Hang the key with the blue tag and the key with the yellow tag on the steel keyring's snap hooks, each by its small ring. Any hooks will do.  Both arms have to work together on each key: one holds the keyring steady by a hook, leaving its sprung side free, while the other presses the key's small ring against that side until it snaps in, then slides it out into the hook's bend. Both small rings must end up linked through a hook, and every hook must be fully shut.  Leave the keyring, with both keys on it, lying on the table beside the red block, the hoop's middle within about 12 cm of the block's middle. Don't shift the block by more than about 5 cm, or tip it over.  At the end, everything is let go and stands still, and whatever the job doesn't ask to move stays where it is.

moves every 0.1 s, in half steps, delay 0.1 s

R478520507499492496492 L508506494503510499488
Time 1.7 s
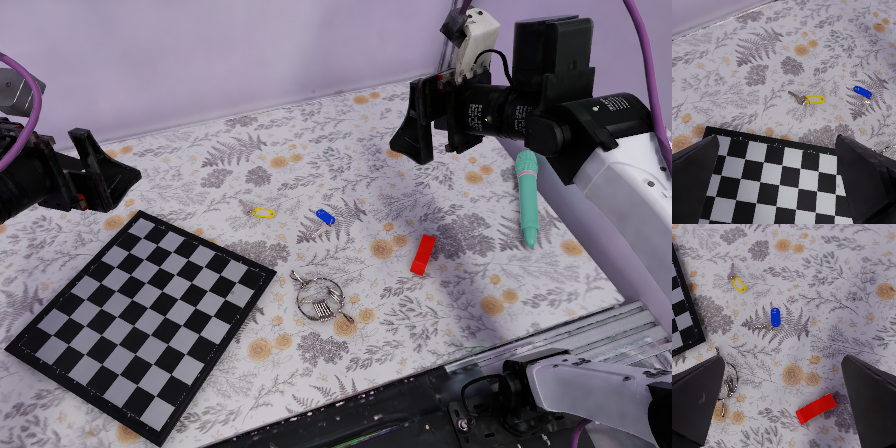C554 R527603368439543566577513562087 L423605355532530590595487471087

R456540512499482491492 L517514489506518500488
R437558518499474489494 L525518483509528499491
R443550518501476490500 L524502487513526500500
R442542520508476490491 L527486488519530500488
R437532523511472491491 L532480488525534502488
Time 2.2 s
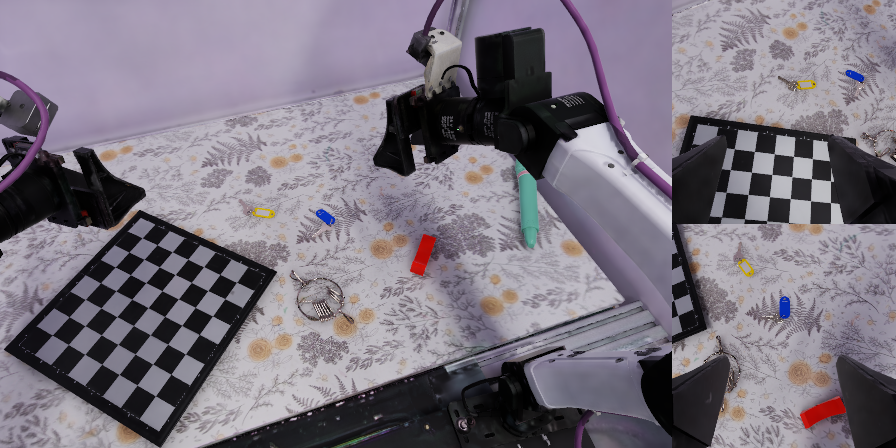C554 R520613370436551557572514568078 L425612353539532586592484464073

R424538525511468491494 L535488485525538500491
R438534521511472493500 L531486485523534501500
R438532521511472493492 L531482483525534502487
R431526521513470494491 L533482484525536502487
R419532521513464494493 L534490480525540502491
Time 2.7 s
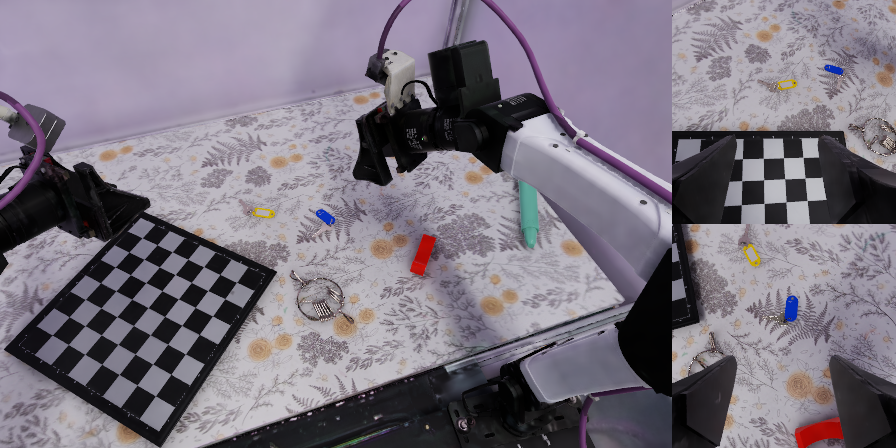C554 R511624373433556548562509578064 L429614351553526581585485449052

R430522518511468498500 L529488483521534501500
R429512522513468498492 L529492483521534501488
R425502527517468500492 L529498483521536501487
R411508531517462500494 L532506479521538501490
R423508522515468501500 L527502484517532500500
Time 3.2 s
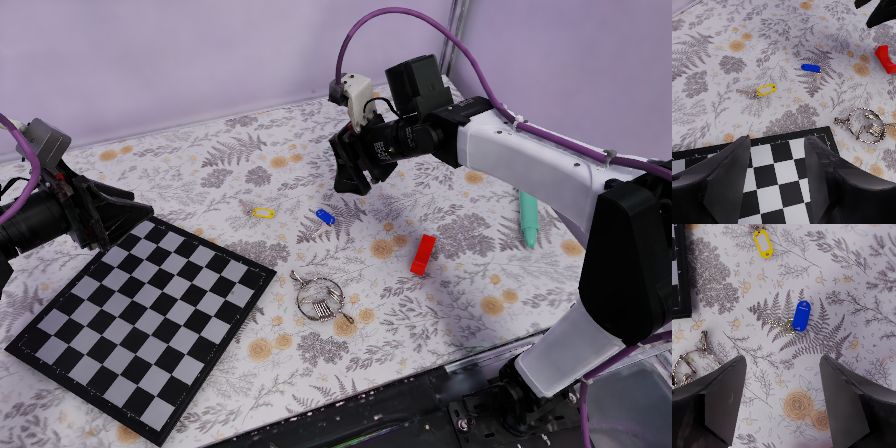C554 R500635377430562535550507586055 L433616348566520573575488435039

R426516519511468499491 L527500482519534500488
R424514518511466499491 L527498482519536500488
R411518524511462499493 L531506479521540501491
R425514514509466499500 L526506479517532500500
R430526508505466498491 L527506478517534500487
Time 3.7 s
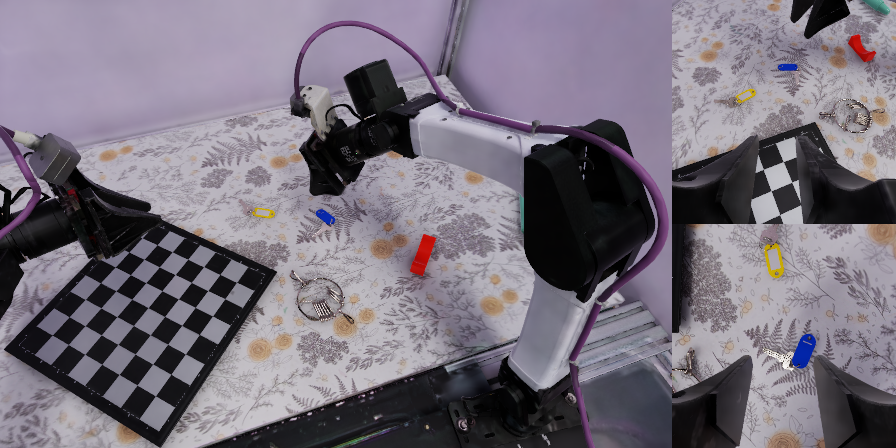C554 R488645381429565525536503593046 L437619345577516562564491424027

R430528506504466495492 L527504476518536498487
R420532512504462495494 L532506475520540498491
R431528504503468497500 L527506478515532499500
R439536494501474498500 L520500479513524498500
R446534490500480500500 L513492486513516500500
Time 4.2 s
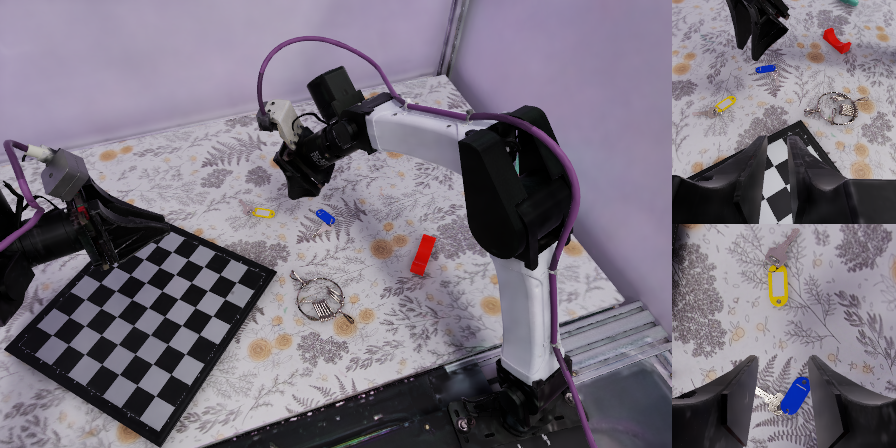C554 R479654384430570515522502597038 L440621343585512552553494415015

R442528497501482503500 L510492489511514499500
R448518499502484505500 L510494491508512501500
R452514498504488506500 L508494490506510500500
R458504500506490508500 L507496492504508499500
R454500503507492509500 L506496494503506499500
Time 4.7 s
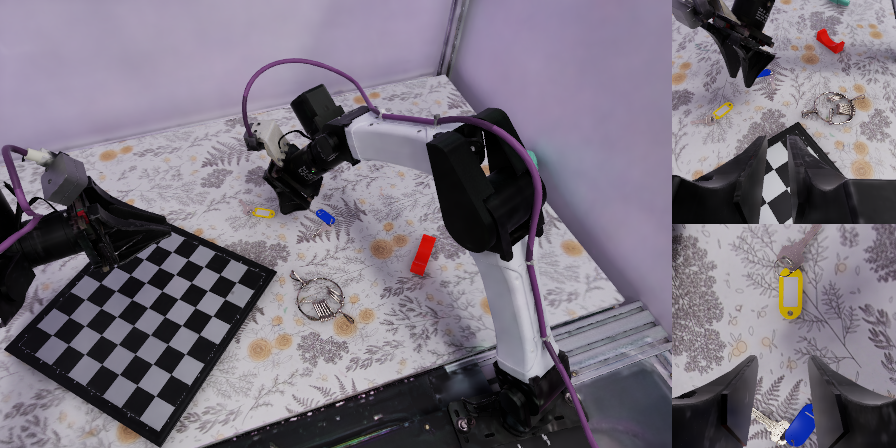C554 R474662384431572510518503598038 L441621342587510549549498413015

R456500506507492509500 L503498497
R458500505506492508500
R459496507506494508500
R461494508506494508500
R462494506507494509500
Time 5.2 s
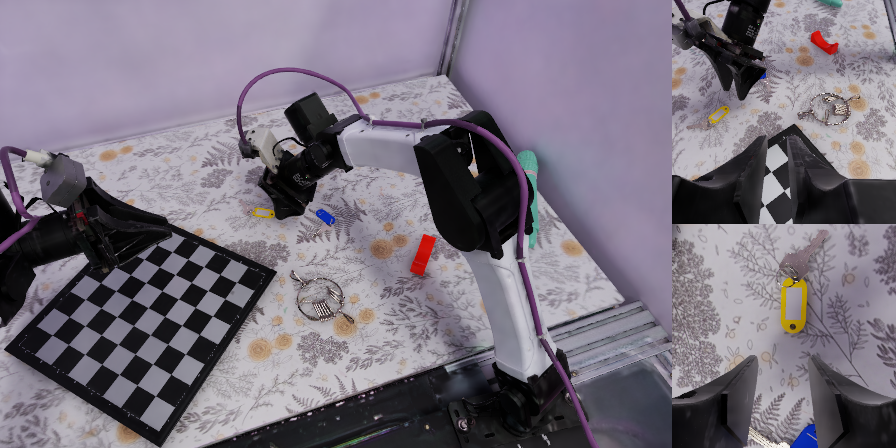C554 R471666384431572509517503599038 L441620341588509547547498412015

R463494504506496508500
R467490503506496508500
R470488502504496508500
R473486504504496506500
R475486504504496506500
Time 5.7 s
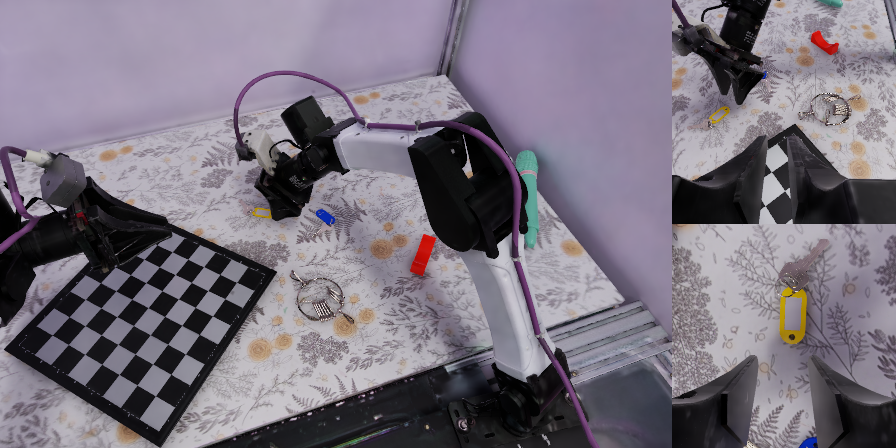C554 R470667384430571510516502599038 L441620341588509547547498412015

R475484504504496506500
R476484502504496506500
R478486501504496506500
R485490499502498505500
R492496499
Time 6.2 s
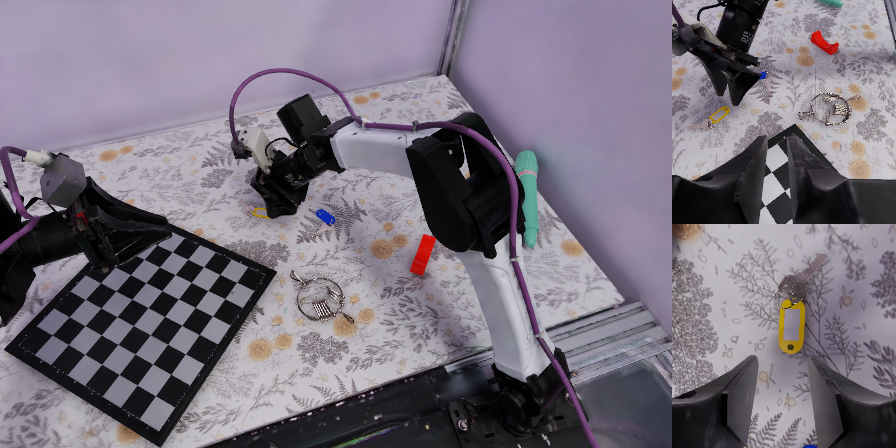C554 R467666385429570510515501599038 L441620341588509547547498412015

hold
hold
hold
hold
hold
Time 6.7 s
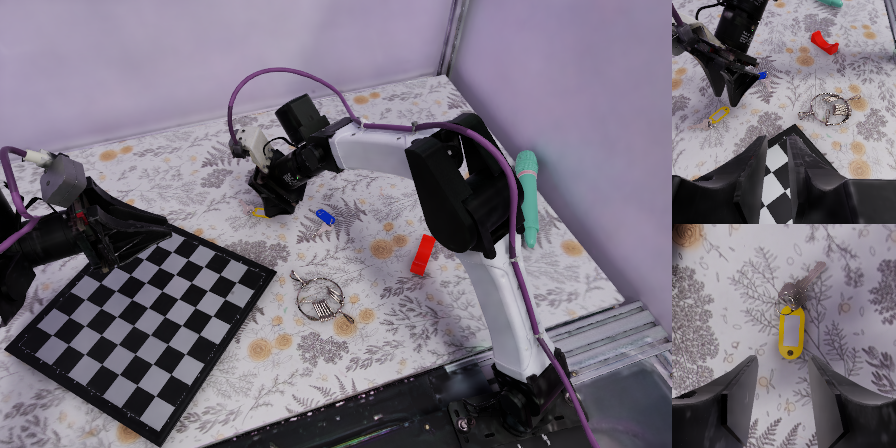C554 R467665385428569511515500599038 L441620341588509547547498412015

R492512504498504499500
R486520510498508499500
R480526514500510500500
R483522513500510500500
R487516513503508499500
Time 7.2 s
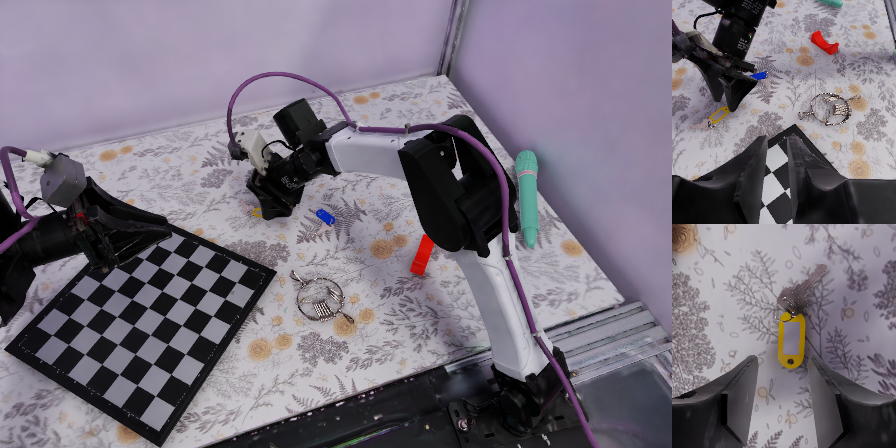C554 R464669385428569510517503598038 L441620341588509547547498412015

R493510514505508498500
R497510516507508498500
R499510515507506498500
R501514511505506498500
R504520508504504495500
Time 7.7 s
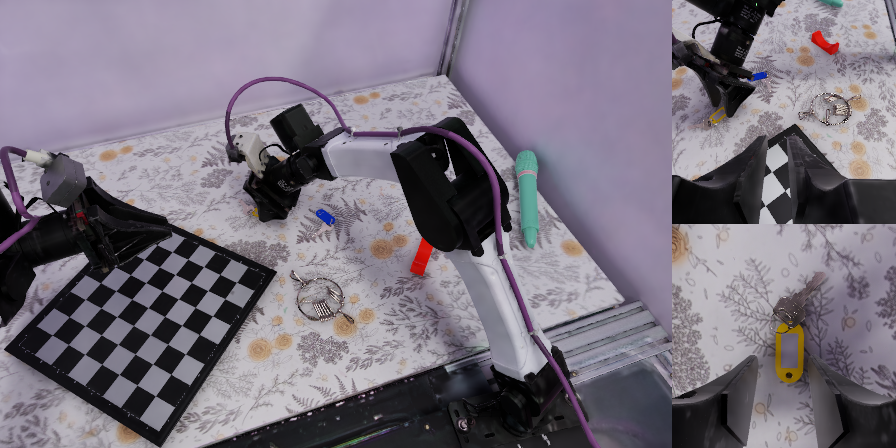C554 R463670386427567512519503598038 L441621341588510547548498412015

R507524504504504495500
R508522503502504494493
R508518503504504495493
R510516501502504494495
R511518499503504492500
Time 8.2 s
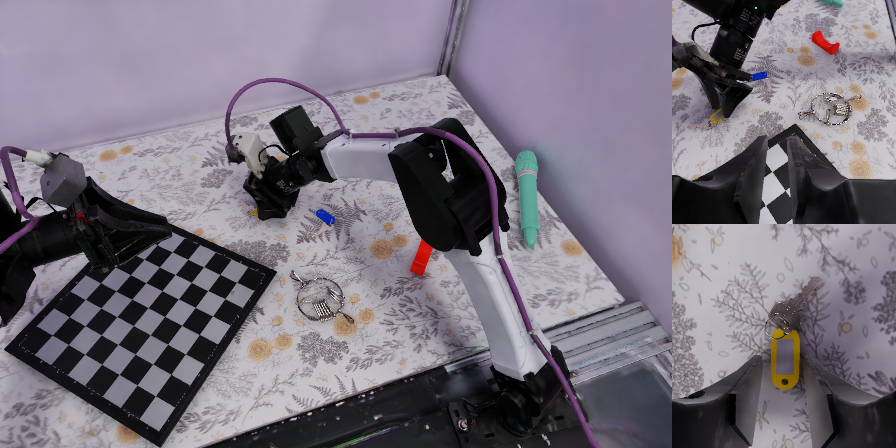C554 R462671387426566513519502598032 L441621341588510547548498412015

R511520498501504492500
R511520498501504492500
R512518496500504494479
R510516495500502494479
R507510498499502496484
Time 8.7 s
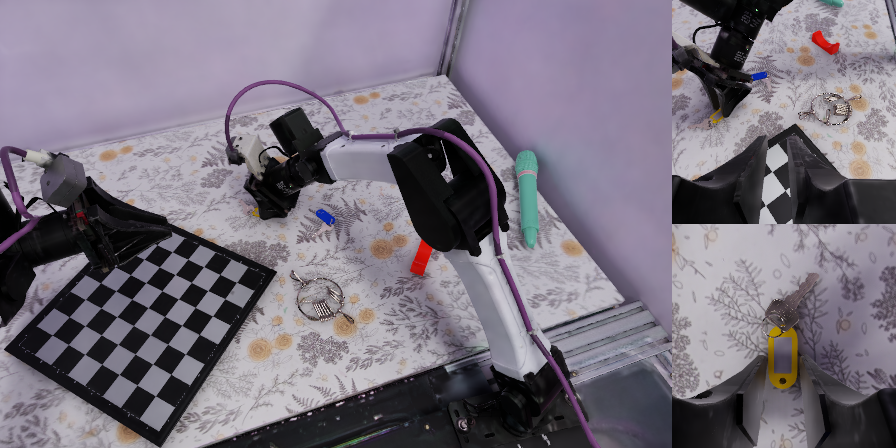C554 R463672388427567515520500598019 L441621341588510547548498412015

R508510494498502495491
R509510493497500497491
R507510492497500497491
R507508492
R507508492
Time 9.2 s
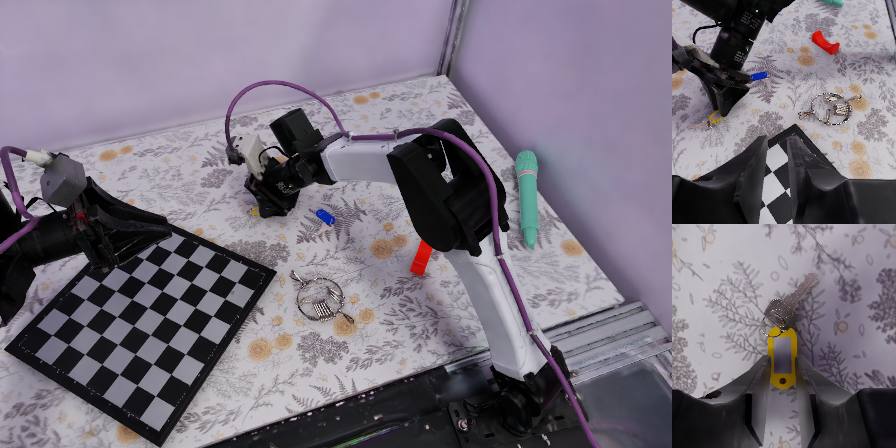C554 R462672388427567515520500598019 L441621341588510547548498412015

R507508492
R507510492
R507508492495500496490
R507508492495500496490
R507508492495500496490
R507508492495500496490
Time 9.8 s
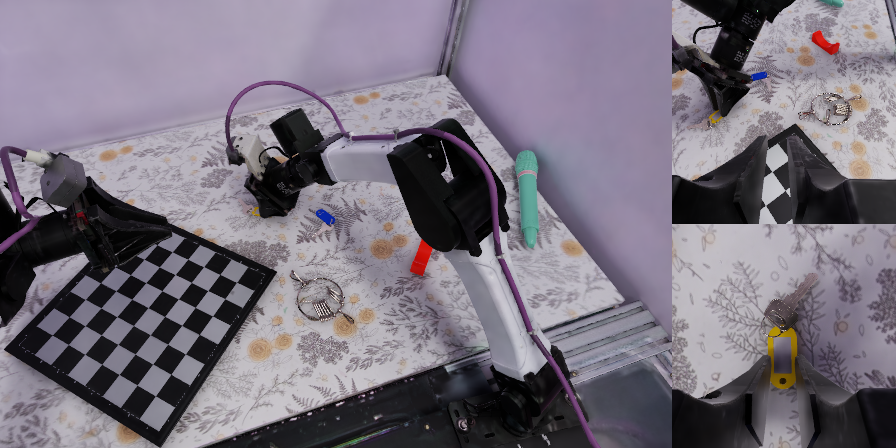C554 R463672388427567515520500598019 L441621341588510547548498412015

R506508494495500496490
R506508494
R506506496
R506506496
R506506496
R506506496
R506506496
R506506496
R504506495
R506506496
R506506496
R506506496
R509478486
R512452479
R514424471
R510400472
R500378477510498508490
R491356484516498516490
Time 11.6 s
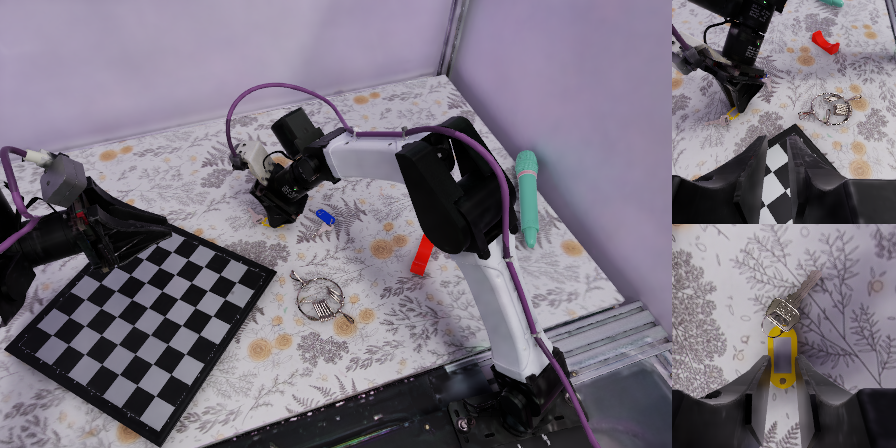C554 R469671379436576507521508597019 L441621341588510547548498412015

R484352490522496522490 L512520519499506502500
R481358493523494525490 L525538538499510502500
R481372493523494525490 L536554555499514504500
R476394502521494524490 L525534551506510506500
R477400500521492524490 L523518557514510507500
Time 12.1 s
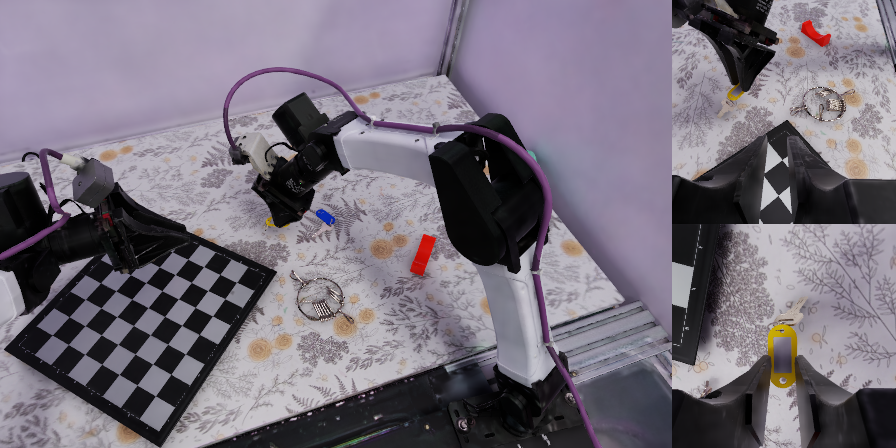C554 R473659371436577506519509598019 L447632345591513540541488410015

R475396498523490525490 L523512563520510509500
R480390491522490527490 L530524572520514509500
R473390499524490527490 L524522559516510508500
R472384497526488530490 L525516551516508508500
R472388497524488529490 L524504546519506507500
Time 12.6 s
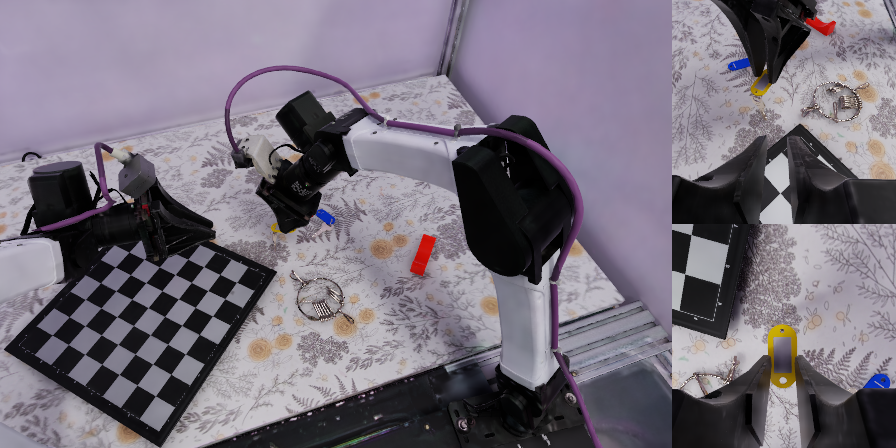C554 R476654365437578504518509598019 L452640354593515533535489407015

R475394492522488529490 L528498548520508505500
R472398495522488529490 L527500545518506504500
R466406505524488529490 L523496538516504503500
R461416514522490529490 L521488531516502503500
R459422520522490529490 L518482527514500503500
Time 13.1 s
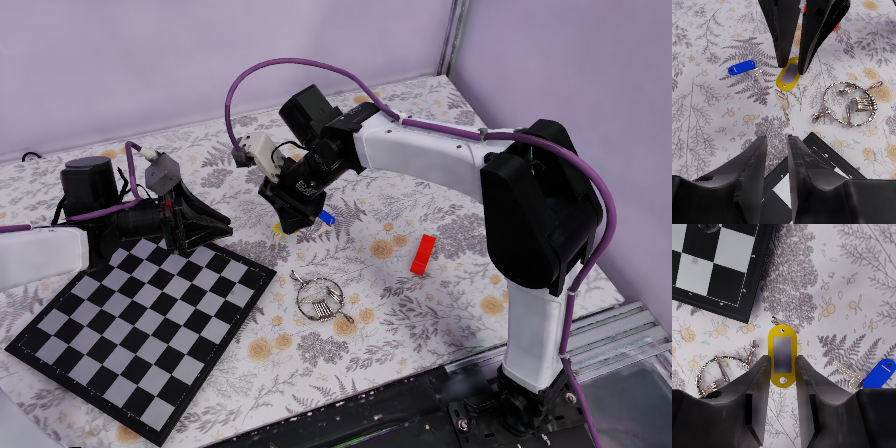C554 R478649361437578503515508598019 L457643358594516530531492405015

R461426522522492529490 L517480525512498502500
R458424524521492531490 L515482524510498501500
R458424524521492531490 L515484524510498501500
R458426524522492529490 L517484525508498501500
R461436527521494526490 L511484523509498499500
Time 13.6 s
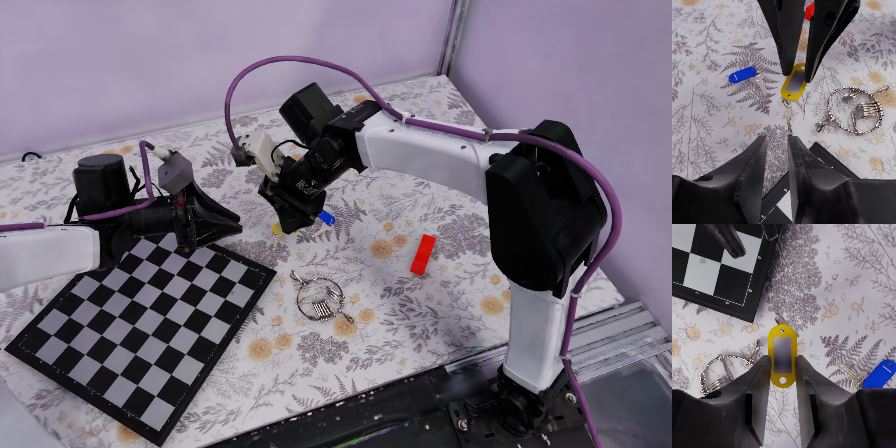C554 R477646360435576503513508599019 L461643360594516530531495405015

R467452529518496521490 L505482521509498499500
R472468526514498515490 L500480519509498499500
R480480523511500510490 L499480516508498501500
R485486518508502507490 L499482516508500501500
R494496511 L499482515508500501500
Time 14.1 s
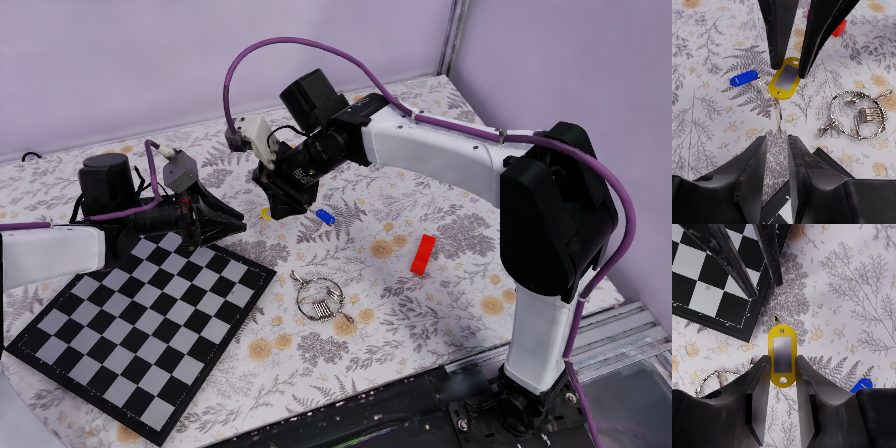C554 R473640363428569506510501599019 L462643361594516530531495405015

R498502506 L500484513506500500500
R501504503 L499492508
R504506499 L499498504
R504506499
R504506499
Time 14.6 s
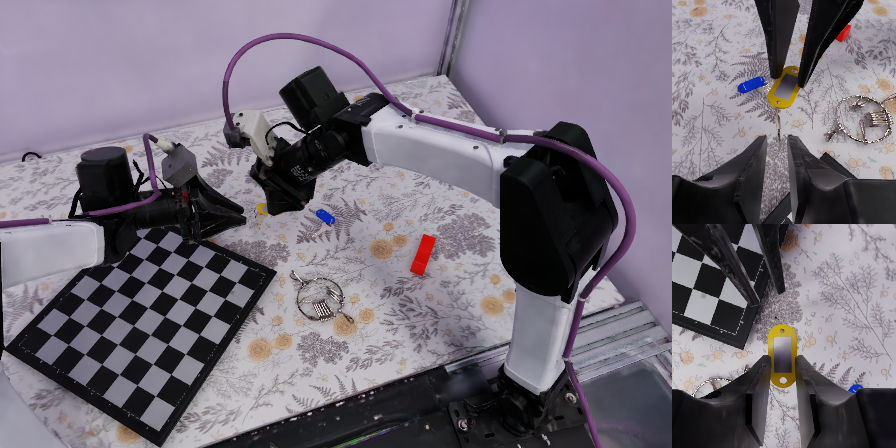C554 R472639364427568507510500599019 L462641362594515531531498405015

R504506499
R504506499
R504506499
R504506499
R504506499
R504506499 L506500502
R504506499 L514500503
R503506499 L514500503
R503506499 L518500504
R503506499 L520496505
R503506499 L517496506
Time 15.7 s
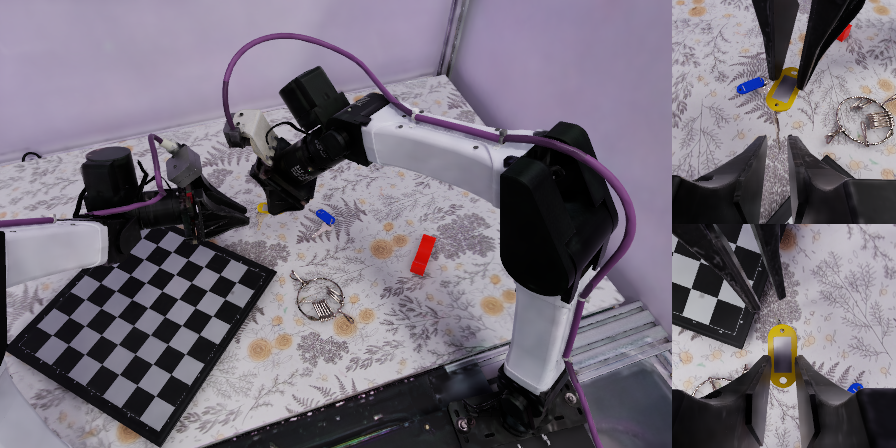C554 R473639364427568508511500599019 L463642363594516530531498405015

R503504499 L520496505501500498506
R503504499 L521496505501498498506
R501504498 L519496507
R501504498 L515496505
L508494503
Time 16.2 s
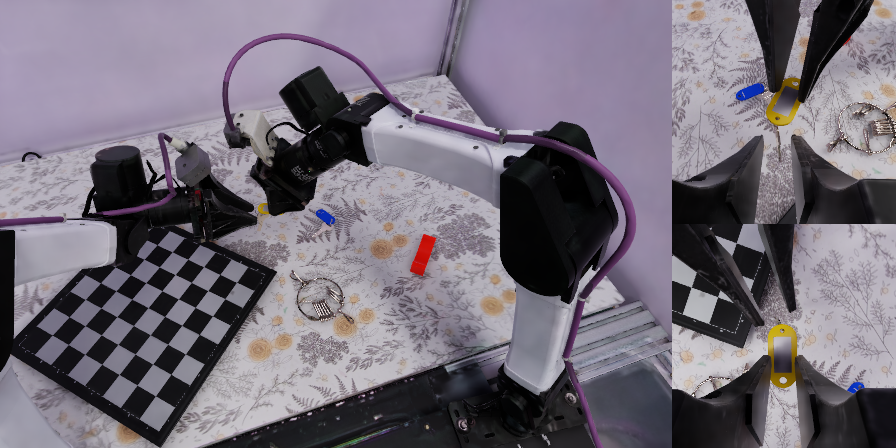C554 R473640364427568508511500599019 L466642363594515531531498405020

L504496501
L504494501
L504496501
L504496499
L504496499
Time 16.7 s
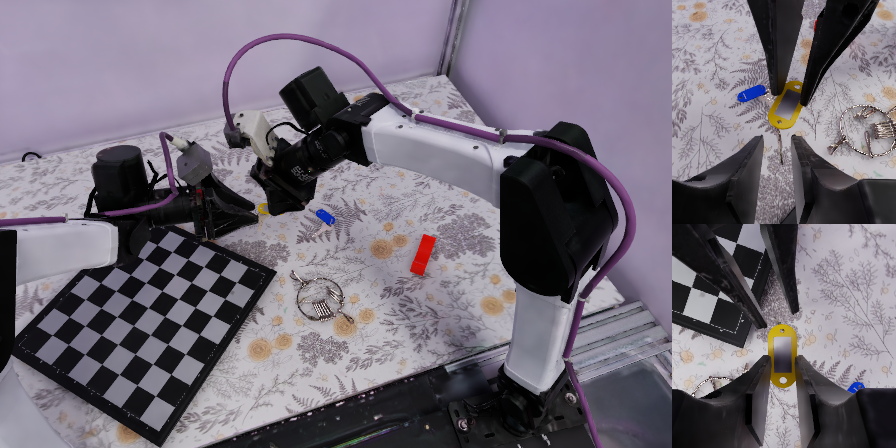C554 R473640364427568508511500599019 L467641364594515531532498405020

hold
hold
hold
hold
L500500500500502500480
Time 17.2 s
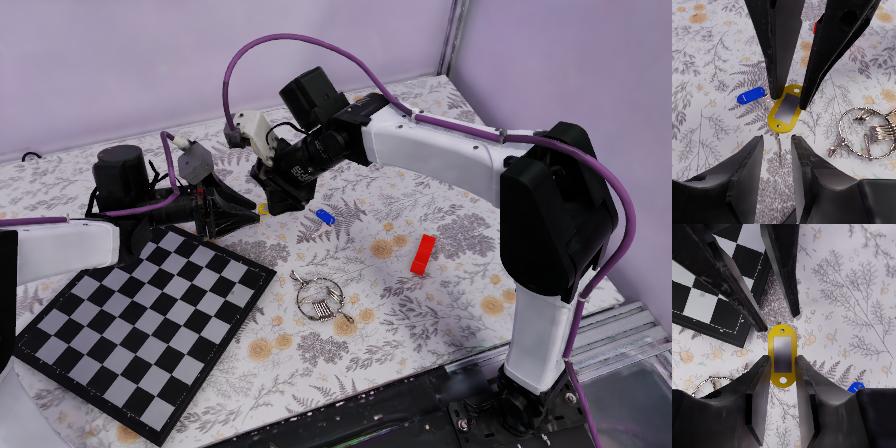C554 R473640364427568508511500599019 L467641364594515531532498405020

L498500499500502500480
L498500499500500500488
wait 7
R504506499
R510508501
R510514501
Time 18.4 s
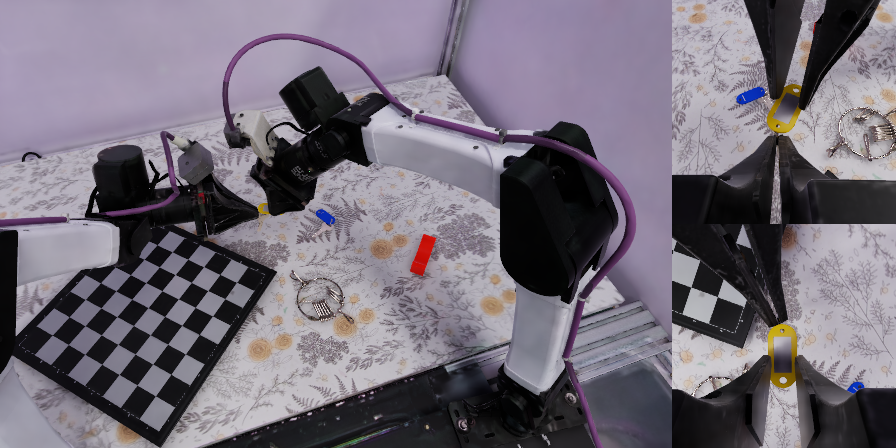C554 R473640364428568508511500599019 L467641364594515531532497405001

R510518501
R509516503 L502494501
R509510503498500499514 L502492501506502500500
R510508501498500499513 L503488499506504500500
R506504500498498499511 L504488499506504500500
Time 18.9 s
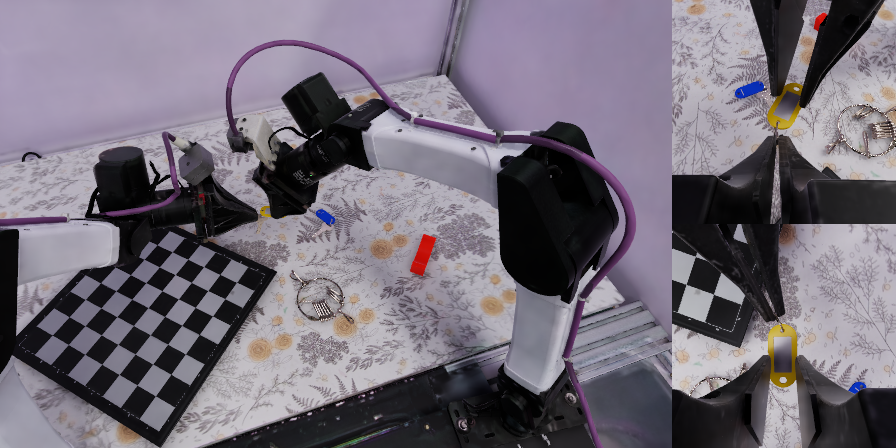C554 R474642364428569508512501599031 L467642364593516532533496406001

R504500501 L503492497
R503496503 L503494497
R503496503 L503496499
R501496503 L503496497
R499496502 L501498498
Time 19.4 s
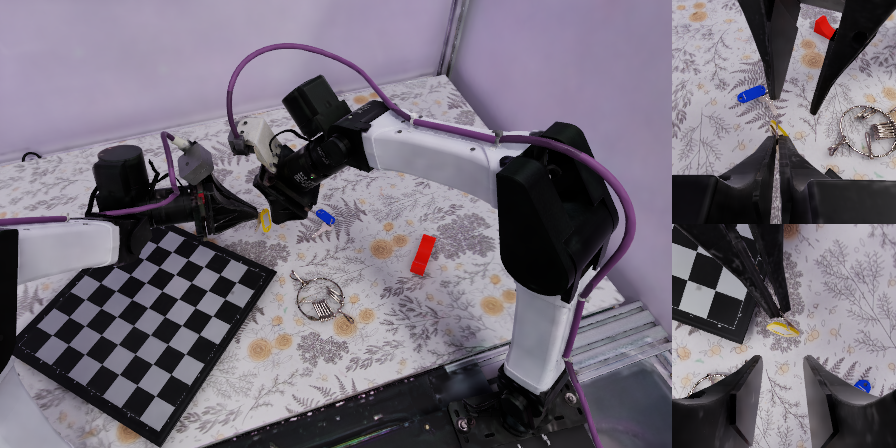C554 R474643363428569507511501599031 L467641364594515531532499405001

R499496502
R499496502
R499496504
R499496504
R499496504
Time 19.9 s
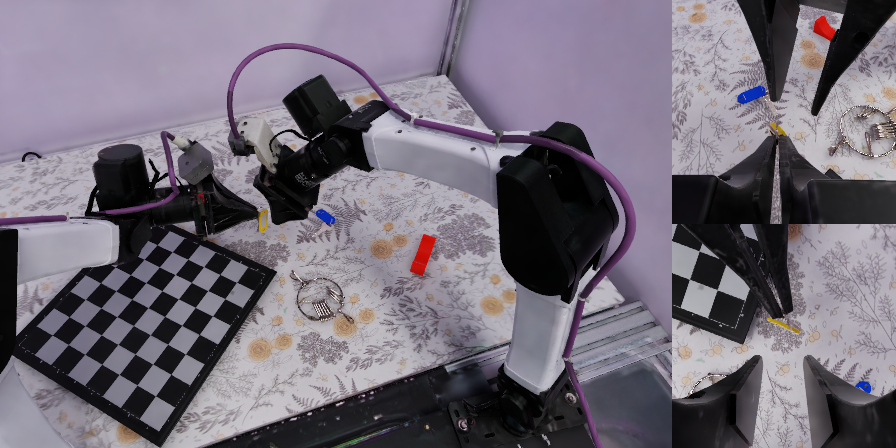C554 R474643363428569506510501599031 L467642364594515531531498405001

R499496504
R499496504
R497496501
R497496501
R497496501
R497496501
R497496501
hold
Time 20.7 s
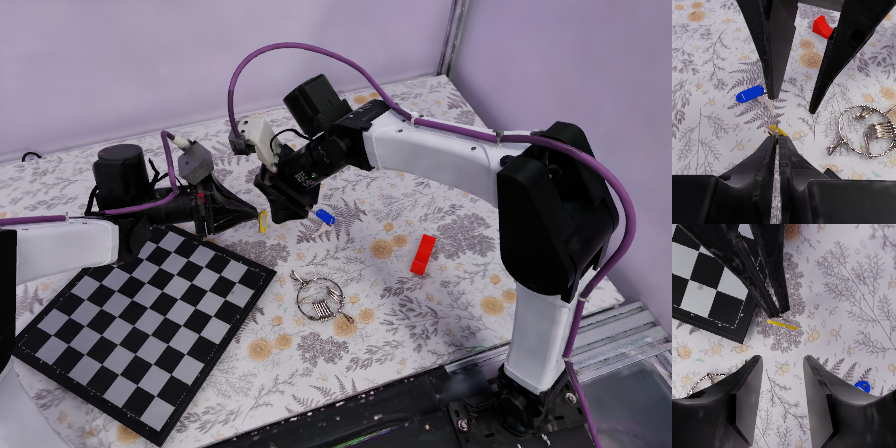C554 R474643363428569507510501599031 L467641364594515531531498405001

hold
R528498493
R558498486
R563498484
R566502468497510490500 L494496498501502496500
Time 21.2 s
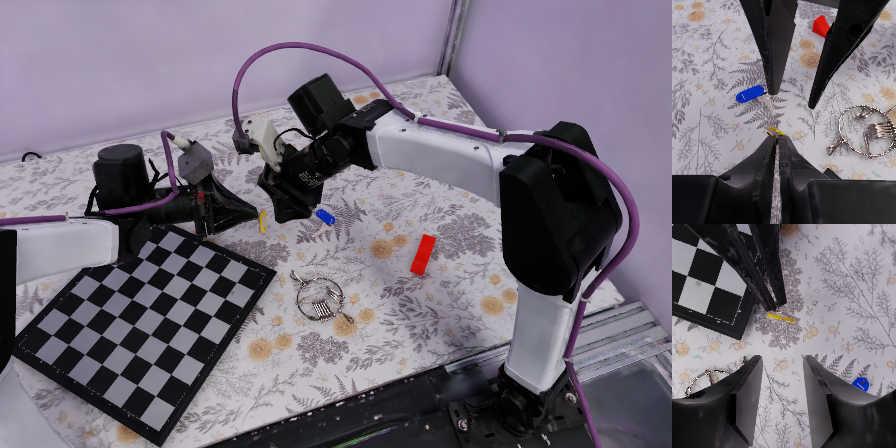C554 R479644364429570507511502599031 L467641364594515531531498405001

R554500455495518484500 L486492497503504492500
R551516437490526473500 L479488495504506489500
R555532426485534465500 L473488493503508486500
R557542420482540460500 L465492492501508485500
R563546422483544458500 L462500489499508485500
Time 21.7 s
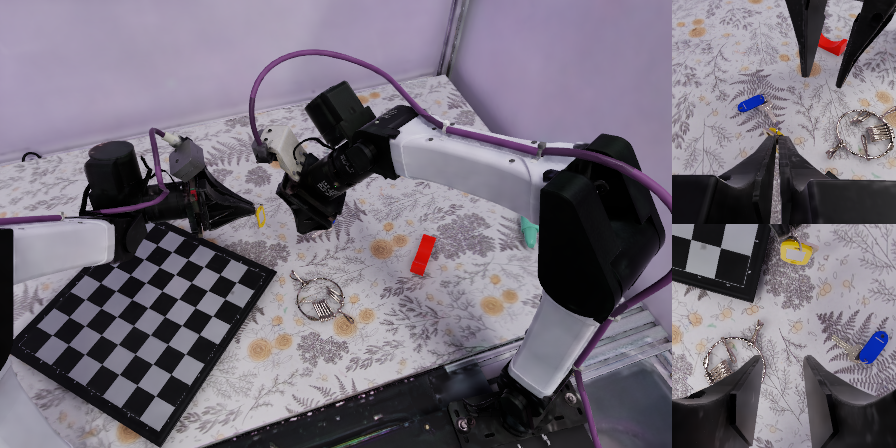C554 R486644355437577511523505597031 L465637364596509528528501404001

R568546426483546458500 L465508486497508484500
R570544427485546459500 L465518484493510485500
R570542427485548459500 L474530485489508488500
R570542427485548457500 L483532488487504494500
R572542427485548457500 L489532488487500495500
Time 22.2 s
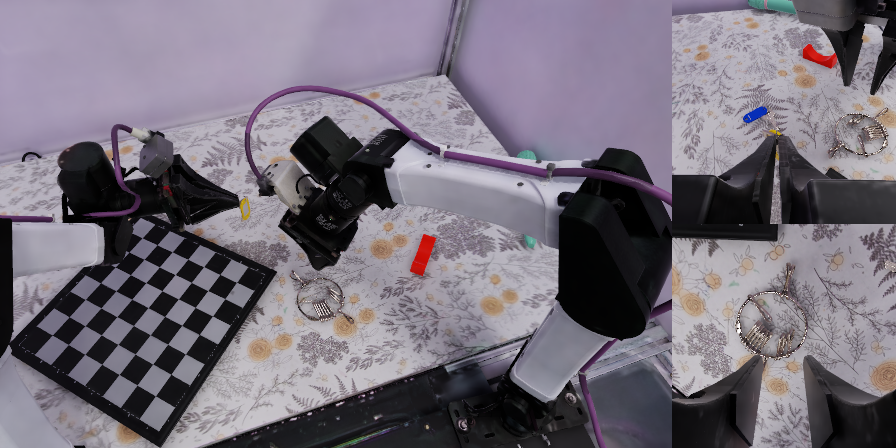C554 R493651342458590512545509589031 L460633363598500522522504403001

R573542428488546456500 L493534491486498497500
R563532446491536465500 L492536493486496497500
R559530451493536466500 L491538495485496499500
R555528458495534466500 L492536497485496499500
R554530461494530468500 L493528502490496499500
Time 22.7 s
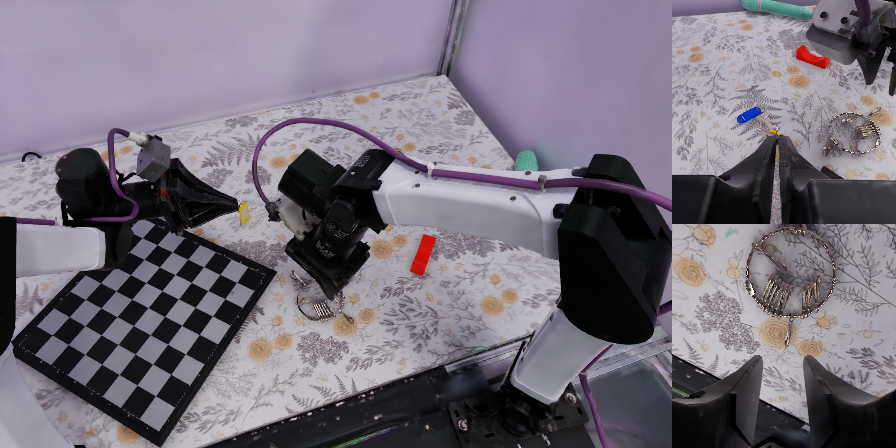C554 R499655333476596511563506578031 L460635361598500521521501402001

R548538466496522473500 L495516502492496499500
R545544475498516476500 L497506503
R541548480499510478500 L499498504
R533544484501506484500 L499496504
R527540488503506486500 L501496504
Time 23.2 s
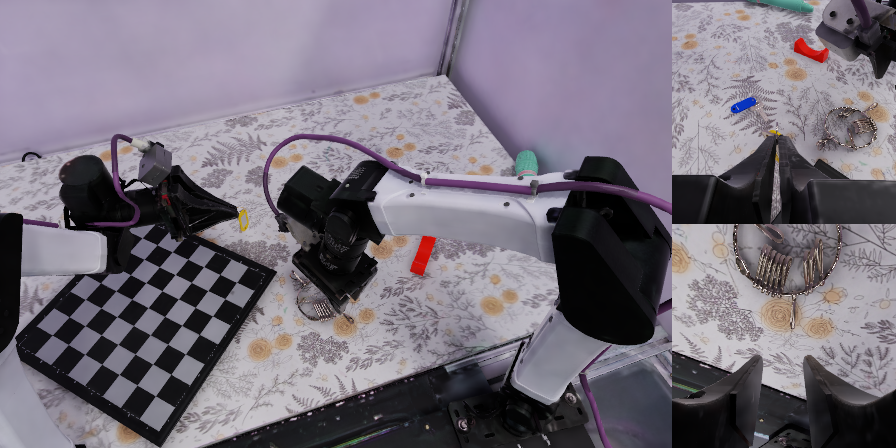C554 R503659329484598509569505572031 L459637361598501522522497402001

R525538489505504487500 L501496503
R520536492506504489500 L499496502
R519536494506502489500 L499496502
R521532495506502489500 L499496502
R520526496506502489500 L499494502
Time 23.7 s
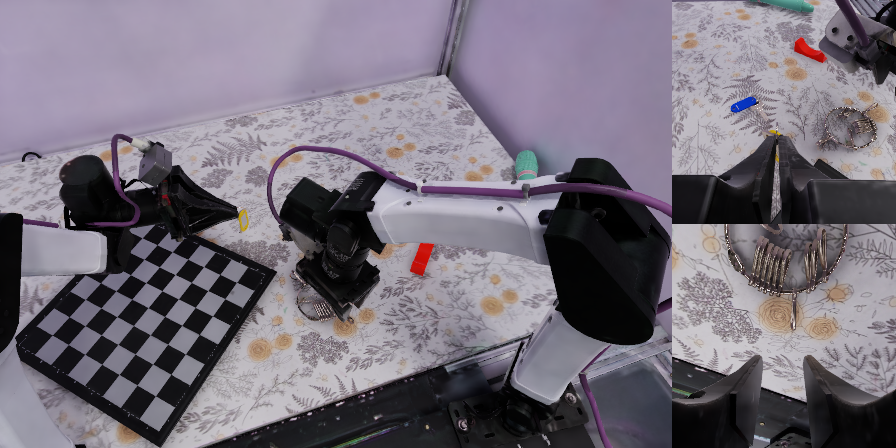C554 R504662328485598509570504572031 L459637361598501522522497403001

R520522496506502489500 L500494500
R520520496504502489500 L500494500
R520520496504502489500 L500494500
R518518496504502489500 L500494500
R513512498503502492500 L500494500
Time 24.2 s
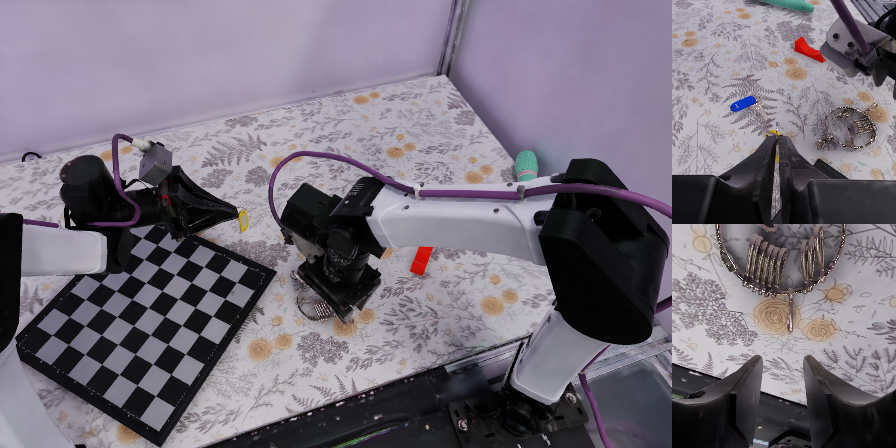C554 R505664327488599510570501571031 L459638361597501522522496403001

R506504500 L500494500
L500494500
L500494500
L500494500
L500496500
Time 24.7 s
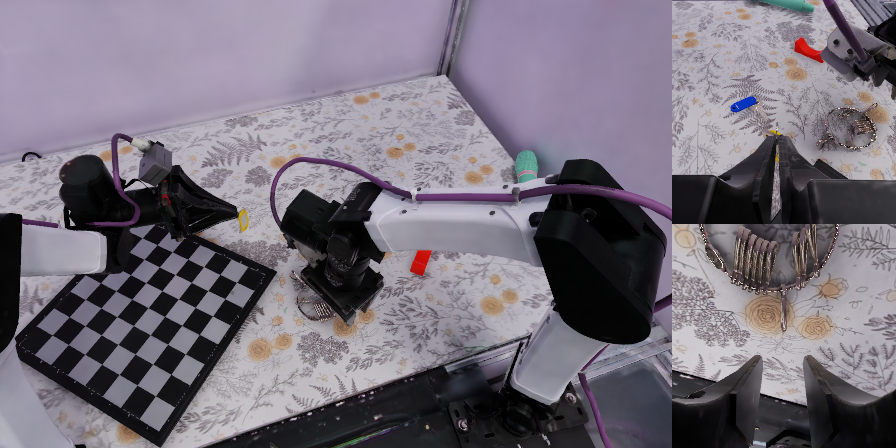C554 R506665327490599511571499571031 L459637361597501522522497403001

hold
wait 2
R497512503499504502500
R496520507499508502500
R493528508499510502500
R497530508500508500500
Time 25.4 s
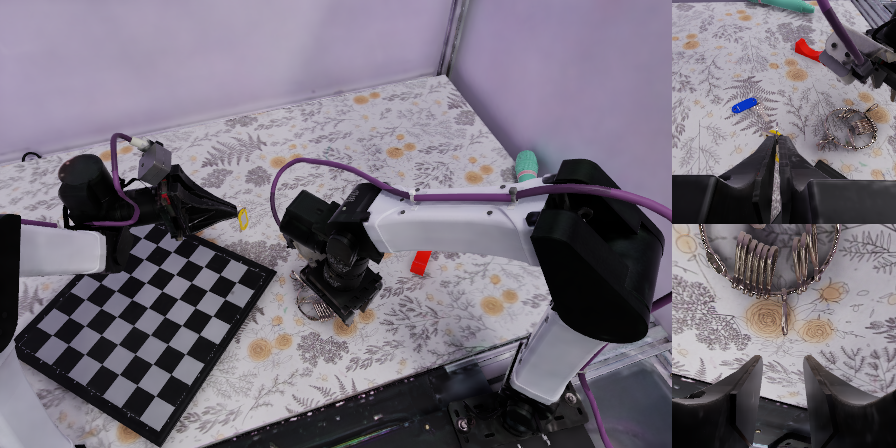C554 R505666328490599511572499570031 L459637361597501522522497403001

R498526506500506500500
R500520506
R500520506
R502520505
R502522505
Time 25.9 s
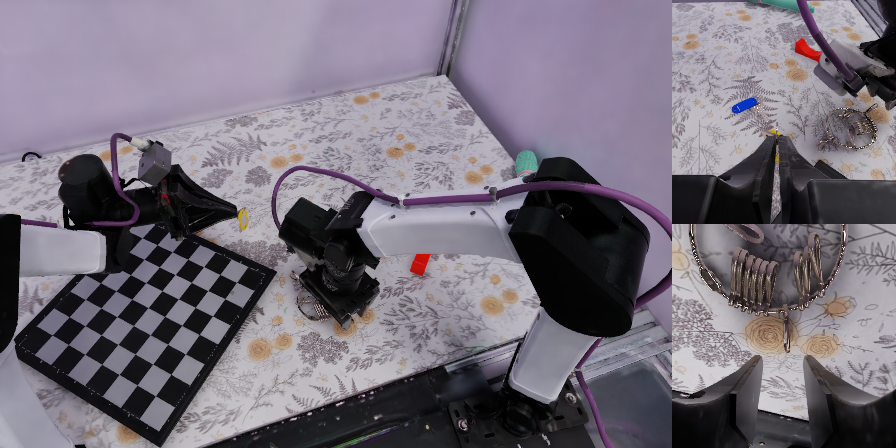C554 R505670328490599511573499568031 L459637361597501522522497403001

R502516505
R502510505
R502506505
R503504503
R505504504
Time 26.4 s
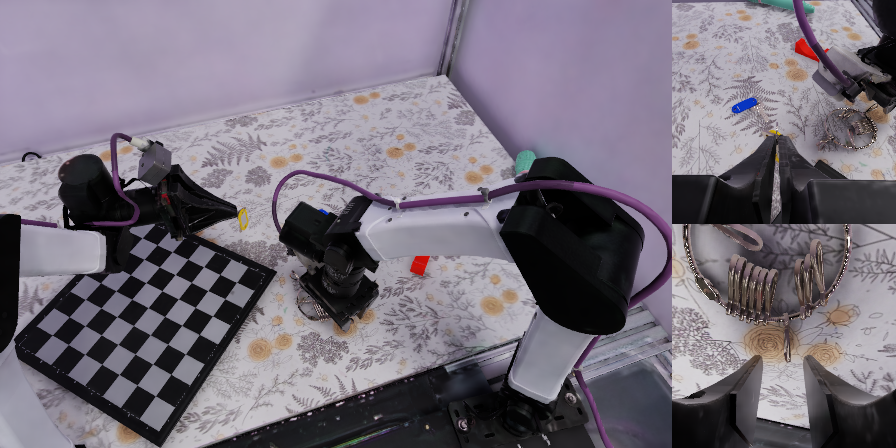C554 R505672328490599511573499568031 L459637361597501522522497403001

R505504504
R505502504
hold
hold
hold
R501500503500502500469
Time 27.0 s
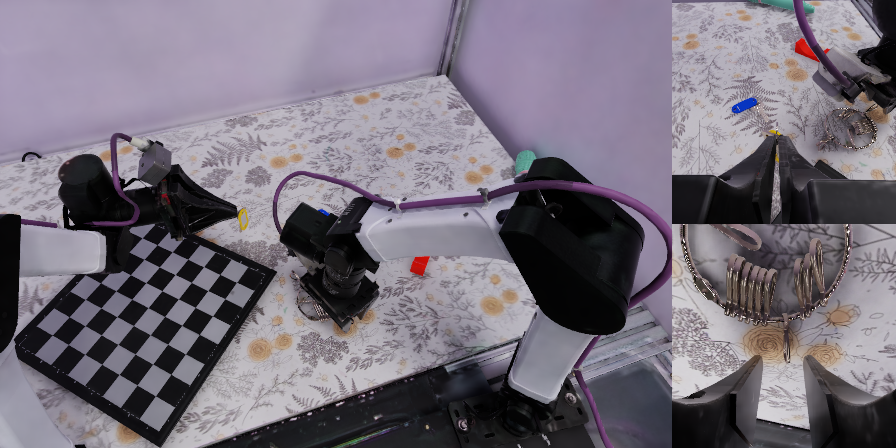C554 R505672328490599511573499568031 L459637361597501522522497403001

R502500501500502500469
R502500501500502500480
hold
hold
hold
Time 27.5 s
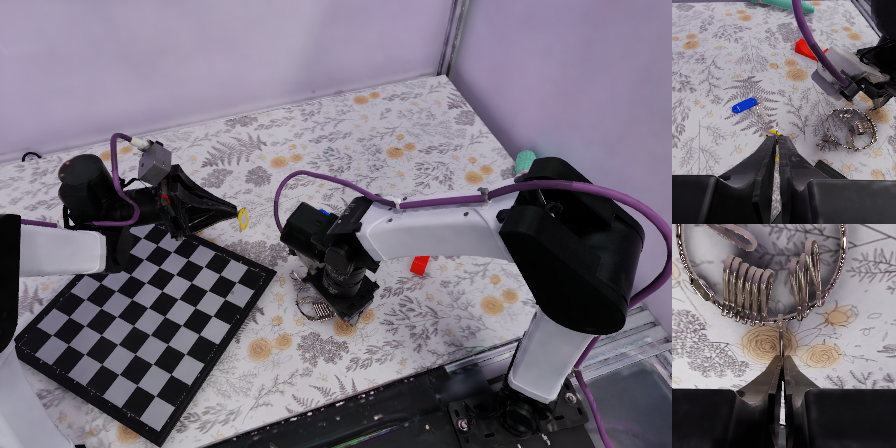C554 R505672328490599512574499568002 L459637361597501522522497403001

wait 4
R500480500
R499458502
R493434508500484500499
R481412517501468503499
R469394528502454505499
R469388529502446505499
R477388524499458504499
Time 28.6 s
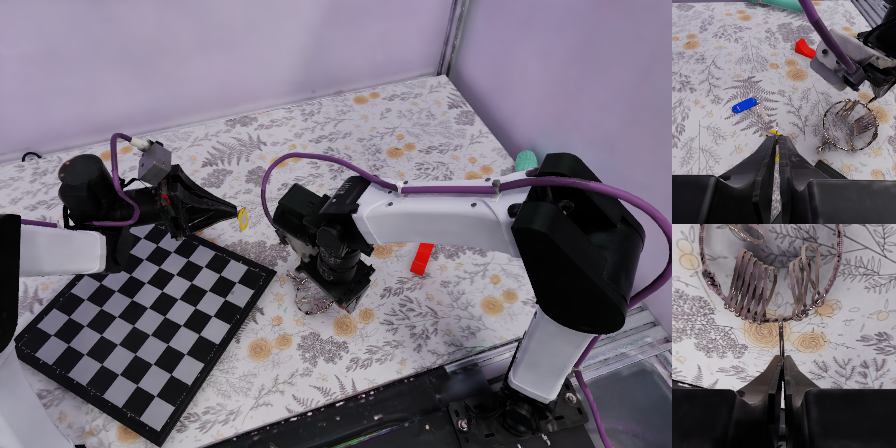C554 R502661332489599512564497577002 L459637361597501522522497403001

R485392518496470501499
R493418508492482497499
R502428513490490499499
R507432517487494500499
R511440525485504507499 L527502488500494500500
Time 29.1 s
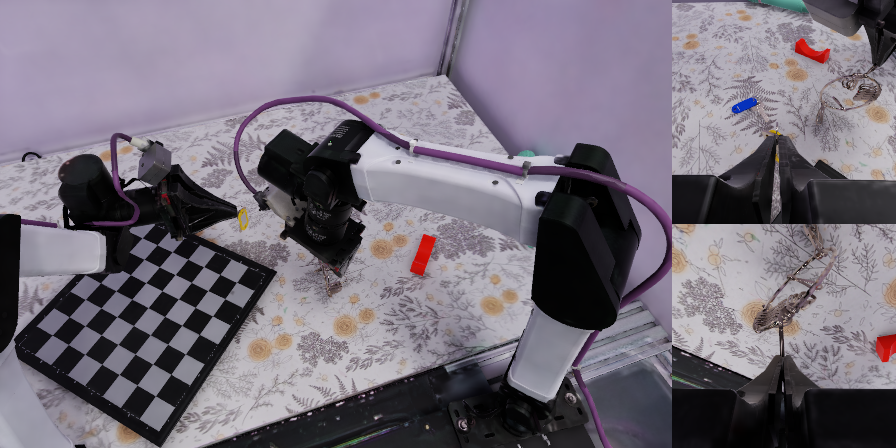C554 R500646338488598512558497582002 L459637361597501522522497403001

R508444526483514518499 L553502474500486500500
R507460517483516519499 L565504465500482500500
R507466517484518522499 L581500456502480501500
R501462522484520528499 L579496462506474500500
R497460522488520530499 L567500470504472499500
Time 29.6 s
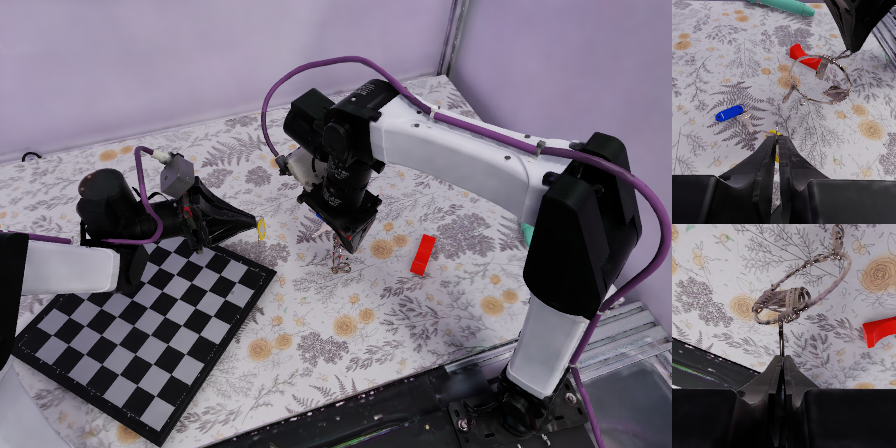C554 R505642346483598507568506573002 L470637355596502530530496405001

R497454528489522532499 L570504469504470499500
R492452529490524535499 L569502473504468499500
R488450528492522535499 L562502473504470501500
R488448534491524537499 L566498474504468499500
R487444538493524540499 L567496479506466500500
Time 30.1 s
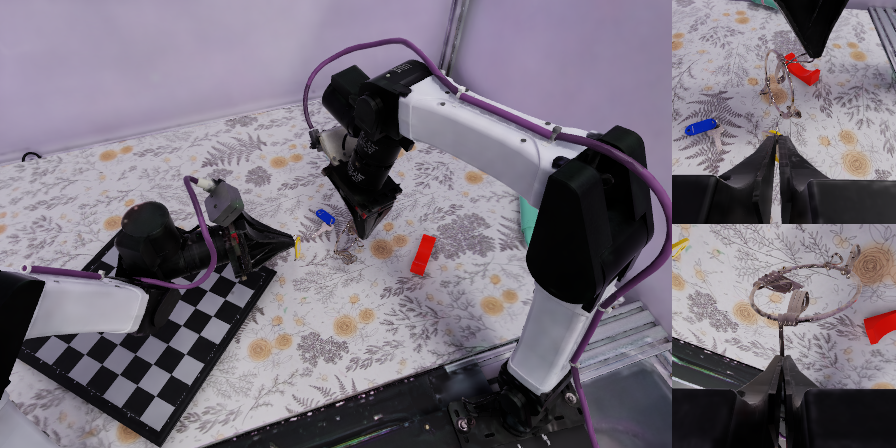C554 R510640352475597503579519558002 L485638347591503541541497409001

R483444537495522539499 L557500482504468499500
R479450524500512532499 L560502497504474499500
R471456511502502524499 L557496518504478499500
R467460503504496520499 L560496535505484498500
R468460502504496518499 L561496544503490499500
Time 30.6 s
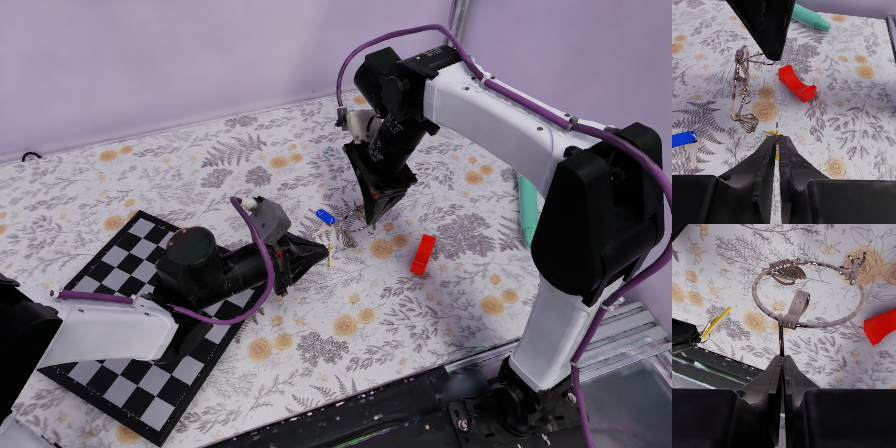C554 R512638357467594503584528547002 L499638345586503551551498414001

R470464502505496516499 L551504541500492500500
R470464500505494516499 L529510538499494502500
R474468502506494515499 L519510532
R482478498503496510499 L510514527
R489488496502496505499 L506514525
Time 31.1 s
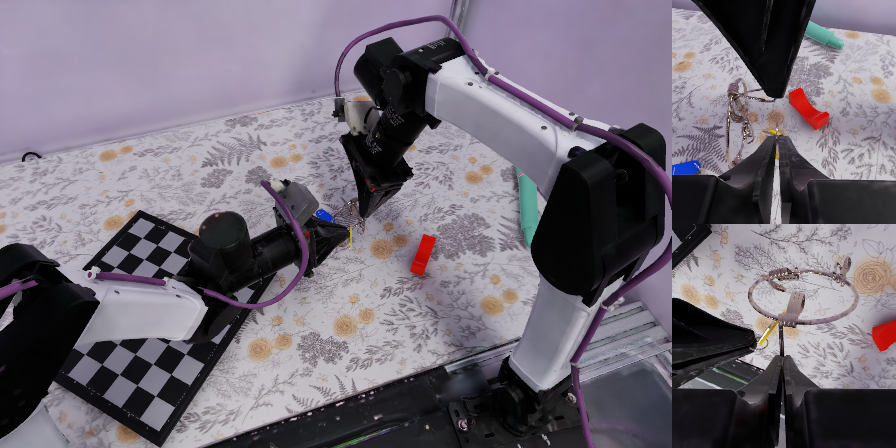C554 R509634357461592504581533548002 L505637352584502554554499416001

R493492496 L503514522
R497494497 L500512525
R500494500 L498512525
R502496501 L501512522
R503496503 L504512514
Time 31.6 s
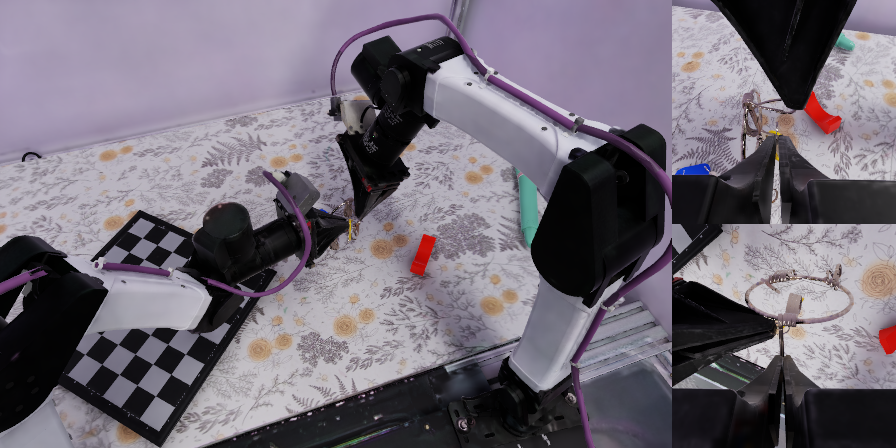C554 R508634357460591504580533549002 L504637357583502556556499417001

R503498503 L506512506
L508514501
R504502501 L509512499
R504504501 L506512500
R502504501 L504506499
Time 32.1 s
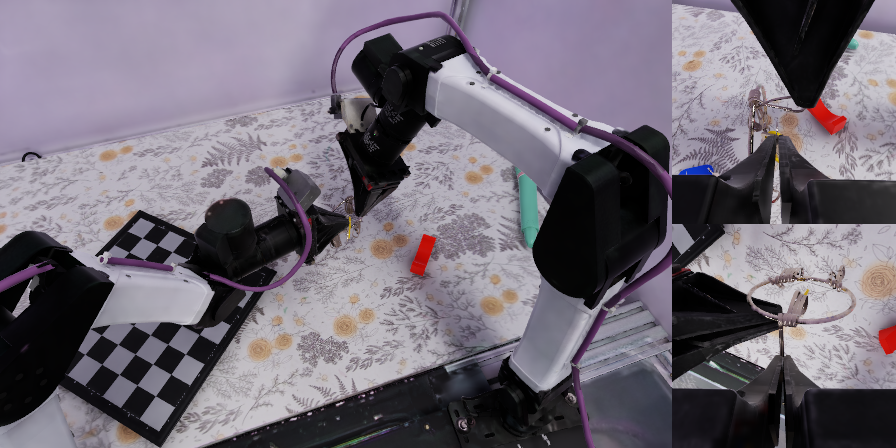C554 R508633357459591504580533549002 L504639357583503555555499417001

R502504501
R504504501 L500496500
R502504501
R502504501
R502504501
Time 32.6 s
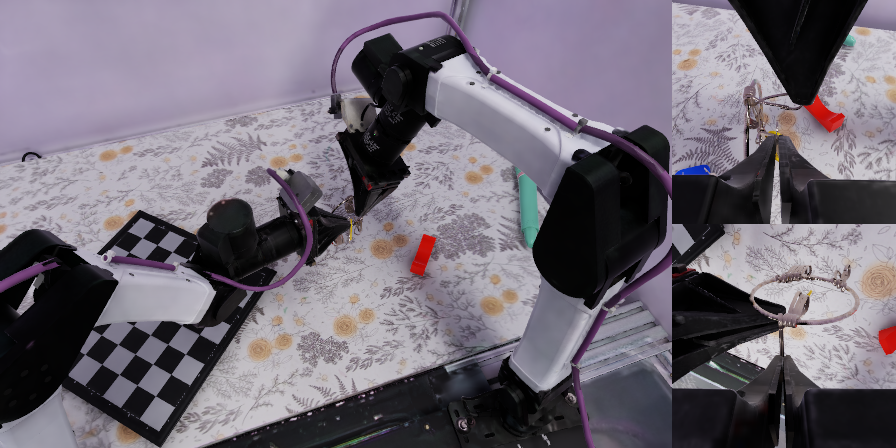C554 R508633357459591505580533549002 L505639357584503554554499416001

R502504501
R502504501
R504504499
R503504499
R503504499
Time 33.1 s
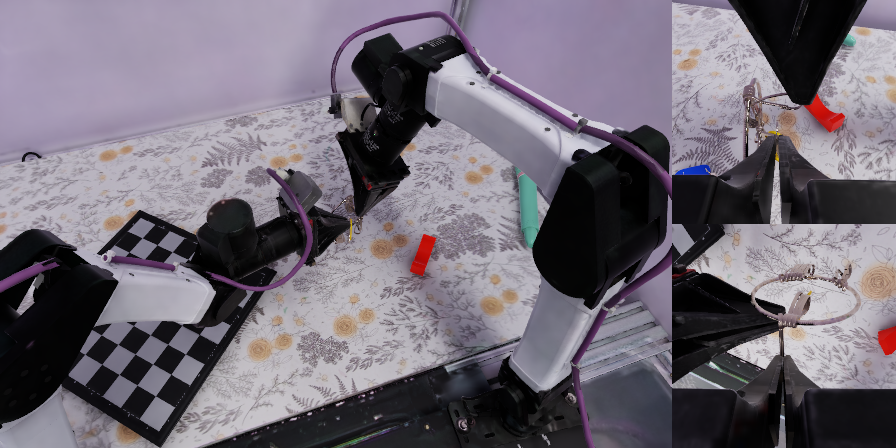C554 R508633357459591505580533549002 L505639357584503554554499416001

hold
hold
hold
hold
hold
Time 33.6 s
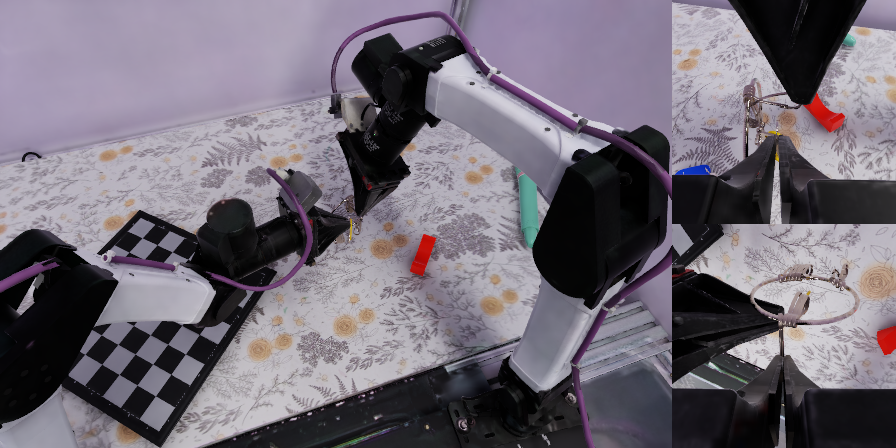C554 R508633357460591505580533549002 L505639357584503554554499416001

hold
hold
hold
hold
hold
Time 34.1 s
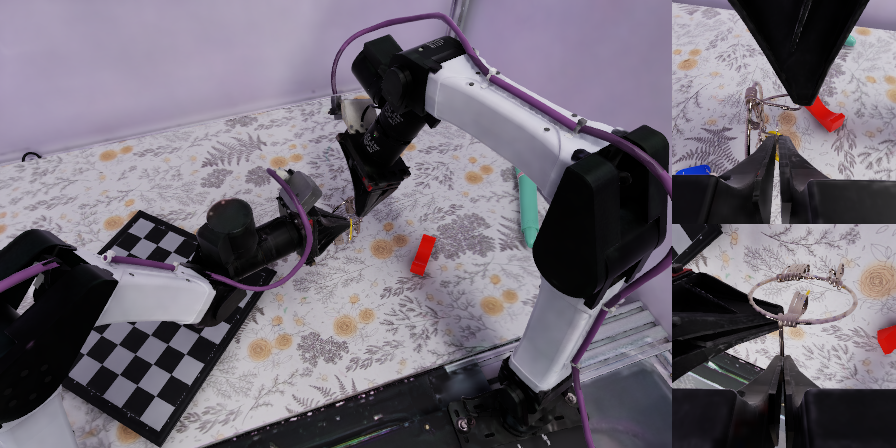C554 R508633357460591505581533549002 L505639357584503554554499416001

hold
hold
hold
hold
hold
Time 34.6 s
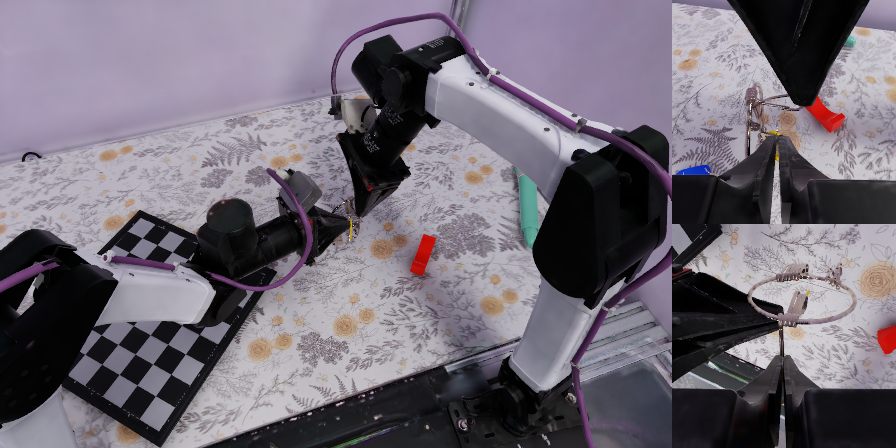C554 R508633357460591505581533549002 L505639357584503554554499416001

hold
hold
hold
hold
hold
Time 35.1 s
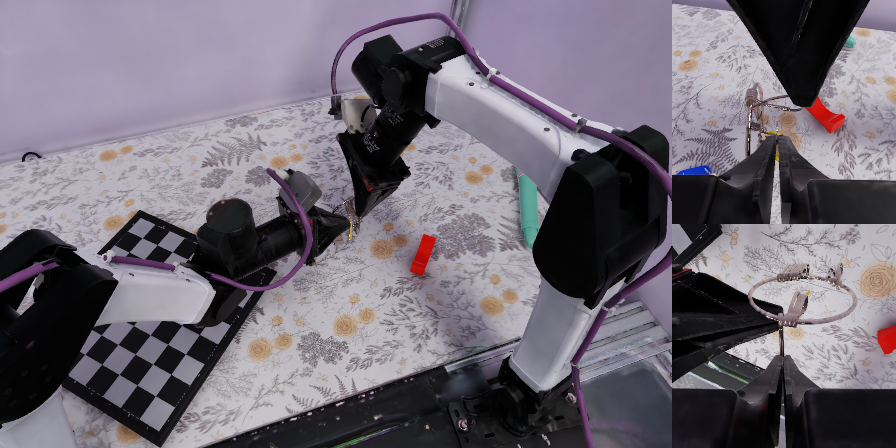C554 R508633357460591505581533549002 L505639357584503554554499416001

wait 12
L500492500
L501486503
L501478503
L503472503
L507468504
L509466503
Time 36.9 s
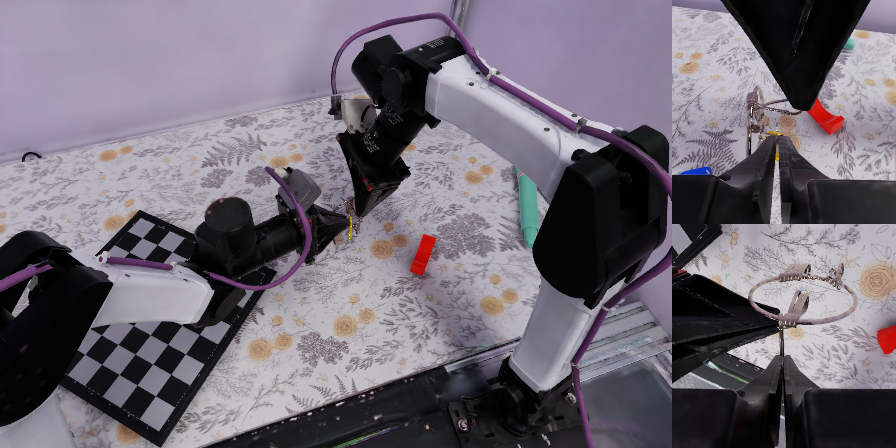C554 R508633357460591505581533549002 L504637357584502554554499416001

L511472506
L511476506
L511480506
L511484506
L511482504
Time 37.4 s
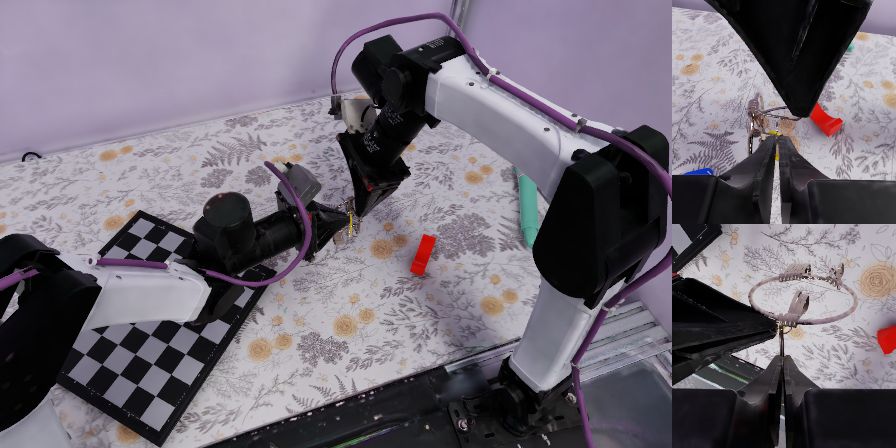C554 R508633357460591505581533549002 L504636357584503554554499416001

L509482505
L504488501
L504492501
L504492501
L504492499
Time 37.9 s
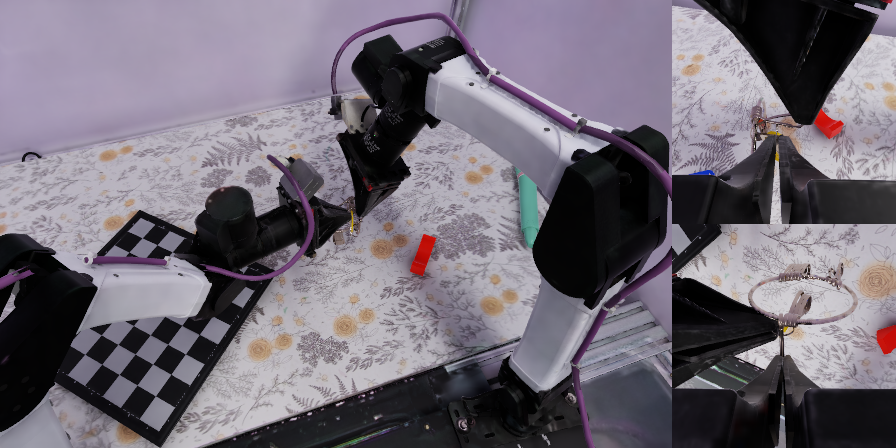C554 R508633357460592505581533549002 L505635358584504555555498416001

L503492499
L503492499
L503492499
L503492499
L503492499
L503492499
L503492499
L505488498
L508484494
L508486494
L508486496
L505490498
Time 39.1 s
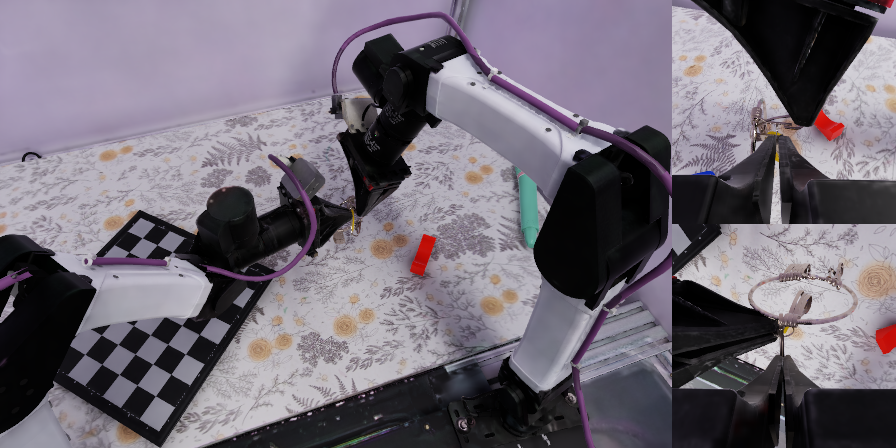C554 R508633357460591505581532549002 L505634358583504556556499417001

L503490499
L503490499
L503492499
L503492499
L503492499
L503492499
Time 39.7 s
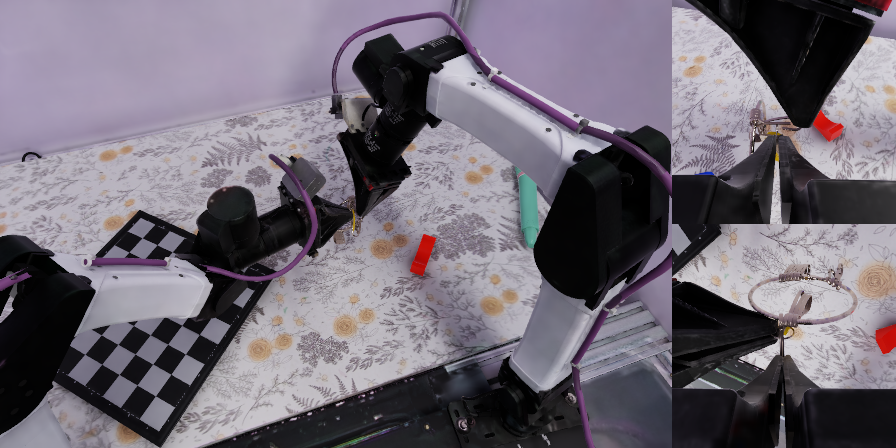C554 R508633357460591505581532549002 L505634358583504556556499417001

L503492499
L503494499
L503496499
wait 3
L504500493
L506502487
L506502487
L505508485
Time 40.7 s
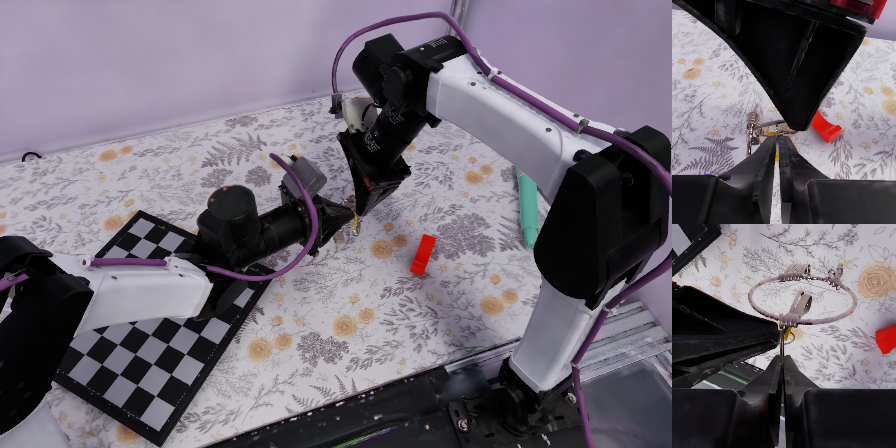C554 R509633357460592506581532550002 L507633357584504555555499416001

L501512485
L498514489
L499518485
L500520481
L501520479
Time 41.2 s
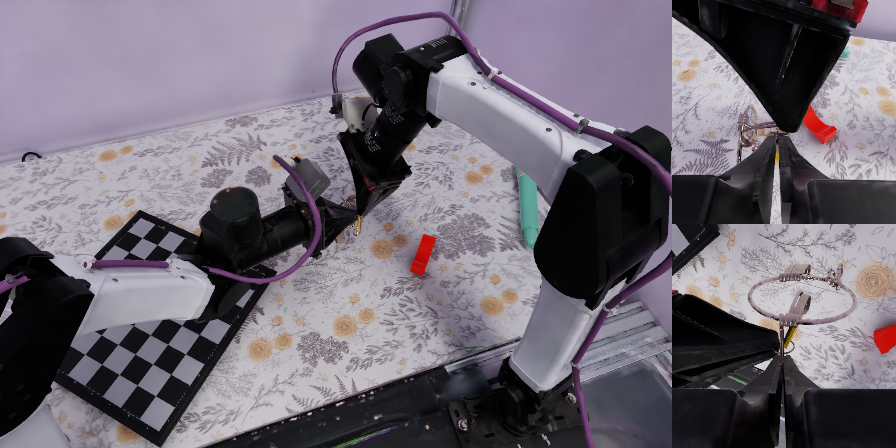C554 R509633357460592505581532549002 L507633356584503555555499416001

L498520480
R496500501 L498520482
R495500502 L497520484
R495500502 L497520484
R495498502 L497520484
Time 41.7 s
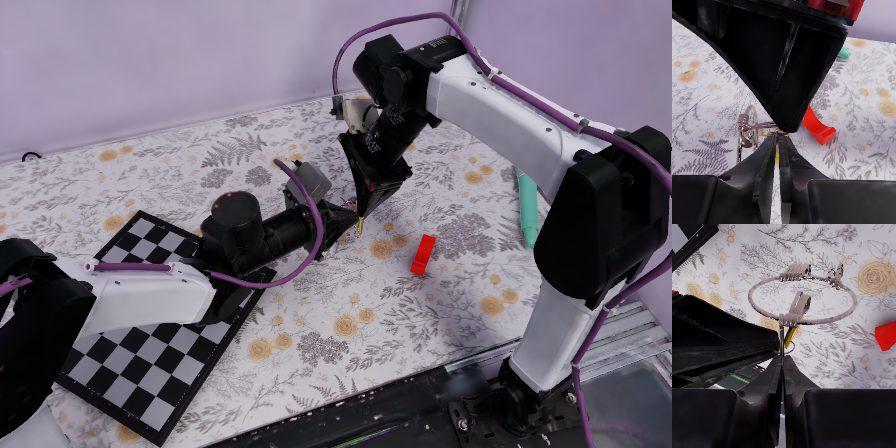C554 R509633356460592504581532549002 L507633356583502555555499417001

R497500503 L498520487
R498500506 L499520489
R499500508 L501518492
R501502509 L499516496
R503502510 L498514499
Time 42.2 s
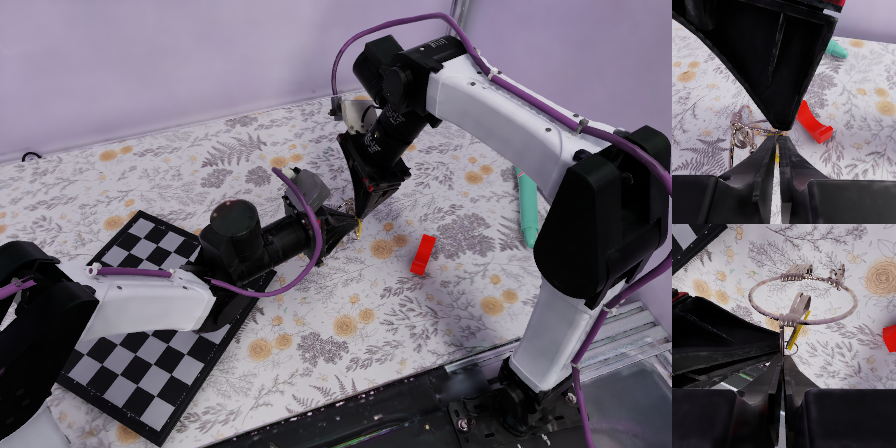C554 R508633356459591503580535549002 L508634354583501555555500417001

R503500510 L498512499
R503500510 L498512499
R503500510 L498512499
R503500510 L498512499
R503500510 L498510499
R502500507 L498510499
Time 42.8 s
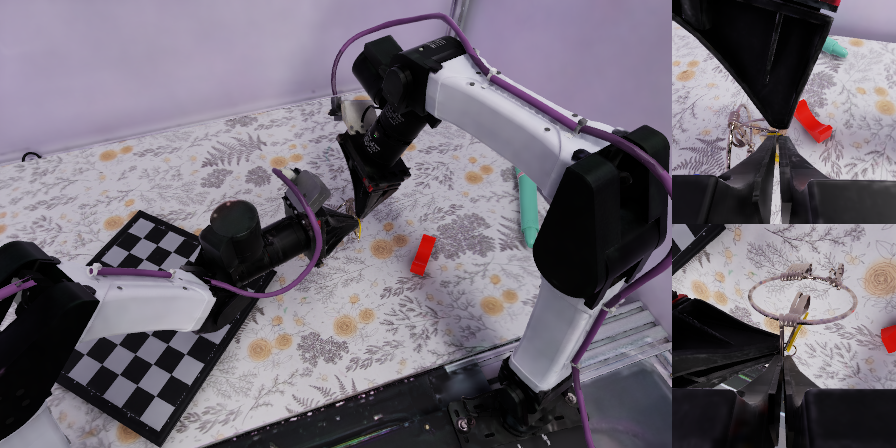C554 R508633356459591503580534549002 L507634354583501555555500417001

R502500507 L498510499
R502500507 L498510499
R502498507 L498508499
R501498504 L497508501
R501498504 L498508499
R501498504 L500508500
R501498504 L500508500
R501498504 L500508500
R501498504 L500508500
R501498504 L500506500
L500506500
L500506500
L501506498
L501506498
L501506498
L501506498
L501506498498500499514
L501506498498500499509
L501506498498500499507
R502498488 L498502506
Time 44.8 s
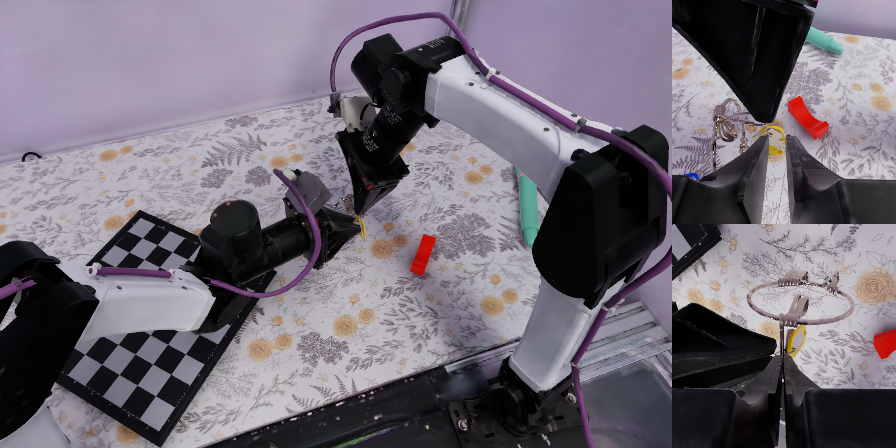C554 R507633359459591508580532551002 L508635353585503553553499415010

R504500482492500499499 L495500509501494498500
R507502481492500499499 L494498511501494498500
R507502481492500499499 L494498511501494498500
R507502481492500499499 L496498511501494498500
R504500482492498499499 L497498509
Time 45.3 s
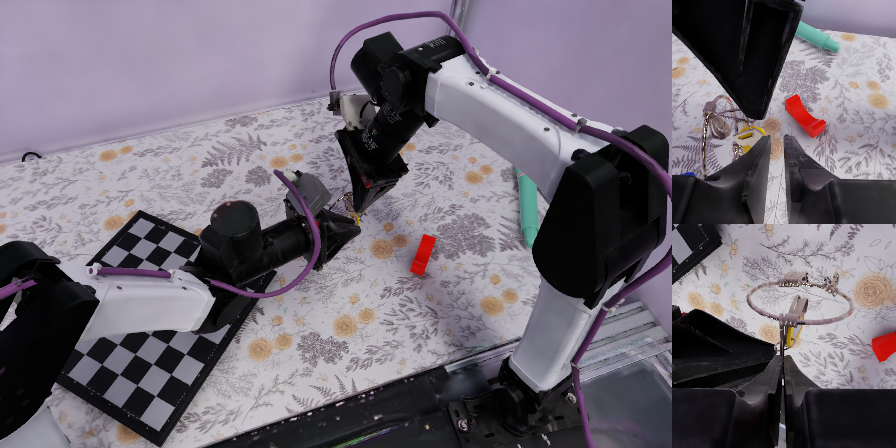C554 R508633358459591507580532550002 L508635353585503553553499415009

R503500486494500500499 L497498508
R499500489 L498494506
R498500495 L499492504
L499492502
L484496492
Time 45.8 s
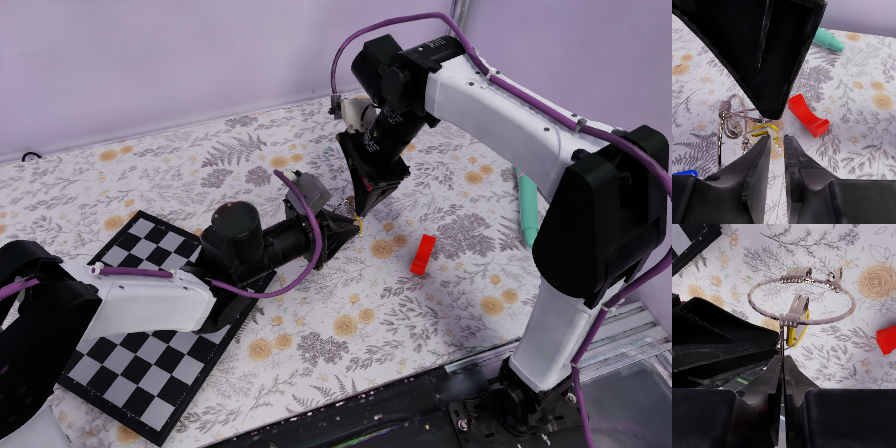C554 R508633357460591505581533549002 L508636353584503554554499416009

L467500480
R512500508 L458508481497494503500
R523500519 L457500489494486504500
R538500532 L468484514494474506500
R550500545 L474492527486464510500
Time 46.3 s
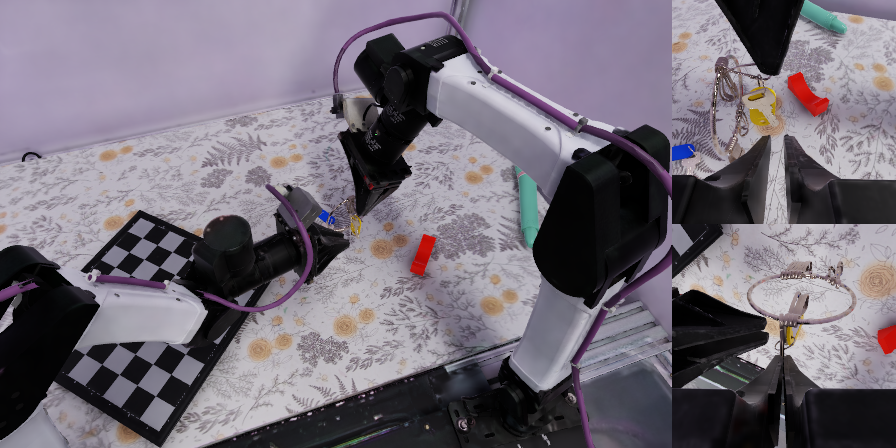C554 R510633358459591505581534548002 L503640351581507558558497418009

R554500552 L477514536478458516506
R553500556503492499499 L482524540473456518506
R554502552503490499499 L487516544475454519507
R553502550503490499499 L486514548474452521500
R553502548502490501499 L482524545471450522500
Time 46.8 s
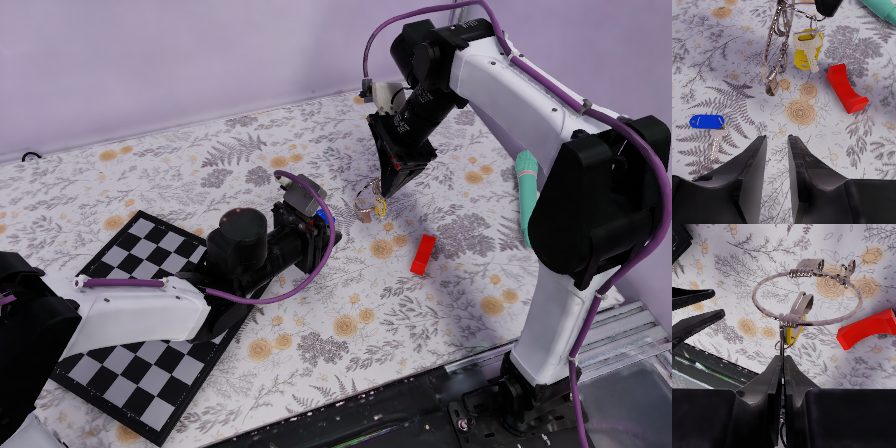C554 R521633368459591506582534546002 L500643358563521574577494436016

R553500548502490501499 L479536543469450523500
R535500533500490500499 L476552538464450524500
R519502519500492500499 L473556535464450526500
R503502503500492500499 L474552531464450526507
R498500499500492500499 L475544529466450524507
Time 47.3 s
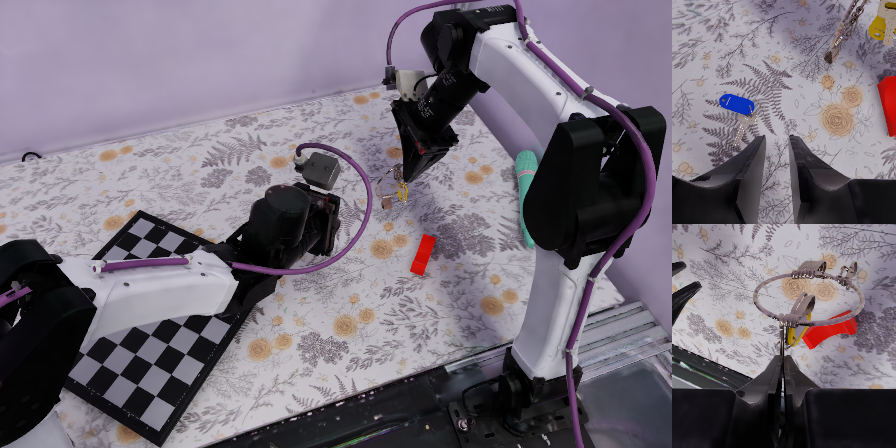C554 R529633374459591506582534547002 L498649367537540584592495461018

R497500501500494500499 L477548530471458522506
R497500501500494500499 L476552528475466519500
R497500503 L476550519480474516500
R497502503 L480542514485484514500
L486526516491490507500
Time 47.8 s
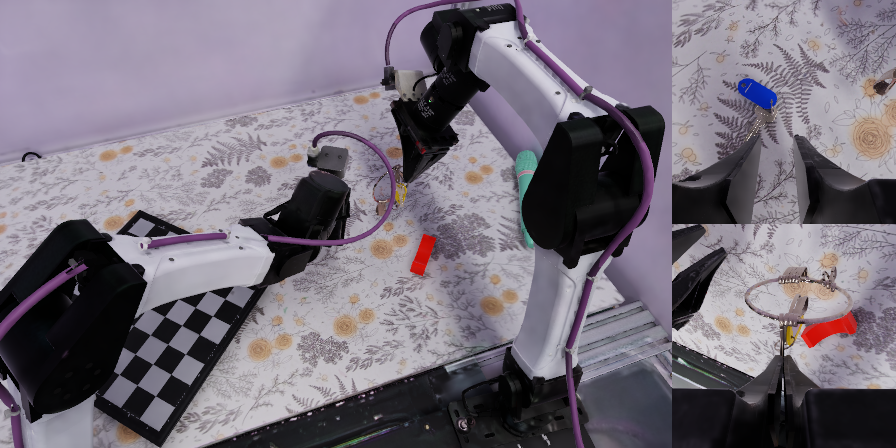C554 R529633374459591505581534549002 L497658372517553583598500479024

L492514518496494505500
L495508520
L495504521
L494502523
L495498526
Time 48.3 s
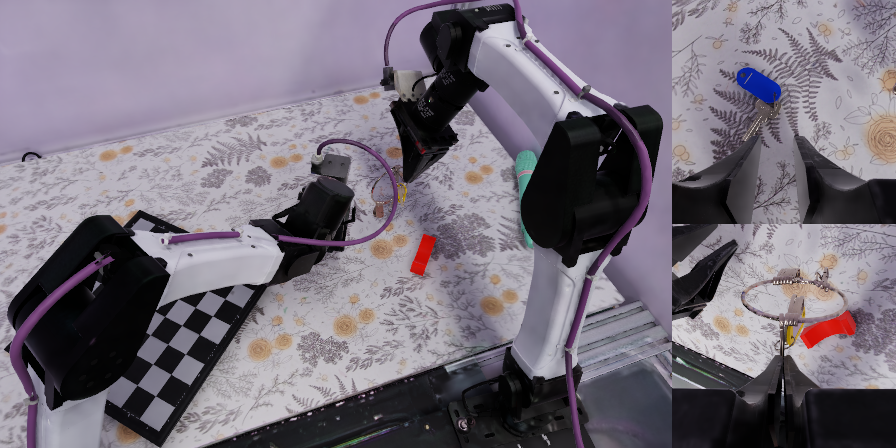C554 R529633374459591504580534549002 L497663373515556581598501480024

L497498527
L498490525
L499484521
L500478519
L502478518
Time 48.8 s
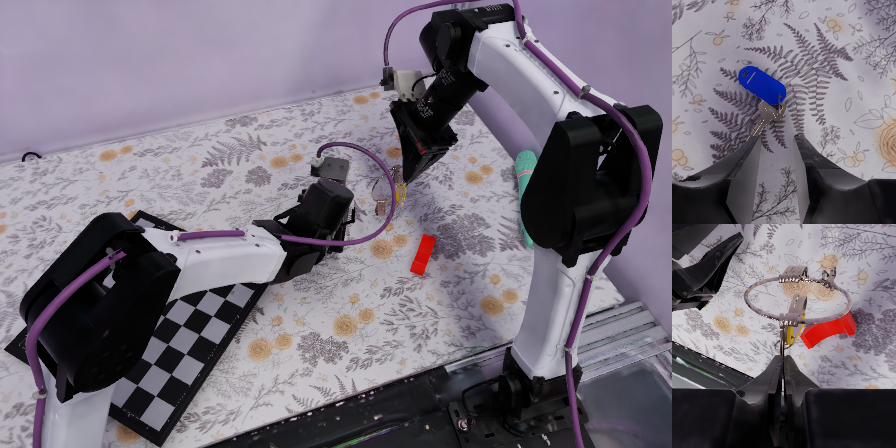C554 R528633374459591504580534549002 L496666374514557581598502481024

L502478518
L501482515
L497492509
L495500502
L496504499
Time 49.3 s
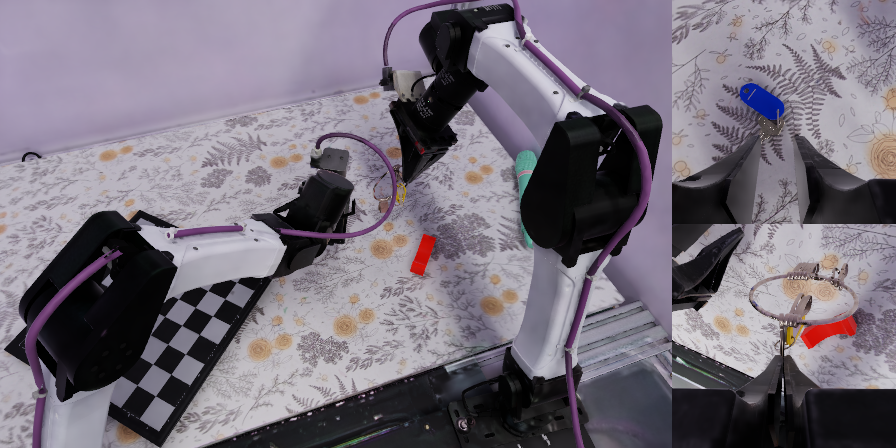C554 R528633374459591504580534549002 L497663376515554583598500482024

L497504497
L497504497
L497504497
L497504497
L497504497
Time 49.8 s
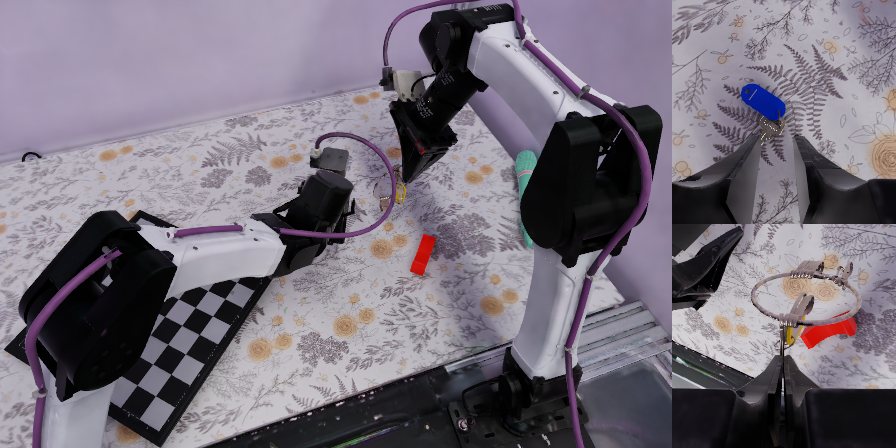C554 R528633374459591504580534549002 L497663376515554583598500482024

L497504497
L499504497
hold
hold
hold
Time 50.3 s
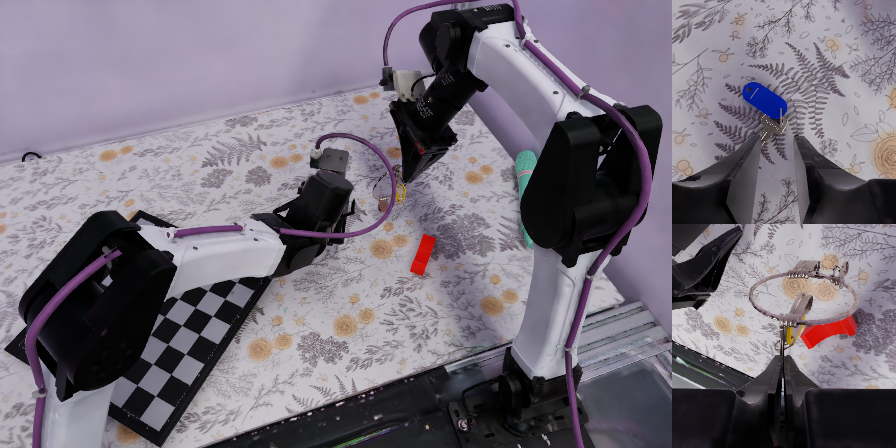C554 R528633374459591504580534549002 L496663376514555582598501482024

hold
hold
hold
hold
hold
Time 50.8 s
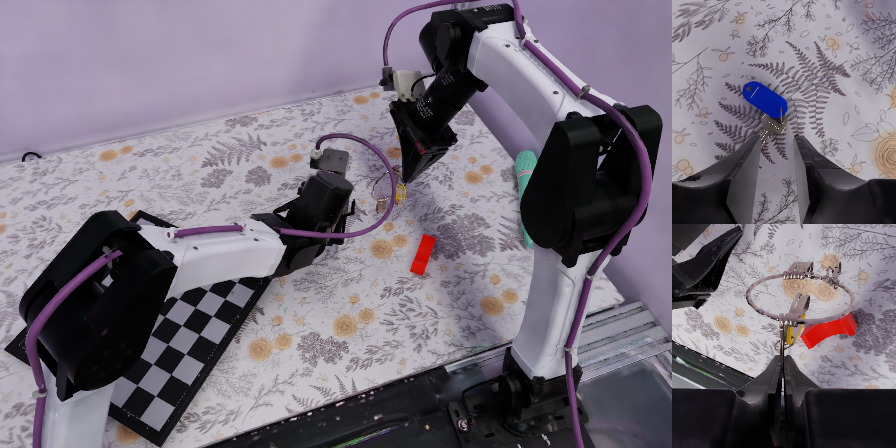C554 R528633374459591504580534549002 L496663376514555582598501482024

hold
hold
hold
hold
hold
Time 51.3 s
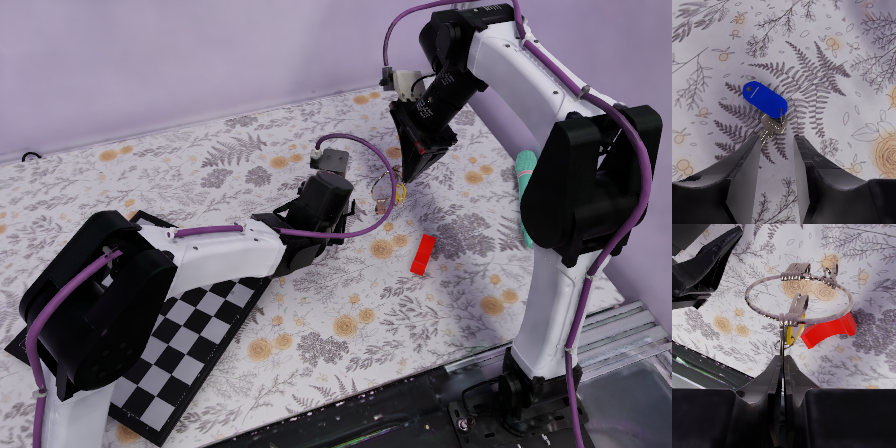C554 R528633374459591504580534549002 L496663376514555582598501482024

hold
hold
hold
hold
hold
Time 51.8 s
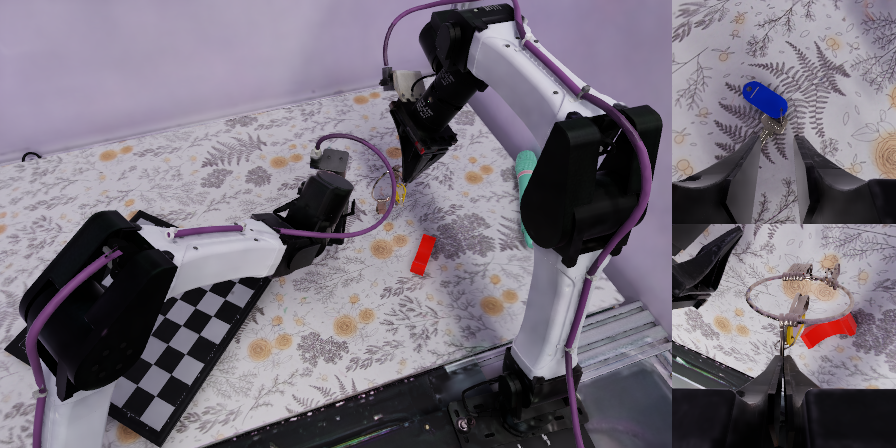C554 R528633374459591504580534549002 L496663376514555582598501482024

hold
hold
hold
hold
hold
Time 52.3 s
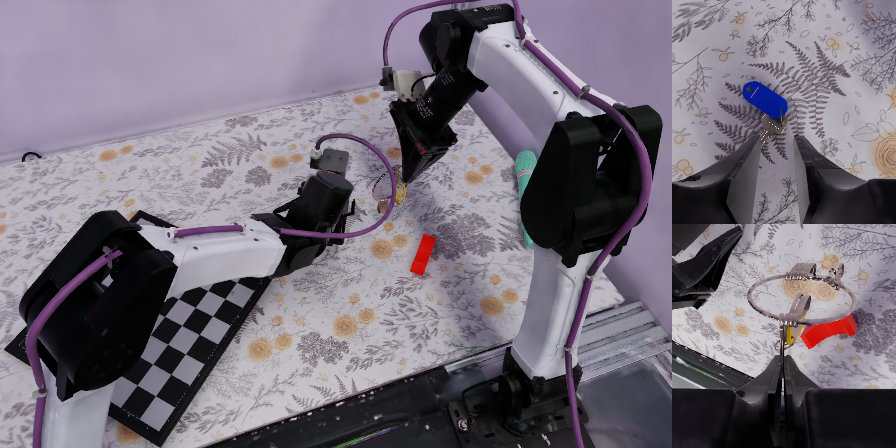C554 R528633374459591504580534549002 L496663376514555582598501482024

hold
hold
hold
hold
hold
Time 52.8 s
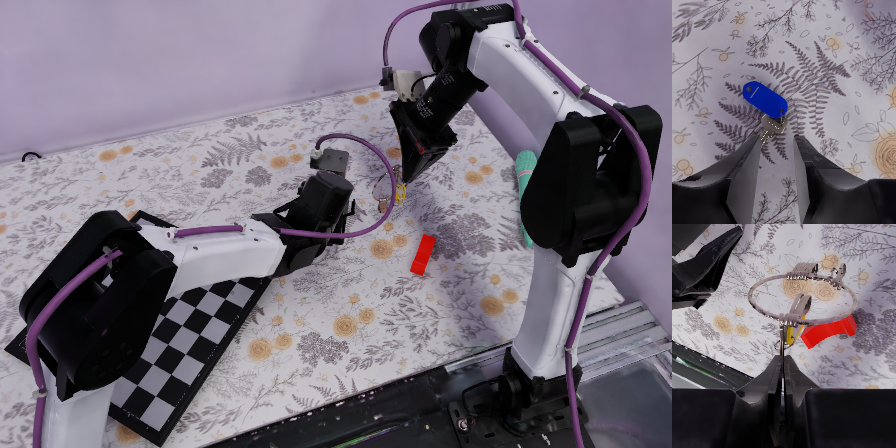C554 R528633374459591504580534549002 L496663376514555582598501482024

hold
hold
hold
hold
hold
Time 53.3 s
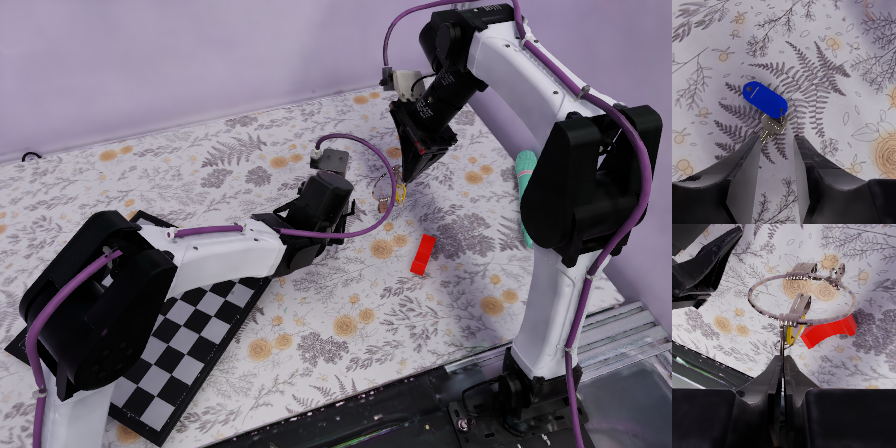C554 R528633374459591504580534549002 L496663376514555582598501482024

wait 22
L504508508
L506516515
L508520520
L508518520
L506510519
L506502519504498495500
L506500519506498496500
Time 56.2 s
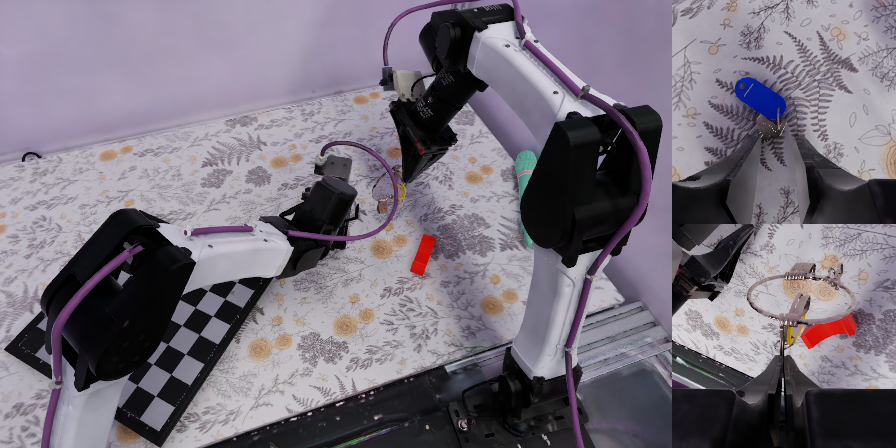C554 R528633374459591504580534549002 L497669377513557581598503482024

L506502519506500496500
L505502516506500496500
L503496516506500496500
L504492514506500496500
L502492513
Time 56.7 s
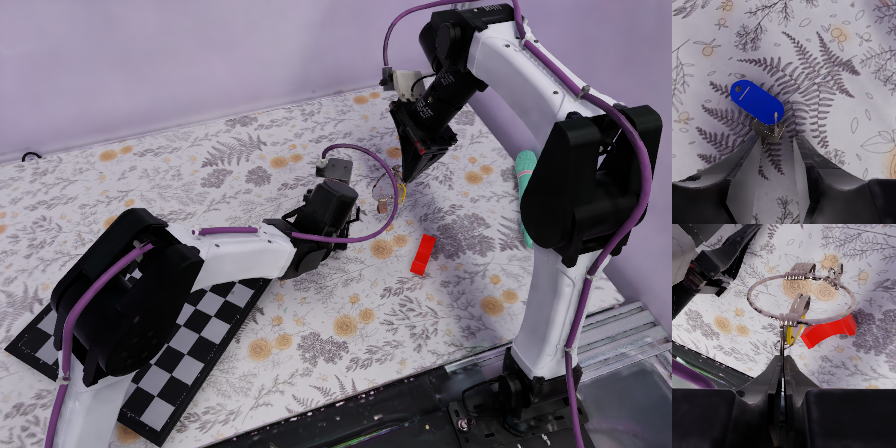C554 R528633374459591504580534549002 L497671378513557581598503482024

L502492511
L501492511
L501492511
L501492511
L502494507
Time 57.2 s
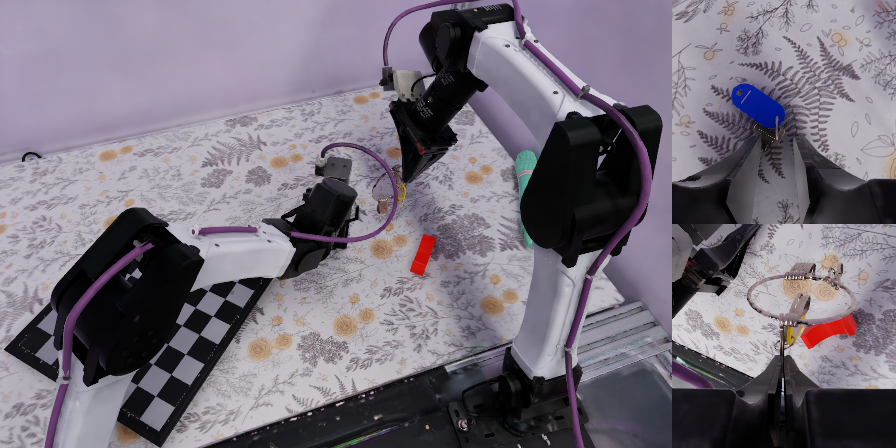C554 R528633374459591504580534549002 L497670379513556582598502483024

L503496503
L504498501
L504498499
hold
hold
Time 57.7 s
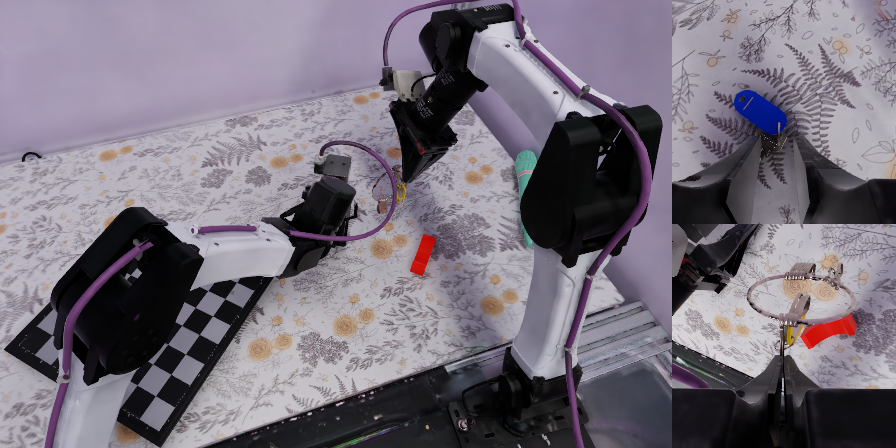C554 R528633374459591504580534549002 L497670380514555583598502483024

hold
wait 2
L501502498498500499476
L501502498498500499476
L501502498498500499485
L499504496
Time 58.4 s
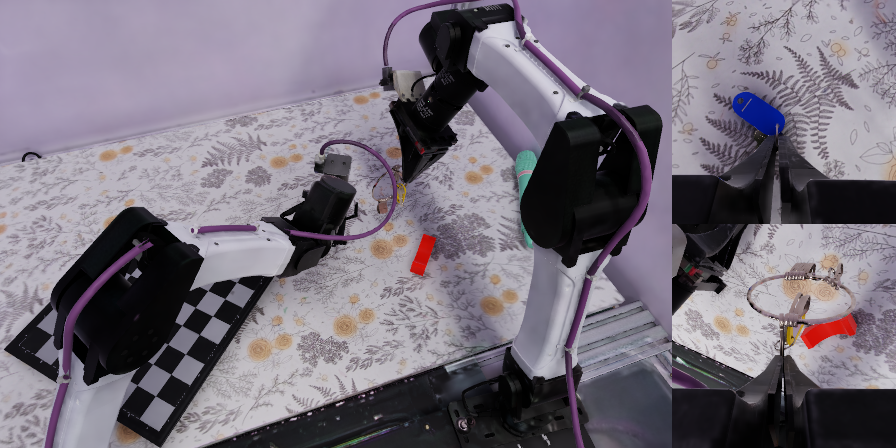C554 R528633374459591504580534549002 L497669380514554583598501483001

L499504496
L499504497
L499504497
L499504497
L499504497
L499504497
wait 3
L498476499
L498452499
L500432494503502499500
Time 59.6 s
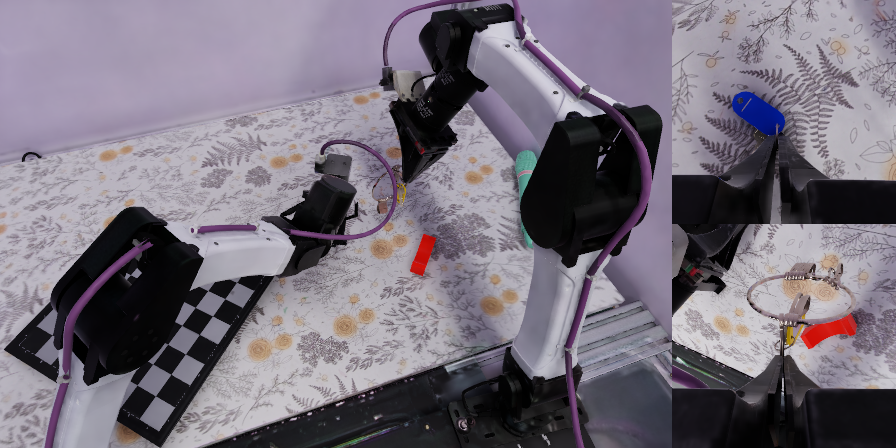C554 R528633374459591504580534549002 L497670380513556582598502482001

L503414491506504496500
L508404482515516488500
L512396479523528483500
L512402470531540479500
L518414466535546478500
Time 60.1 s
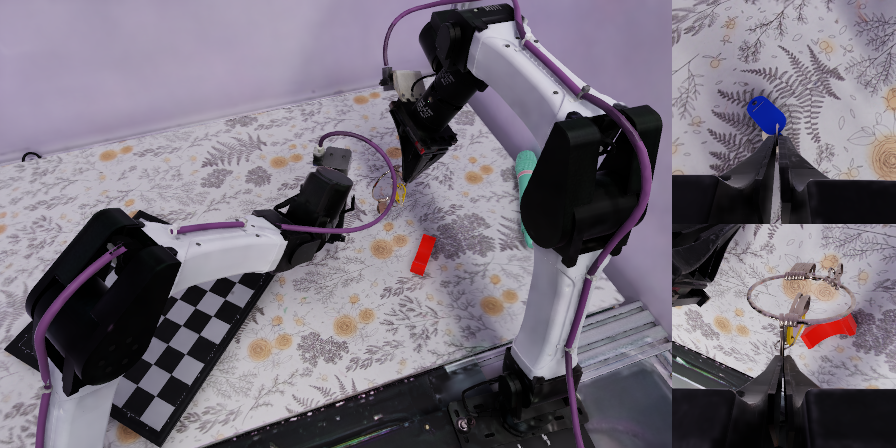C554 R528633374459591504580534549002 L497662376522554581597499475001

L523416470538548477500
L524412472541550474500
L526402473543550473500
L527396471546550469500
L529392470548552470500
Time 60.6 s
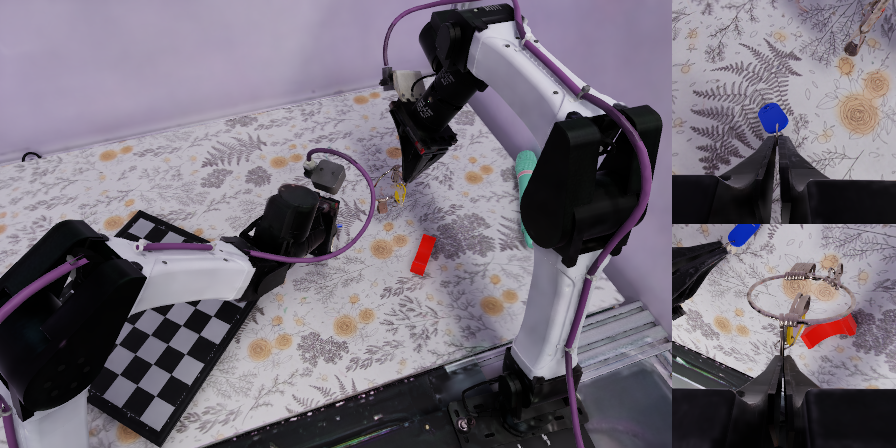C554 R528633374459591504580534549002 L499658368548542577587493450001

L529392466548552470500
R479500488495498496499 L526394462548552470500
R460500476490496492499 L523394457548552470500
R444502460490496492499 L523394453548552470500
R441504444492496493499 L521394450548554470500
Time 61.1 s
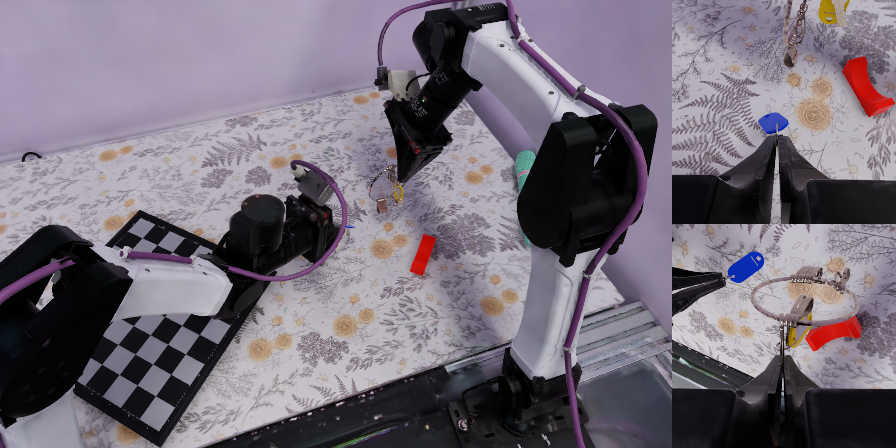C554 R523633373459591503579534551002 L503651363572522566569491428001

R451504439492500493499 L516406459542540476500
R463504441496504494499 L510420470536528483500
R473492455501506496499 L505438479527516488500
R481486462505506498499 L500452483522510493500
R485484469507506498499 L496460486516506495500
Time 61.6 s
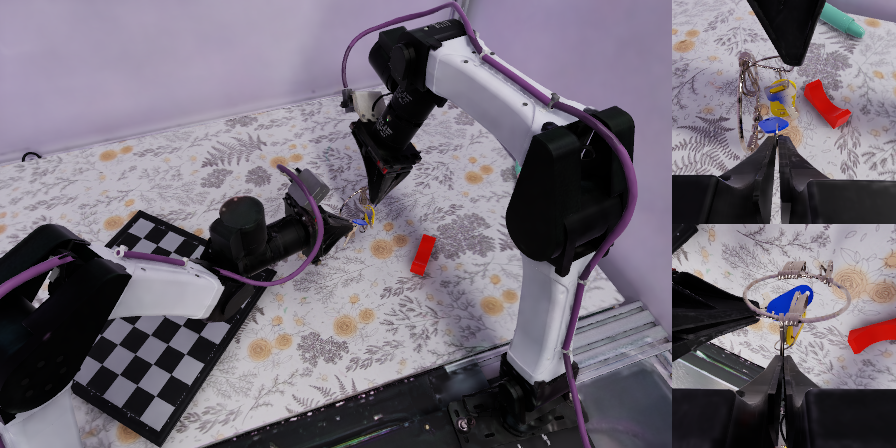C554 R513635364461592497579535550002 L506643359583508556556494418001

R490490473505504498499 L494464487516504495500
R493494477 L493466489514504496500
R496496480 L496468494512502496500
R499496478 L497478501508500496500
R500494477 L497492501
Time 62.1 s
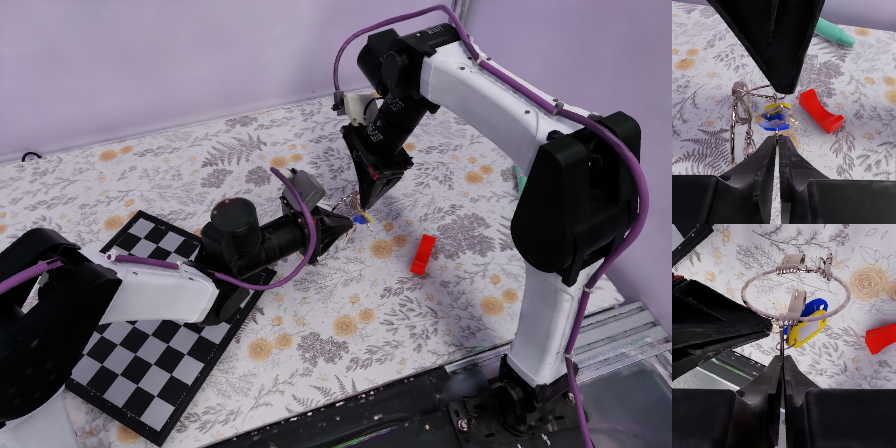C554 R510635361461592498580535549002 L506638358584502554554499416001

R498492476 L497506501
R499490478 L497512501
R501492484 L499510502
R505494487 L499510502
R508494490 L500508500
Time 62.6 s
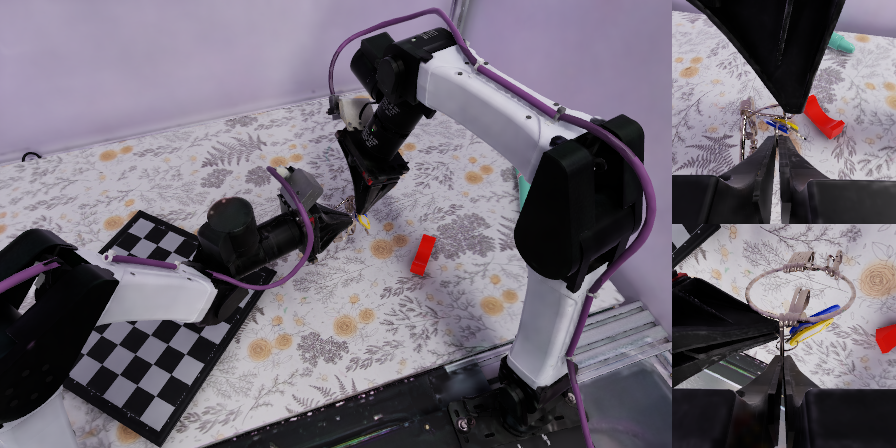C554 R508634358461592498580535549002 L505638358584501554554499416001

R510496491 L500508500
R510494491 L500508500
R510494491 L500508500
R507494492 L500508500
R504494495 L500508500
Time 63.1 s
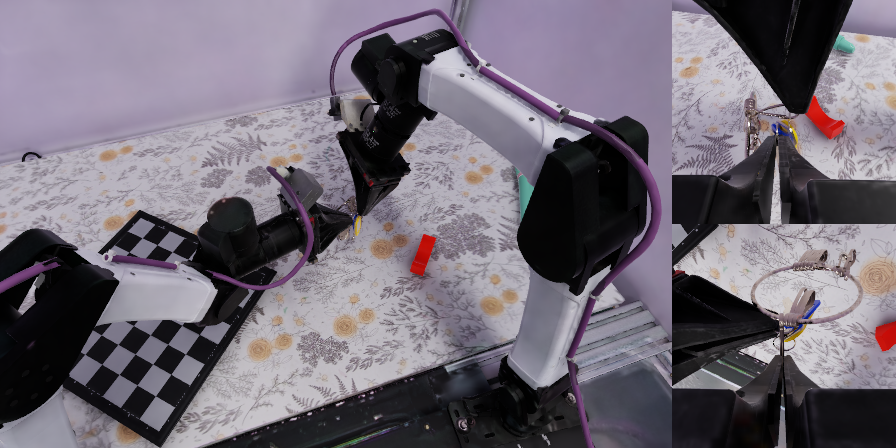C554 R509633357461592499580534549002 L505638358584501554554499416001

L500508500
R503504499 L500508500
R502506501 L500508500
R500504500 L500508500
L500508500
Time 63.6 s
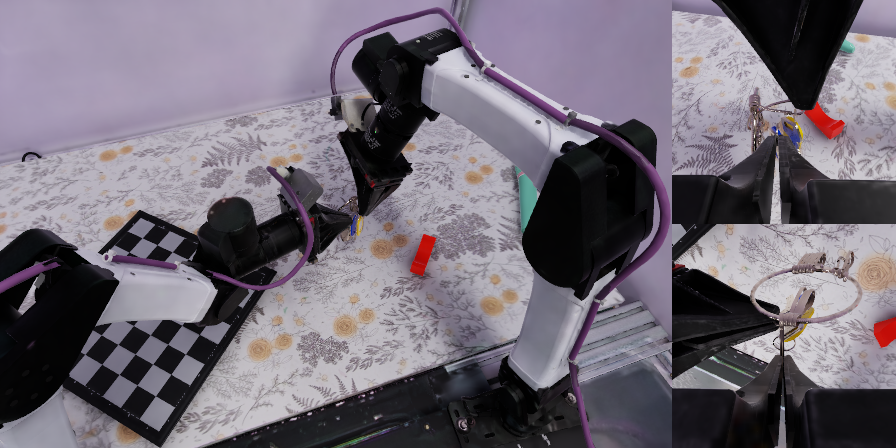C554 R510633357462592500580533550002 L505638358584501554554499416001

L500506500
L500506500
L502504501
hold
hold
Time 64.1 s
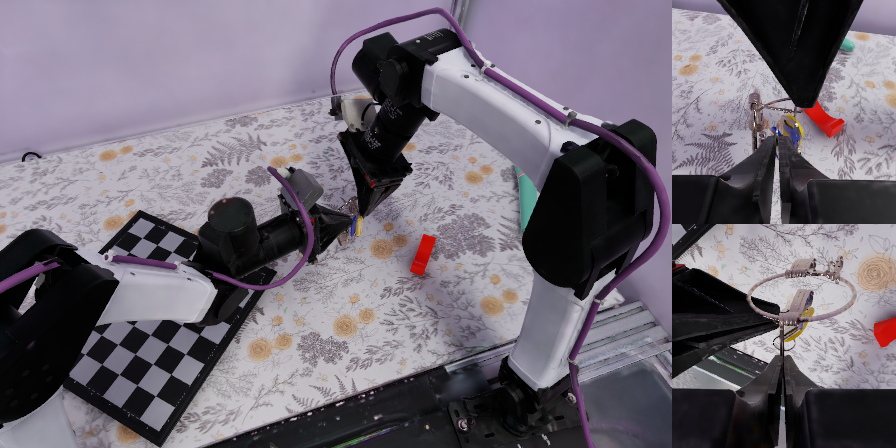C554 R510633357462592500580533550002 L505638358584502554554499416001

hold
hold
hold
hold
hold
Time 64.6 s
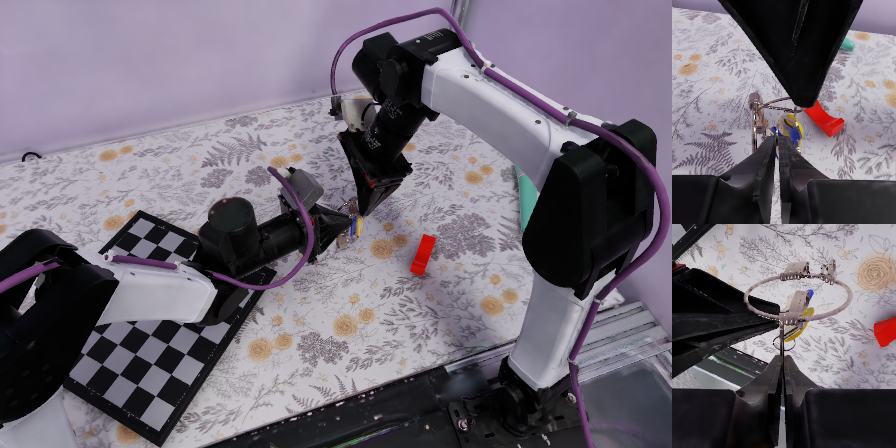C554 R510633357462592500580533550002 L505638358584502554554499416001

hold
hold
hold
hold
hold
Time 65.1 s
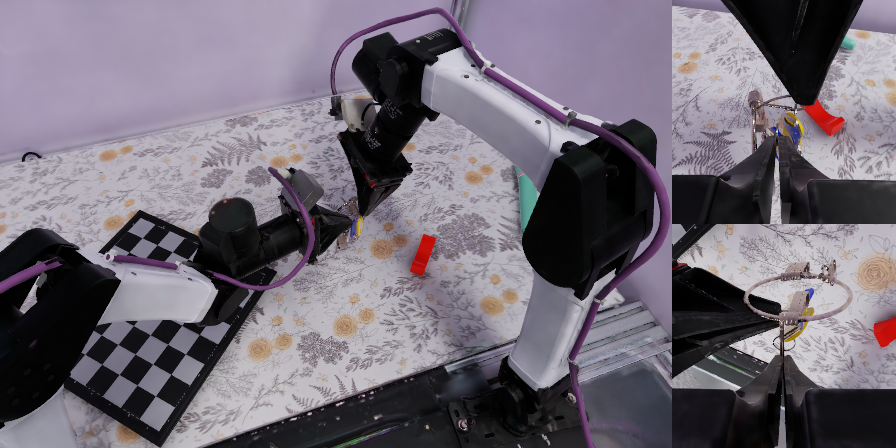C554 R510633357462592500580533550002 L505639358584502554554499416001

hold
hold
hold
hold
hold
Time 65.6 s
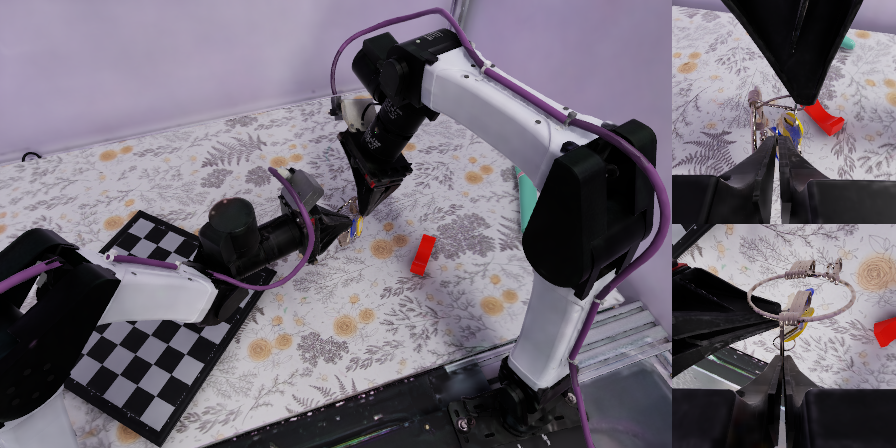C554 R510633357462592500580533550002 L505639358584502554554499416001

hold
hold
hold
hold
hold
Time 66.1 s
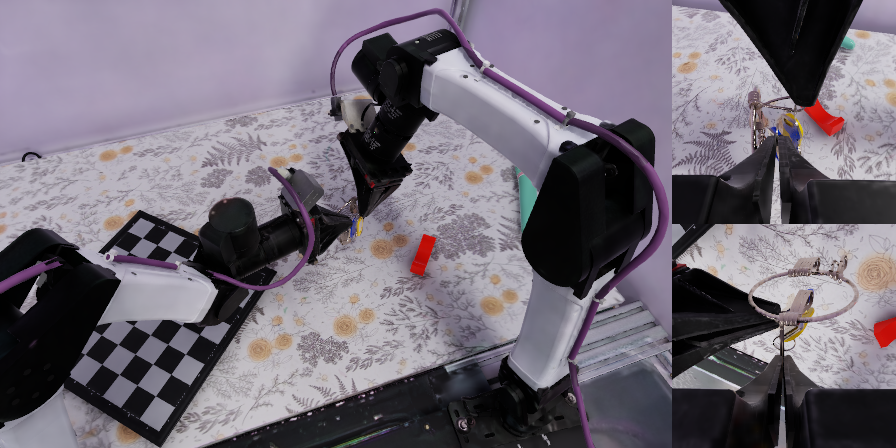C554 R509634357462593500580533549002 L505639358584502554554499416001

hold
hold
hold
hold
hold
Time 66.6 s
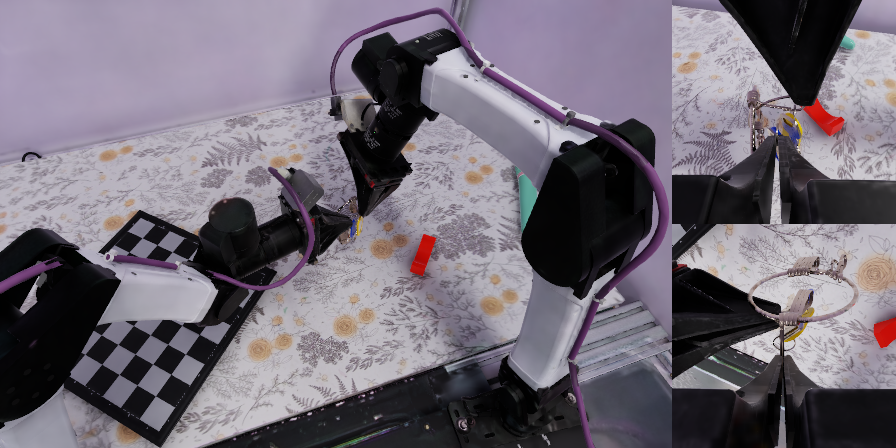C554 R509633357462593500580533550002 L505639358584502554554499416001

hold
hold
hold
hold
hold
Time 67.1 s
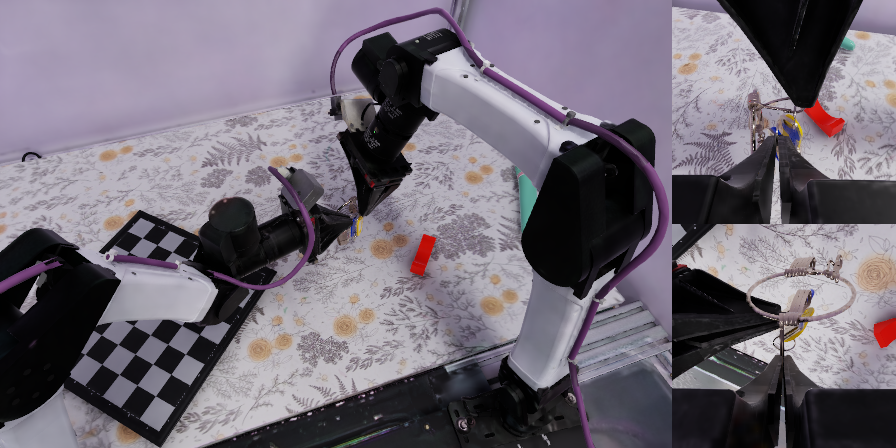C554 R509633357462593500580533550002 L506638358584502554554499416001

hold
hold
hold
hold
hold
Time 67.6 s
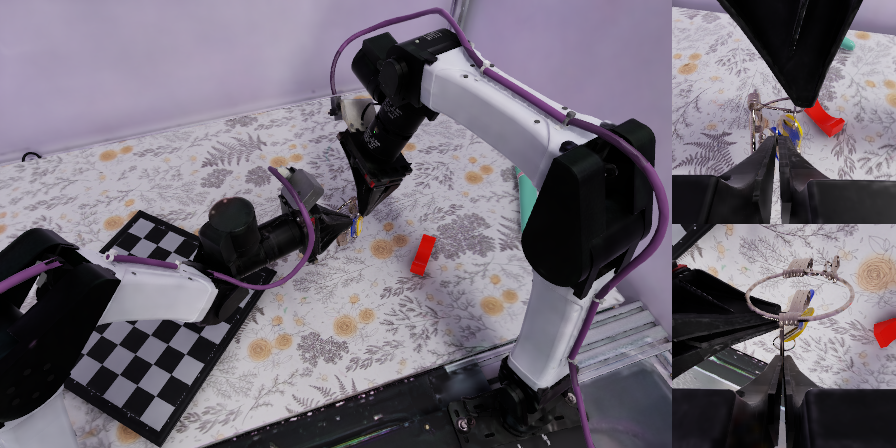C554 R509633357462593500580533550002 L506638358584502554554499416001

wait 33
L500494500
L501488498
L503482499
L503476499
L503470499
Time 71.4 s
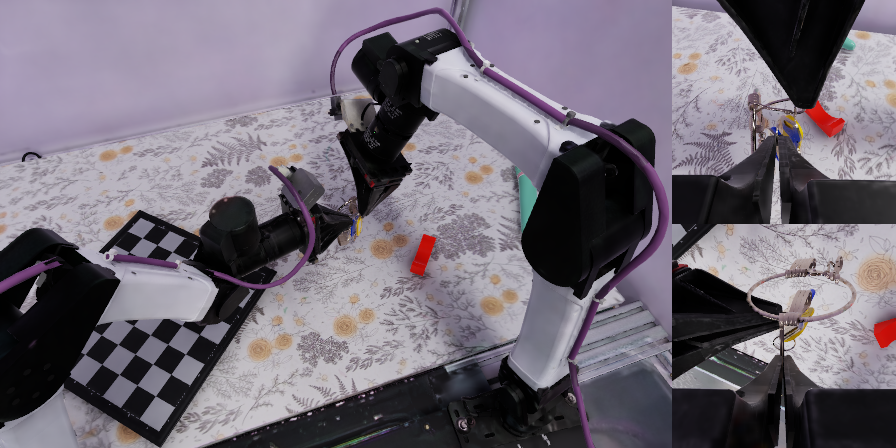C554 R509633357462592500580533550002 L506638358584503554554498416001

L503464499
L505458498
L505452498
L506454496
L504462493
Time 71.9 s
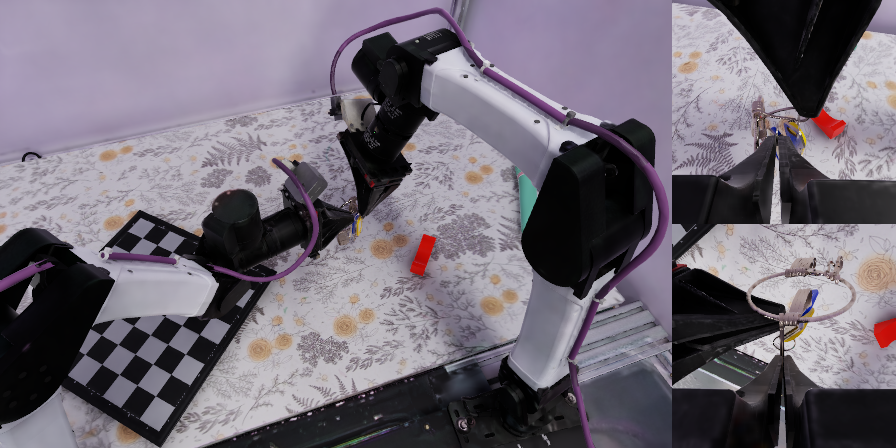C554 R509633357462592500580533550002 L506637359584504555555498416001

L503468491
L503472491
L503470491
L503470491
L503470492
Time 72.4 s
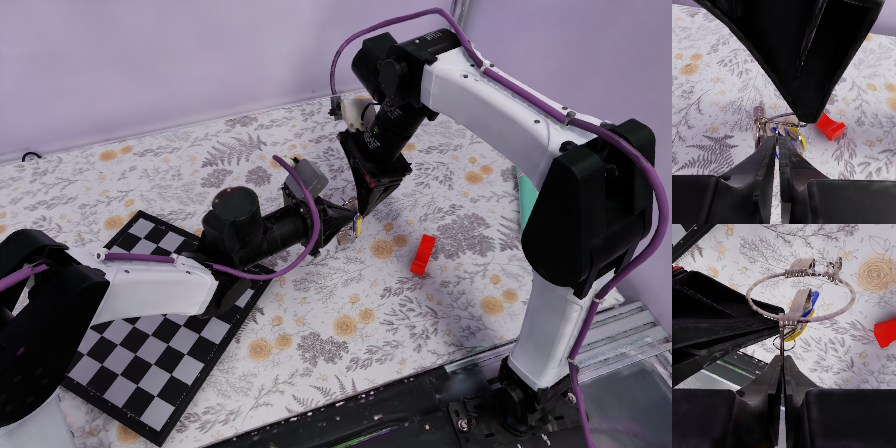C554 R509633357462592500580533550002 L507635359584504555555498416001

L502480494
L501484498
R504502501 L501484498
R504502501 L501484498
R504502501 L501484498
R504502501 L501486498
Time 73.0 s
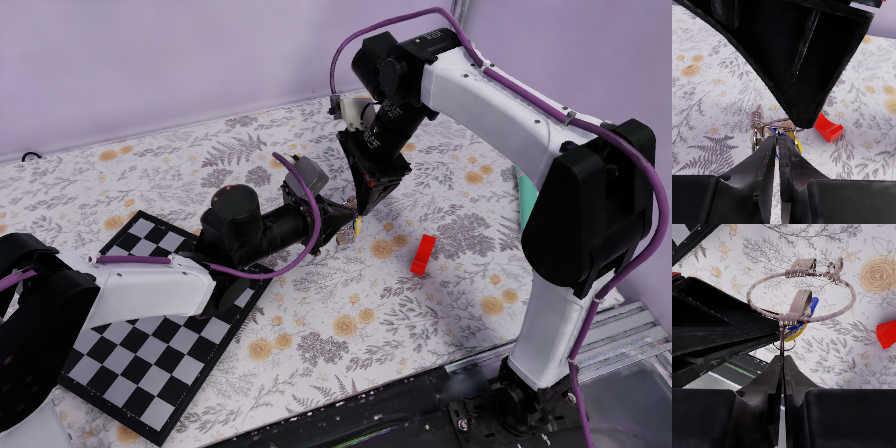C554 R509633357461592500580534550002 L506634359583505555556498417001

R504504499 L501488498
R504504499 L501490498
R504504499 L501490498
R504504499 L501490498
R504504499 L501490498
R504502499 L500490500
L501490498
L501492498
L500492500
L500492500
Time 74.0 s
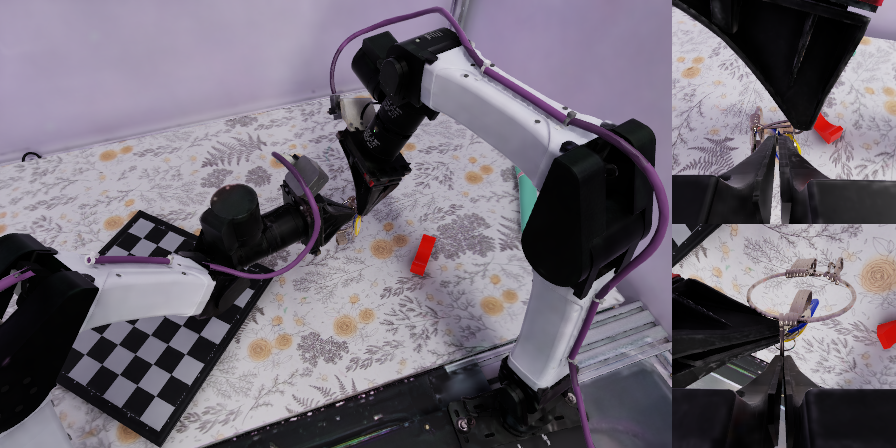C554 R509633357461592500580534549002 L507634359583504555555498417001

L500496500
R503502499 L500496500
R503502499 L500496500
R503502499 L500496500
R503502499
R503502499
R503502499
R503502499
R504502499
R503504499 L499498496
R502504501 L497498490
R502504501 L498500487
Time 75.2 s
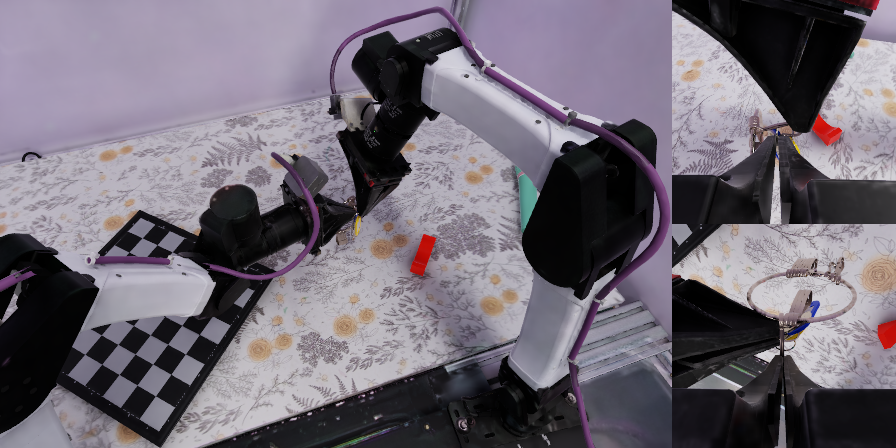C554 R509633357461592499580535550002 L507634358584503555555499416001

R503502503 L501502485
R502502505 L503504484
R504500506 L506508483
R504500508 L507510481
R502500511 L509512480
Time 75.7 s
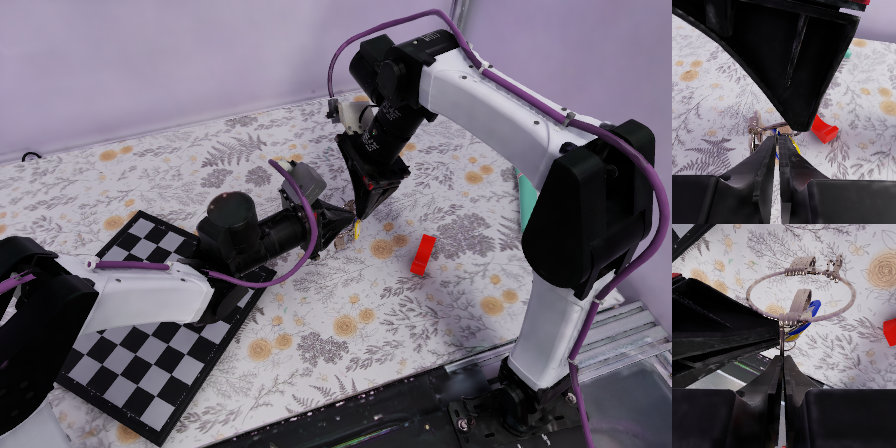C554 R509633355461592497579535550002 L506634356583501555555499417001

R502502513 L508510484
R502500513 L506510487
R500500513 L503512492496500505500
R500500513 L500514494494500504500
R500500513 L500514494494500504500
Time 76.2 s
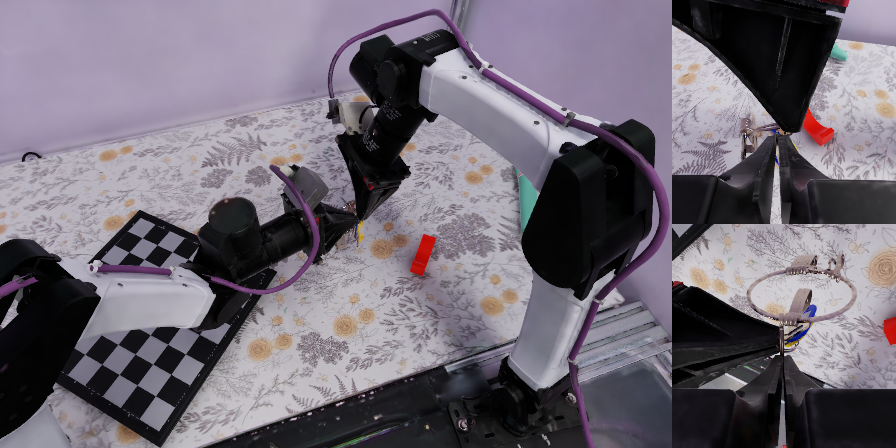C554 R509633355461592497580535549002 L507633355583500555555500417001

R501500511 L500514494494500504500
R501500511 L500514494494500504500
R501500511 L500514494494500504500
R501500509 L499516496494500504500
R501500509 L501516498
R501500509 L501516498
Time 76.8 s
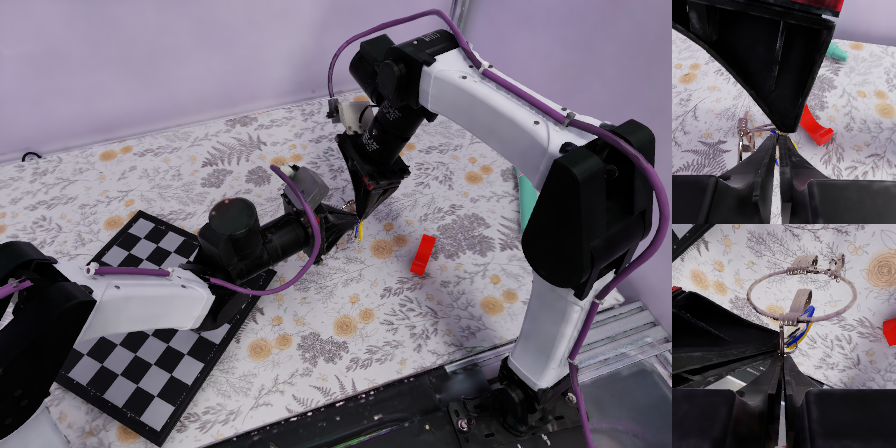C554 R509633355461592498580535550002 L507633354583501556556499417001

R501500509 L501516498
R492498499 L503514499
R492498499 L503514499
R492498499 L501514498
R492498499 L503514499
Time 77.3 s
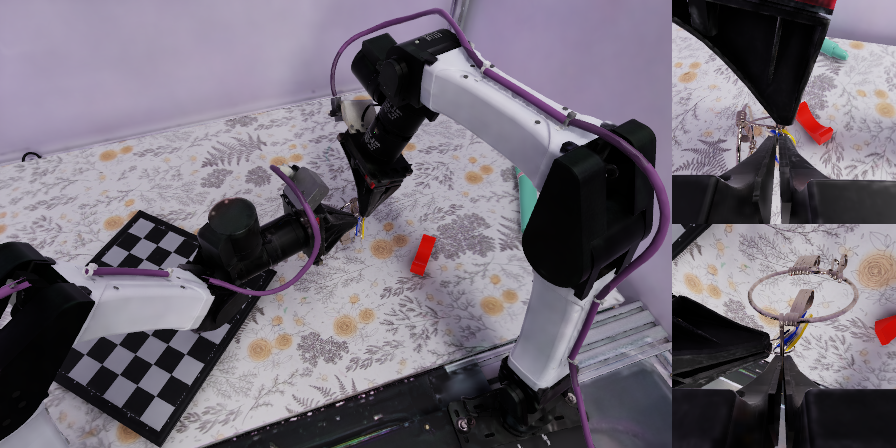C554 R510633356463593499581533549002 L507633354583501556556499417001

R494498500 L503514499
R494498500 L501514498
R494498500 L501514498
R494498500 L501514498
R494498500 L501512498
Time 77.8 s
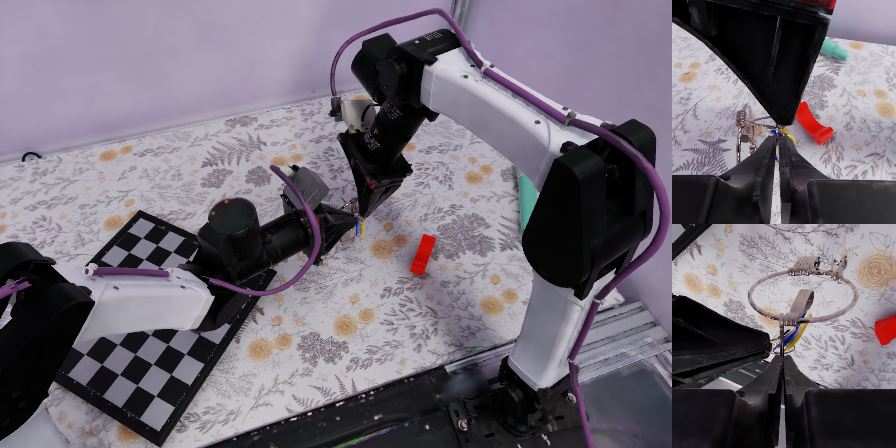C554 R510633357463593499581533549002 L507633354583501556556499417001

R494498498 L501512498
R494498498 L501512498
R494496498 L501510498
R494496498 L501510498
R494496498 L503510499
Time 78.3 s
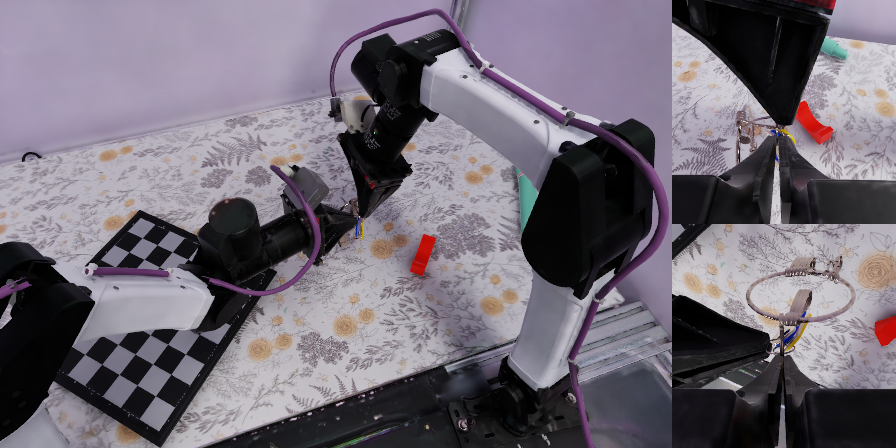C554 R510634357463593499580533550002 L507633354583501556556499417001

R494496498 L503510499
R496496501 L501510498
R496498501 L500510500
R496498501 L500510500
R496498501 L501510498
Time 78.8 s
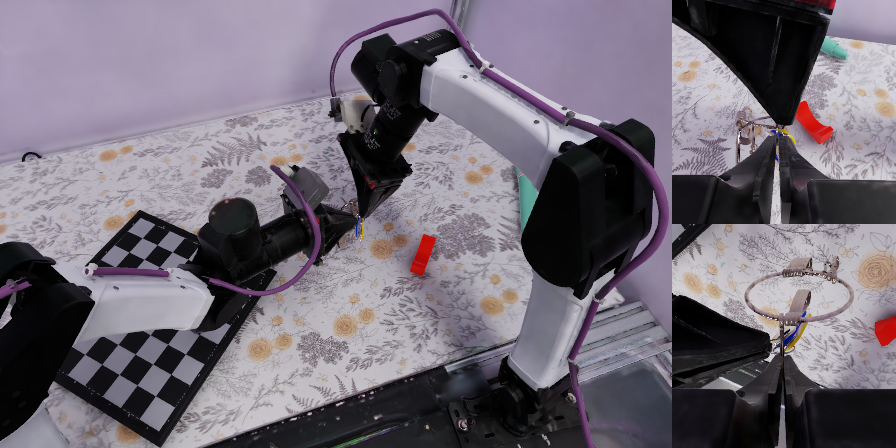C554 R510634357463593499580533550002 L507633354583501556556499417001

L501508498
L501508498
L500506500
L502506501
L500506500
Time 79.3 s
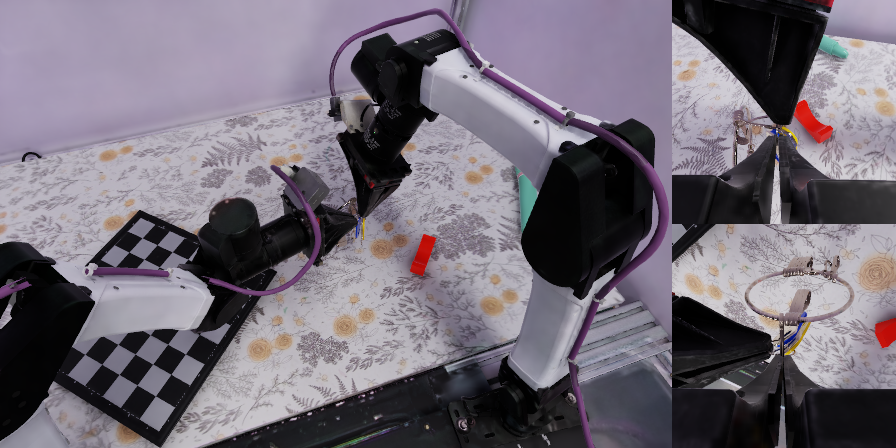C554 R509634357462592499580533550002 L507633354583502556556499417001

L500506500
L500506500
L500506500
L502506501
L502506501
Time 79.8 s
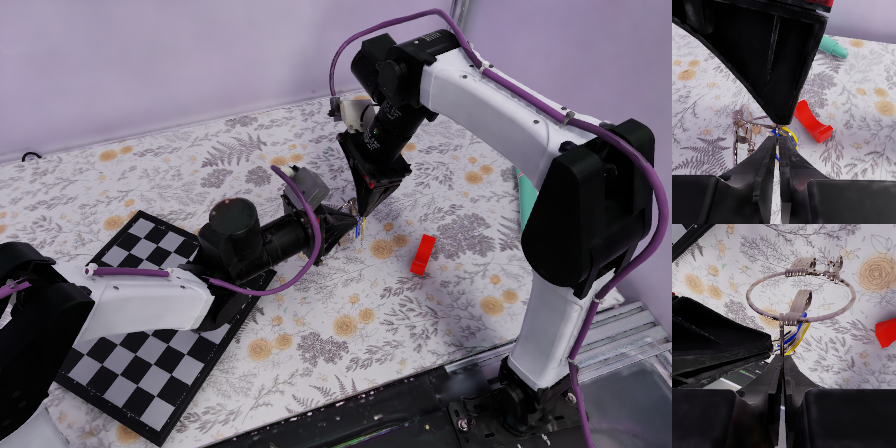C554 R509634357462593499580533550002 L507634354583502556556499417001

L500506500
L500504500
hold
R500496500
R500496500
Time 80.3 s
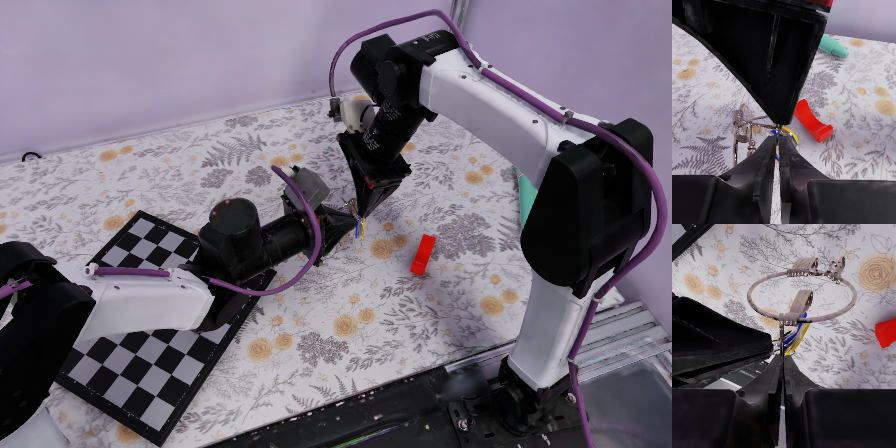C554 R509634357462593499580533550002 L507634354583502556556499417001

R500496500
hold
hold
hold
hold
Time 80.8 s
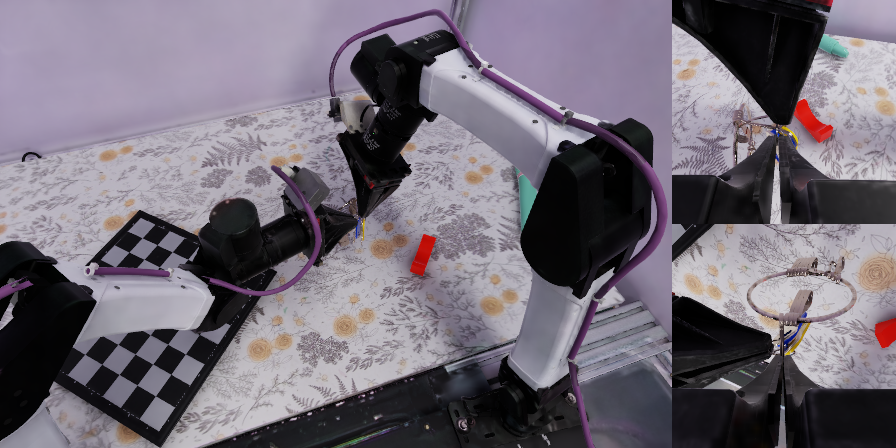C554 R509634357462593499580533550002 L507634354583502556556499417001

hold
hold
hold
hold
hold
hold
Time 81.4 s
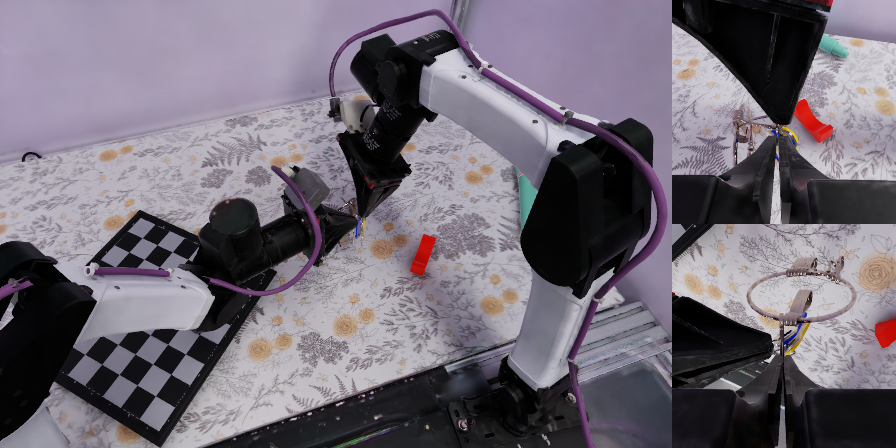C554 R509634357462593499580533550002 L507634354583502556556499417001

hold
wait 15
L500502500500500500514
L500502500500500500509
L500502500500500500507
R510508484493500496499 L494478513508492496500
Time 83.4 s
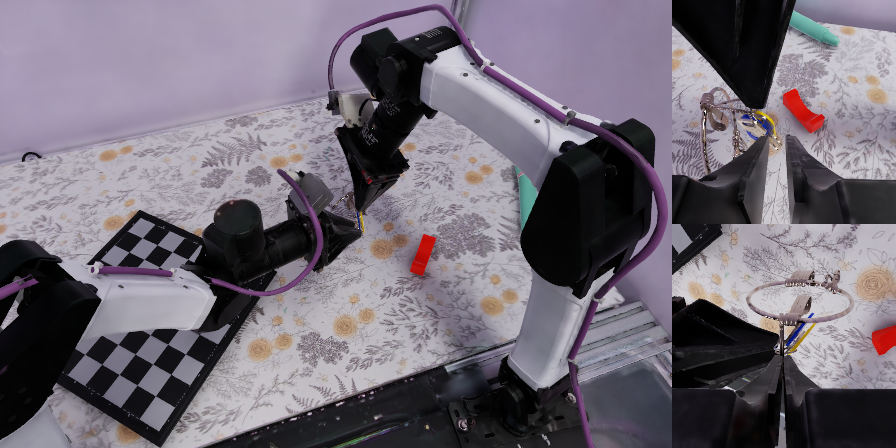C554 R507632360459591504579533551002 L509639351586508550551496414010

R515514475487500494499 L489460519513488492500
R515514474487500494499 L488460521513488492500
R515514475487500494499 L489460519513488492500
R512514477489500494499 L492462516511490491500
R510510482491500495499 L494468513511492493500
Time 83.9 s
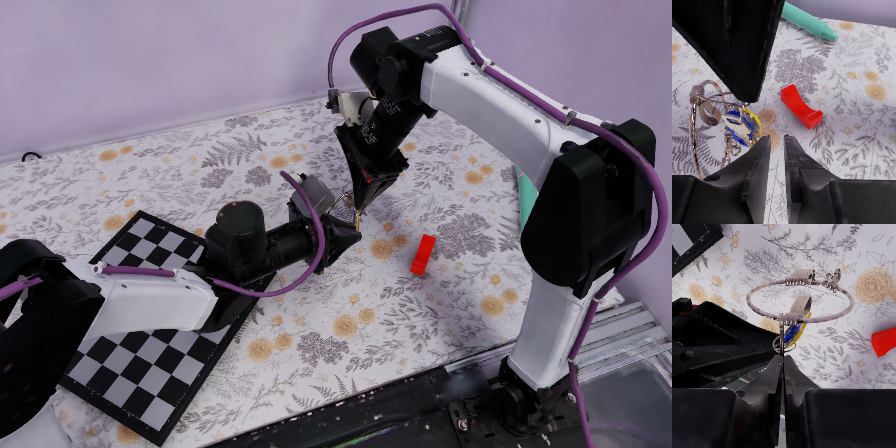C554 R508633358461592502580533551002 L508638353585506553553497415009

R506506489495500496499 L496474507508496496500
R501500496 L497482503
L497488501
L481498489
L465510478
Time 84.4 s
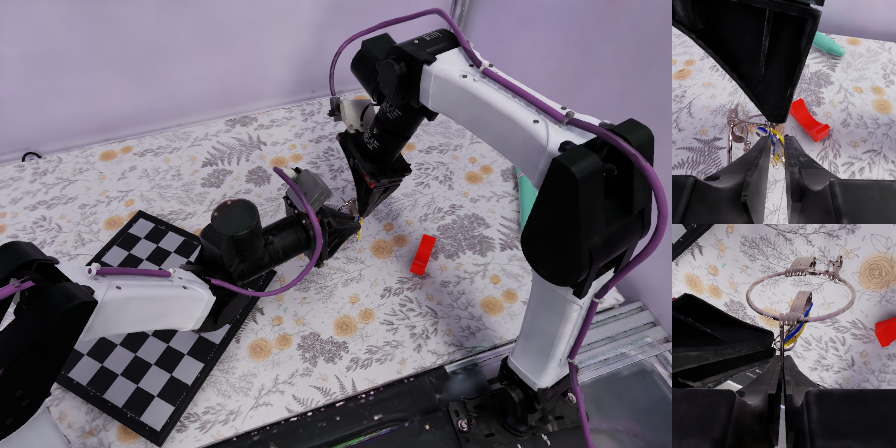C554 R509633357462593499580533550002 L508634353584502555555499416009

R505504510502510494499 L443512461
R509506516503520486499 L428508456
R509506516503520486499 L448500467
R511508518504524482499 L450496462503506499500
R511508523505528480499 L449500457500508500500
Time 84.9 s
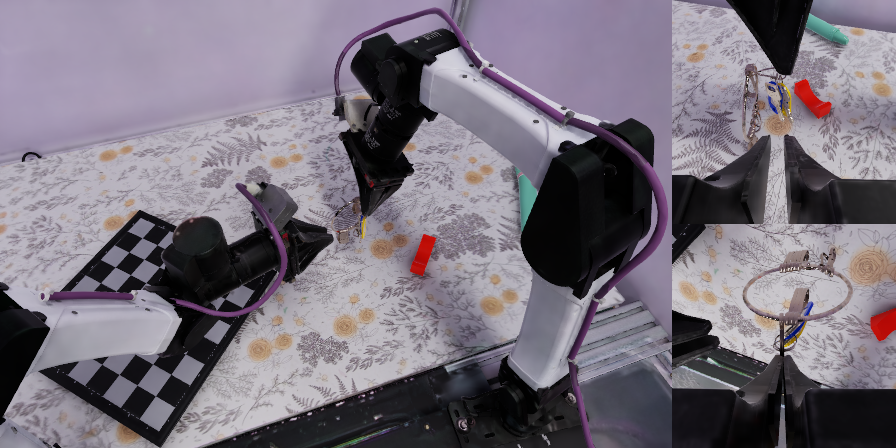C554 R511634358467595503586528543002 L496633348582501557557499418009

R509508522505528480499 L443510451497508503500
R510510527506534477499 L461508465497508501500
R509512530507538473499 L488508479497508501500
R508516532507542468499 L505524487494510504500
R508524532505544466499 L506532489492508506500
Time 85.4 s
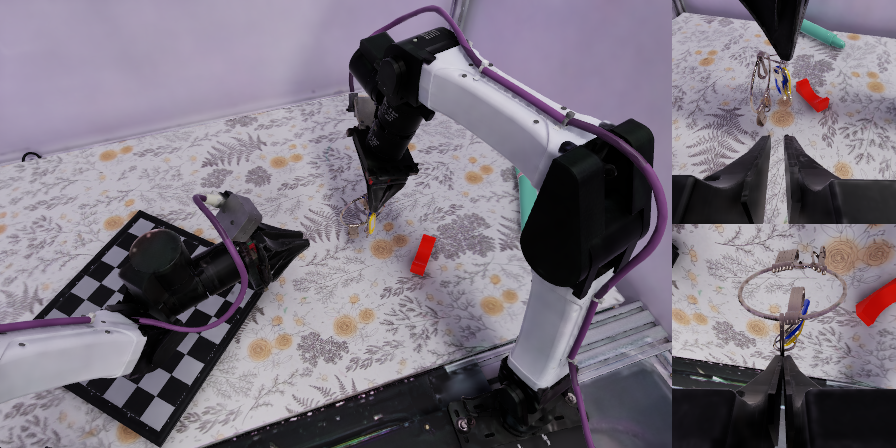C554 R514634361480597511595516525002 L488630343582498557557501418009

R511534529505542466499 L505530491492508506500
R514540528505538468499 L505530491492506506500
R511554518504528476499 L504530493492506506500
R508568513503516484499 L501528496492504506500
R499574491502508488499 L501524498492502504500
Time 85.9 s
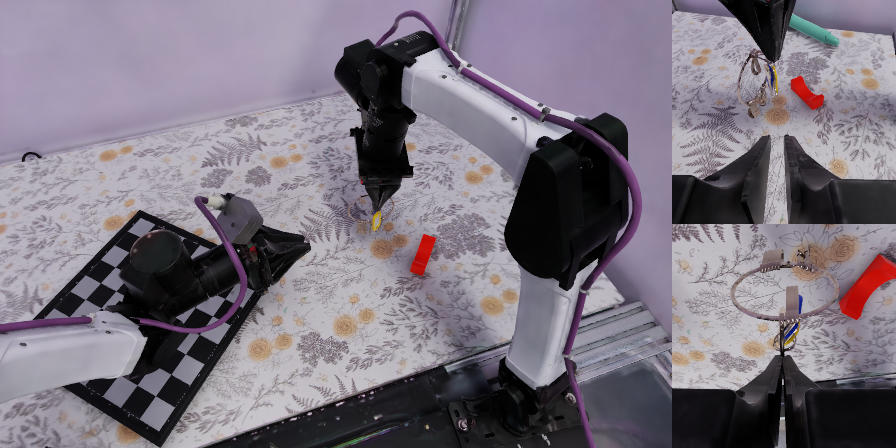C554 R516640364497599514600502505002 L489632341584500555555500416009

R488572475503502492499 L500516500495500502500
R474550464508500496499 L497510501
R467534455511500499499 L497504501
R466522452513502500499
R468520451512502502499
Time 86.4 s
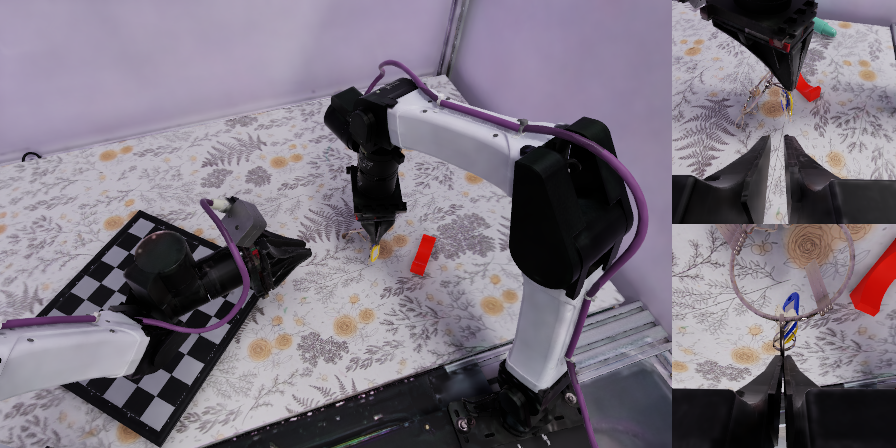C554 R514651353501599511600499505002 L489634341584502554554499416009

R478528461511502499499
R488538473509504499499
R499548496509504499499
R507554511509504499499
R510552520509502499499
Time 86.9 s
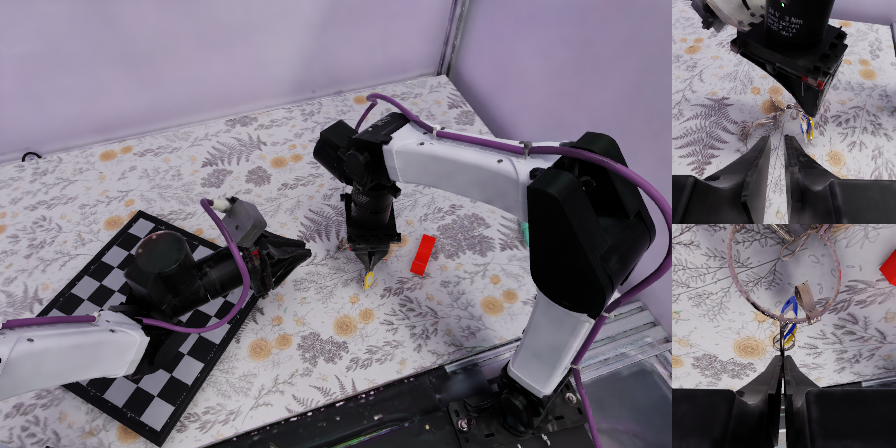C554 R513658345501599511600499504002 L489634341584502554554499416009

R510546527511500499499
R510540527511500499499
R509532524509500499499
R512534519505498498499
R513536513502496494499
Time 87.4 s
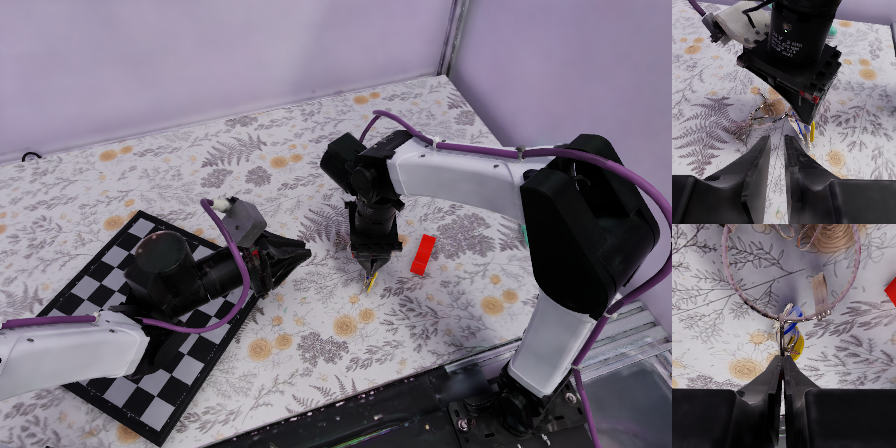C554 R514662347498599515600501503002 L489634341584502554554499416009

R516536510500496494499
R519538507498496493499
R520540505499498491499
R523544501497498490499
R516538501497498490499
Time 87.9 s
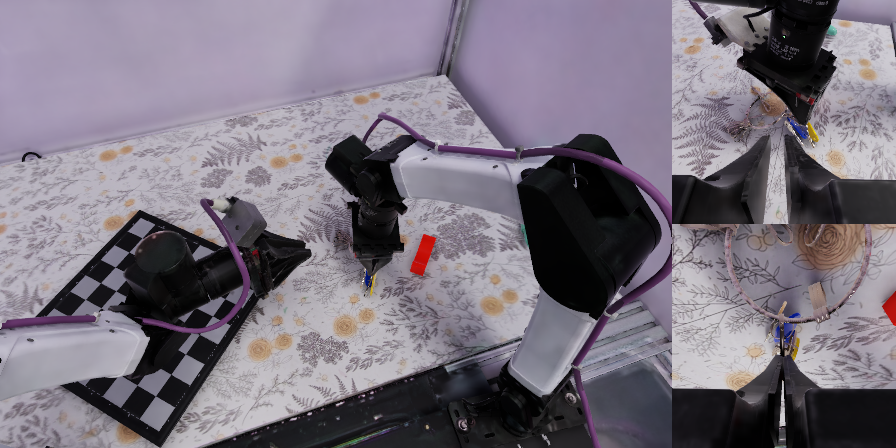C554 R515665348498599516600502503002 L489634341584502554554499416009

R510530508500496494499
R508526507500496494499
R508526507498496493499
R509524505498498493499
R509524505498498493499
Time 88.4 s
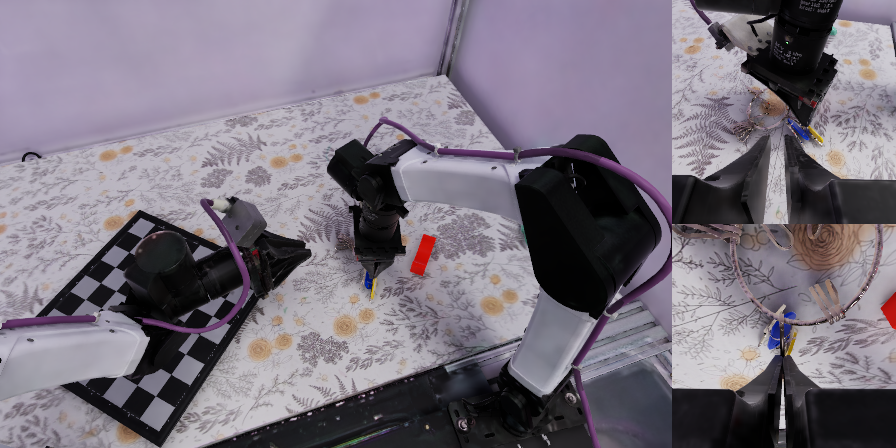C554 R515666348498599516600501503002 L489634341584502554554499416009

R509522505498498493499
R508516503500498494499
R508514501498500493499
R509512499
R509512499
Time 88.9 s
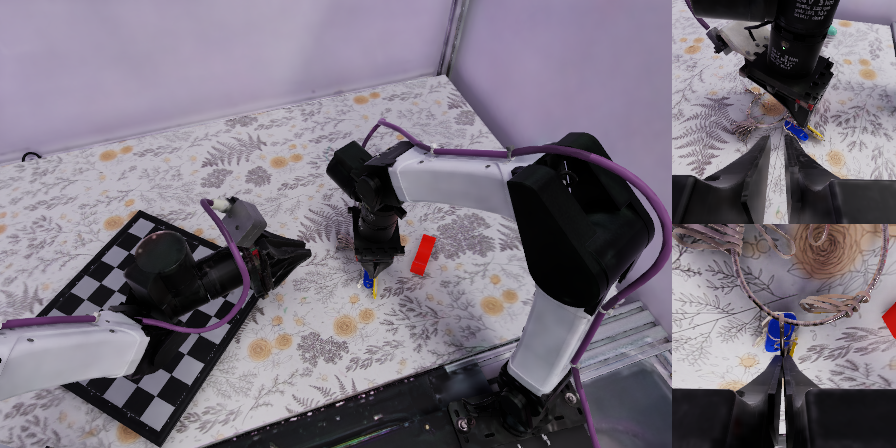C554 R515668349498599516600501504002 L489634341584502554554499416009

R509510499
R509510499
R509510499
R509510499
R509510499
R509510499
R509510499
R509510499
R508504507
R510496514
R512500521
R513502524
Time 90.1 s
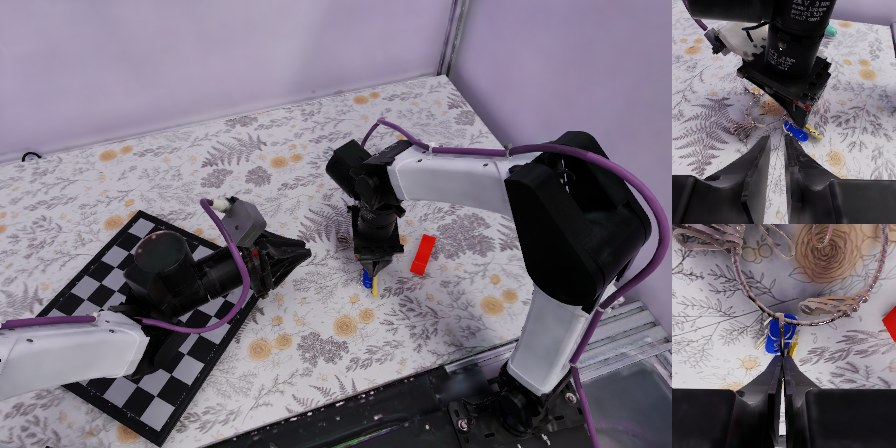C554 R516668351499599516600500504002 L489634341584502554554499416009

R512498521
R501490522
R497488522
R495488526
R495488528505500504499
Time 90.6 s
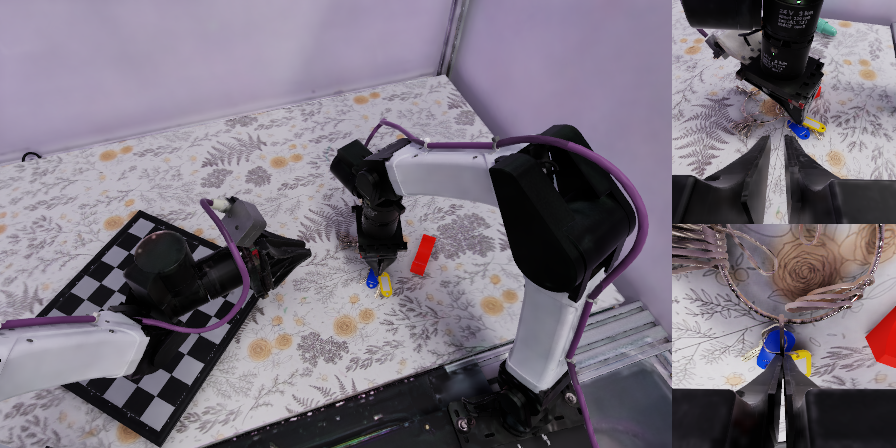C554 R518671353502599513600497504002 L489634341584502554554499416009

R494488523505500504499
R493488521505500504499
R492488518505500504499
R490488518505500504499
R490488518505502504499
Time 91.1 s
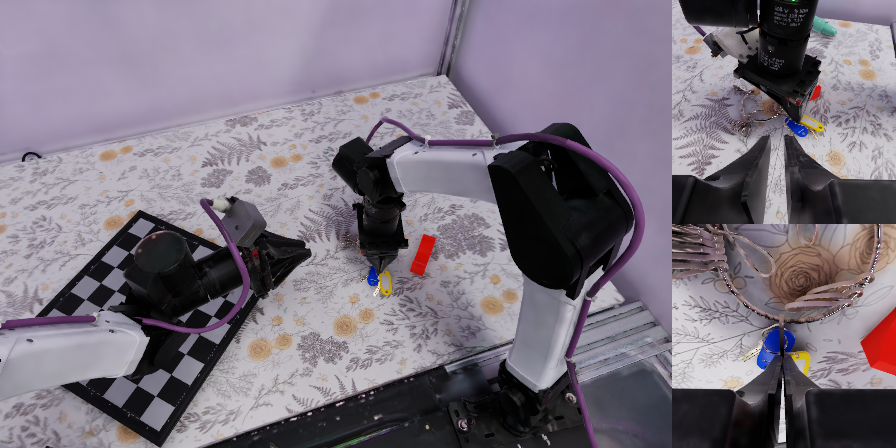C554 R519671353502599513600497505002 L489634341584502554554499416009

R490488518505502504499
R490488516505502504499
R492488512505500504499
R493490508
R494490504
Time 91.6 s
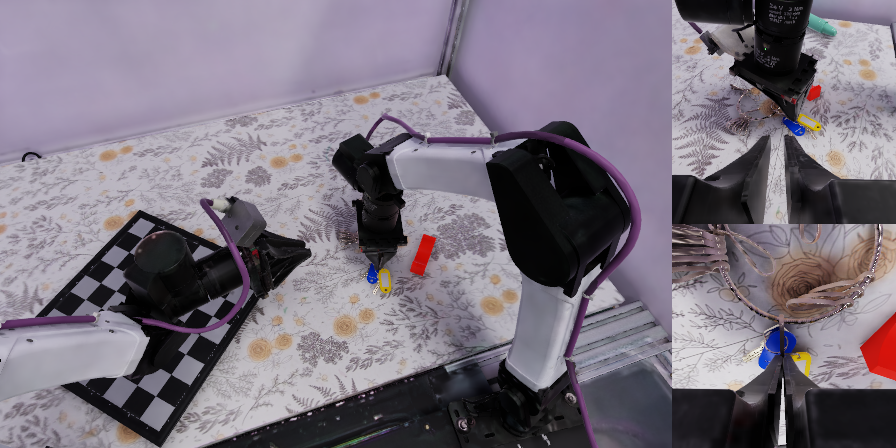C554 R518670355502599514600498504002 L489634341584502554554499416009

R495492502
R497492501
R498494499
R498494499
R498494499
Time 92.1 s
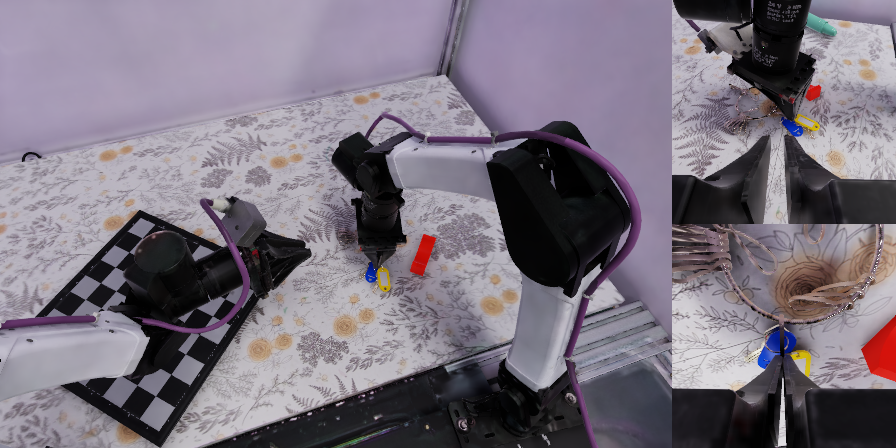C554 R518670356501599515600498504002 L489634341584502554554499416009

R498496499
R500496500
R500496500
R500496500
R500496500
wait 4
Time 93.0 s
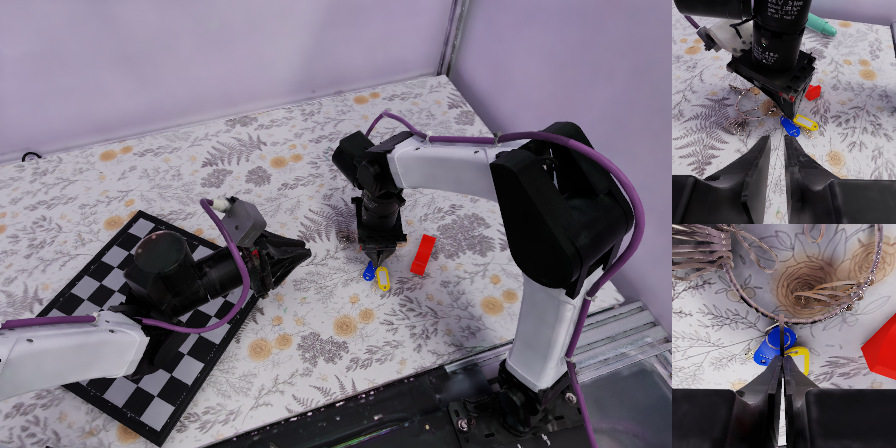C554 R518669356501599516600499504002 L489634341584502554554499416009

hold
R501502498500500500514
R501502498500500500511
R501502498500502500510
hold
R501502496
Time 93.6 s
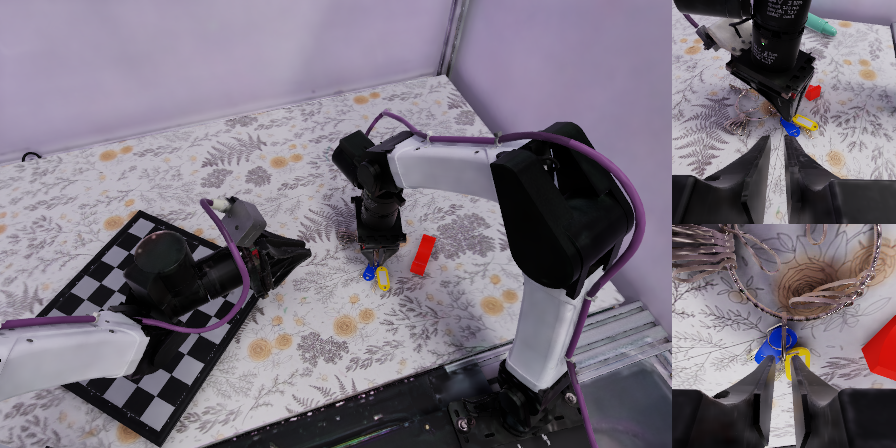C554 R517669356500599516600499504013 L489634341584502554554499416009

R501502496
R501502496
R503502497
R503502497
R503502497
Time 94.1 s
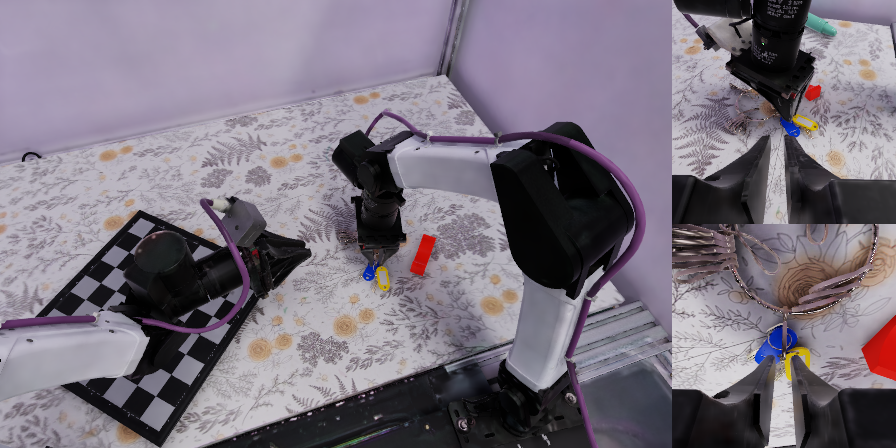C554 R517669356500599516600499504013 L489634341584502554554499416009

R501502496
R503478497
R503454497
R503426497
R497400501
R499390504
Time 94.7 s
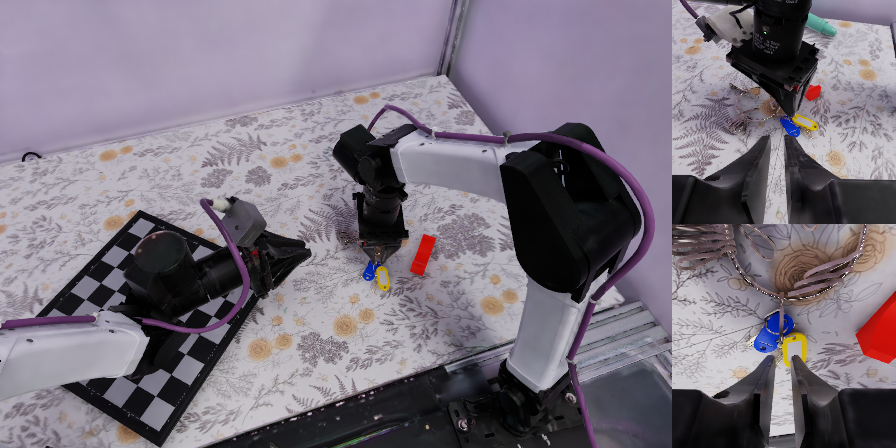C554 R517662356500599517600499503013 L489634341584502554554499416009

R503390497
R510428491493498496500
R512460485492498493500
R512488483492498493500
R508496488493498496500
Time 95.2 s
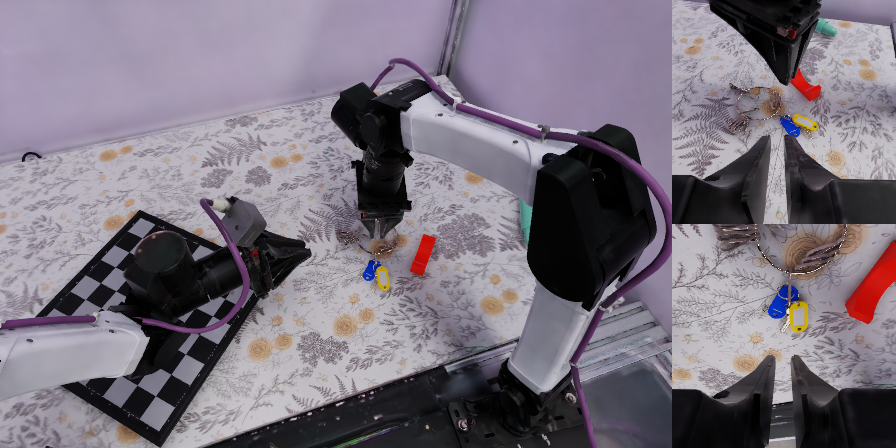C554 R517649356500599517600500503013 L489634341584502554554499416009

R504496495
R503496499
R498496499
R497496501
R497496503
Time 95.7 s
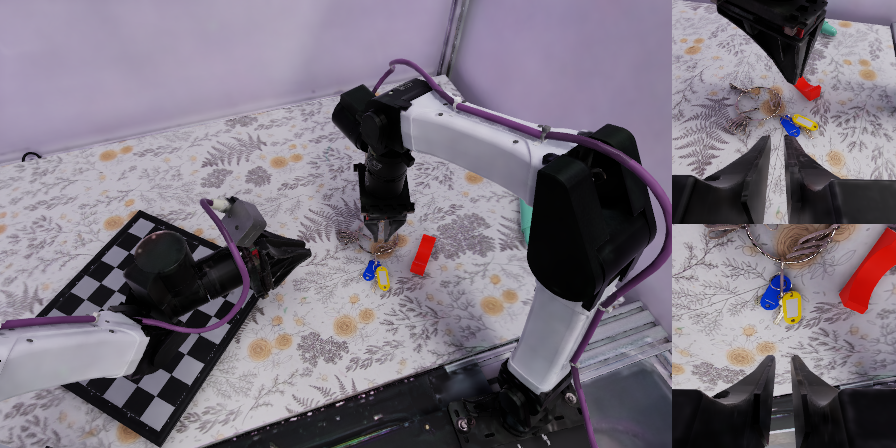C554 R518648356501599516600499503013 L489634341584502554554499416009

hold
hold
hold
hold
hold
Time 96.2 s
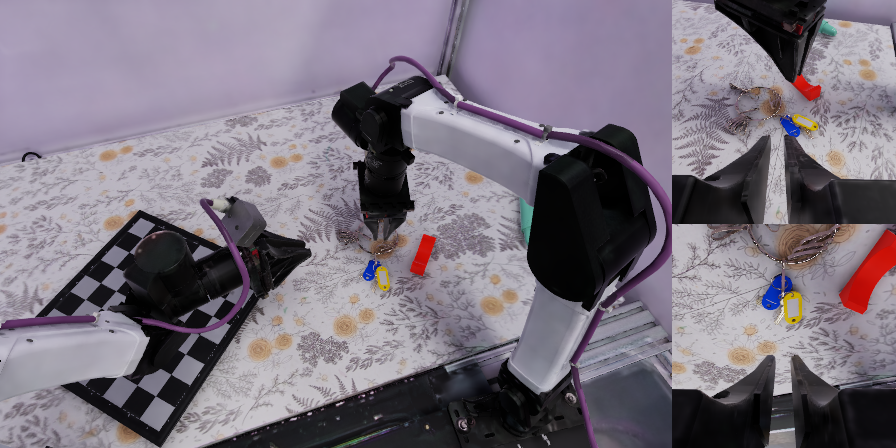C554 R518648356501599516600499504013 L489634341584502554554499416009

hold
hold
hold
hold
hold
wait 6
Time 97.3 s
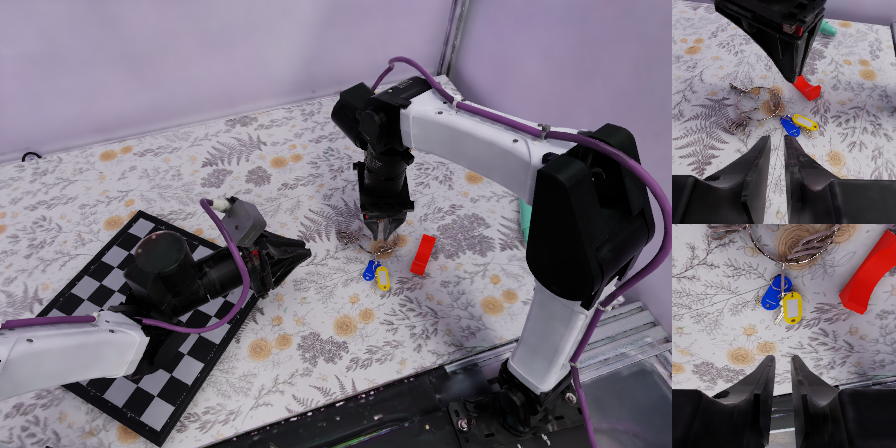C554 R518648356501599515600498504013 L489634341584502554554499416009

done
